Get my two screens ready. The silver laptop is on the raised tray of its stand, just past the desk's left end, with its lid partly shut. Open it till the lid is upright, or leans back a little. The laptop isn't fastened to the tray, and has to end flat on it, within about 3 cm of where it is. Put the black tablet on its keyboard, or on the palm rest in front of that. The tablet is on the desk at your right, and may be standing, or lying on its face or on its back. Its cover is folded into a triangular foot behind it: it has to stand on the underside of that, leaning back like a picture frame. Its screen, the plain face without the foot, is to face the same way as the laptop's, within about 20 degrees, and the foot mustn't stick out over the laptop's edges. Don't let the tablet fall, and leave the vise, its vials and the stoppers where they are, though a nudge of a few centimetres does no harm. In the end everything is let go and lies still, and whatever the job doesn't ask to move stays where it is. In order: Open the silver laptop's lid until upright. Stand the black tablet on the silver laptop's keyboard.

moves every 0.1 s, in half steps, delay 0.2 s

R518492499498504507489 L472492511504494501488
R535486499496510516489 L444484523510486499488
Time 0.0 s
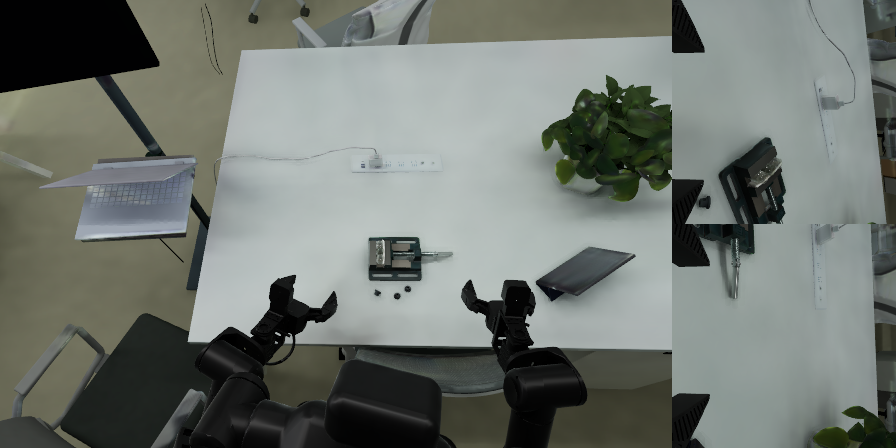C561 R579773355504558581600503493108e571767235 L468776358535557574591499458108e410762240

R546476503497514519490 L430484524511482501490
R532480502499508513495e535490522 L452496512504488501495e475480484
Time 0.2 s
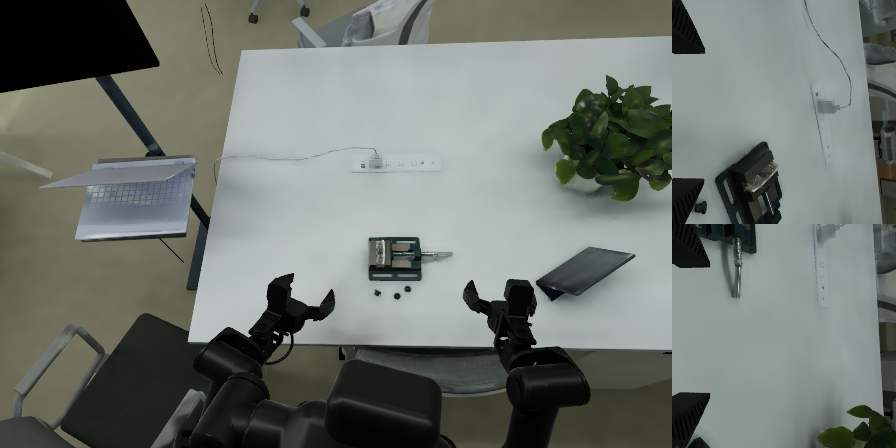C561 R582772355503560580599508490101e570767238 L463773360532554578592500462101e410761238

R547484498497510511488e551484516 L453492516506488500487e468478488
R551482499496512516489 L436488523509486502488
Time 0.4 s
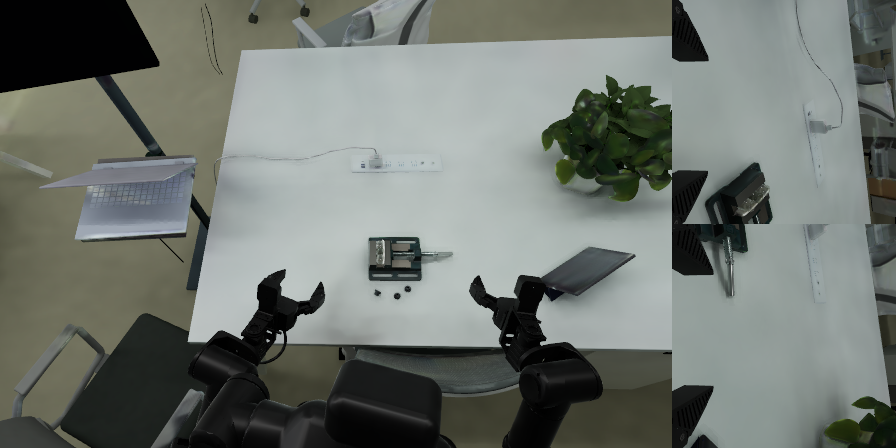C561 R584770355501561579598513488096e572766242 L458772362529552581594501466096e409759236

R556482500494514518491 L429486522511484501490
R540486502497510511500 L450492515506488500495
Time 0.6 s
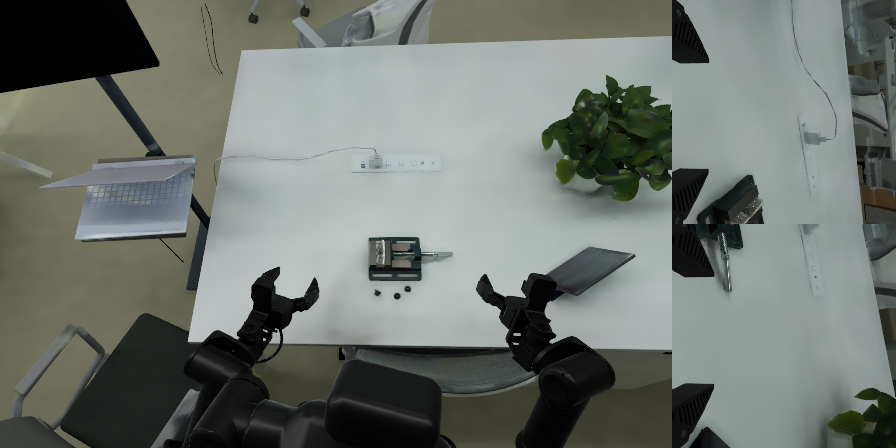C561 R588769355501562578597519484089e577765244 L452770364525549584596502471089e407757234

R538486503497508511488e535486508 L452494514504488501486e479482491
R541484498496510516489e548480500 L439486522509486502487e473480492
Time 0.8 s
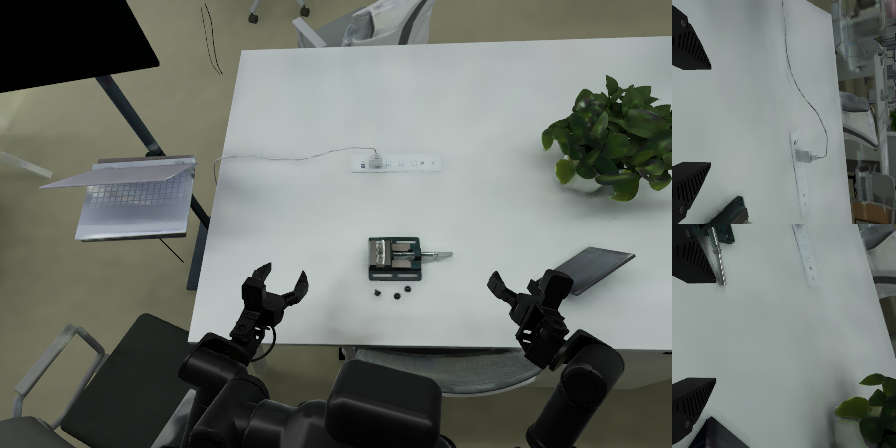C561 R592767355501563577595523480086e580763246 L447769366520546586597503475085e406756233

R553484499494514518491 L428486525511484503490
R535490499497508511500 L452494514506488500500
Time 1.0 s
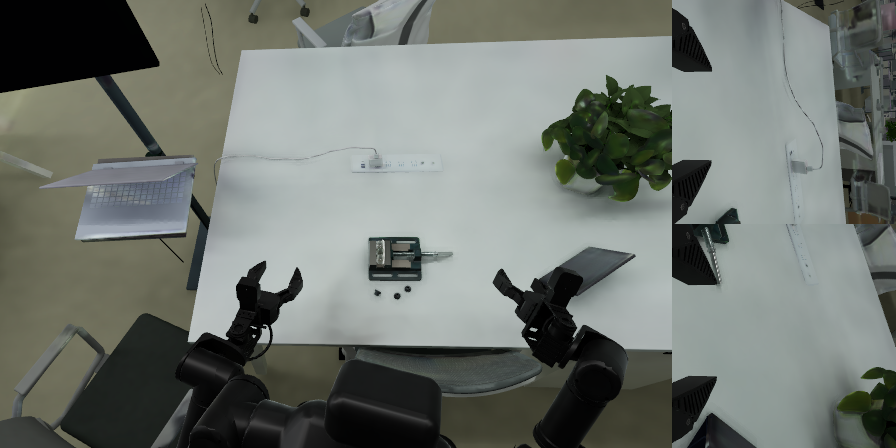C561 R595765355499565576593528477078e584762247 L441767369516543589598504480076e405755232

R533490500497508511488e550476479 L453492516506488500487
R539486498496510516489e564468469 L439484522510486499487e481488499
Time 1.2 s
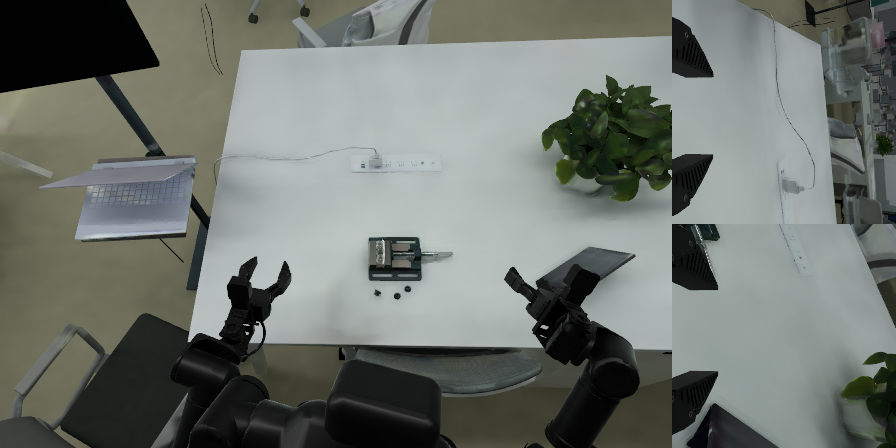C561 R599764355499566575591532473075e589759247 L436766370512541590599505485073e404754231

R550492493493512514491 L430482526511482501490e478486502
R532498496494508510500 L450494515505488503500
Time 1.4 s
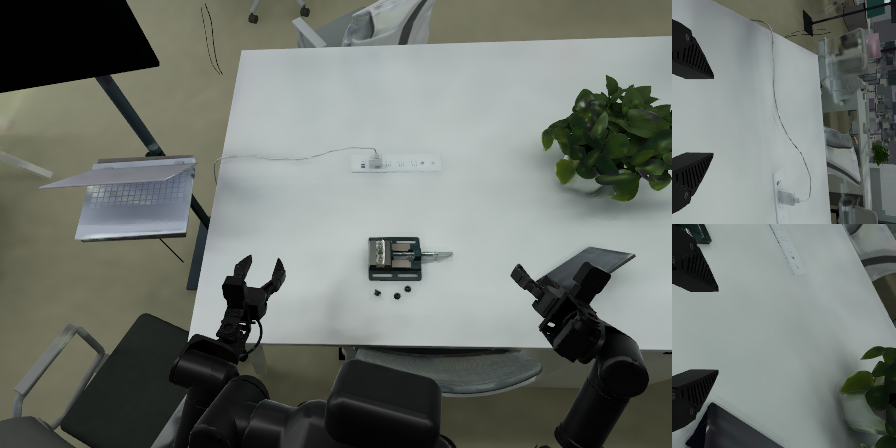C561 R603762355497566575588538470068e593757245 L430764373508537593599504490064e403753231

R532496498496508509488e536476487 L454490516506490500487
R539492498495510514489e540470486 L439484522510486499487
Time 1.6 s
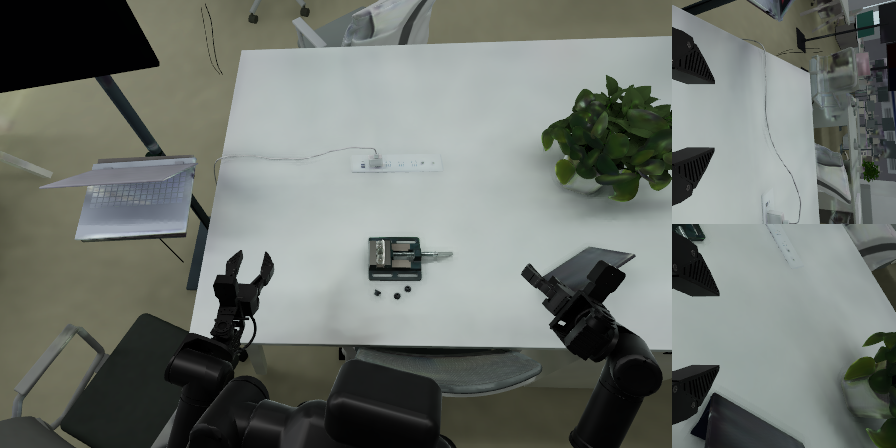C561 R606762354497567574585541466065e598754243 L425763374503535594600506495061e402753231

R547496496493510514492 L430482526512482499490e494500508
R531498498496506509500 L453488518508488500500e485494508
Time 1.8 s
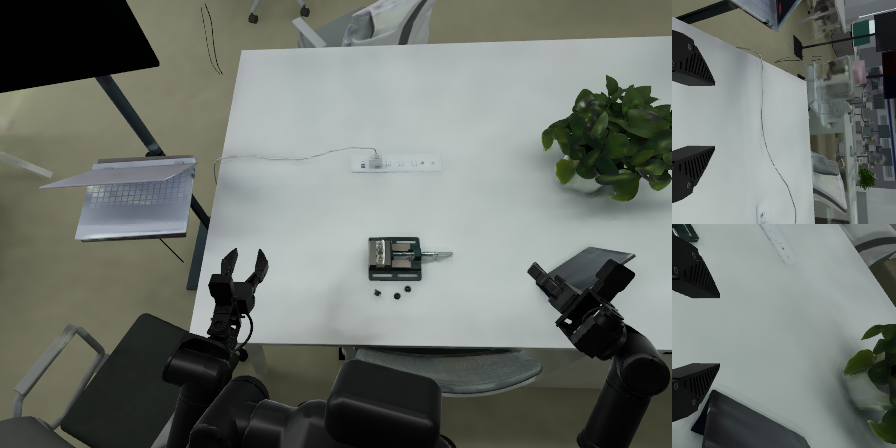C561 R610760354496568573582545463057e601752243 L419761377498532595600506500052e402753231

R537498499497508511494 L454490516507490502487
R551498497494512516495 L441486519509486502487
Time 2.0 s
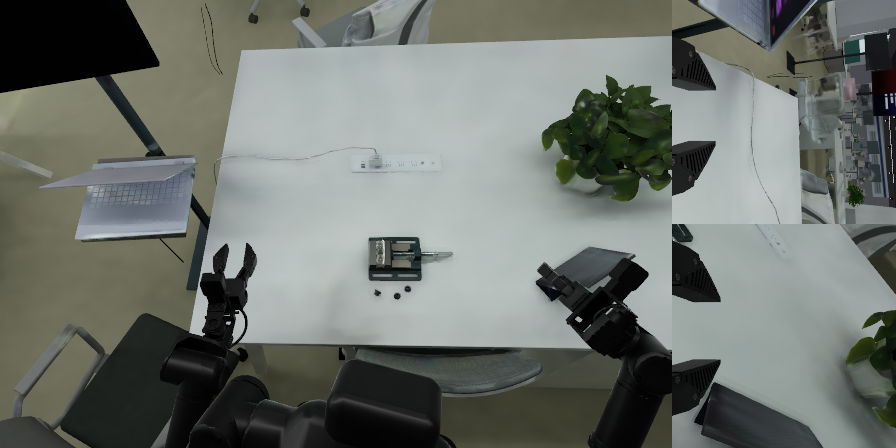C561 R613760354495569572579547461055e603750242 L414760379494528596600505505048e402753232

R564496498492516517500 L428480527511482501490
R541496500497510511500 L451486519508488500500
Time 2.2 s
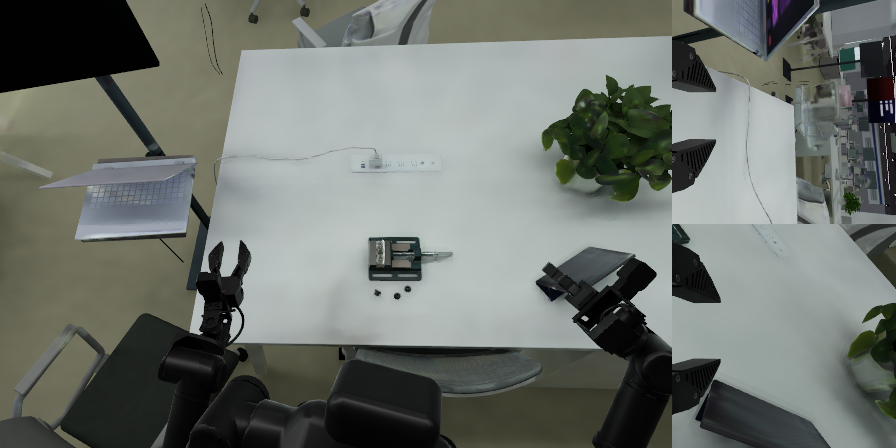C561 R618760354493570571574551457051e606748243 L408759381489526596599506509040e402753233

R541504498497508511500 L453484518508488500487e491500515
R555508496494512516500 L439482522510486499488e488502519
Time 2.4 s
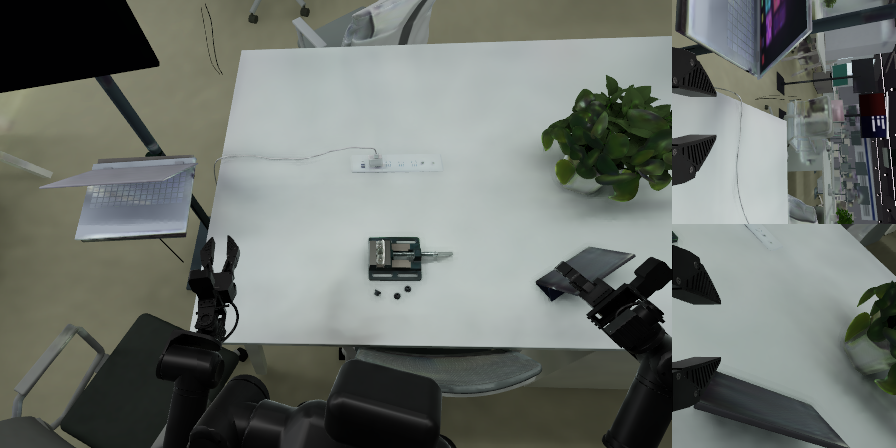C561 R622760354493571570570553453051e608746243 L402757383485522596599506514036e402754235

R567508497492514517500 L432480526511484501491
R545506499495510512500 L453488516506488500500
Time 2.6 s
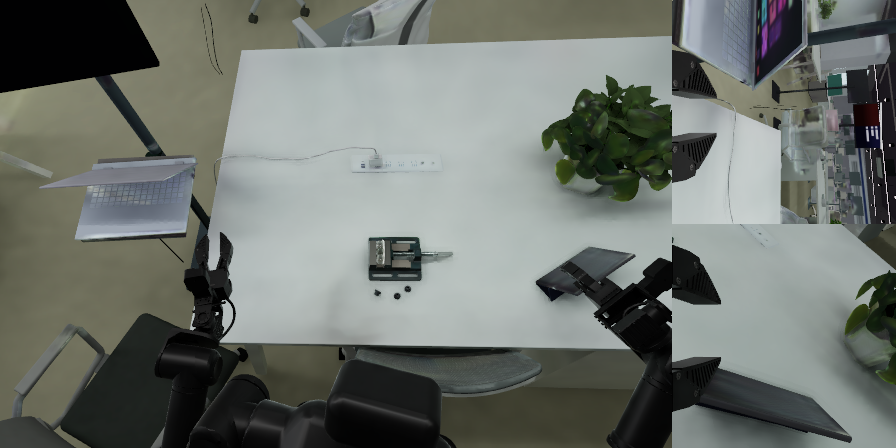C561 R627761353492572569565556449051e609744244 L397755385480519596598505519028e401755236

R543510499497510511500 L455484518508490500486
R553514499495512514500 L440480524510486499487
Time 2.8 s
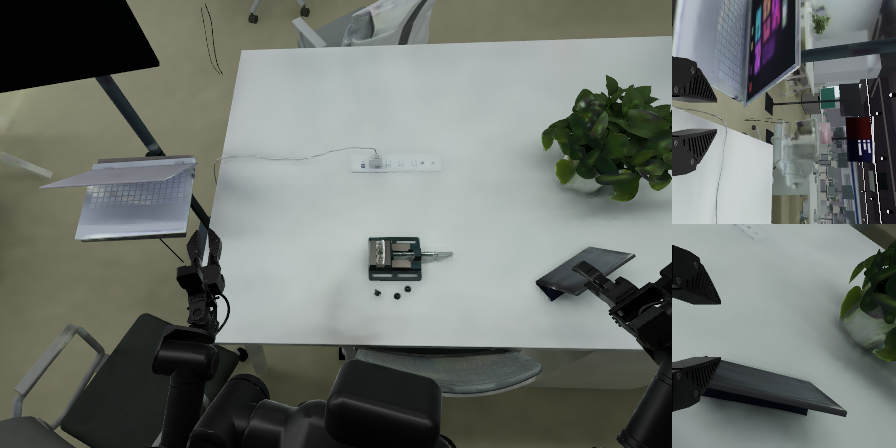C561 R633761353491573567560558445051e611741245 L392754387476517595597505524025e401756238

R564516498493512514500 L432480526512484499490
R543508499494508510500 L453484518508488500500
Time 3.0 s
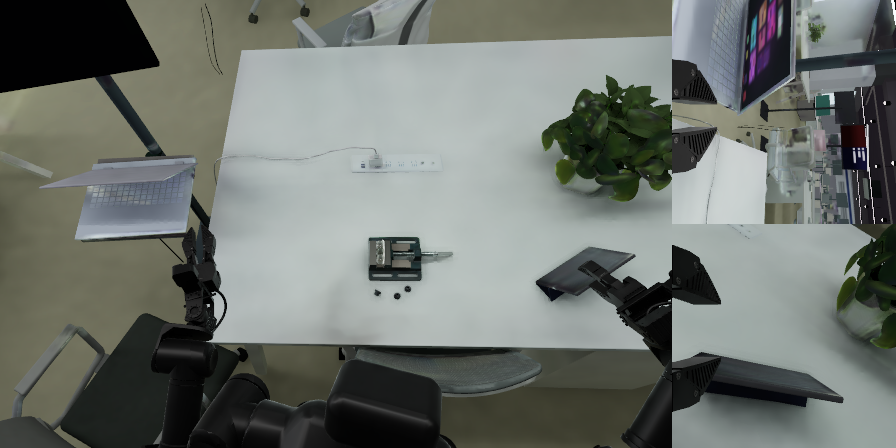C561 R638763353490574567555560442051e613739246 L386752389471514595596503529016e402757241

R535506499496508509500 L460490514506490500486e492502518
R533508500496508509500 L462488514507492502487e490500519
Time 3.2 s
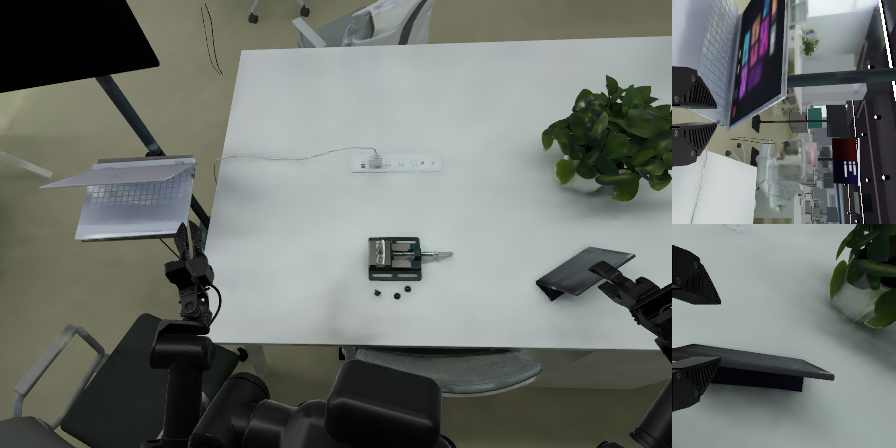C561 R643764353489575565551561439051e615736247 L381751391467511594594502533013e402758243

R532508498496506507500 L466492513504492501493
R527504499497504505500 L474494511504494499500
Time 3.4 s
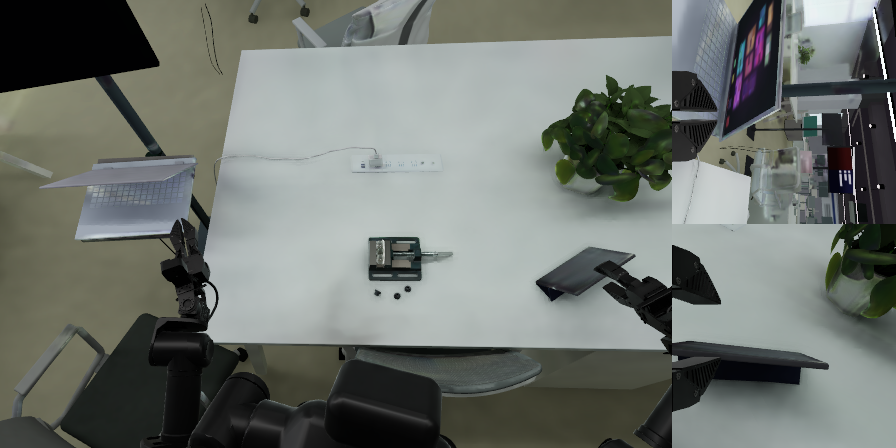C561 R646765353489575565547562437051e616734248 L377749392464508593593502536000e401758245

R523504500499504504500 L480492509504494499500
R516504500499504504500 L481494507504494501500
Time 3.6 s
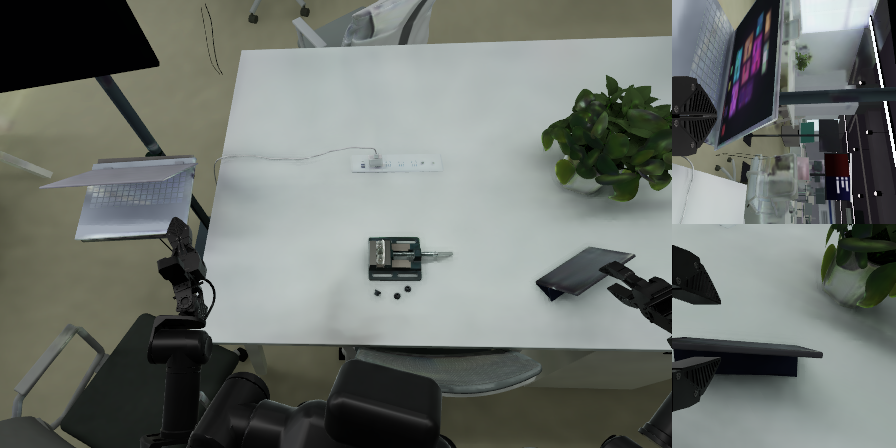C561 R649766352488576564545562435051e617732249 L374749393462507592592501538000e401759247

R514504498 L485492506
R513502501499502502500 L487496505502498500500
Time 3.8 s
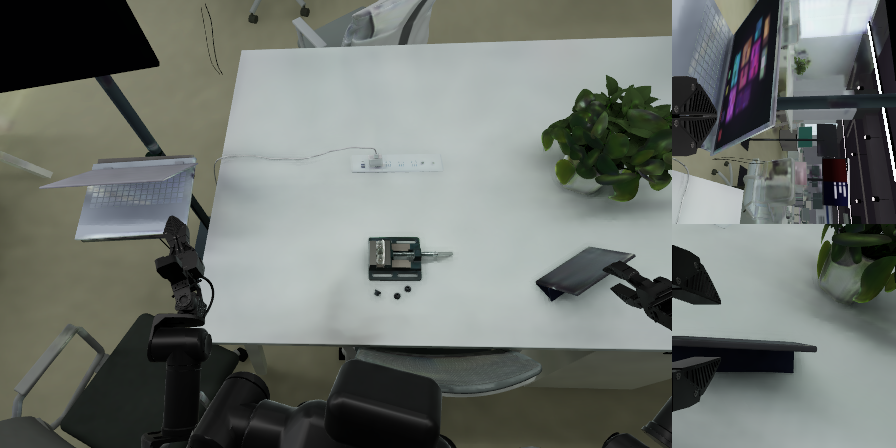C561 R651766352488576564543562434051e618731250 L372748394460505591592501540000e402759248

R515502500497502505500 L485494506502496500500
R515502500499502504500 L485494506
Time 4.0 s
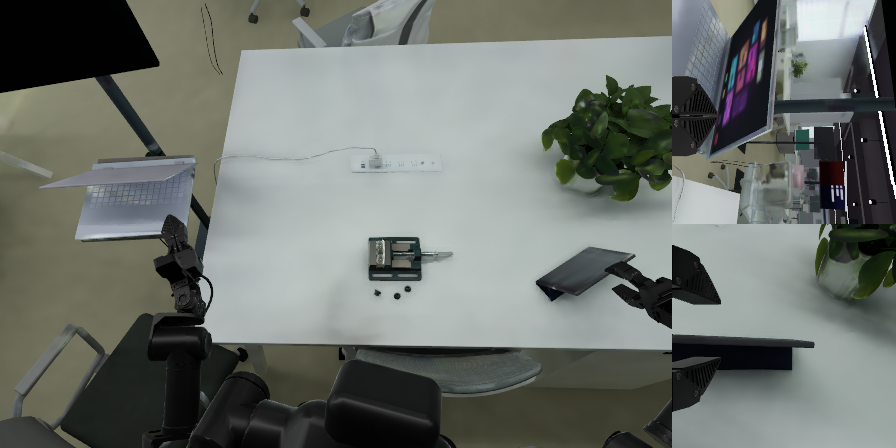C561 R652767352487576564542562434051e618730251 L371748394459505591591501541000e402760249

R510500499 L489494505502498501500
L494496501
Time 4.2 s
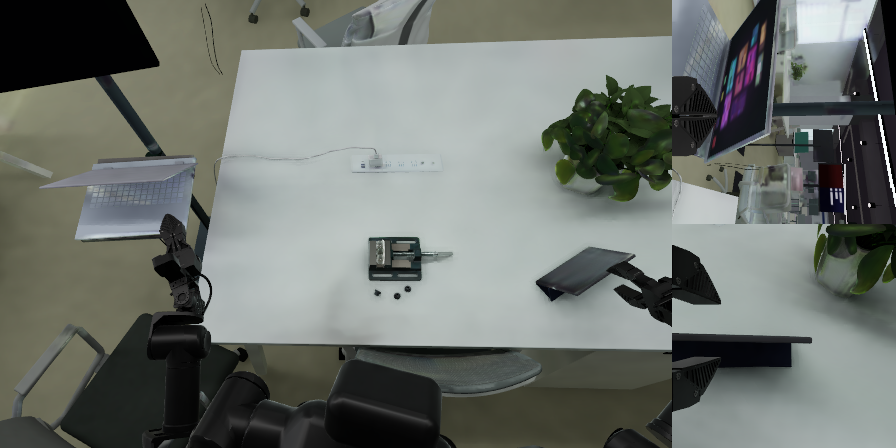C561 R653767353486576563540563433051e618729252 L370748395458505591591500542000e402760249

hold
hold
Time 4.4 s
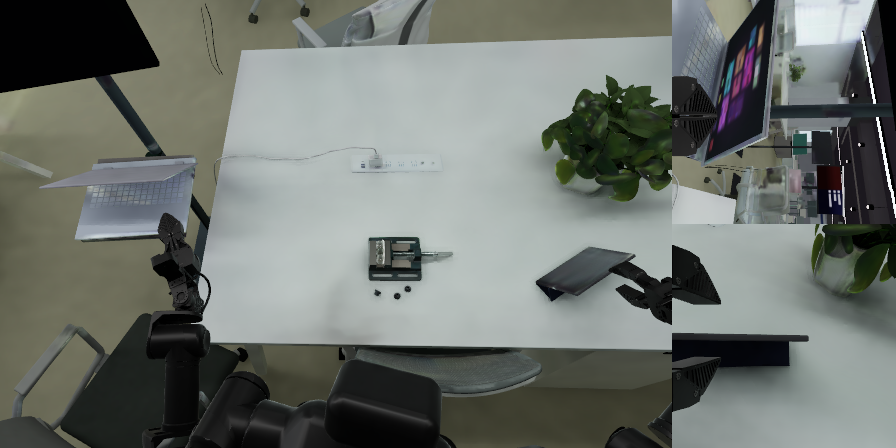C561 R654767352486576564540563433051e619728252 L369747395458504590591501542000e401760250

hold
R494516510498502500500 L488498528
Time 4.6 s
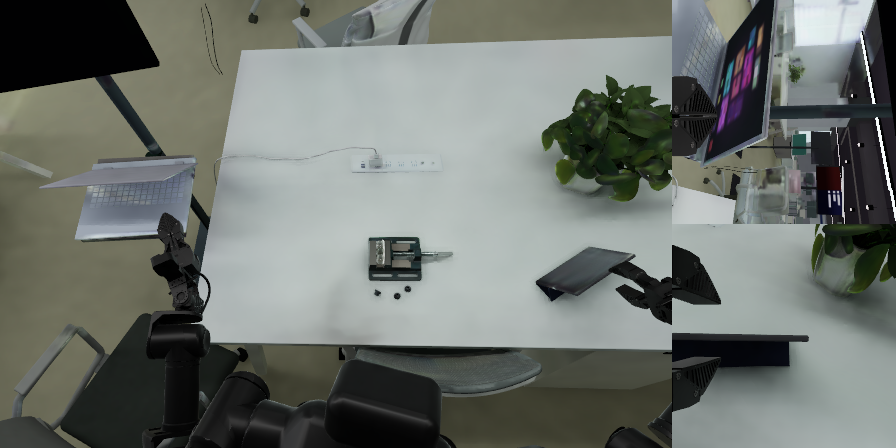C561 R654767352486576564540563433051e619728252 L369747395458504590591501542000e401760251

R490532519 L475498556
R483532521 L475496556
R486530518 L475500556
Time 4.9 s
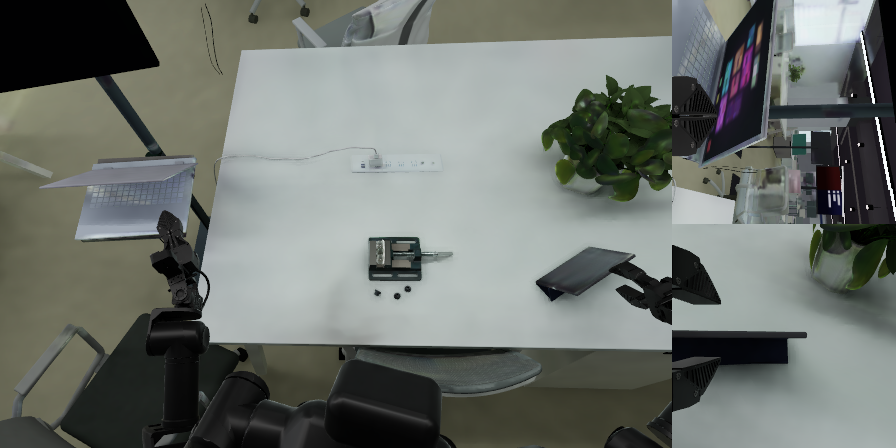C561 R653770354487577563539562432051e618729253 L366747400458503591591501542000e400760255

R487534522 L473500563
R487532520500502500500 L475498554
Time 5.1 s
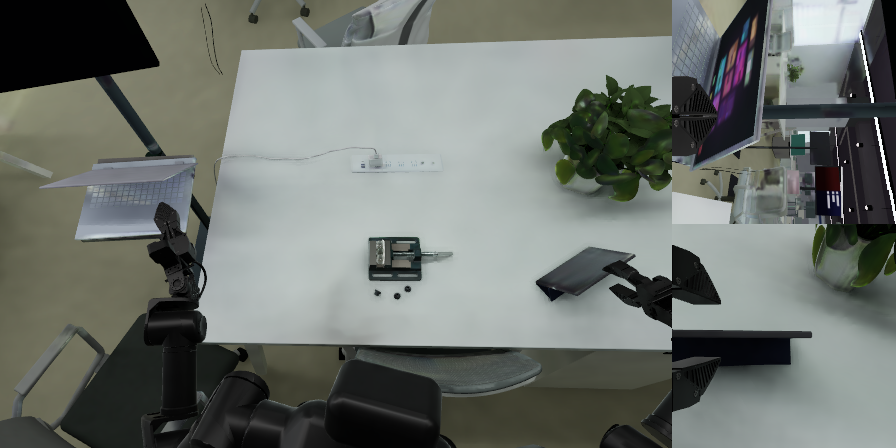C561 R652773356487577563539562432051e617730254 L364747405458504591591501542000e399760261

R487528520 L478488553
R485532522 L478484561500500498500
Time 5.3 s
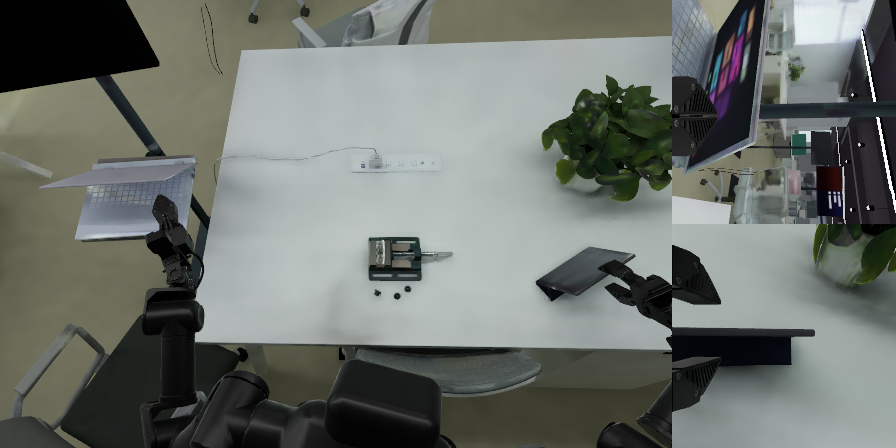C561 R651776358488577563539562432051e616731254 L361746411458504591591501542000e398759267

R490524517 L485484547
R492520518 L492474541
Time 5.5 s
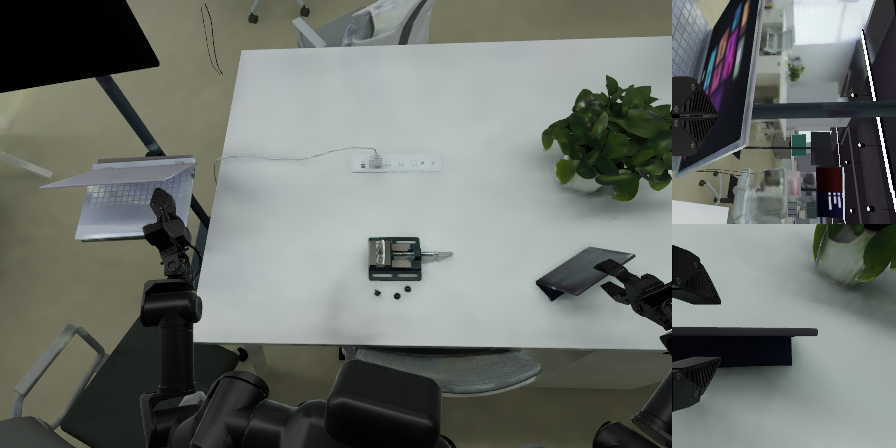C561 R650779360488577563539562432051e615732255 L359745417458504591591500542000e397758272

R495522522 L496458549498500499500
R492518517 L499452535
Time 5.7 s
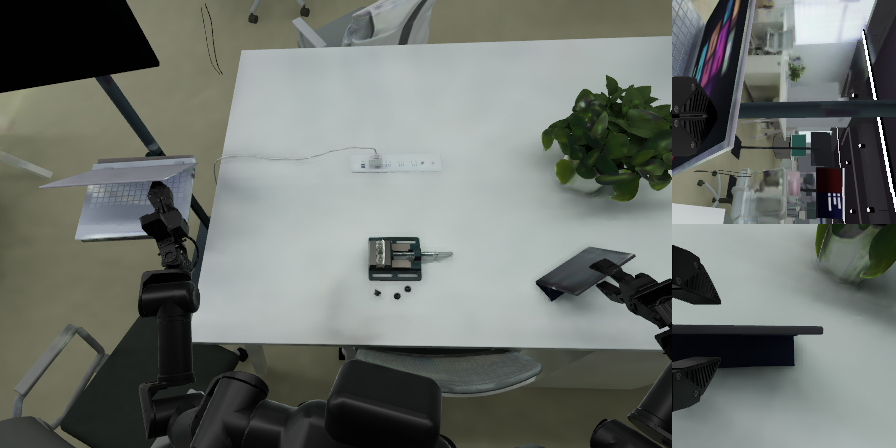C561 R650781361488577563539562432051e615732257 L358745421458506590591500542000e396756277

R494506508498500500460 L500454539500500498500
R497500503500500500460 L497456552497500497500
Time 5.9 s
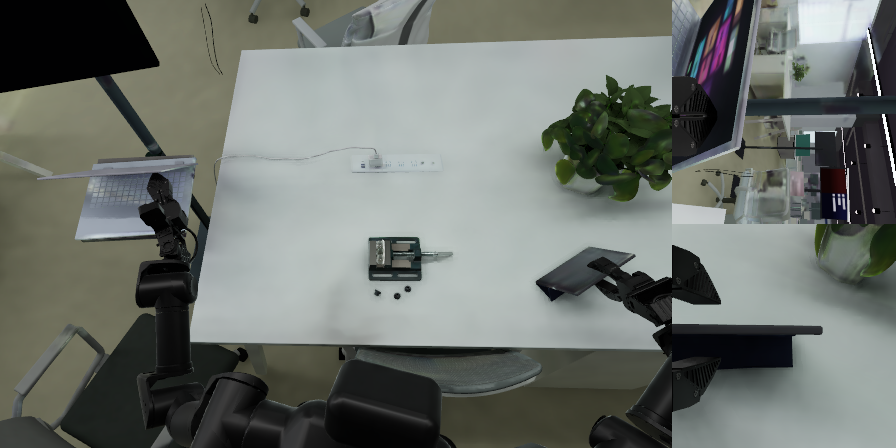C561 R650784363488577563539562432051e615732258 L358740425458506590591500542000e395755282

R497500503500500502460 L498458540
R497502503500500502477 L498462542500500500500
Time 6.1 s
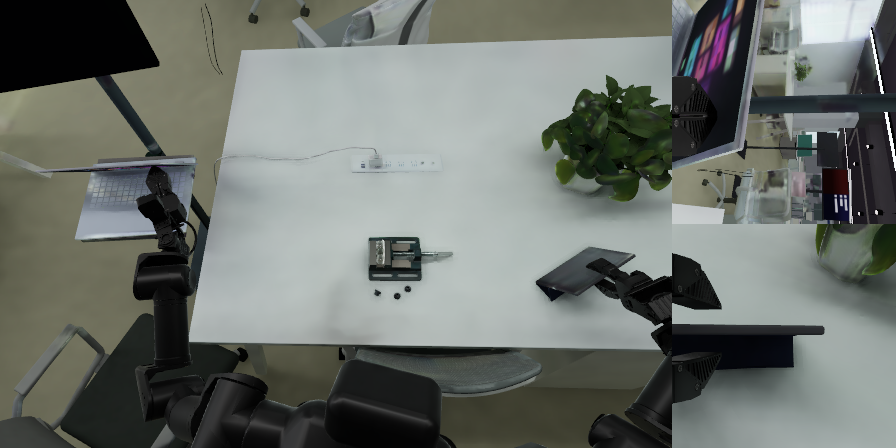C561 R650783363488577563539562432022e615732258 L358737430458509590591500543000e394753286

R497500503500500500490 L498466556496500499500
R498500500500500500493 L499470546
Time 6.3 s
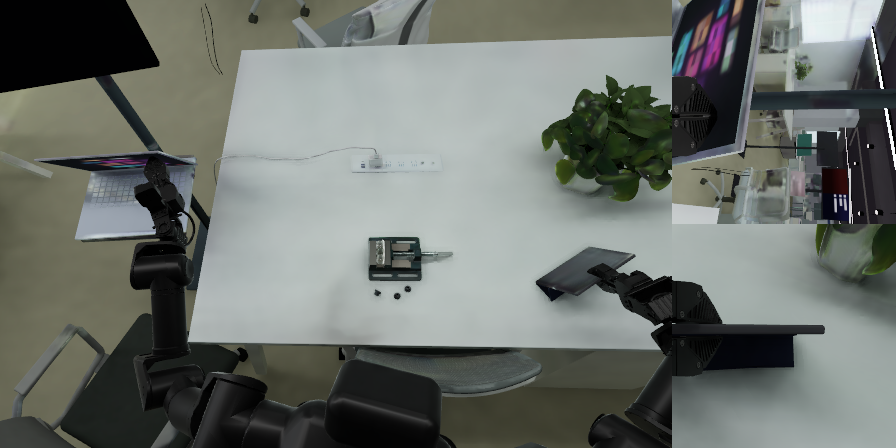C561 R650784363488577563539562432008e615732258 L357734434458509590590500543000e394750292

R498500500500500500493 L500474548500500498500
R498500500500500500493 L497476561497500497500
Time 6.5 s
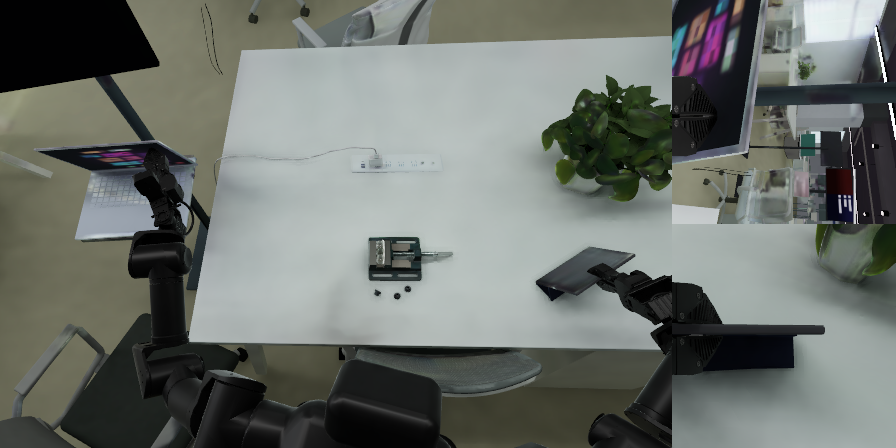C561 R649784363488577563539562432008e615732258 L357731439458510590590500543000e394747297

L499480546
R500480500 L498486548498500499500
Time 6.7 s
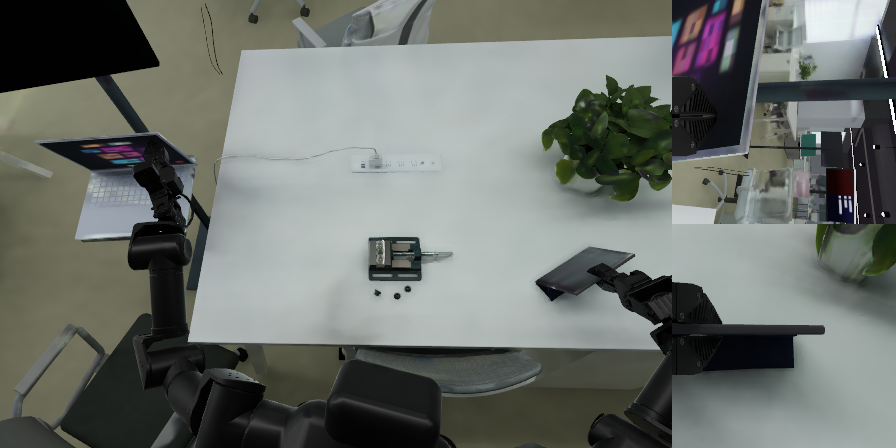C561 R649784363488577563539562432008e615732258 L357730445458512590590500543000e395744302

R500458500 L497490563496500499500
R501458504 L500492548
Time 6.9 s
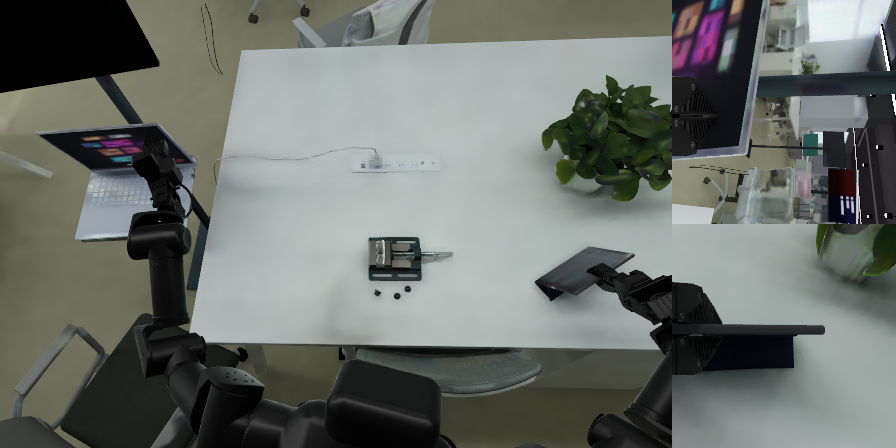C561 R649783362488578562539561431008e615732258 L356728449458513590590500543000e396740307

R502446510 L499484537497502497500
R503440505 L498474542
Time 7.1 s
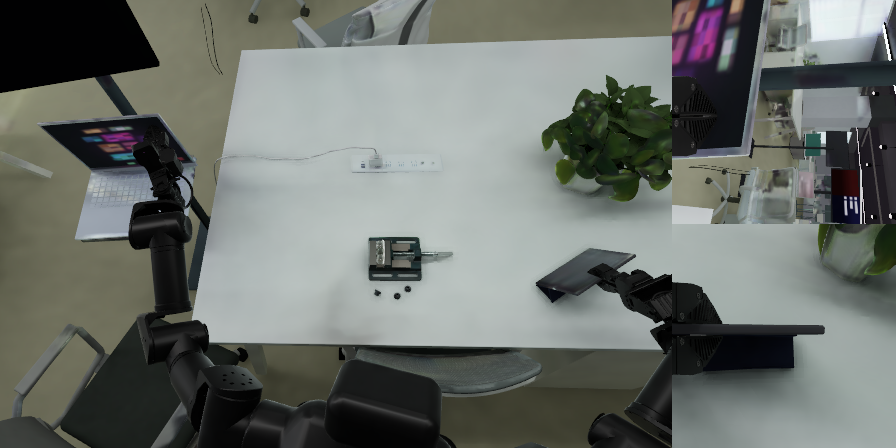C561 R649780362488578562539561431008e615732259 L356728454457514589590500543000e397737312

R504426509 L496460542498500499500
R506426507 L495458538
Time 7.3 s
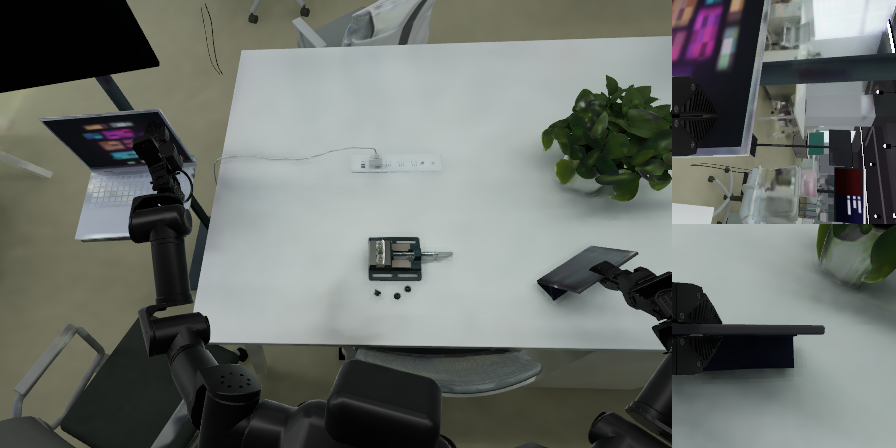C561 R648776362488578561539561430008e615731259 L356726458458516590591500542000e399733316

R507450504 L506470507
R505474505 L515484480
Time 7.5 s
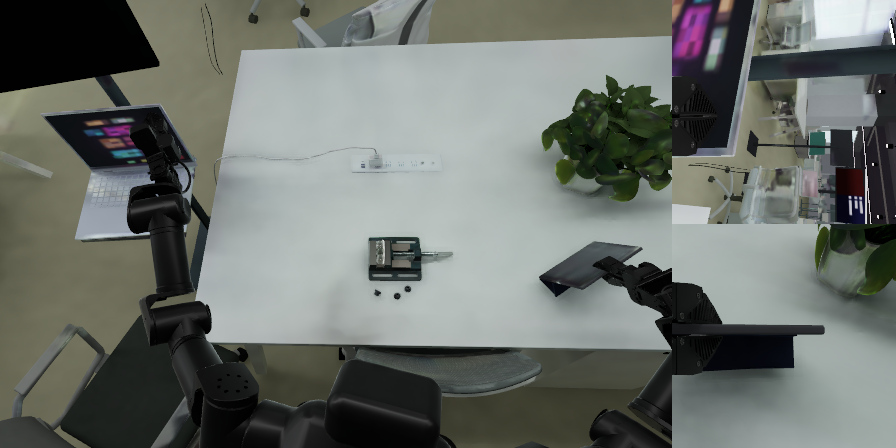C561 R648770363488578561539561431008e615730260 L355722462458516589591500542000e400729320

R505488503 L513496470
R505490503 L508496473
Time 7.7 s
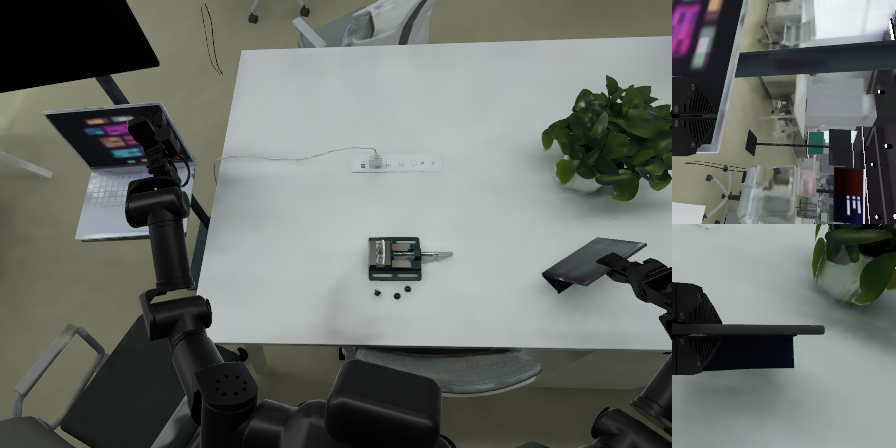C561 R649768363488578562539561431008e615729260 L357720461458516589591500542000e400729320

R505490503 L507498478
R502490501 L506498482
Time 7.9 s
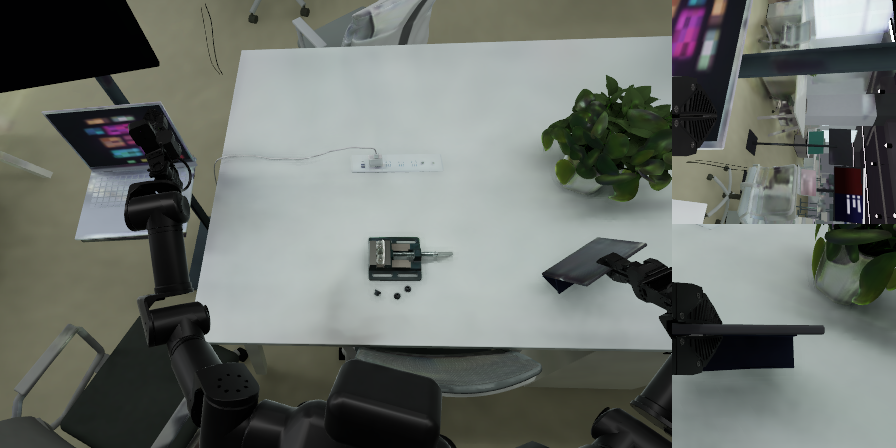C561 R649768363488578562539561431008e615729260 L358719458458516589591500542000e399731317

R502490501 L504500484
R502494501 L503500487
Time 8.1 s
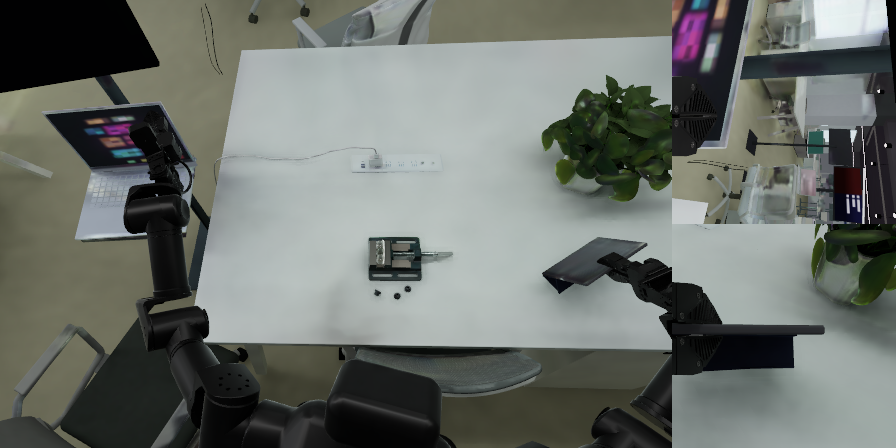C561 R649767363488577562539561431008e616729260 L359719456458516589591500542000e398733316

L505500486
L505500486
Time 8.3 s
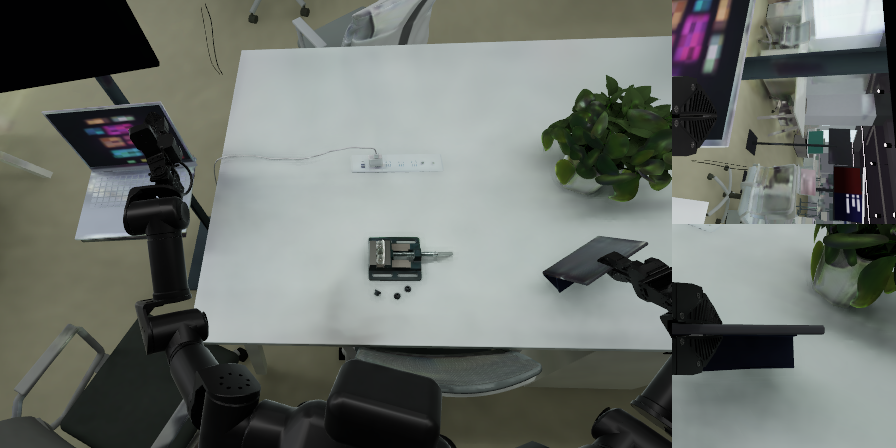C561 R649766363488577563539562432008e616729260 L360719455458516589591500542000e397734315

L502500491
L499502496
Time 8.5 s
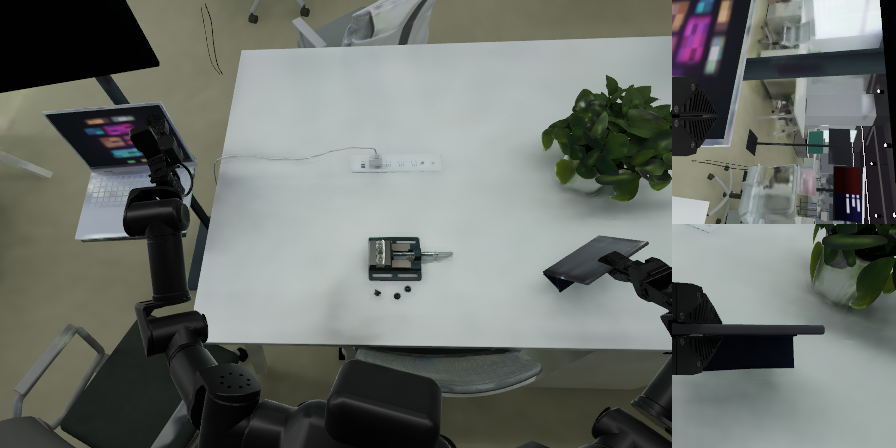C561 R649766363488577563539562432008e616729260 L360718454458516589591500542000e397734314

L498504499
L498504499
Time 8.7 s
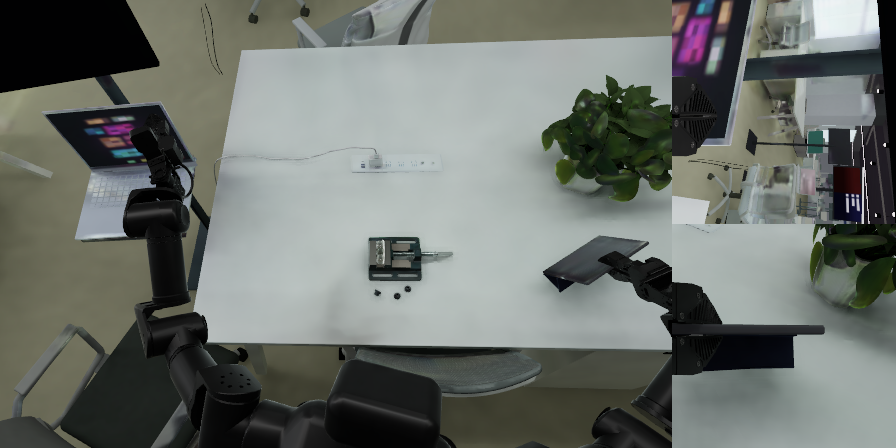C561 R649766363488577563539562432008e616729260 L360718454458516589591500542000e397735314

L498502499
hold
hold
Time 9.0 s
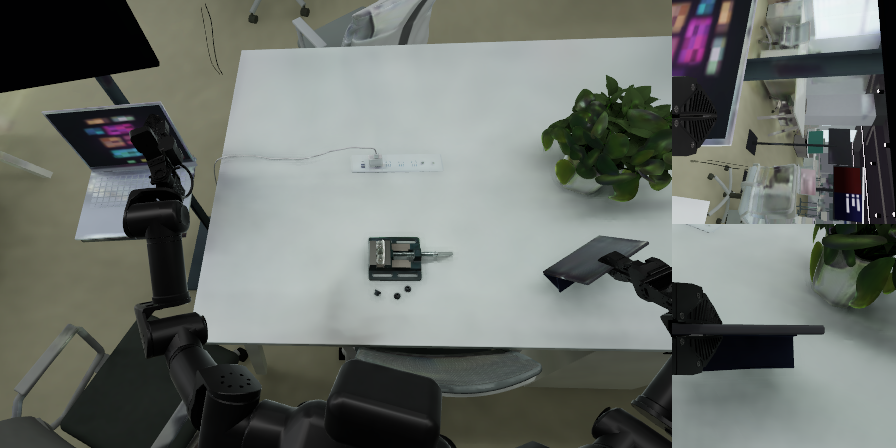C561 R649766363488577563539562432008e616729260 L360718454458516589591500542000e397735313

hold
Re515486480
Re531468459
R502508493e536456454
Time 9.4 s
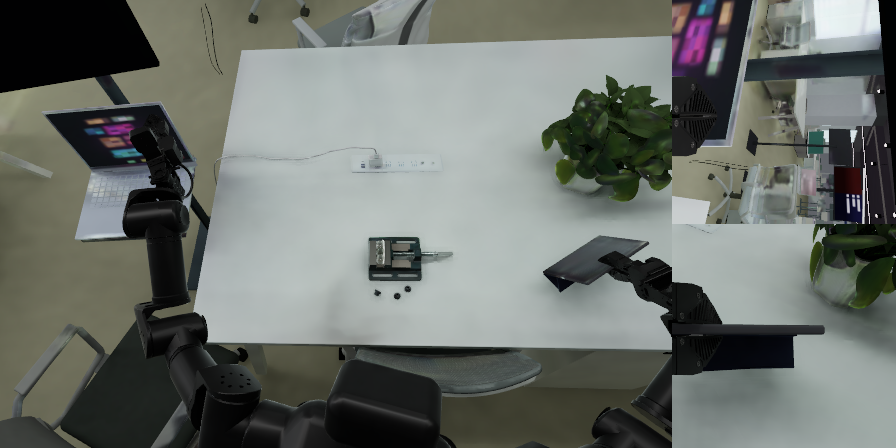C561 R649765364487576564538563432008e617727258 L360718453458516589591500542000e397735313

R500512492e535448458
R501502496e535436458
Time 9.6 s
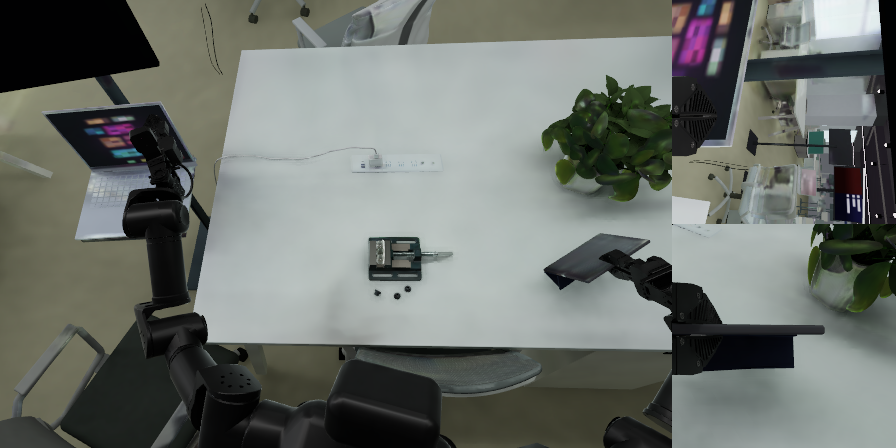C561 R649766364488577563539562432008e620724255 L360718453458516589591500542000e397735313

R508494498e535424460
R511500493e534414462
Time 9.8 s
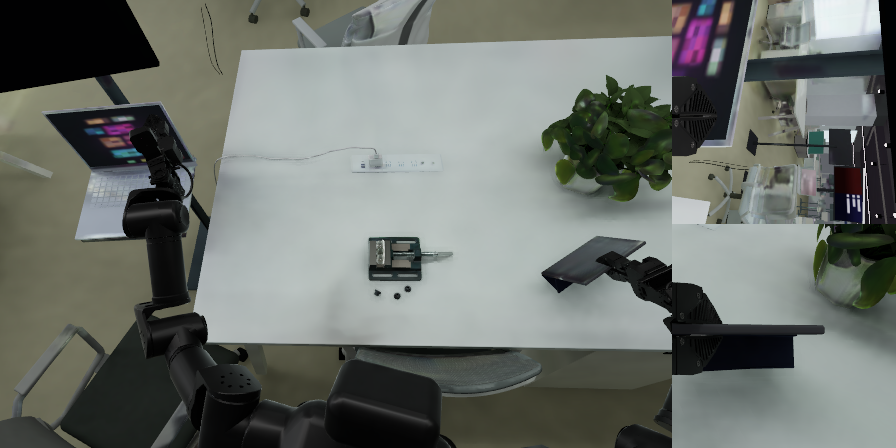C561 R648766364488577562541561432008e622720253 L360718453458516589591500542000e397735313

R508506492e532404465
R514508488501506504493
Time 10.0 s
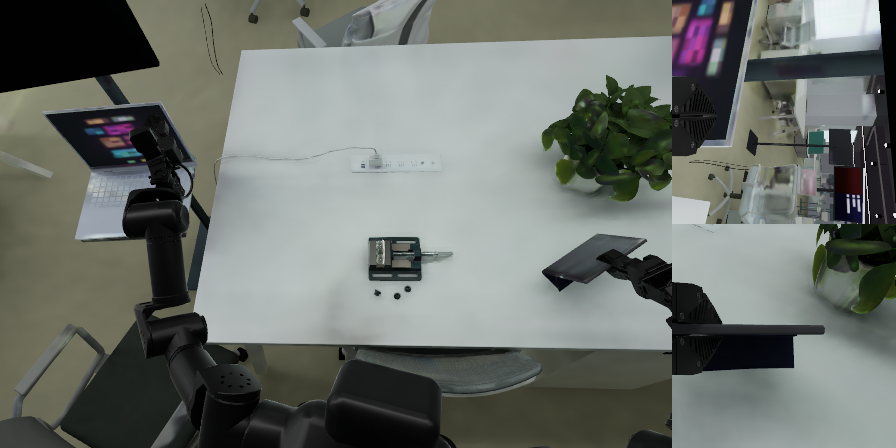C561 R647765365488577562542561432008e624717252 L360718453458516589591500542000e397735313

R520512482501508506493e525428467
R520514482501508506493e523434467
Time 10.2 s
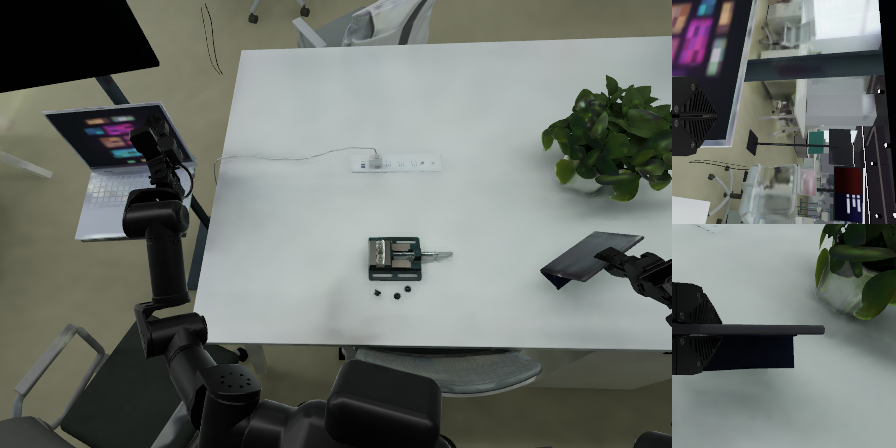C561 R647765365488577562543561433008e624714252 L360718453458516589591500542000e397735313

R518512483501508506493e519442470
R525516477500510506493
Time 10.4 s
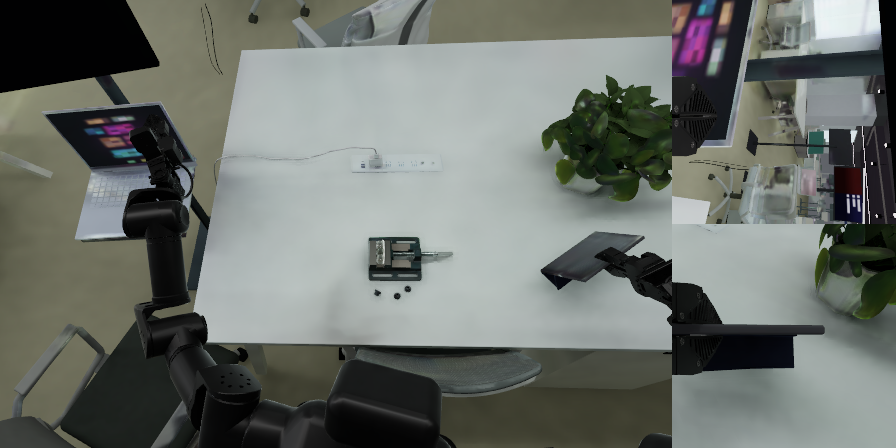C561 R646764366487577562543561433008e625712251 L360718453458516589591500542000e397735313

R529518474500512506493
R527518475501512506493e513468470
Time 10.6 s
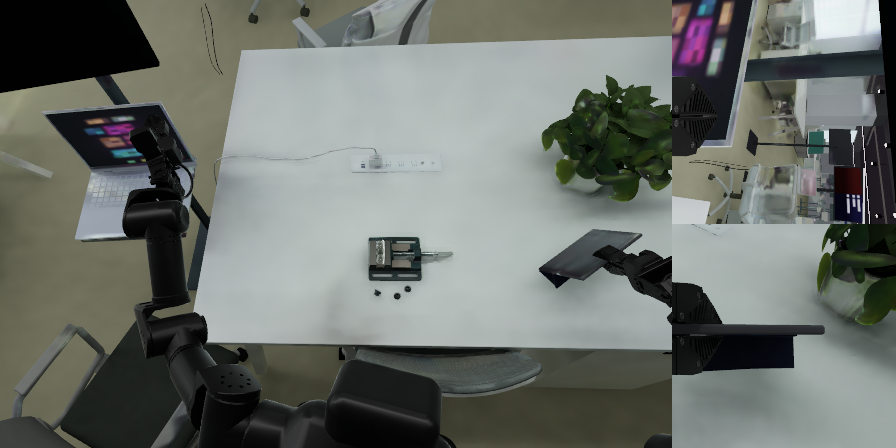C561 R646764366487577562544561434008e626710251 L360718453458516589591500542000e397735313

R523518478501510506493e512470472
R525520475500510506493
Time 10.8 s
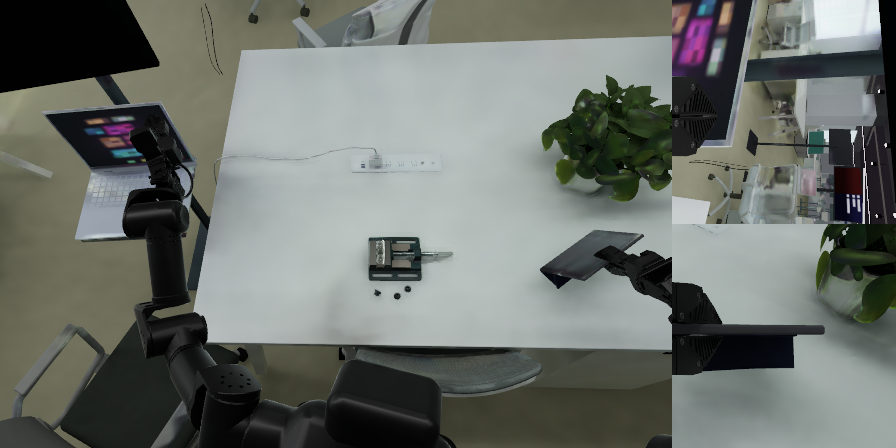C561 R646764366487577562543561433008e626709251 L360718453458516589591500542000e397735313

R527520475500512508493
R529520474500512508493
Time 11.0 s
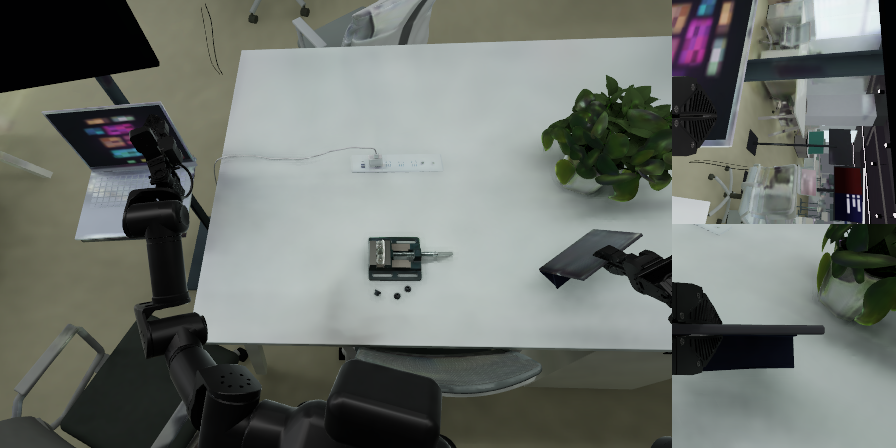C561 R646764366487577562544560434008e626708250 L360718453458516589591500542000e397735313

R519520479499508504493
R507514488
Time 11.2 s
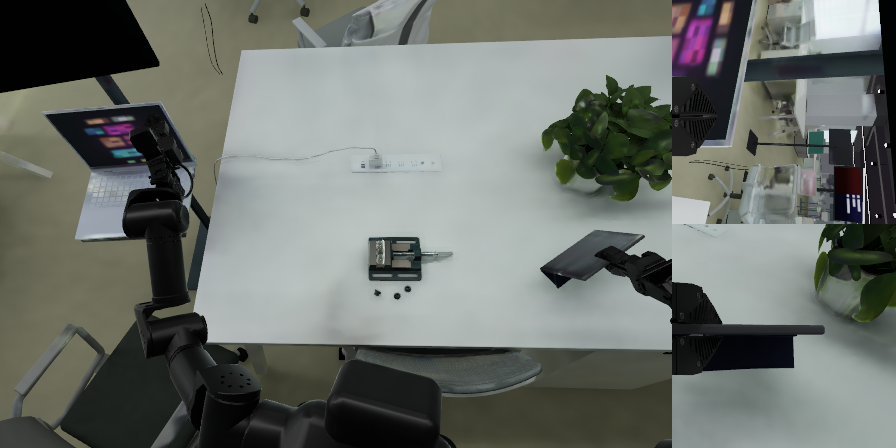C561 R648764365488577563540562433008e627707249 L360718453458516589591500542000e397735313

R502510493
R503506495
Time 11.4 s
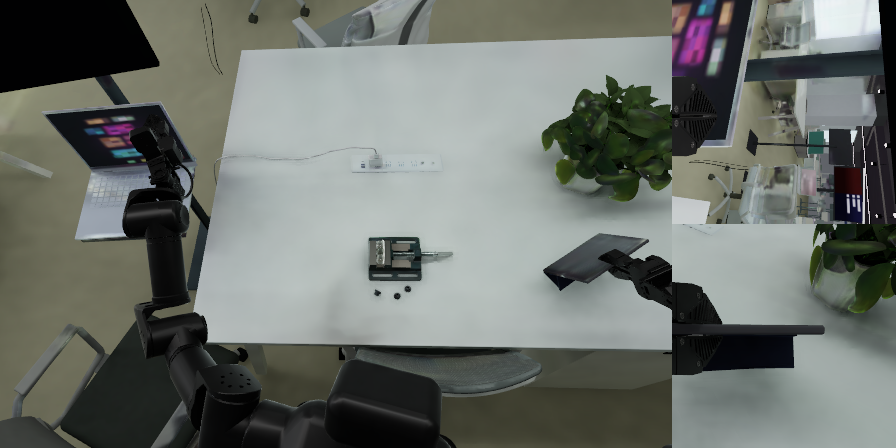C561 R649766364488577563539562432008e627707248 L360718453458516589591500542000e397735313

R503502497
hold
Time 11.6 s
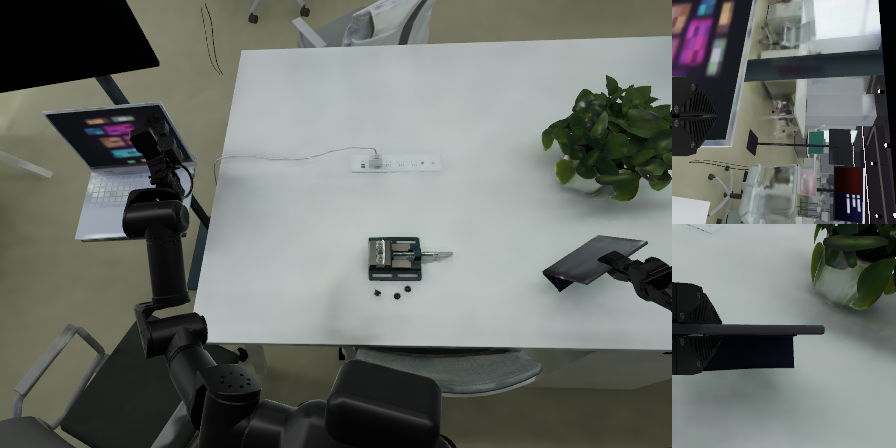C561 R649766363488577563539562432008e627707248 L360718453458516589591500542000e397735313

hold
R471496507500496502493 L522506482500506506514
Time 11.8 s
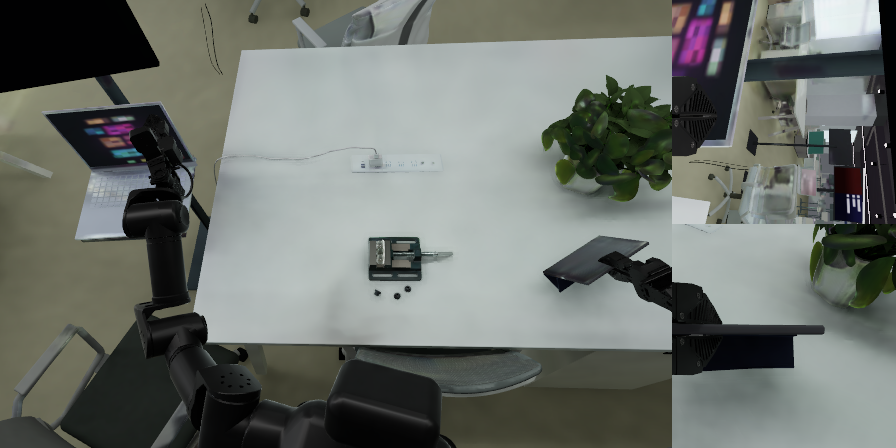C561 R649766363488577563539562432008e627706248 L360718453458516589591500542000e397735313

R442490515501492504493 L544514464499510513509
R424492517501490506493 L555520455500512515507
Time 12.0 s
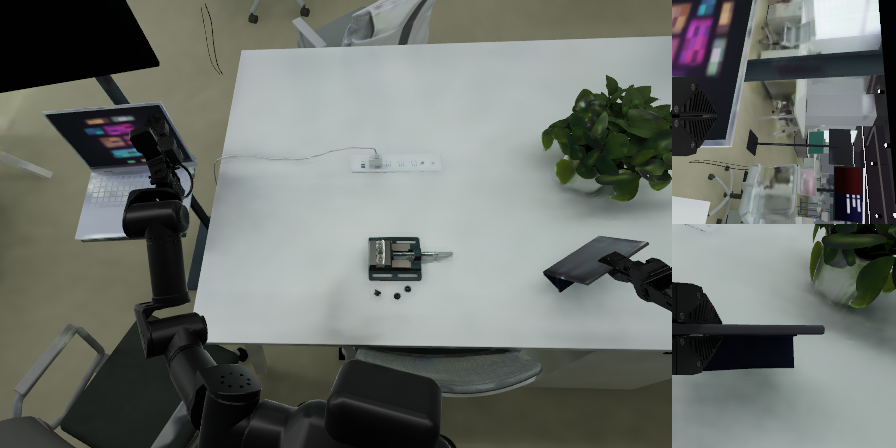C561 R648766364487577563539562432008e627706247 L362718452459516590591501541001e396736311

R453496510501494504493 L534514471500508508500
R454496507501494504493 L534512471501508510508
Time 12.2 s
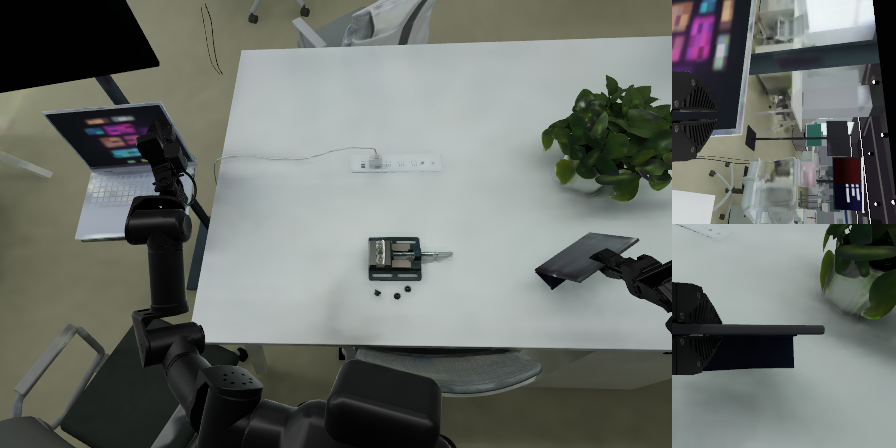C561 R640765366483576563539564434008e627707247 L367720448462514592593506537008e394739307

R443492510503494503493 L546512461501512512508
R423490515503492505493 L555516455500514515506
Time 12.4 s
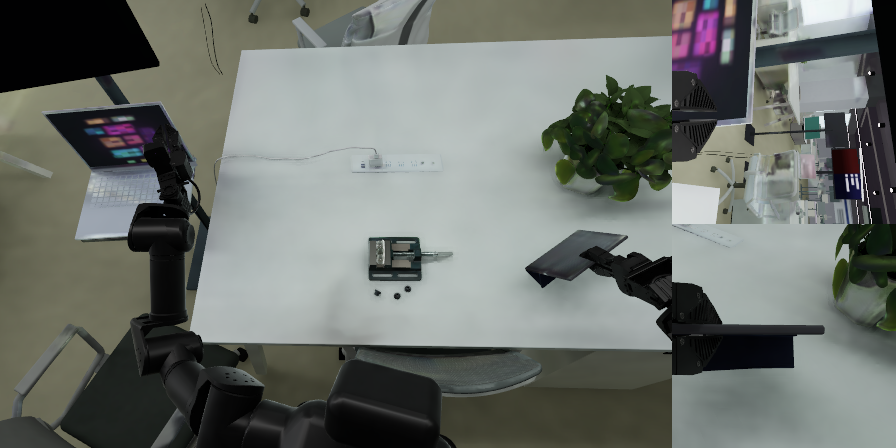C561 R636764366482575563540564435008e627707247 L370721445464513593593509535009e393742303

R453496510501494504493 L534510471501508510500
R455496509501494504493 L534510473501508510509
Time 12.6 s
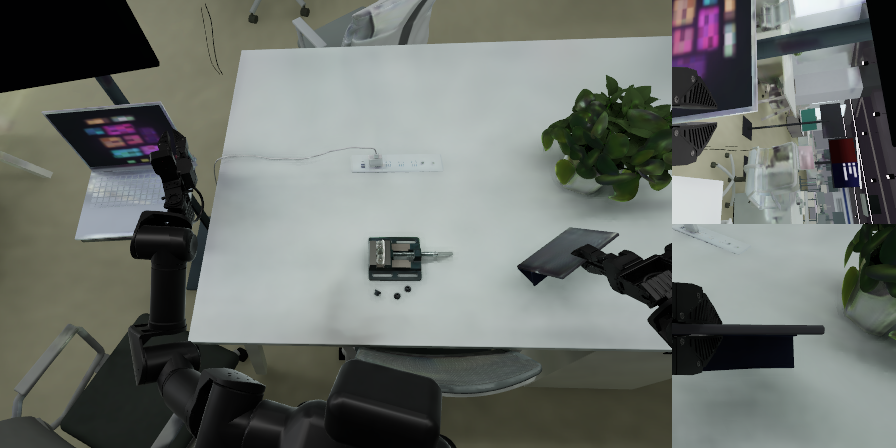C561 R629763368478574564540566437008e627707246 L376723441468511594594513530014e391744298

R442492515501492504493 L544512464501512512509
R422490518501490506493 L555518455500514515507
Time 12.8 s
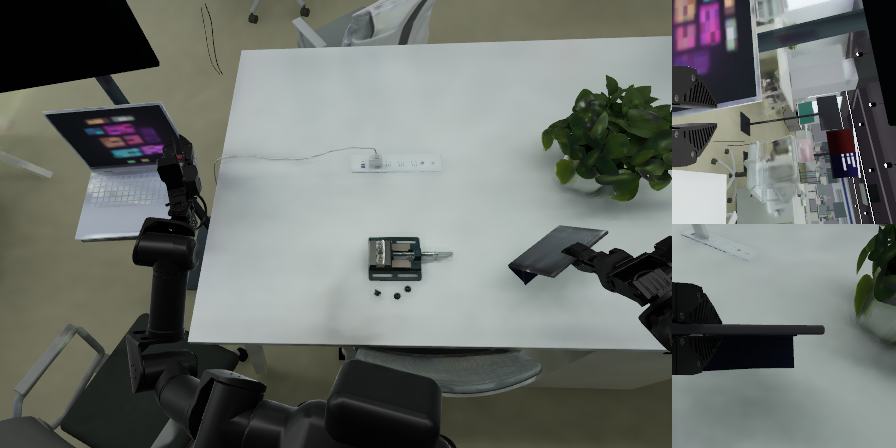C561 R626763369477574564540567437008e627707247 L379723438470510595595516528017e390745294

R448492513503494503493 L534512471501508510500
R449492511503494503493 L536510472501508510509
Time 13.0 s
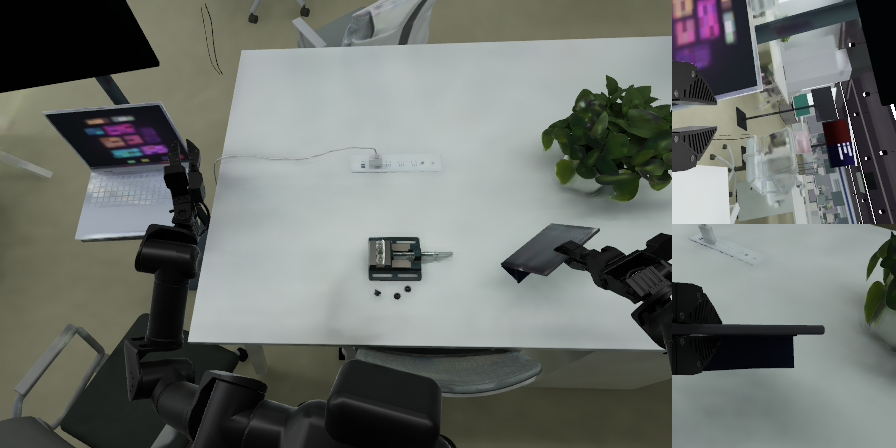C561 R618762371473573563541568439008e627708247 L384725434474508596595521523022e389746290

R439492513501492506493 L546512461501510512508
R424490517501490506493 L557518455500514515506
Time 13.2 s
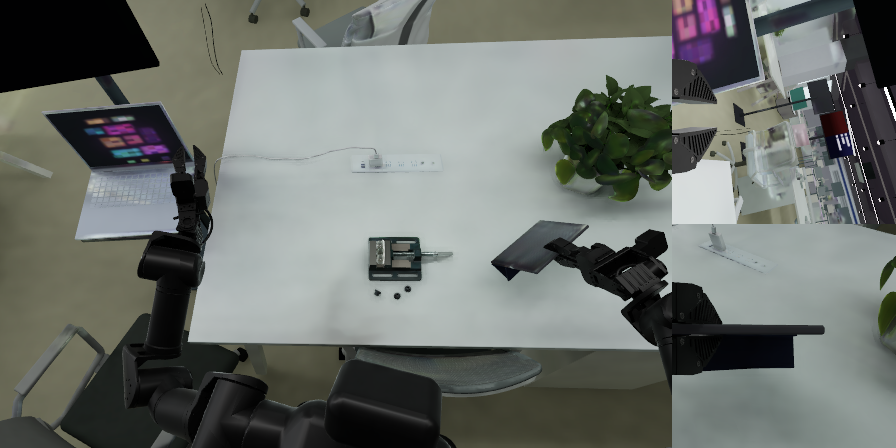C561 R614761372472572564541569440008e627709248 L387726431476507597595525521025e388747286

R450494513503494503493 L536514470498510509500
R450492513503494503493 L534512471500508508509
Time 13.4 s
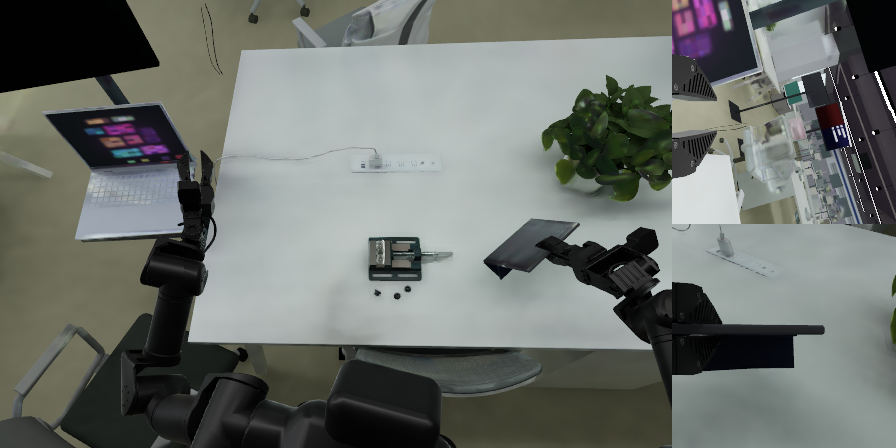C561 R607760373468571563542570442008e626709249 L393727427481506598594530517030e387747282

R437494514501492506493 L546512463501510512509
R420490516502490508493 L557518457500514515507
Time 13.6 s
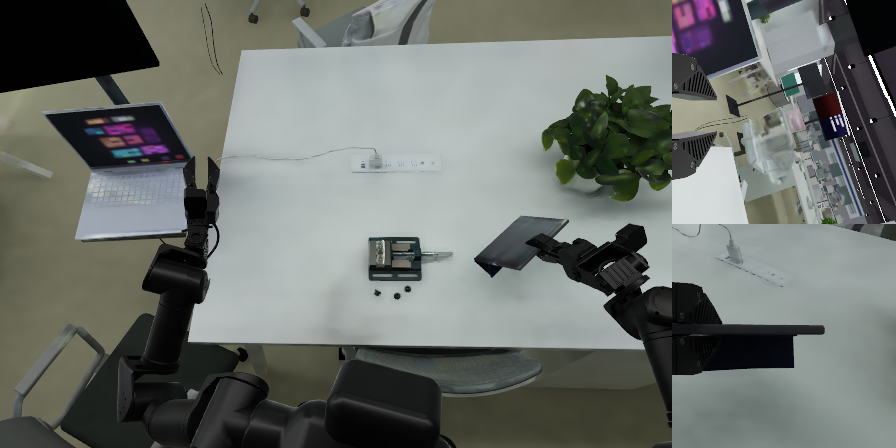C561 R603759374467570563542571443008e626710251 L396728424483505598593532515032e386747278

R447494511501494504493 L536510470500510508500
R449496511503494503493 L534512471500508508509
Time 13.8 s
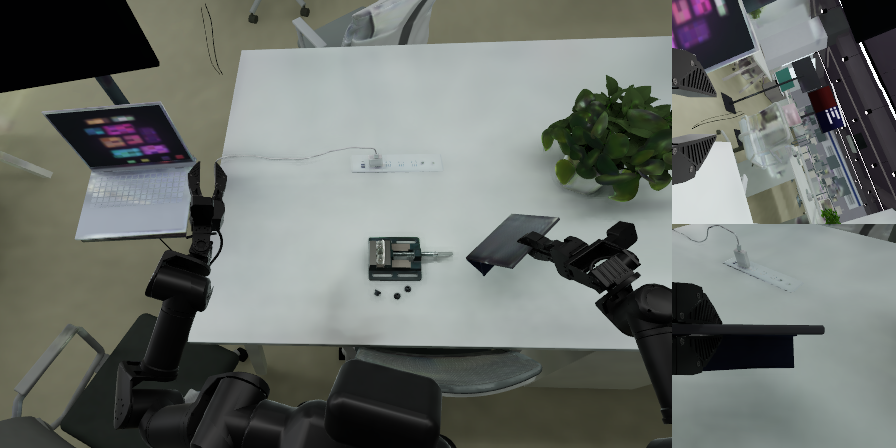C561 R595758376463569563541573445008e625711252 L402730420487505599592537510038e385747275

R438496516503492503493 L546514461501510512508
R420494516501490506493 L557518455500514515506
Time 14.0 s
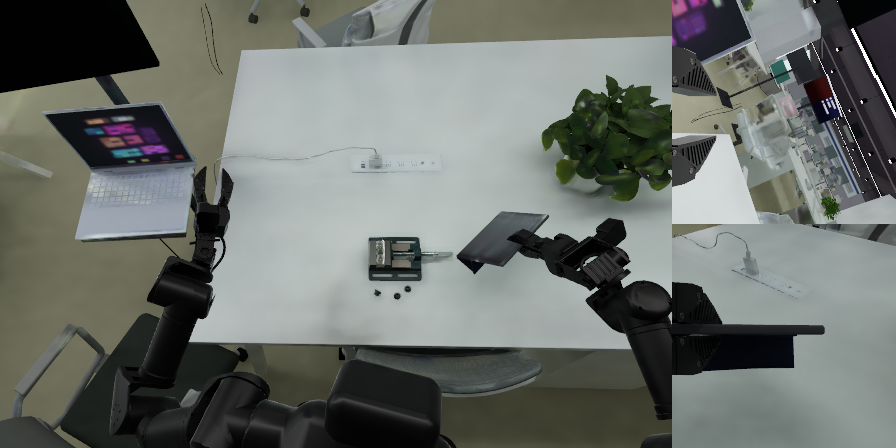C561 R592758377462568563542573446008e625712254 L404730417489504599591540508040e384747271

R447496511501492504493 L536512472500508508500
R449496511503492503493e486524518 L536510472500508508506e500502477
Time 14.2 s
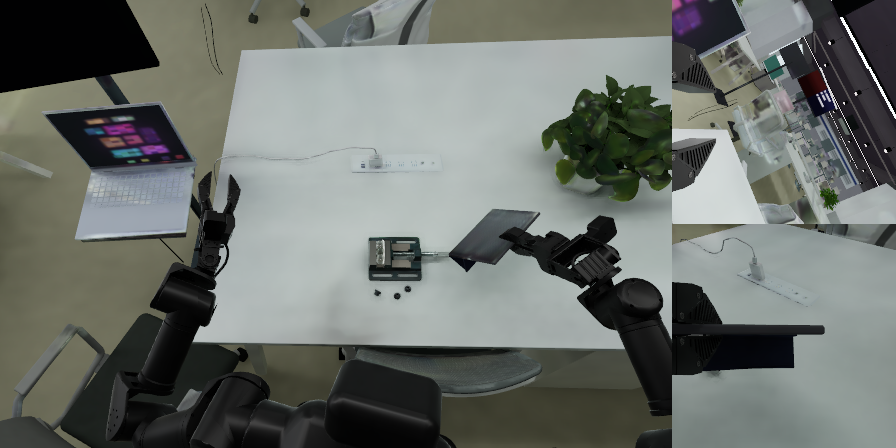C561 R584757379458567562542574448008e624714256 L410732412494504600589545504045e383746268

R440498515503494505493e483528523 L548514463501510512506
R420496516502492508493 L557520455499512513505
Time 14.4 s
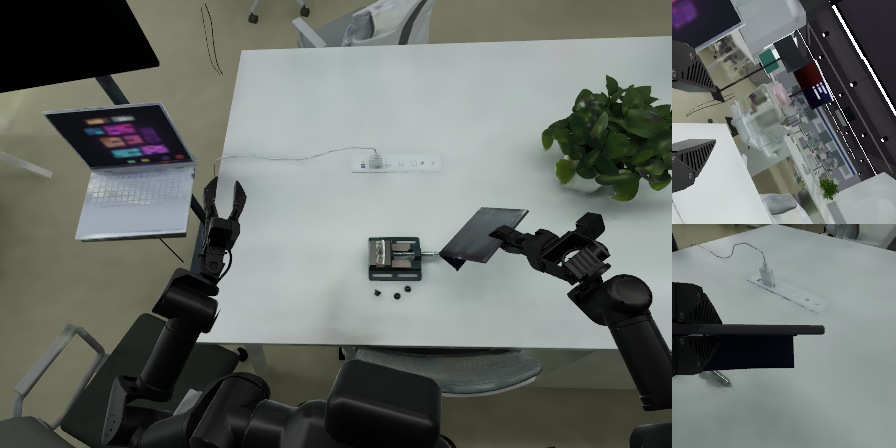C561 R580757380457566561543575449008e622716258 L413733410496503600588548502047e383746265

R447498509501492504493 L538514470498508507500
R449498511503492503493 L538514472500510506500
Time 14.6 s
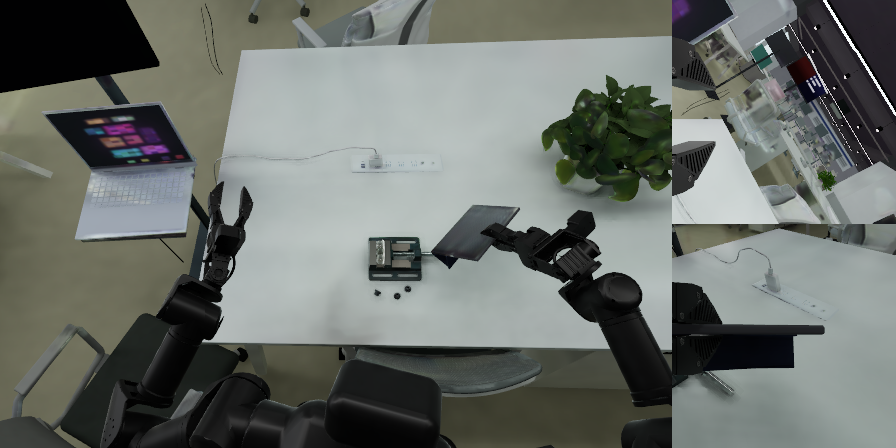C561 R573757382453564561542577451008e621718260 L418734406500503600586552499051e383745263

R440498515503494505493 L546514463501512512500
R420496516502490508493 L557520455499512513500
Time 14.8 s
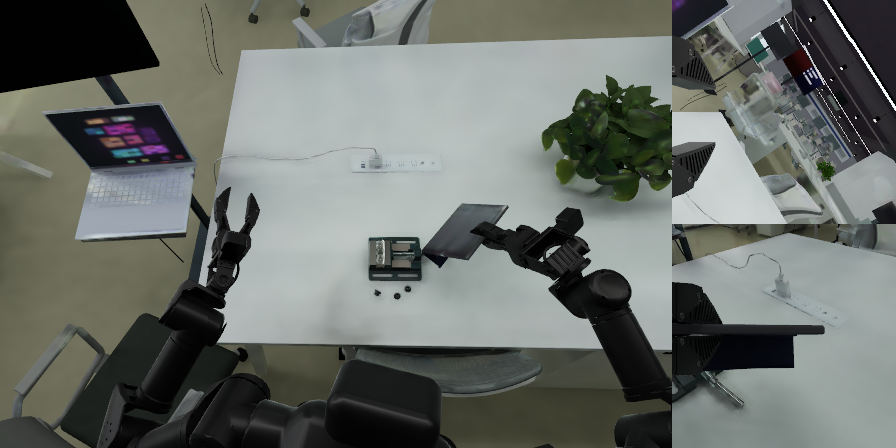C561 R569756383452564560542577452008e619719262 L422735403503503600584554496051e382744260

R445496510501492504493 L540514471500508508500
R449498511503494503493 L540514471500508508500
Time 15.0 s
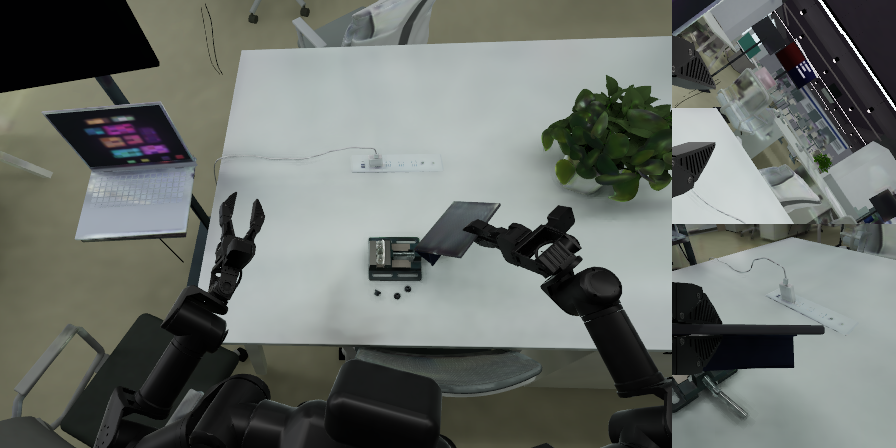C561 R561756384448562559541579454008e618721265 L427737399506503600581558493051e381743258

R440502515503494503493 L548516463499510511500
R417500515502490508493 L559520456499512511500
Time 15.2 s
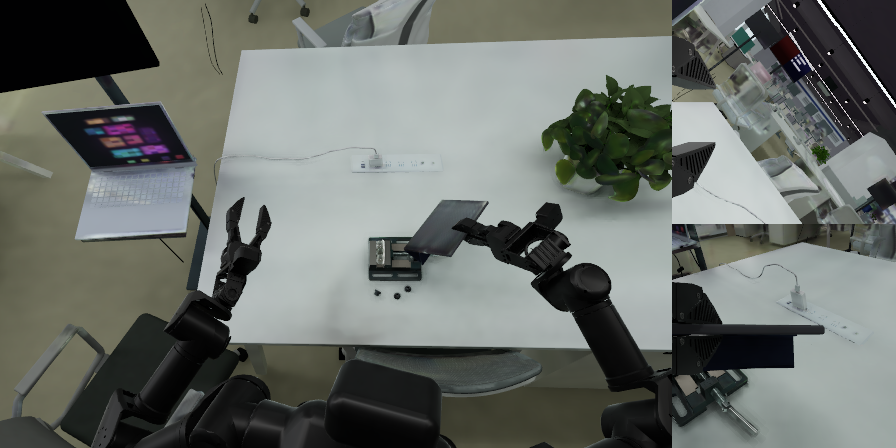C561 R558756385447561559541579455008e616722267 L430738396508503600579560492051e380742256

R445498510501492506493 L538514472500508508500
R450498513503494503493 L540514469498508509500
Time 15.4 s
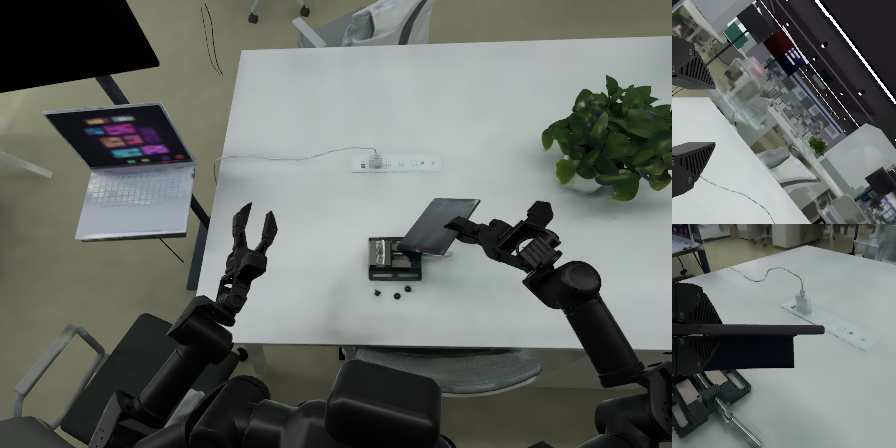C561 R550756387444559558541581457008e614723270 L436739392512503599576564488051e379740255

R438500516503494503493 L548514463499510511500
R417498515504490507493 L559520456499514511500
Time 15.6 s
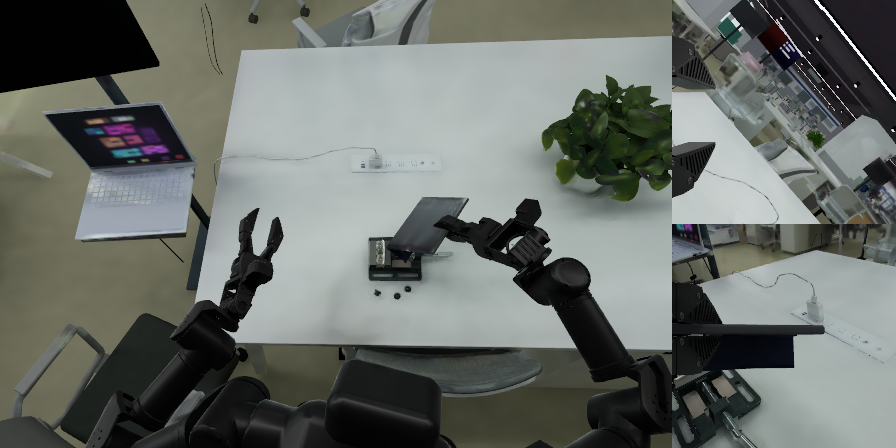C561 R547756388443558557541581458008e612725272 L439740389514504599574566487051e378739254

R447498509501492506493 L536516472500508506500
R451500510501494504493 L538514470500508506500
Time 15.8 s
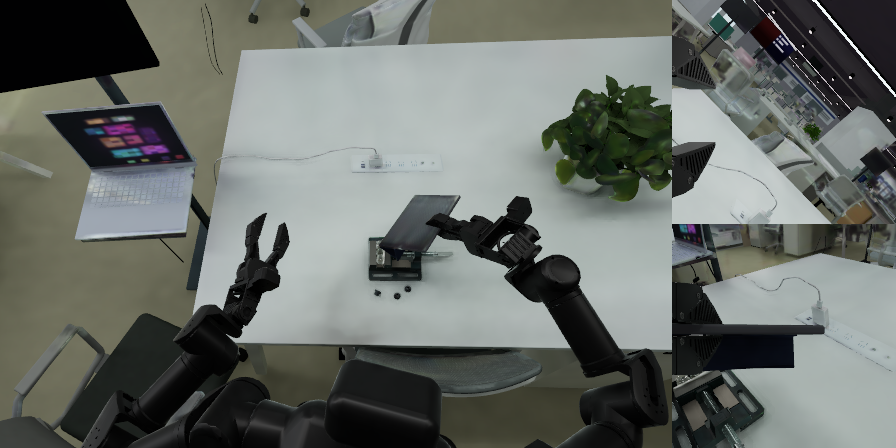C561 R538756390439556556540583461008e609726275 L445742385519505598570569483051e378737254

R438498516503492505493 L550514462501510510500
R417498515504490507493 L558520454499512513500
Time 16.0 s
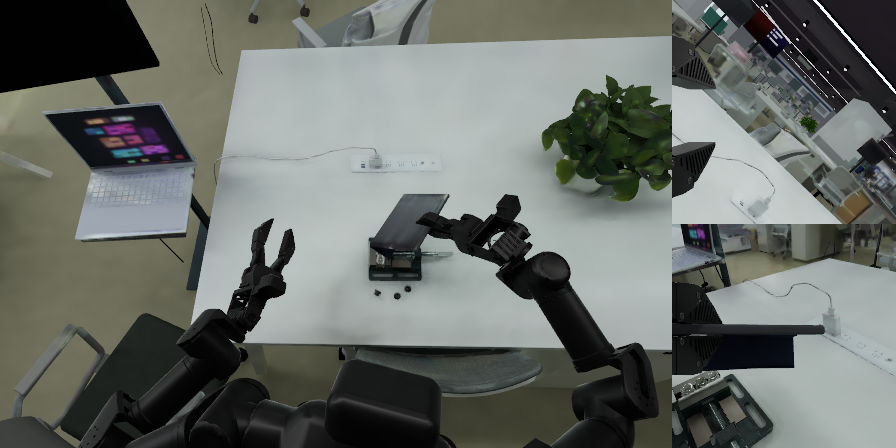C561 R535756391438556555540583461008e607727278 L448743383520505598568571482051e377736254

R447498509501494504493 L538514470498508509500
R449498509501494504493 L538514470498508507500
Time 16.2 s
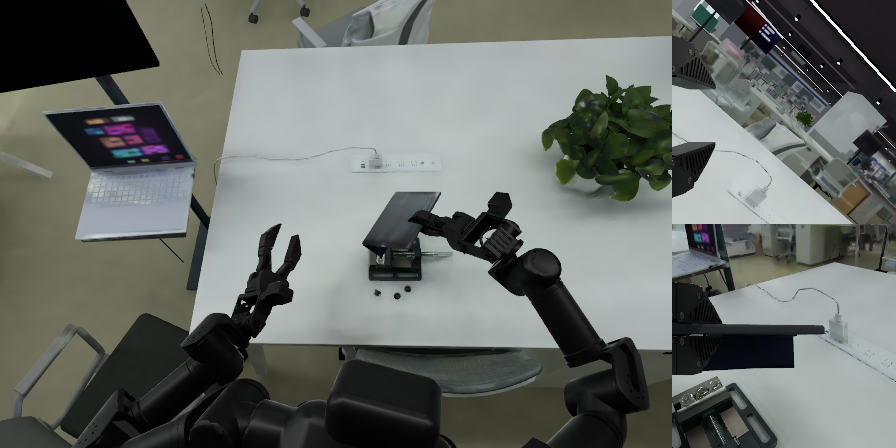C561 R527756392435553554539585464008e604727280 L454744378524506597564574480051e376734254

R437498514503492505493 L548516463499510511500
R417498513504488507493 L558520454499512513500
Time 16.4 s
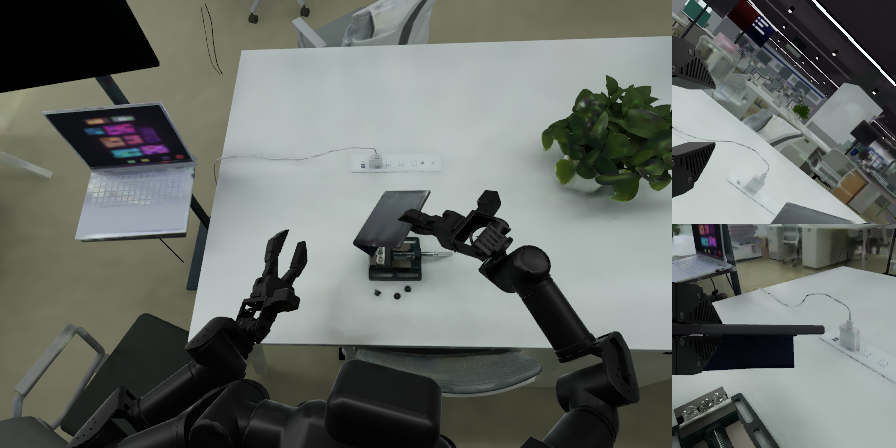C561 R524756394434553553539585464008e601728283 L457745376526507596562576478051e375733256

R444498508501492504493 L540514469500508506500
R478498503 L543514473498508507500
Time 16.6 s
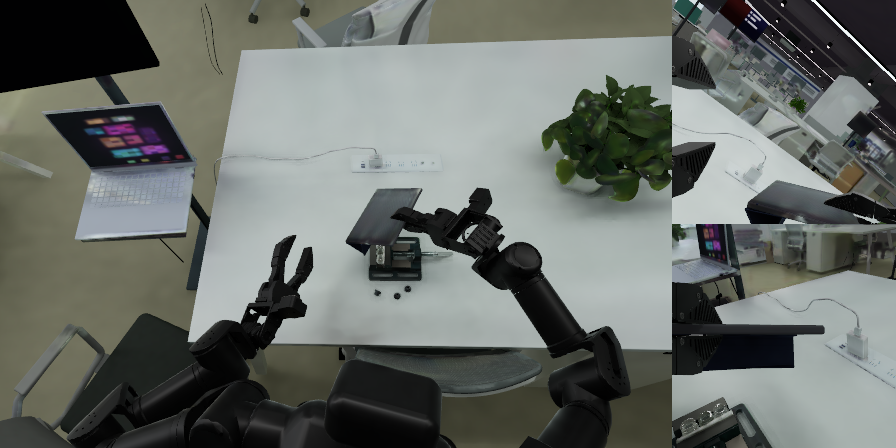C561 R516756395430550551538586467008e598728286 L462747371529508595557579476051e374731258

R496498501 L555512472501510512500
R496500499 L562508468501512510500
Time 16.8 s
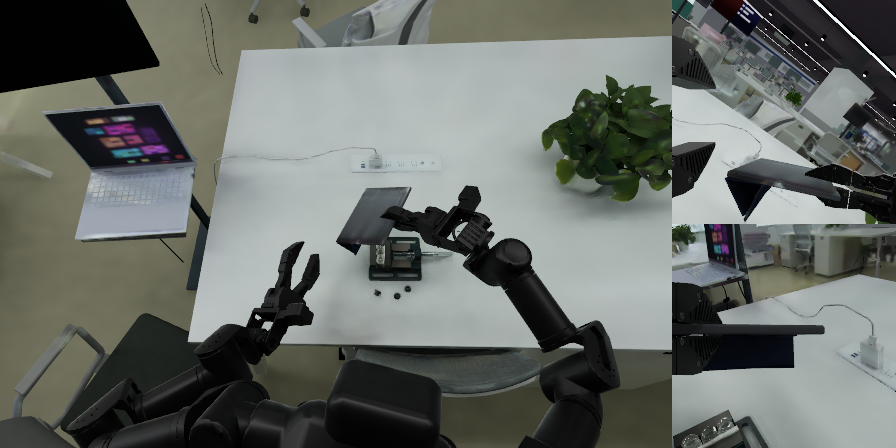C561 R513756396430550551538587467008e596728287 L466749369531510595554580474051e373730261

R496500499 L565510479500512508500
R493500498 L572506490501512510500
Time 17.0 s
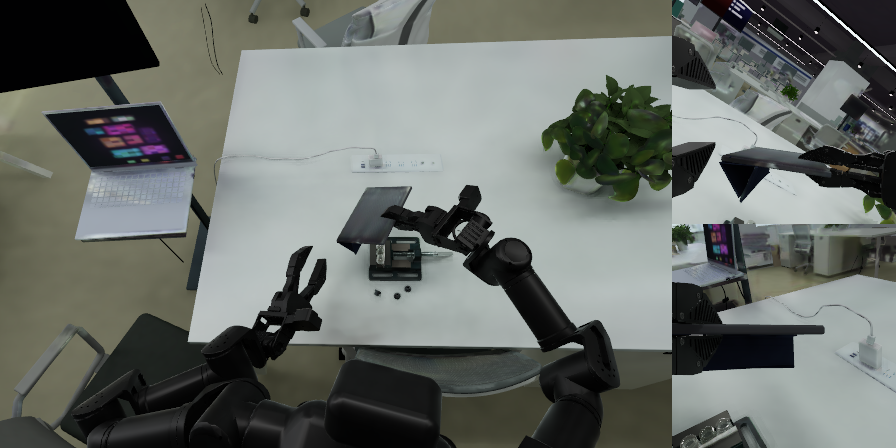C561 R514756396430550551538587467008e596728287 L472750366534511593550582472051e373731267

R495500497 L569502495501510510500
R496500499 L547496496501506504500e526536530
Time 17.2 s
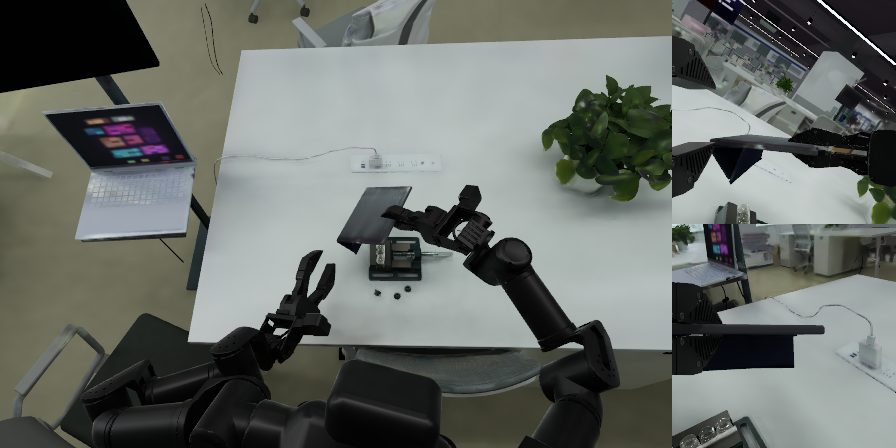C561 R513756396430550551538587467008e596728287 L480752365538513592544585470051e376735275

L538498503500506500500
L537502507500504502500
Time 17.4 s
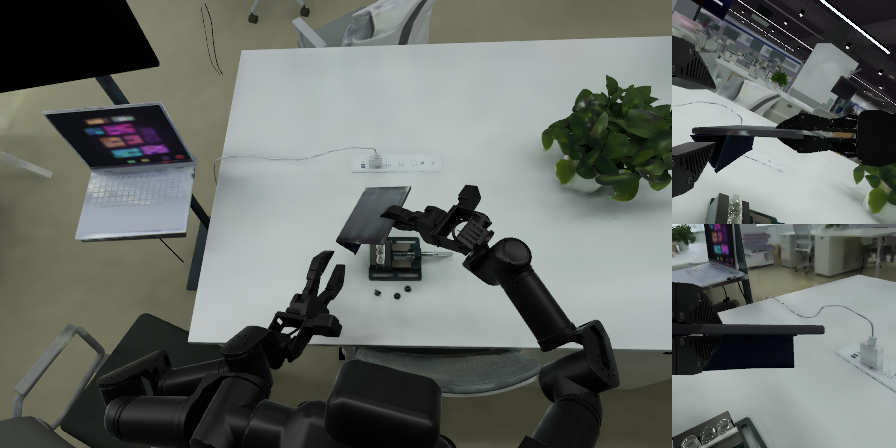C561 R513755396429550550538587467008e596728287 L484752364540513591542585469051e379738278

L534500510501502504500
L533500506500504502500
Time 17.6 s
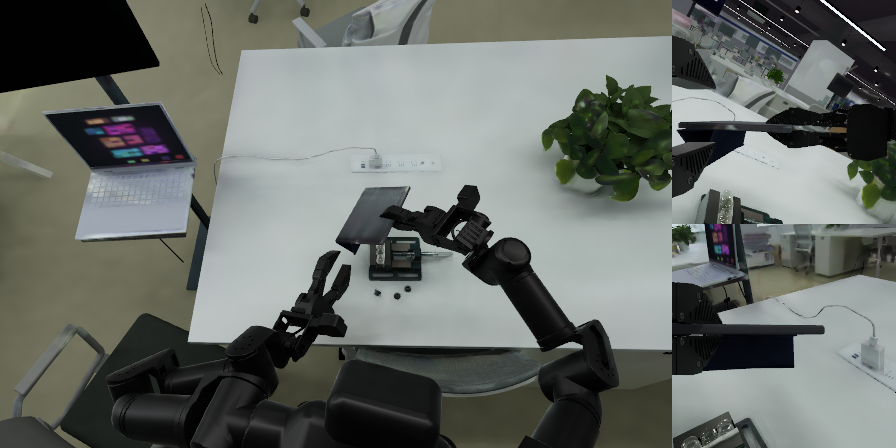C561 R513756395429550550538587467008e596728287 L487752365540514591541586469051e381740280

L524498506
L517500504500502502500
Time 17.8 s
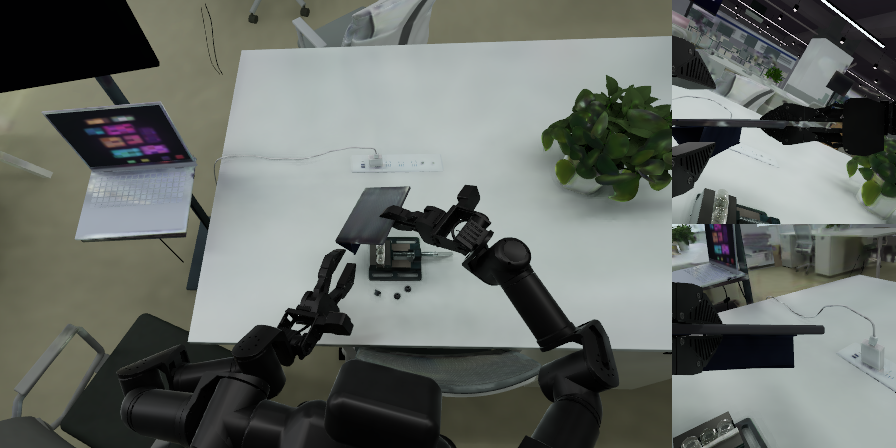C561 R513756396429550550538587467008e596728287 L490752366541514590540586468051e383743282

L517500504
L517500504500502502500
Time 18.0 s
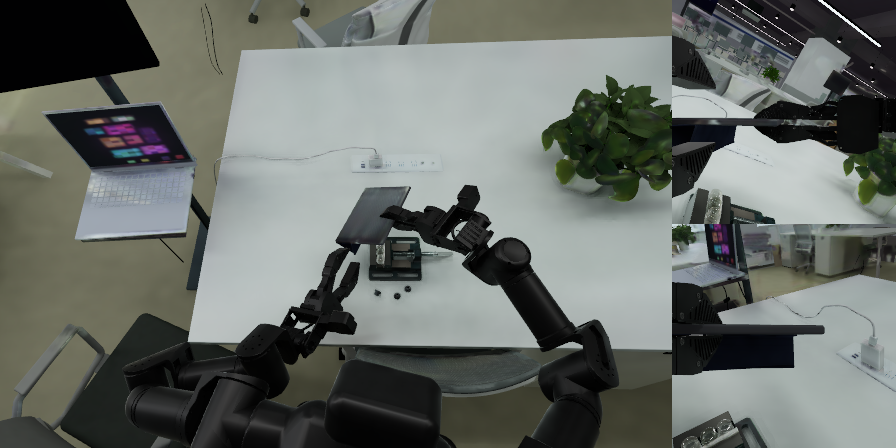C561 R513756396429550550538587467008e596728287 L491752366541514590539586468051e385744284

L517500504
L516500504500502502500
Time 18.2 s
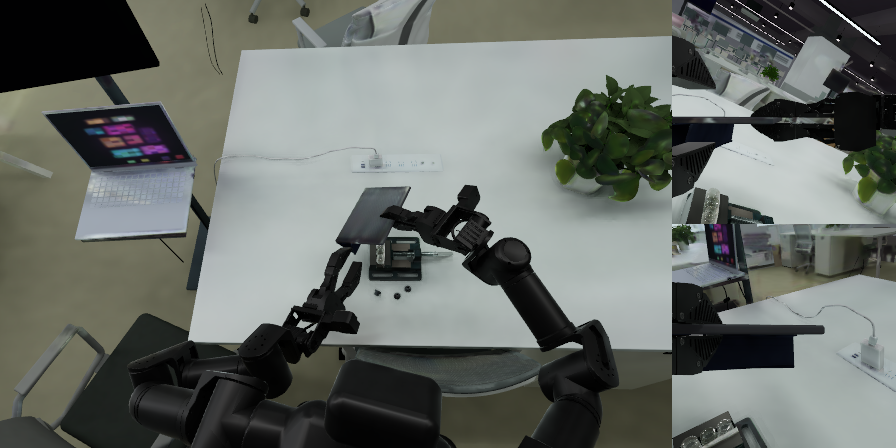C561 R513756396429550550538587467008e596728287 L493752366542514590539587468051e386745286

L511500503
L502500501
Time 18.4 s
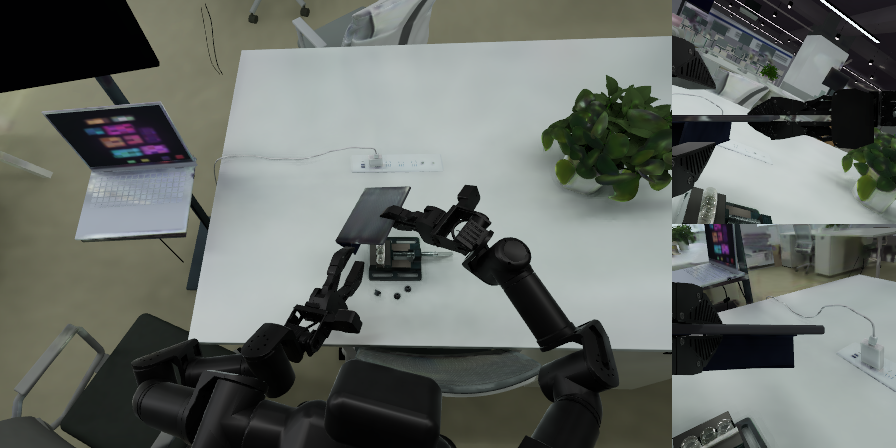C561 R513756396429550550538587467008e596728287 L495752367542515589538587468051e387746287

Le502506493
hold
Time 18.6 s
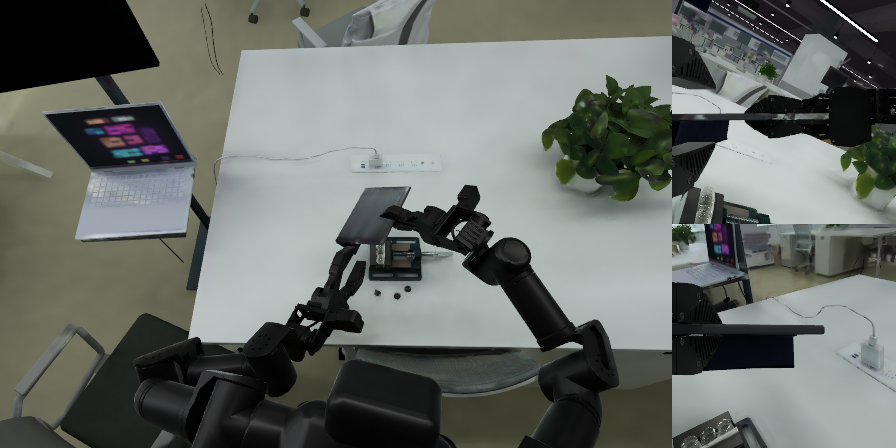C561 R513756396429550550538587467008e596728287 L495752367542515589538587468051e388746287

hold
hold
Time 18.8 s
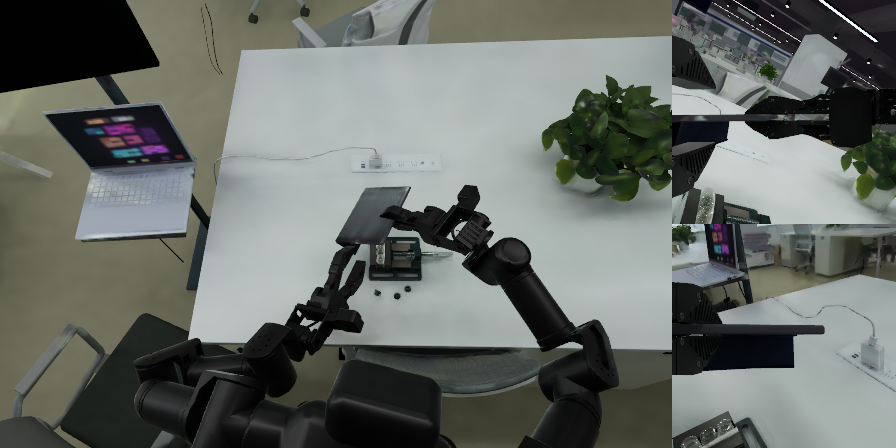C561 R513756396429550550538587467008e596728287 L495752367542515589538587468051e388746287

hold
hold
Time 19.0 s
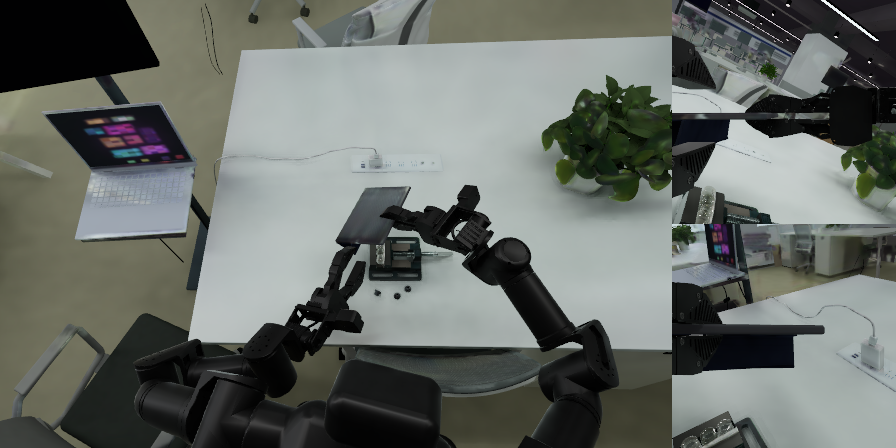C561 R513756396429550550538587467008e596728287 L495752367542515589538587468051e388746286

hold
hold
hold
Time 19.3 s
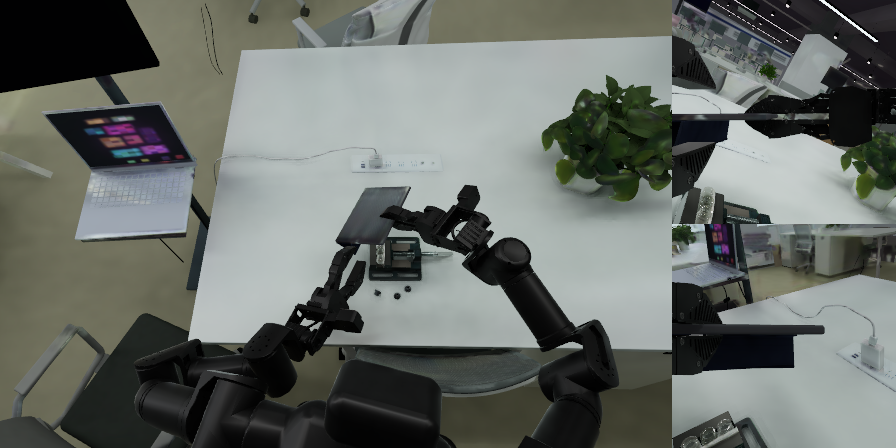C561 R513756396429550550538587467008e596728287 L495752367542515589538587468051e388746286

L513504526500500500495
L525510551498500500495
L516504539
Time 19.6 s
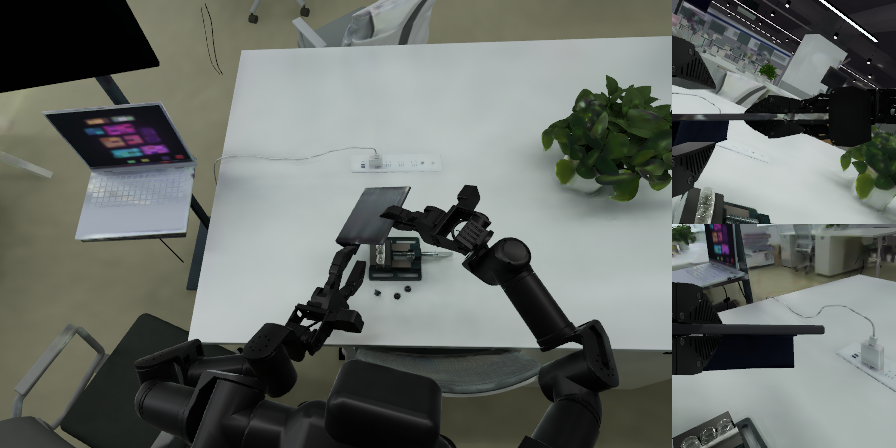C561 R513756396429550550538587467008e596728287 L496753368543515589538587467051e389748288

L515502533502500500493
L519506534500502500494
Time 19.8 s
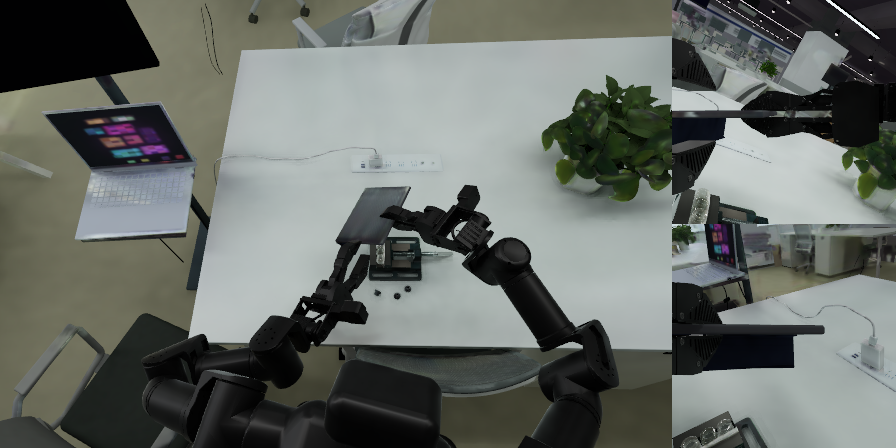C561 R513756396429550550538587467008e596728287 L498753373542515589537587467047e392749290

L516508539500500500495
L508500523
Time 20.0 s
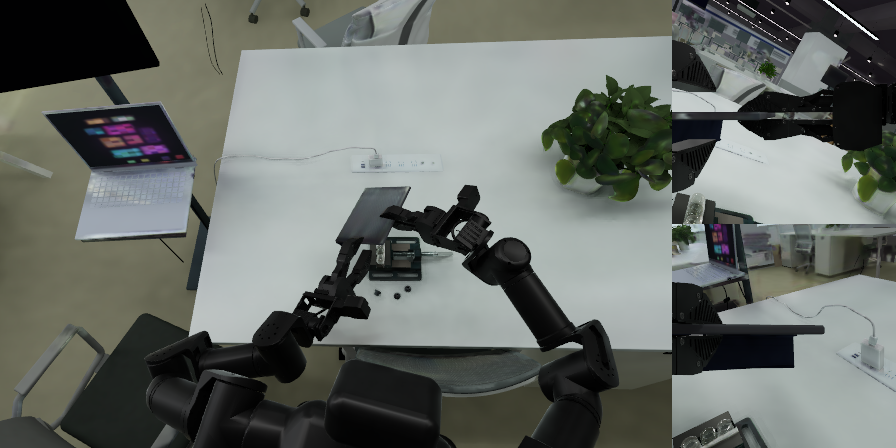C561 R513756396429550550538587467008e596728287 L500754377543516589537587467044e394750291

L507502519500500500494
L511502518500500500494
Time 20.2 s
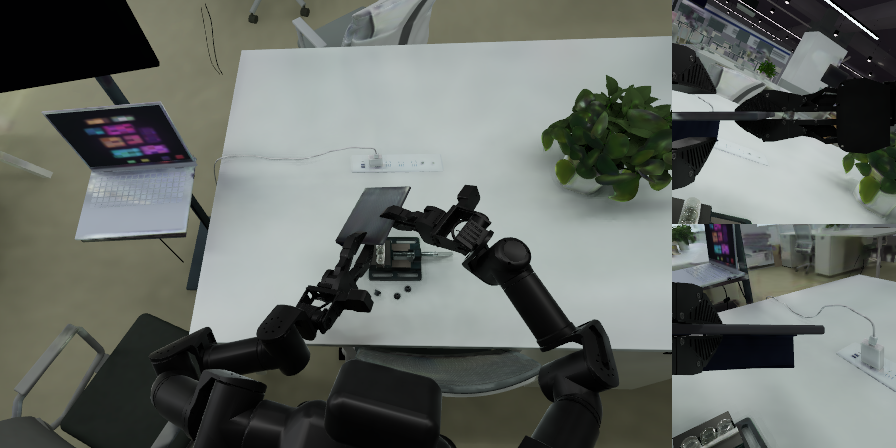C561 R513756396429550550538587467008e596728287 L501754379543515589538587467042e395750293

L509502520
L508502516
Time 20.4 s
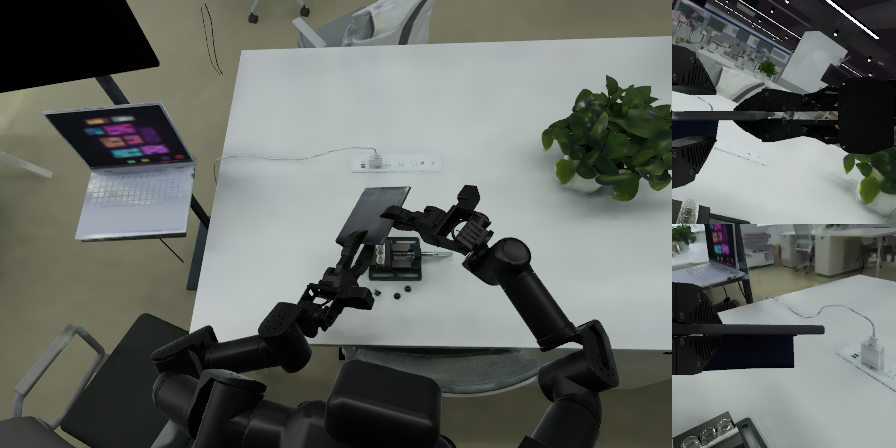C561 R513756396429550550538587467008e596728287 L502755381543515589538587467038e396751294

L506502515
L507502513
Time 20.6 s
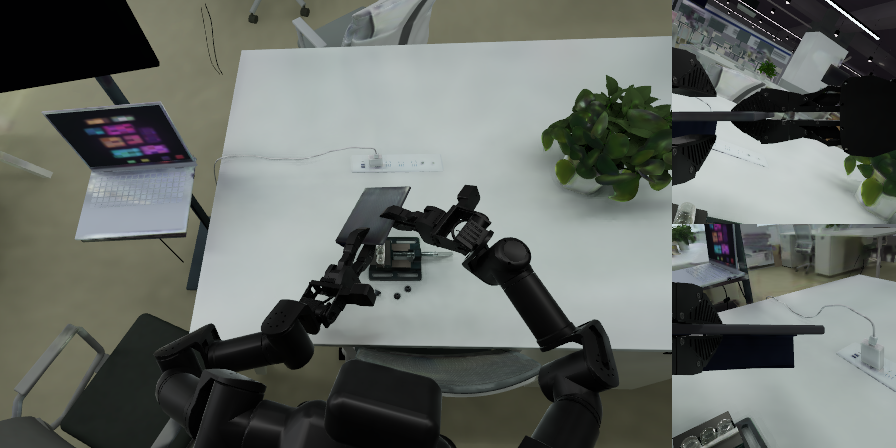C561 R513756396429550550538587467008e596728287 L503755383543515589538587467037e397751295

L507504513
L507502511
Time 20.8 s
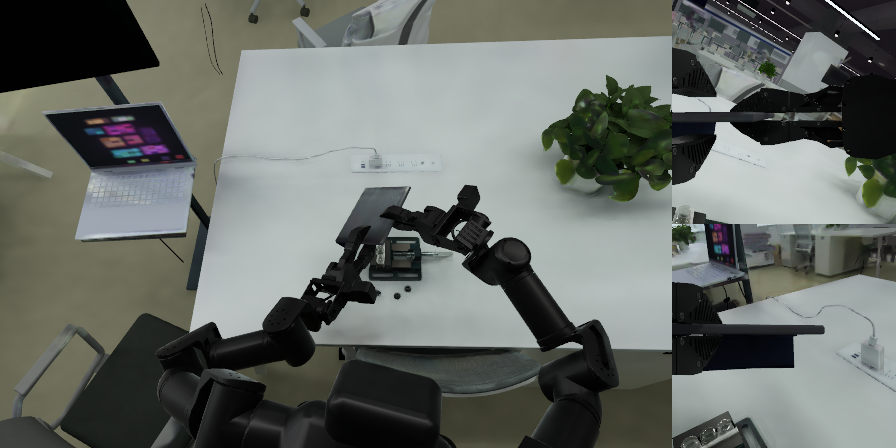C561 R513756396429550550538587467008e596728287 L503755384543515589538587467037e398751295

L503502505500500500464
L502500501500500500464
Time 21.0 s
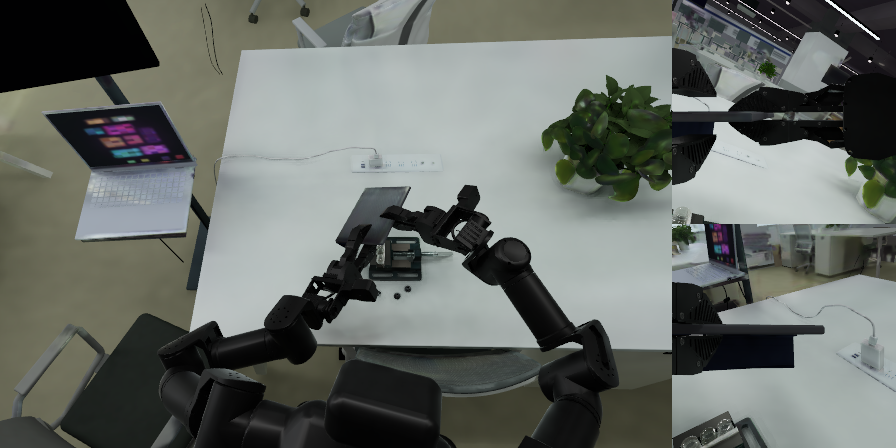C561 R513756396429550550538587467008e596728287 L504756386543515589538587467037e399752296

L502500500500500500473
L500500500500500500492
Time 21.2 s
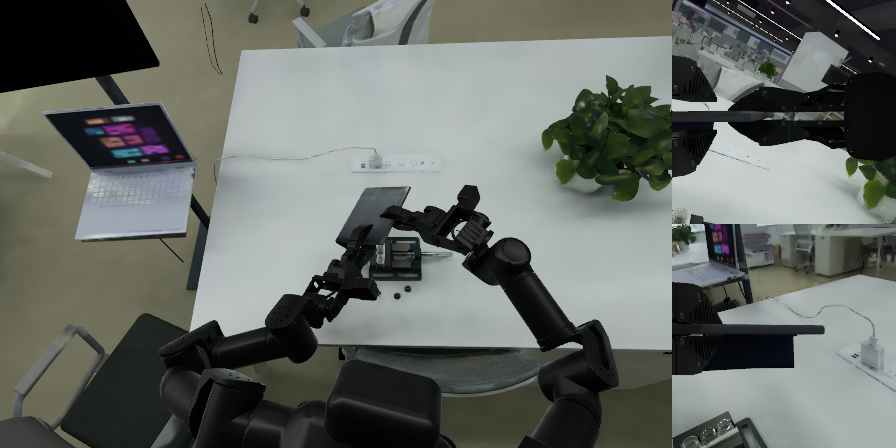C561 R513756396429550550538587467008e596728288 L504756386543515589538587467008e399752296

L500500500500500500493
L500500500500500500493
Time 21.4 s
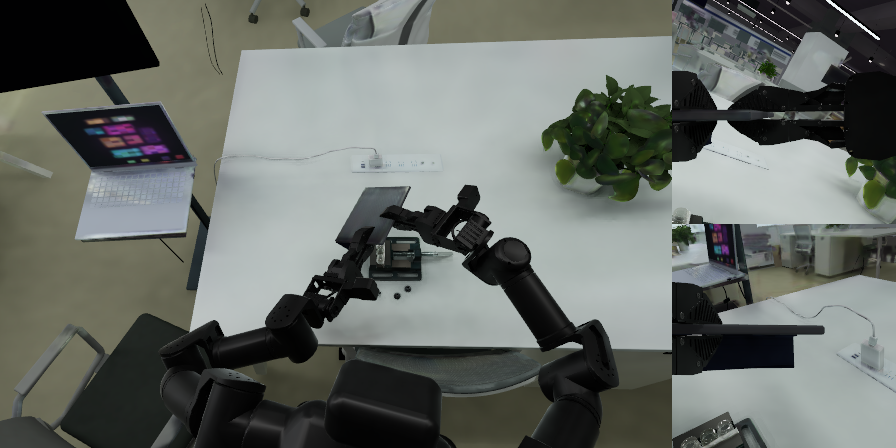C561 R513755396429550550538587467008e596728288 L504755386543515589538587468008e399752296

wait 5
R500500500500500500533
R500500500500500500533
R500500500500500500527
R502504500500500500510 L499490502
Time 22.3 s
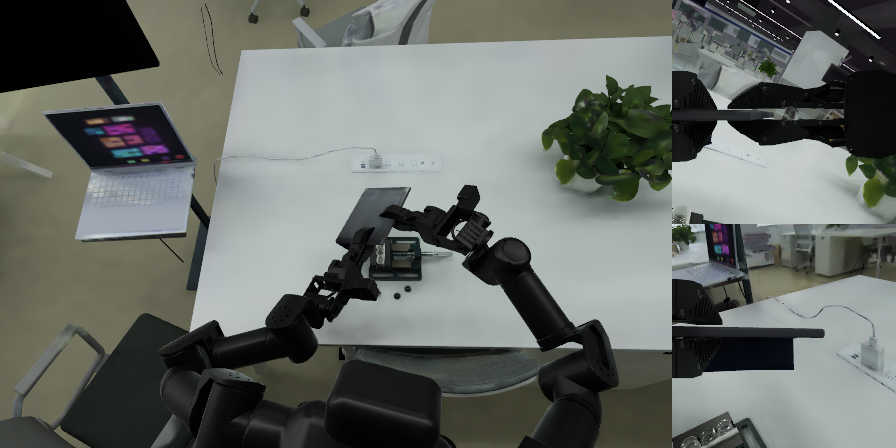C561 R513755396429550550538587468029e596728288 L504757385543516589537586466008e399752296

R502504500 L499492502
R502504500 L500492502
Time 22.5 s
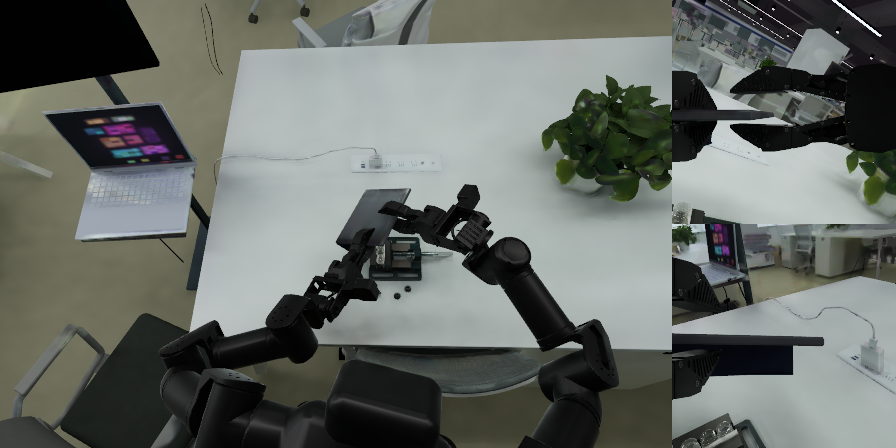C561 R512755396429549550538587468038e596728288 L504757385543516589537587466008e399752296

R502504500 L500494502
R502504500 L500496500
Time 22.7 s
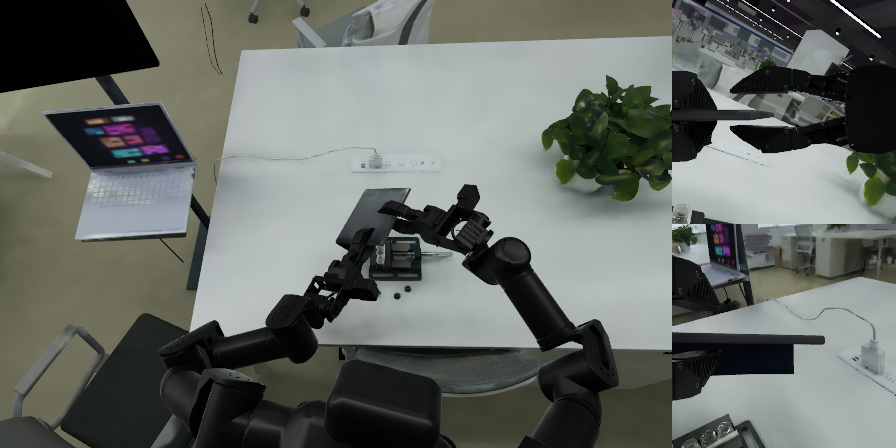C561 R512755396429549550538587468038e596728288 L504756386543516589537587467008e399752296

R523488484
R544472470
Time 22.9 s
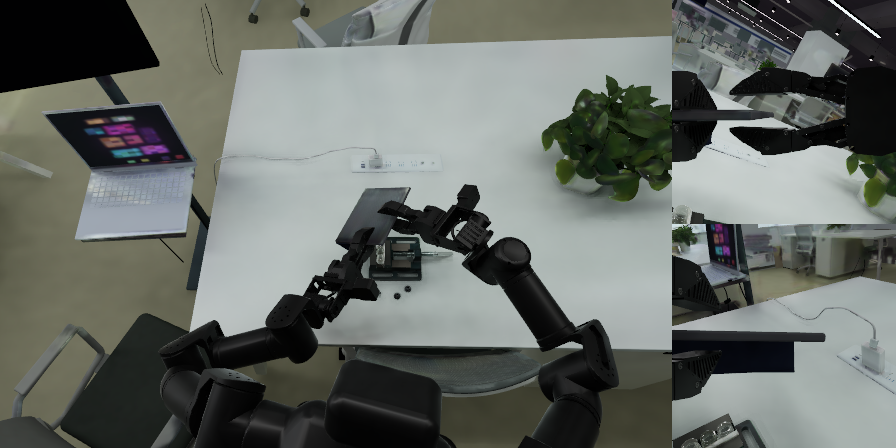C561 R512755396429549550538587468038e596728287 L504756386543515589538587467008e399752296

R545472474
R541474475 L470498505502490500493
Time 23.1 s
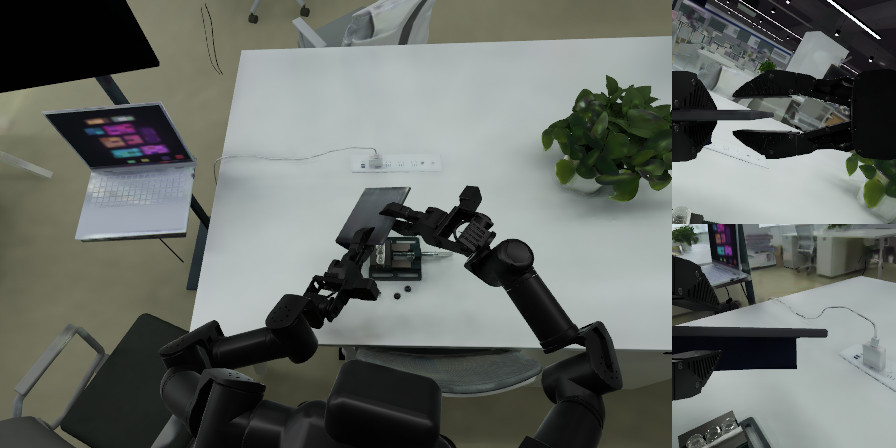C561 R516753392429550550538587468038e599728285 L504756386543515589538587467008e399752296

R542474471 L438496509505478497493
R547472474 L432498509505476497493
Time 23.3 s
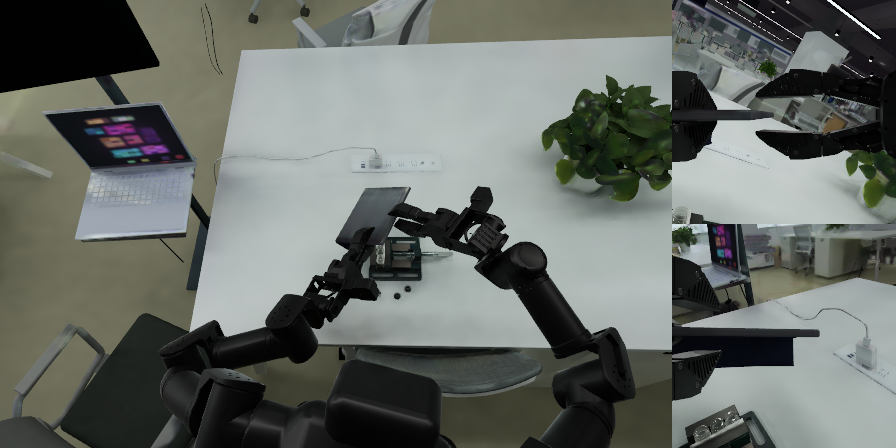C561 R520750390429549550538587468038e603727282 L502755386540514590539587469008e399752295

R551476473 L436502506503476495493
R557478471 L430500510505474495493
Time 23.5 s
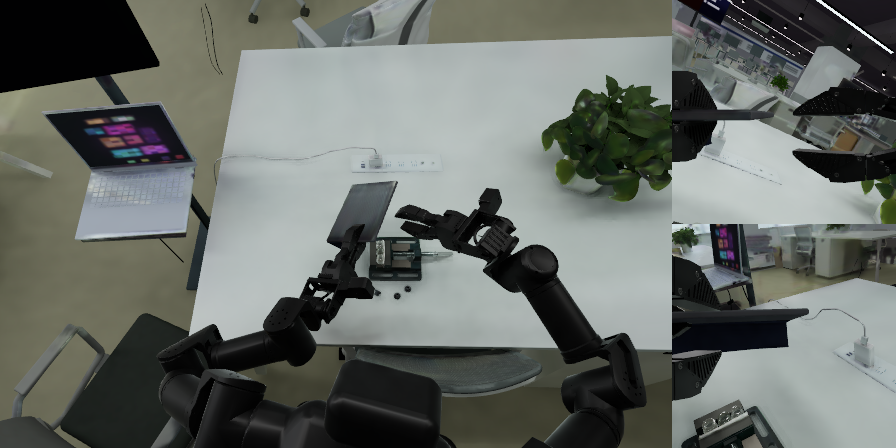C561 R525747387429549550538587468038e606726279 L495754388532511594543587475008e398753292

R560480475 L432500509505476495493
R562482476 L434502507503476495493
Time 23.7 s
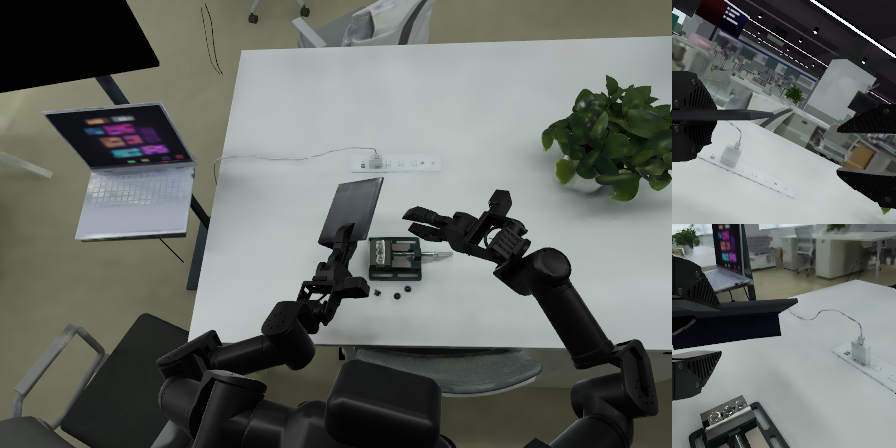C561 R530745384429549550538587468038e610724276 L487754389523508597547587481008e398755289

R566486475 L432500507503476495493
R568488476 L432498509505476495493
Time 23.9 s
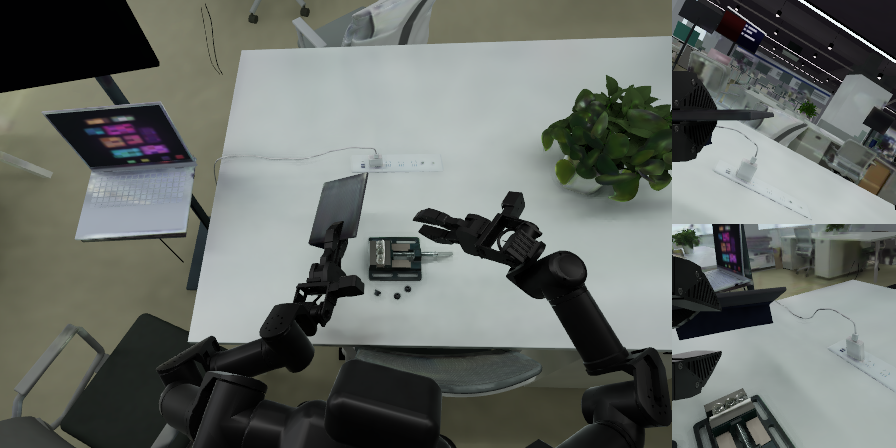C561 R536743381429549550538587468038e613723272 L481753390515506599550586487008e399756286

R542492487e510504481 L428500510505474497493
R516496498e497512495 L426502511503474497493
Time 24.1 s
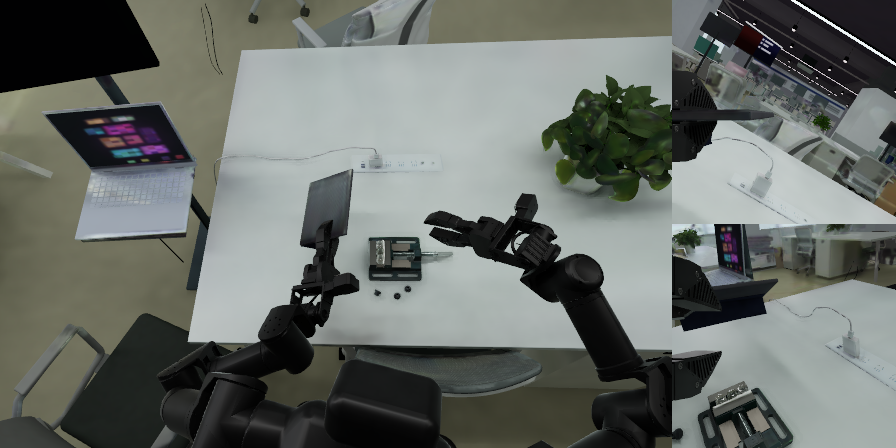C561 R543742379429550550538587468038e615722269 L474752391506504600552585493008e400758283

L432504509503476495493
L430500510505474495493
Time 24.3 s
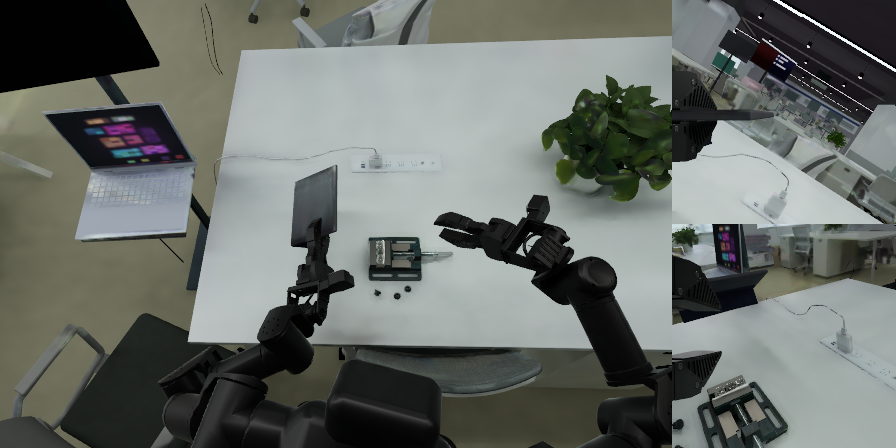C561 R545742378429550551538587468038e616722268 L466752392497502600554584500008e401759281

L426502511505474497493
L430502510503476497493
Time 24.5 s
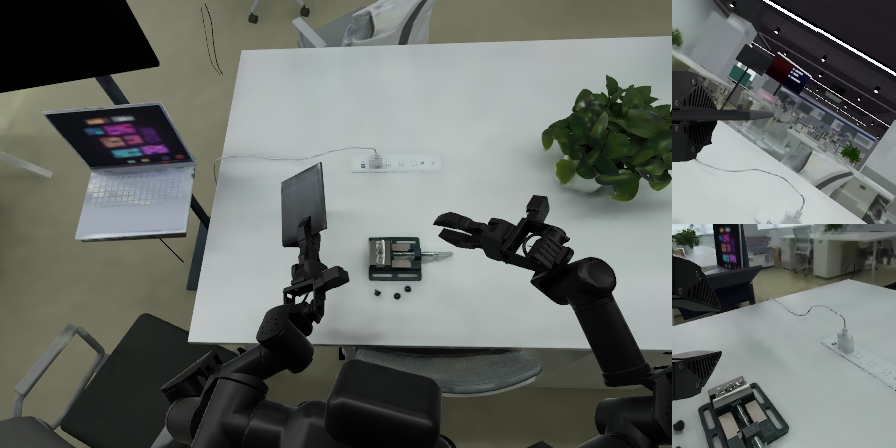C561 R545742378429549551538587468038e615722268 L459751393488500599555583507008e403761278

L433502511503476495493
L429500512505474495493
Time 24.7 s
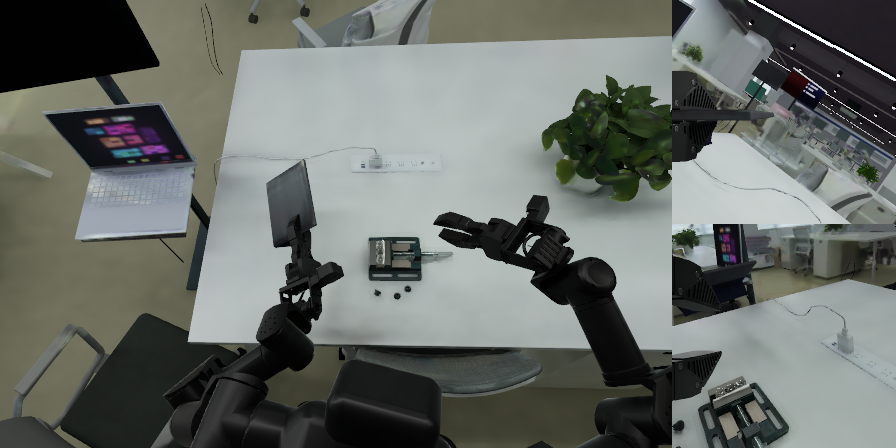C561 R545742378429550550538587468038e615722268 L452751394479498598555582513008e405762276

Re492514500 L431502511505474497493
Re492516500 L431502511503474497493
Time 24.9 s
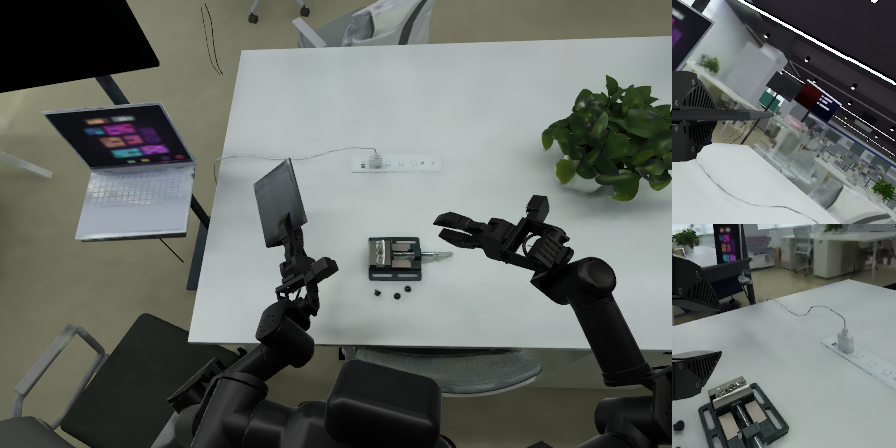C561 R545742378429550550538587468038e615723268 L445750395470497595556580520008e407764275

L429500514503474495493
L432494515505476495493
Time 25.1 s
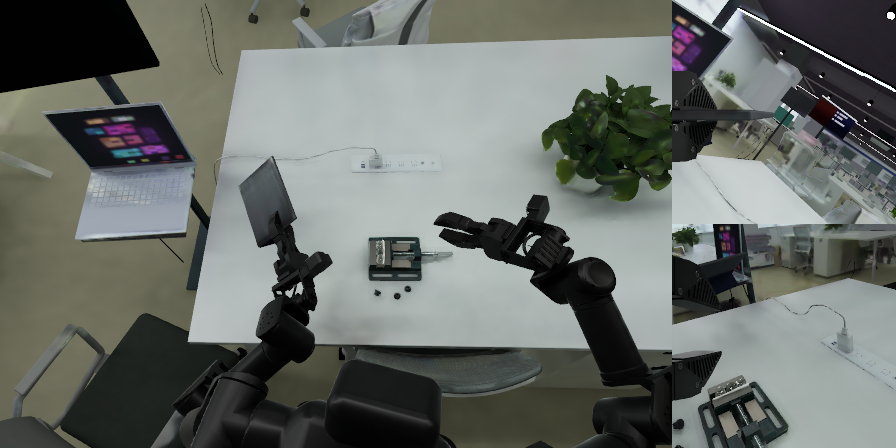C561 R544742378429549550538587468038e615724268 L438751396462496592555580526008e410766275

L432496515505476497493
L430498518505474497493
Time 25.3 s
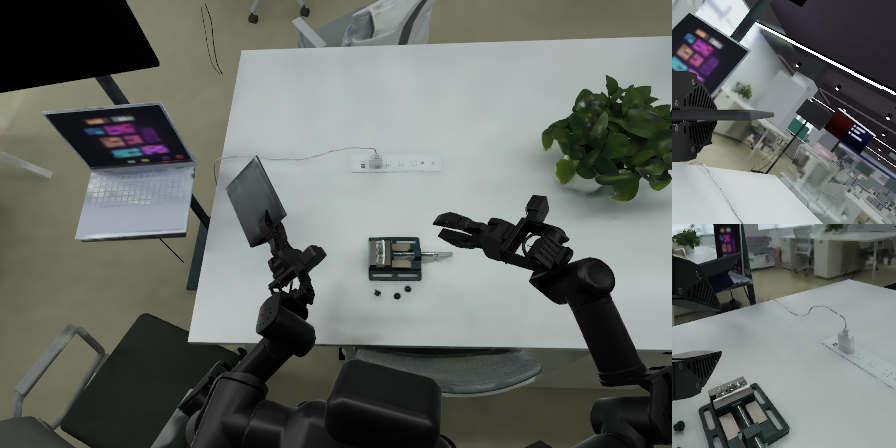C561 R544742378429549550538587468038e614724268 L431750398453495588554578533008e413767275

L432498517505476495493e540512512
L433496519507476494493e539510517
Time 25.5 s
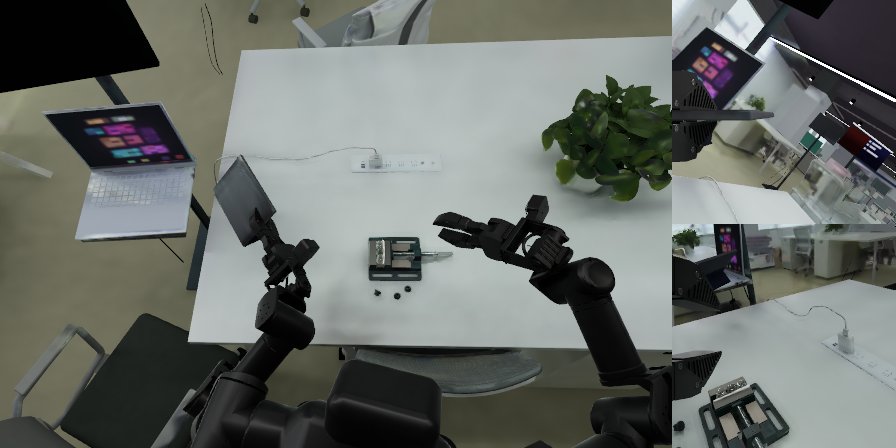C561 R545742379429549551538587468038e614724268 L423750399445494583551577539008e417768276

Re492516502 L431498520507474494493
Re490516502 L433496519505476495493
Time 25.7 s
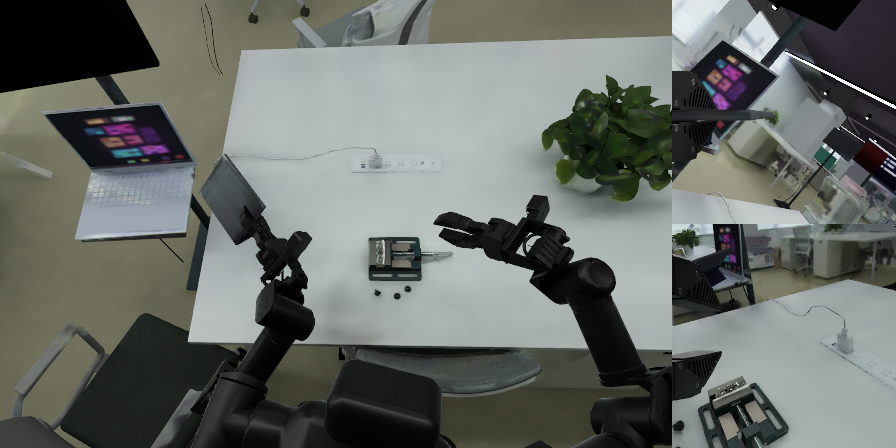C561 R545742379429549551538587468038e614725268 L416749401438493578549574545008e421769278

L435496519505476495493
L433496519505474495493
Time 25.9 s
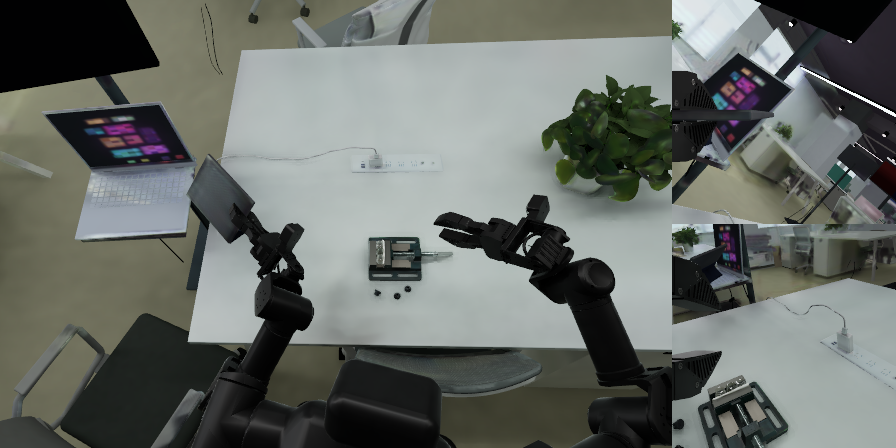C561 R544742378429549550538587468038e614726269 L409749402431493572546573551008e424769280

L435496521505476495493
L433494521507476494493e512488547
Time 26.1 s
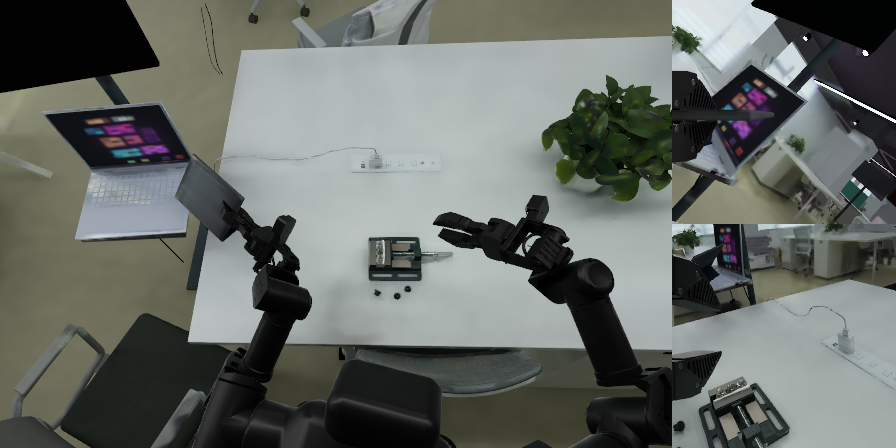C561 R544742378429549550538587468038e613726269 L402748404424493565542571557008e427769284

L431496522507476494493e507484552
L433494521505476497493
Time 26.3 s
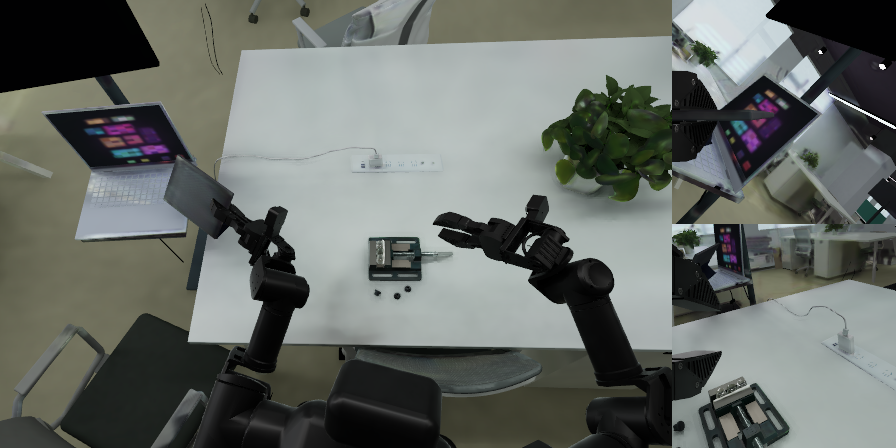C561 R545742379429549551538587468038e613726269 L395748406419493558538568562008e429768289

Re492514502 L435496521505476497493
Re490514502 L436500523505476495493
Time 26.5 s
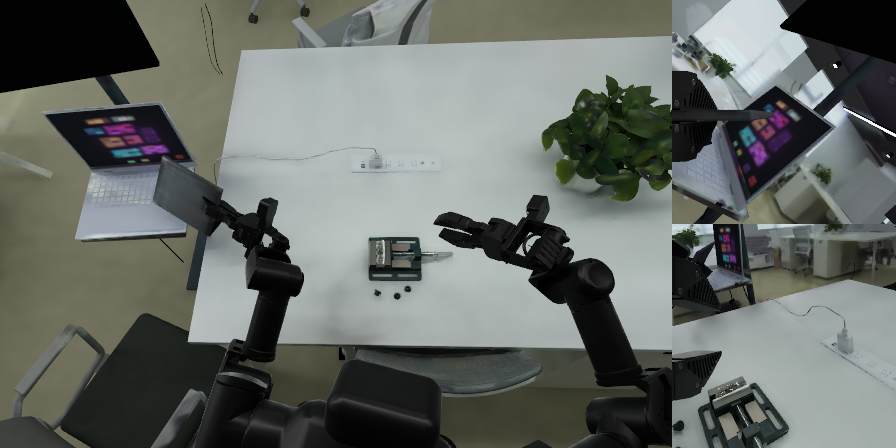C561 R545742379429549550538587468038e613727269 L388747407414492550533567567008e431766294

L435498521505476495493
L436502523505478495493e493466555
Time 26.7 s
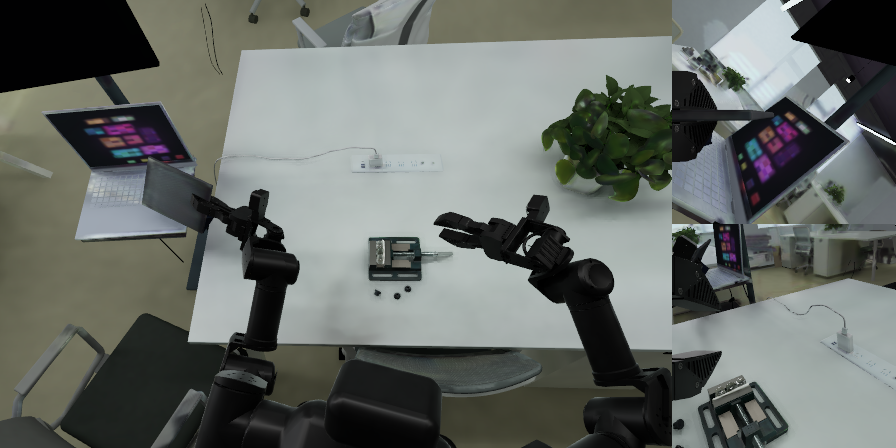C561 R545742378429549550538587468038e612727269 L381747409409493542528565571008e433764299

L436508523505478495493e486462557
L443504519503482497493
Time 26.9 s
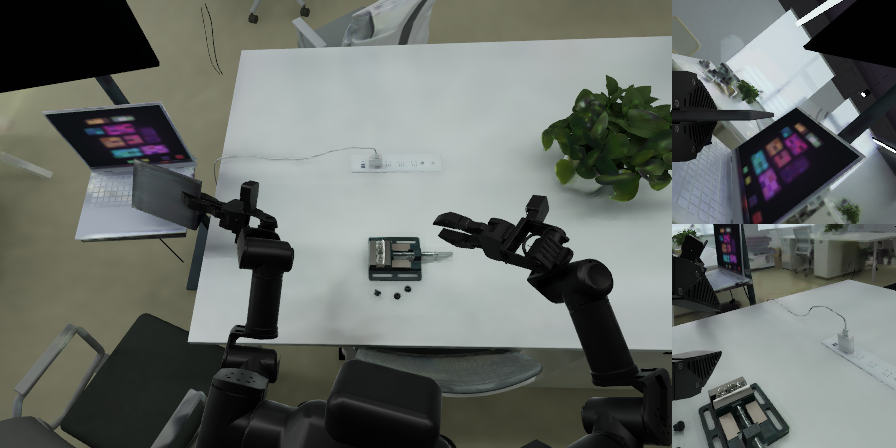C561 R544742378429549550538587468038e612728269 L375747411406495534523563574008e433761305

L448510522503486497493
L450516521503486497493
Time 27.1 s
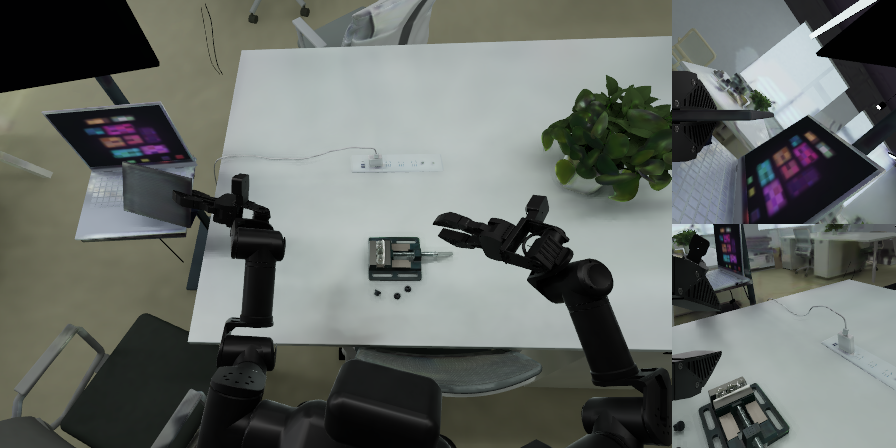C561 R545742379429549551538587468038e612728269 L368748413404495527518561577008e432757310

L453518518501486496493
Re492514502 L474510513500494498493
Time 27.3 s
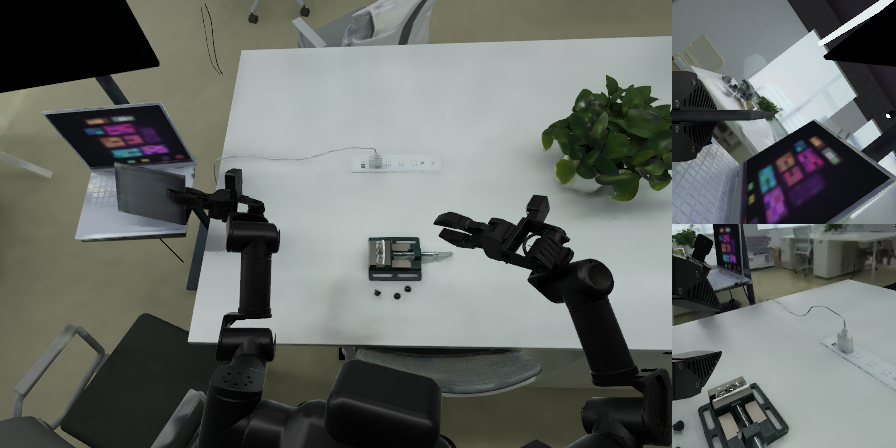C561 R545742379429550550538587468038e612728269 L363749414402495522514560579008e432754314

Re490514502 L480508511500496500493e484480519
L478510510502494500493
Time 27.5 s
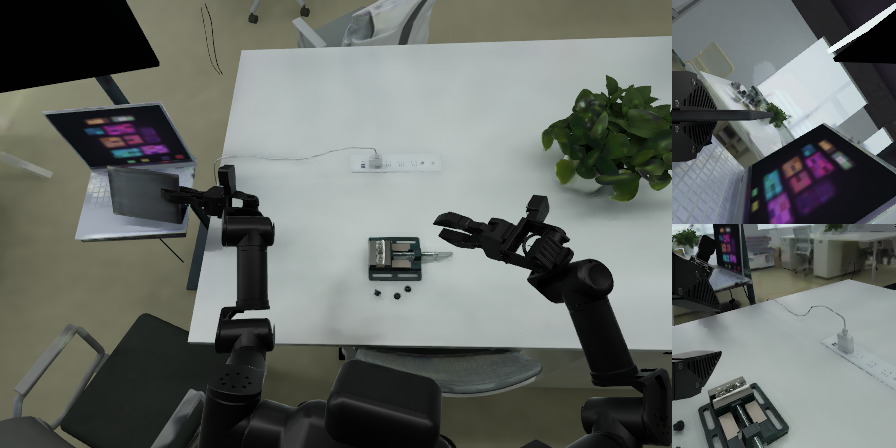C561 R545742378430550550538587468038e612729269 L360750416402496518513559579008e431751317

L480506511
L486506510500496498493
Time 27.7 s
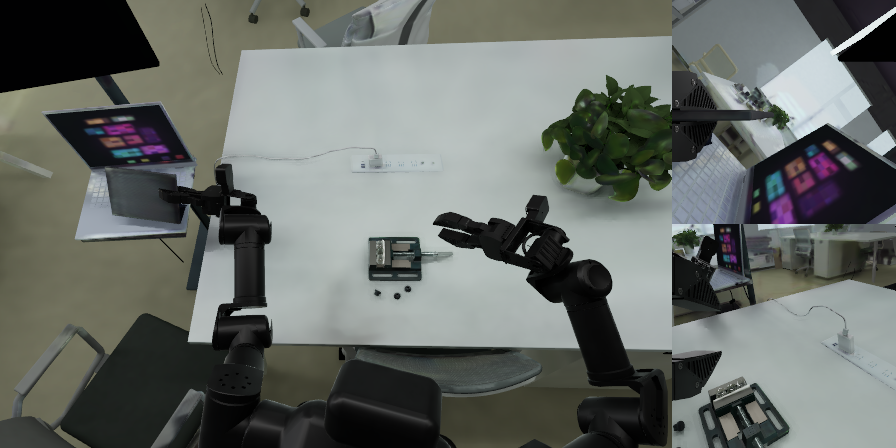C561 R544742378429549550538587468038e611729269 L357752416401496516511559580008e430749319

L485506508
L485504508502496500493
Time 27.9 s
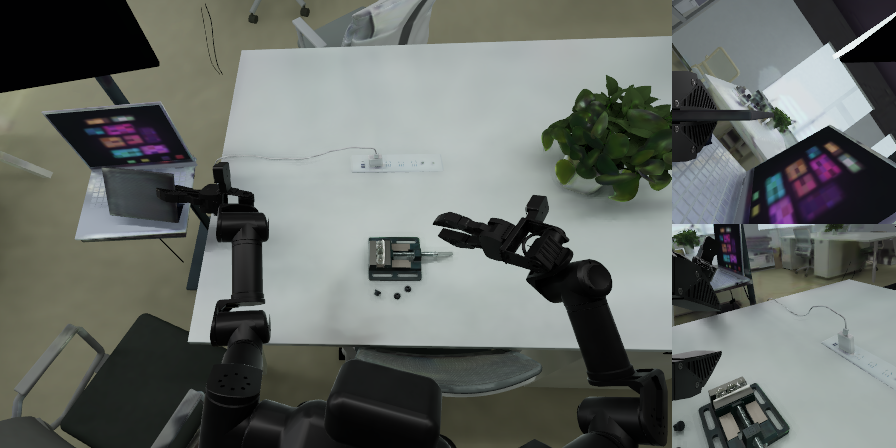C561 R544742378429549550538587468038e611729269 L356752417401497515510559580008e430747320

L485504508
L487506507500498498493
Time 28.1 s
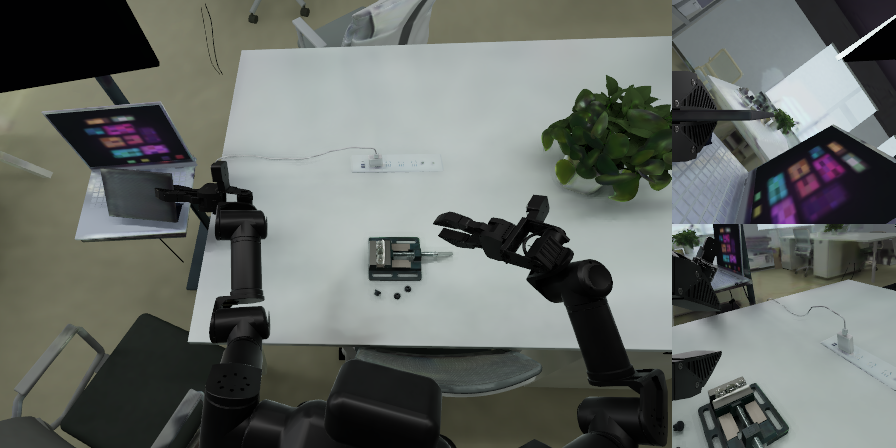C561 R545742379429549551538587468038e611729269 L355753418401497513509558581008e430745322

Re492512502 L489504505
Re492512502 L495500503
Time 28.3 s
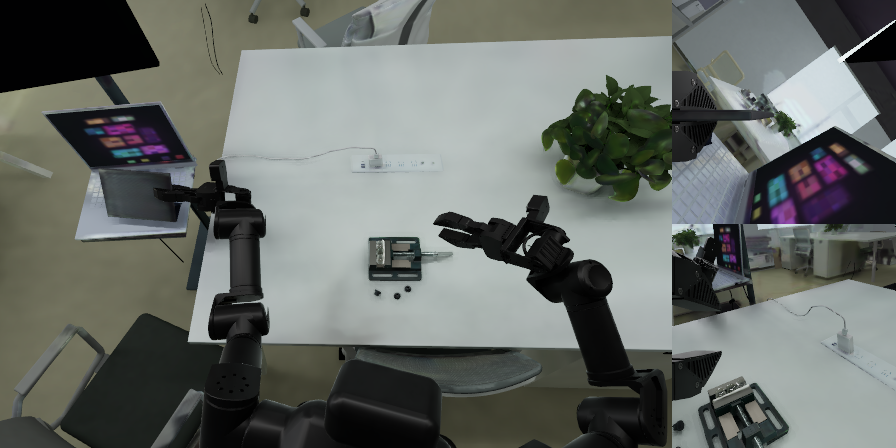C561 R545742379429549550538587468038e611730269 L353753418401498512508558581008e429744323

hold
hold
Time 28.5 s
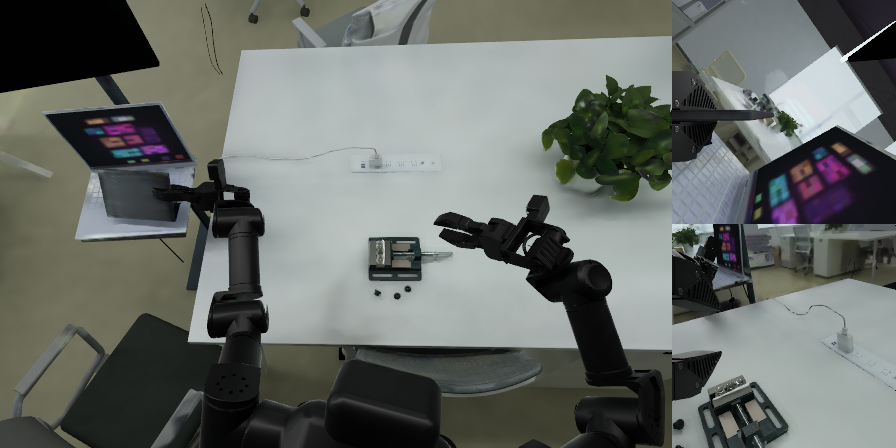C561 R545742378429549550538587468038e610731269 L353754418401498512508558581008e429743324

hold
hold
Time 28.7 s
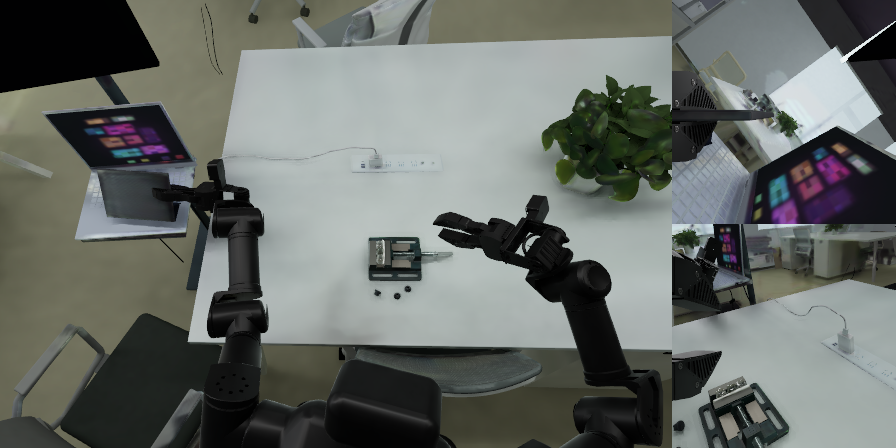C561 R545742379429549551538587468038e610731269 L352753418401498512508558581008e429743324

hold
hold
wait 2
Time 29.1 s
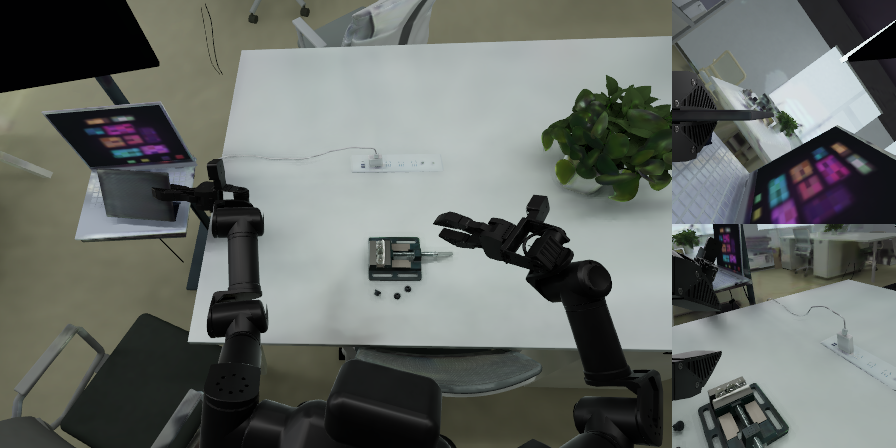C561 R545742379429549551538587468038e610731269 L353753419401498512509558581008e429743324

L500506500
L500512500
L500512500500498502493
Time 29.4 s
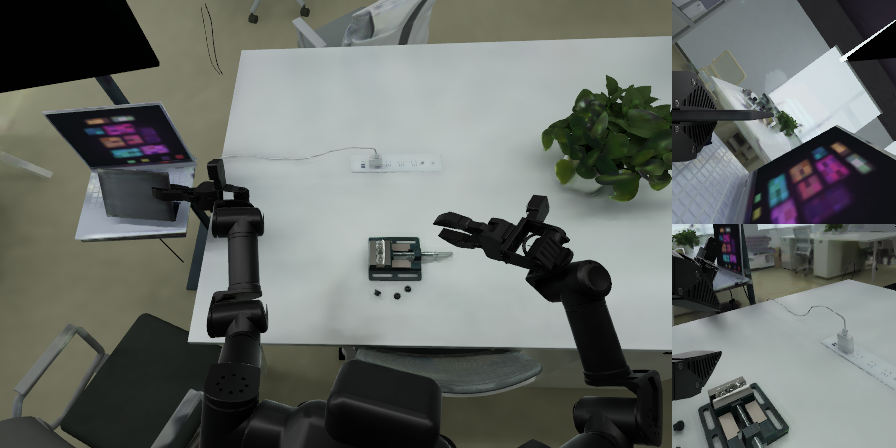C561 R545742379429549550538587468038e610731269 L353754419401498512509558581008e429743324

L500512498
L498512500
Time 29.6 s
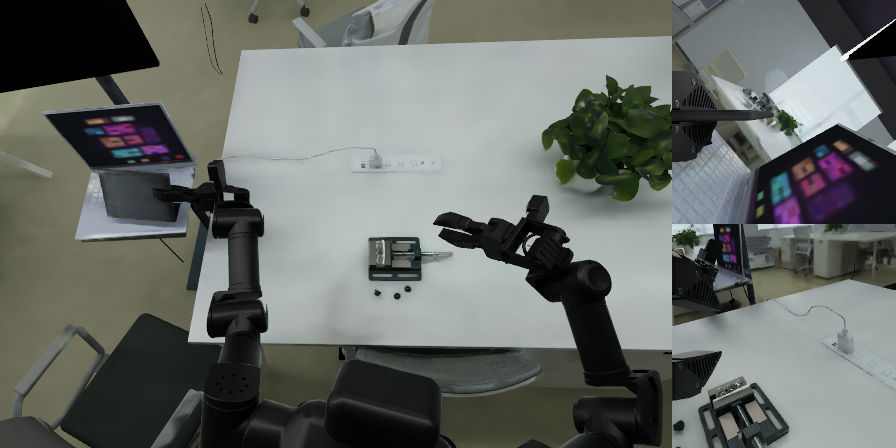C561 R545742378429550550538587468038e610731269 L353755419401497512508558581008e429742324

L498510499
L500508498
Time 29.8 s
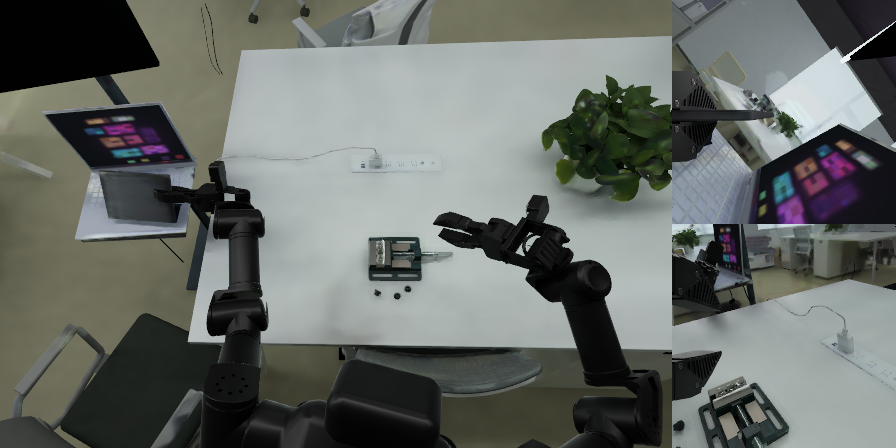C561 R545742378429550550538587468038e610731269 L352757419401497511508558581008e429742325

L500510498
L500514500
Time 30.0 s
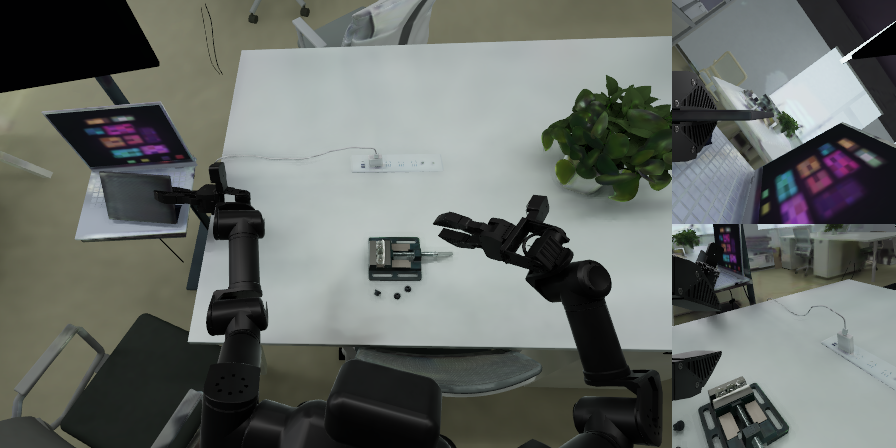C561 R545742378429550550538587468038e610731269 L352757419401497511508558581008e429742325

L500512500
L500510500
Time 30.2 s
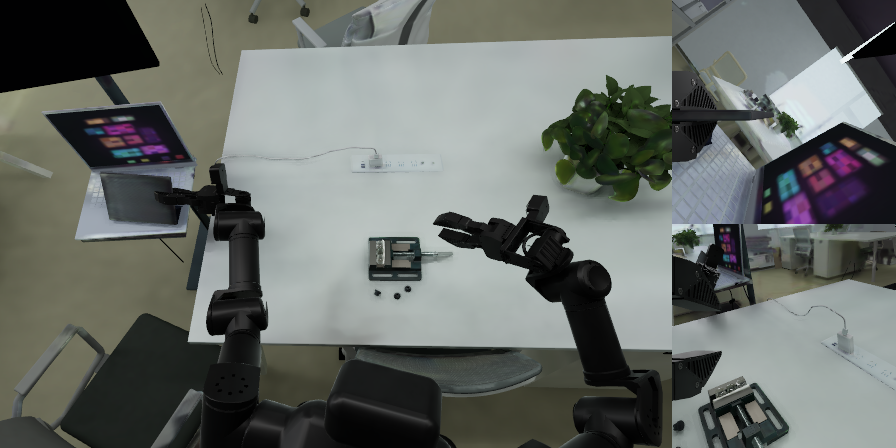C561 R545742378429550550538587468038e610731269 L352759419401497511508558581008e429741325

L500512498
L500514498
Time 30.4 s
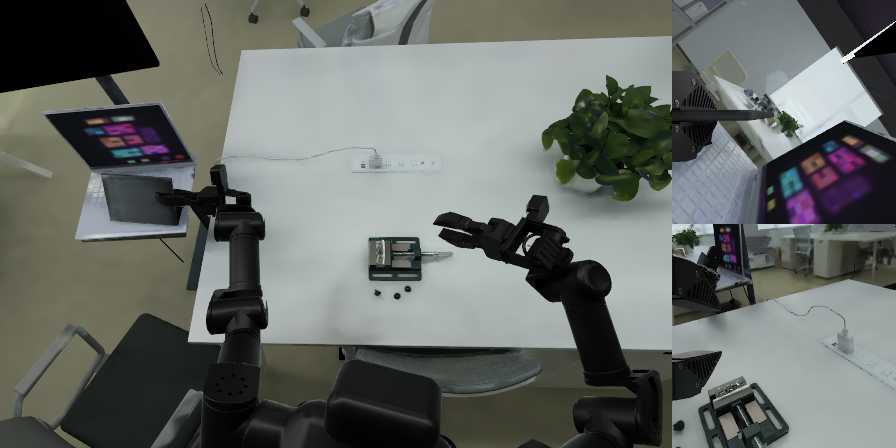C561 R545742378429550550538587468038e610731269 L352760419401497511507558581008e429741325

L500500500
L500500500500500500493
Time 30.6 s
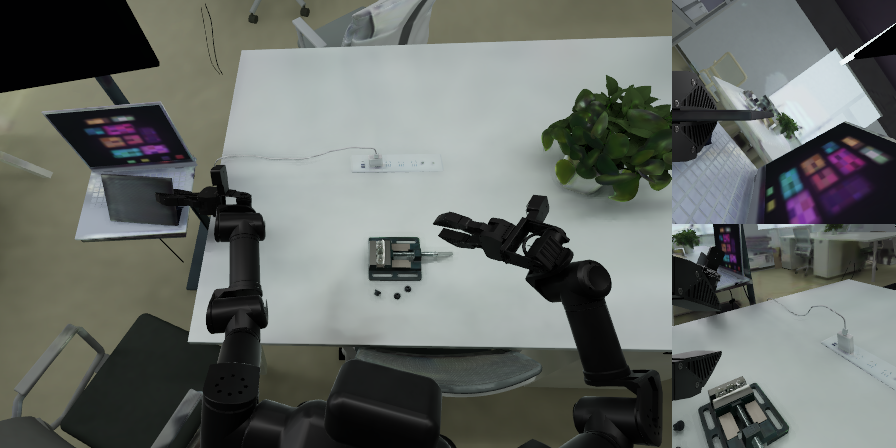C561 R545742378429550550538587468038e610731269 L352760419401496511507557582008e429740326

hold
hold
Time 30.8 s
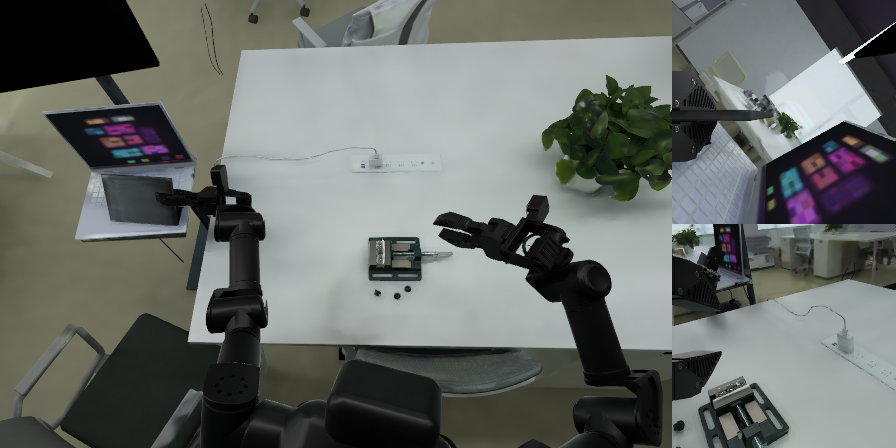C561 R545742378429550550538587468038e610731269 L352760419401496511507558581008e429740326

hold
hold
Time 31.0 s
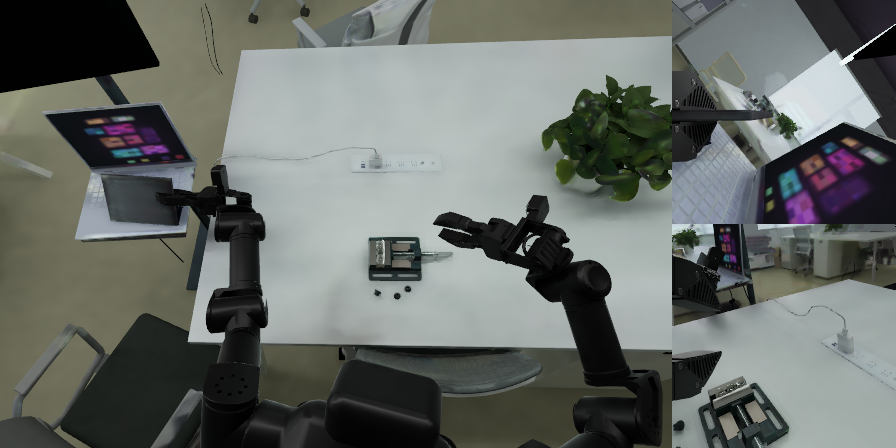C561 R545742378429550550538587468038e610731269 L352760419401496511507557582008e429740326

L502502500500500500514
L502502500500500500512
L502502500500500500523
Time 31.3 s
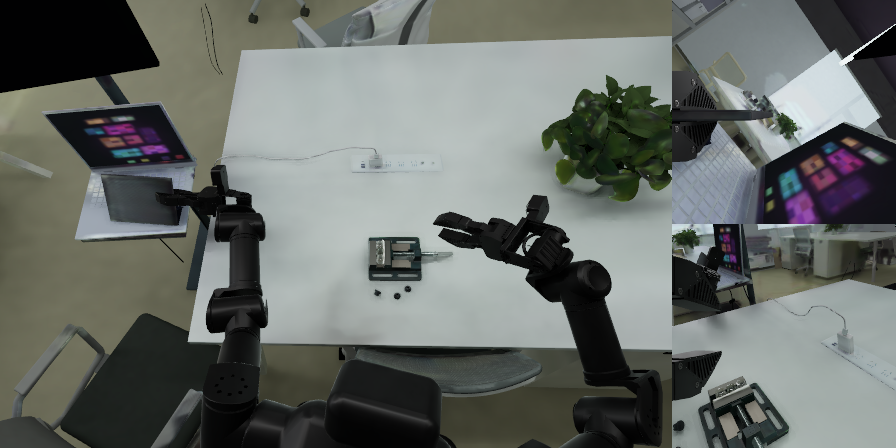C561 R545742378429550550538587468038e610731269 L352760419401496511506557582012e429740326

L502506500500500498517
L528504497500500498521
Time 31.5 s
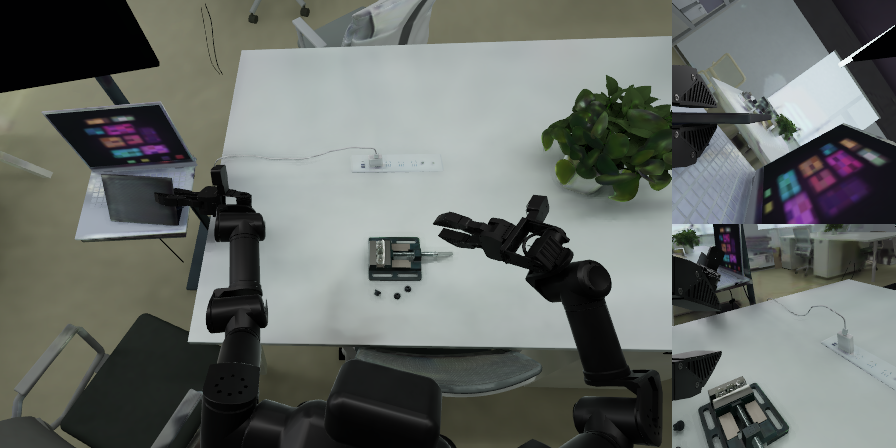C561 R545742378429550550538587468038e610731269 L352759419401495511506557582021e429740326

L554504494500500500514
L566504493500502500509
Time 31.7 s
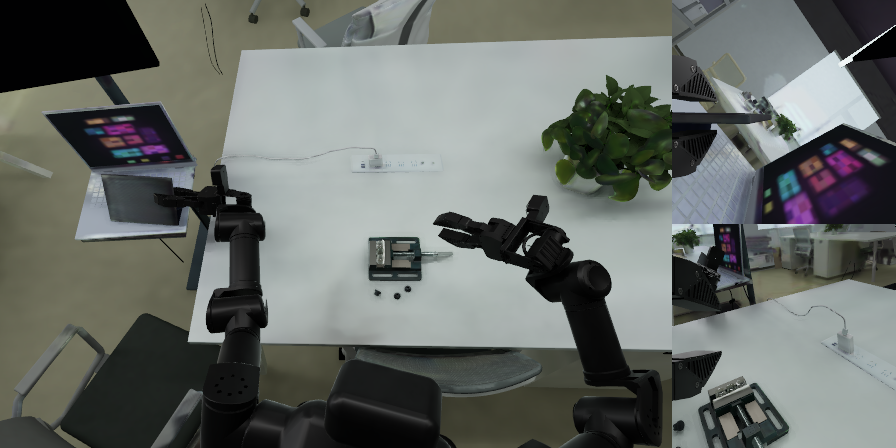C561 R545742378429550550538587468038e610731269 L354759418401496511506557582033e431741325

L558502491
L536500495
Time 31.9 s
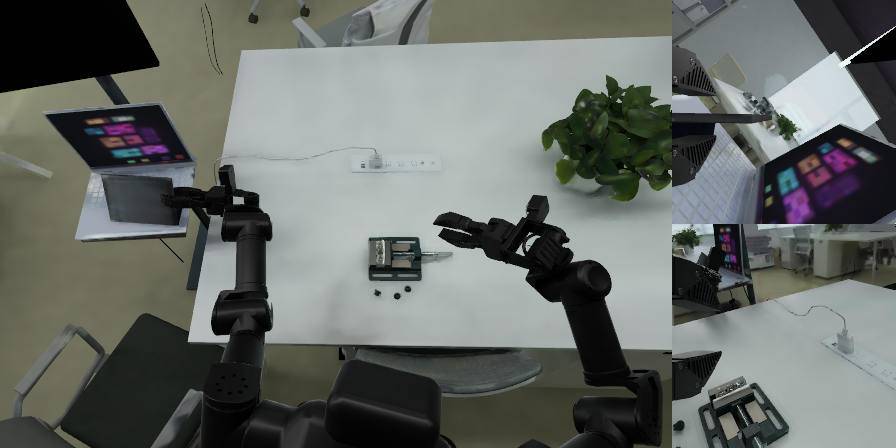C561 R545742378429550550538587468038e610731269 L361759418401496511507557582041e433744324

L543478489
L563454480
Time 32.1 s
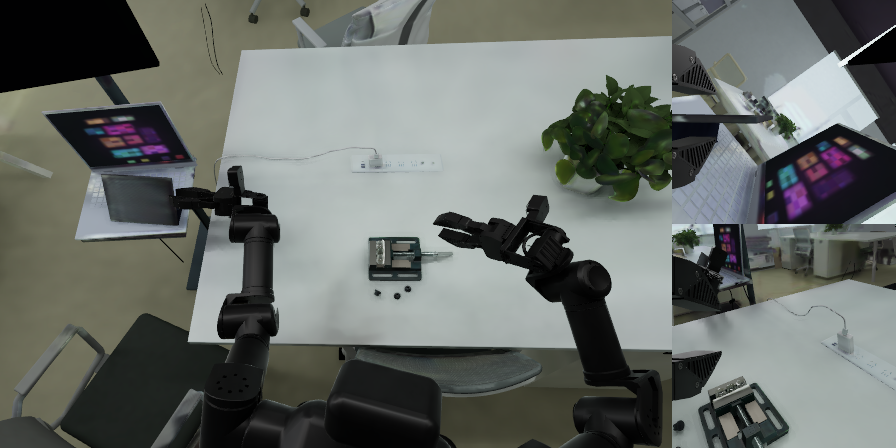C561 R545742378429550550538587468038e610731269 L365759417401496511507557582041e436746322

L547466488
L514490497
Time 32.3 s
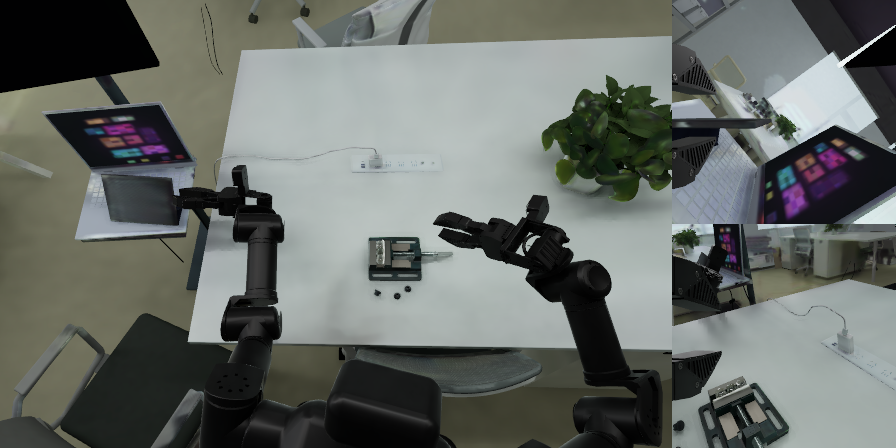C561 R545742378429550550538587468038e610731269 L371754415401496511507558581041e438748321

L497504497
L497504497
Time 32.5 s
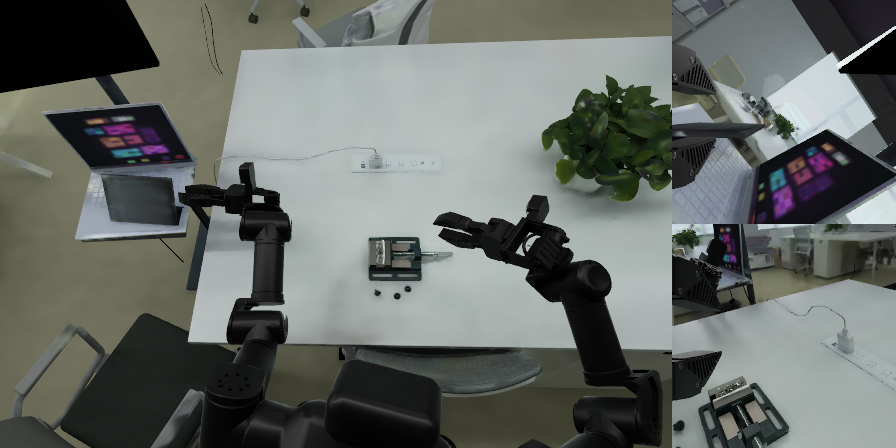C561 R545742378429550550538587468038e610731269 L373753415401496512507557582041e439749320

hold
hold
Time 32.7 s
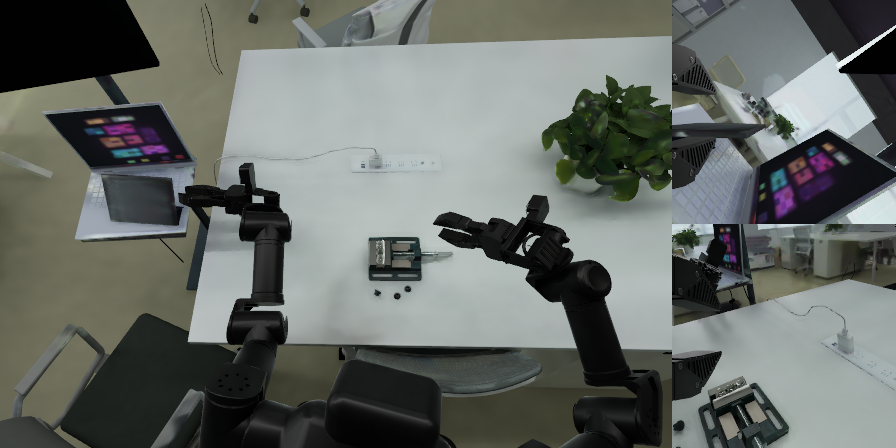C561 R545742378429550550538587468038e610731269 L373753415401496511507557582041e439749320

hold
hold
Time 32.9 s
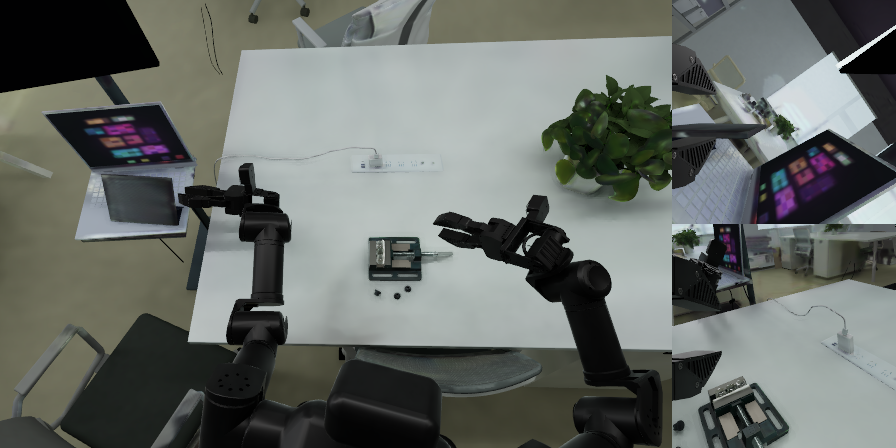C561 R545742378429550550538587468038e610731269 L373753415401496511507557582041e439749319

hold
hold
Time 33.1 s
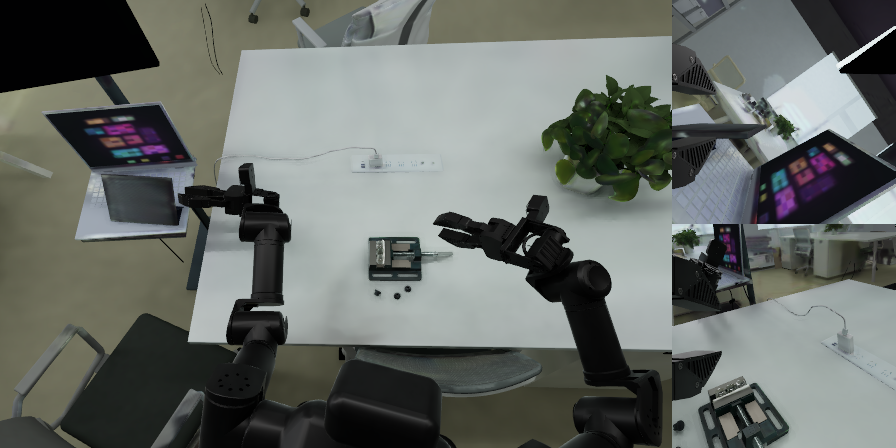C561 R545742378429550550538587468038e610731269 L373753415401496511507557582041e439749319

hold
hold
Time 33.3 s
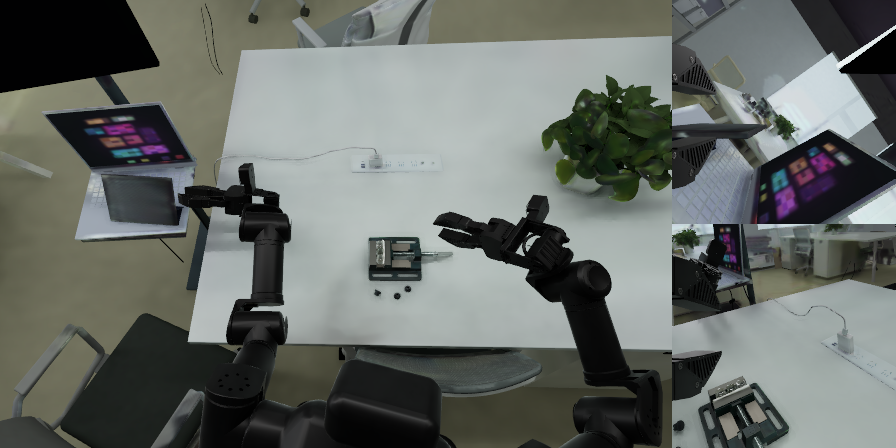C561 R545742378429550550538587468038e610731269 L373753415401496511507557582041e439749319

hold
hold
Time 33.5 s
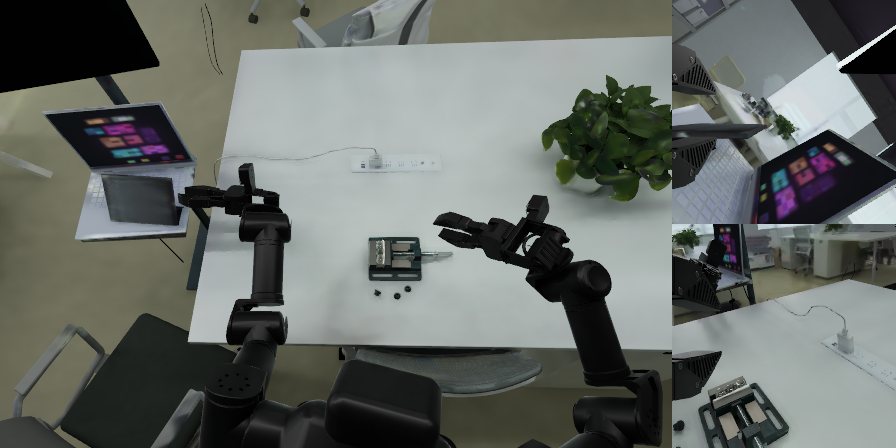C561 R545742378429550550538587468038e610731269 L373753415401496511507557582041e439749319

hold
hold
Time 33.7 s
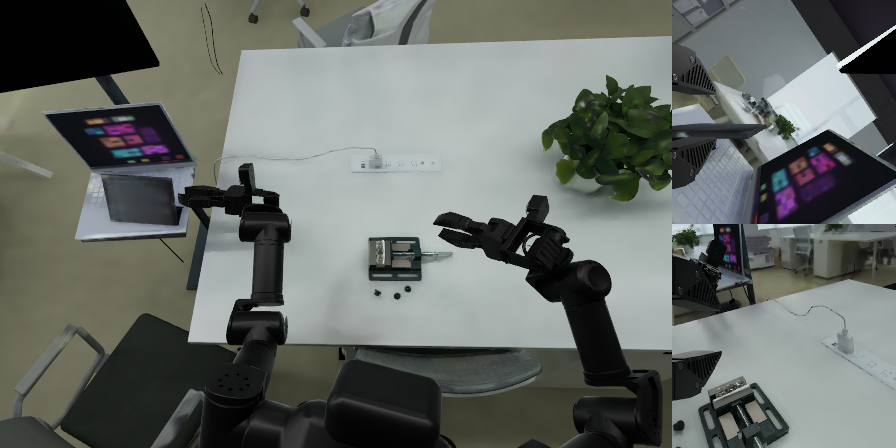C561 R545742378429550550538587468038e610731269 L373753415401496511507557582041e439749319

hold
hold
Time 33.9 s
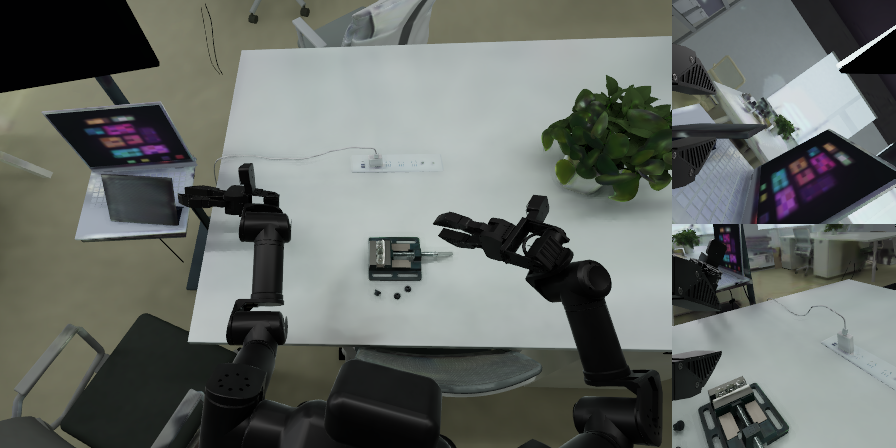C561 R545742378429550550538587468038e610731269 L373753415401496511507557582041e439749319

done
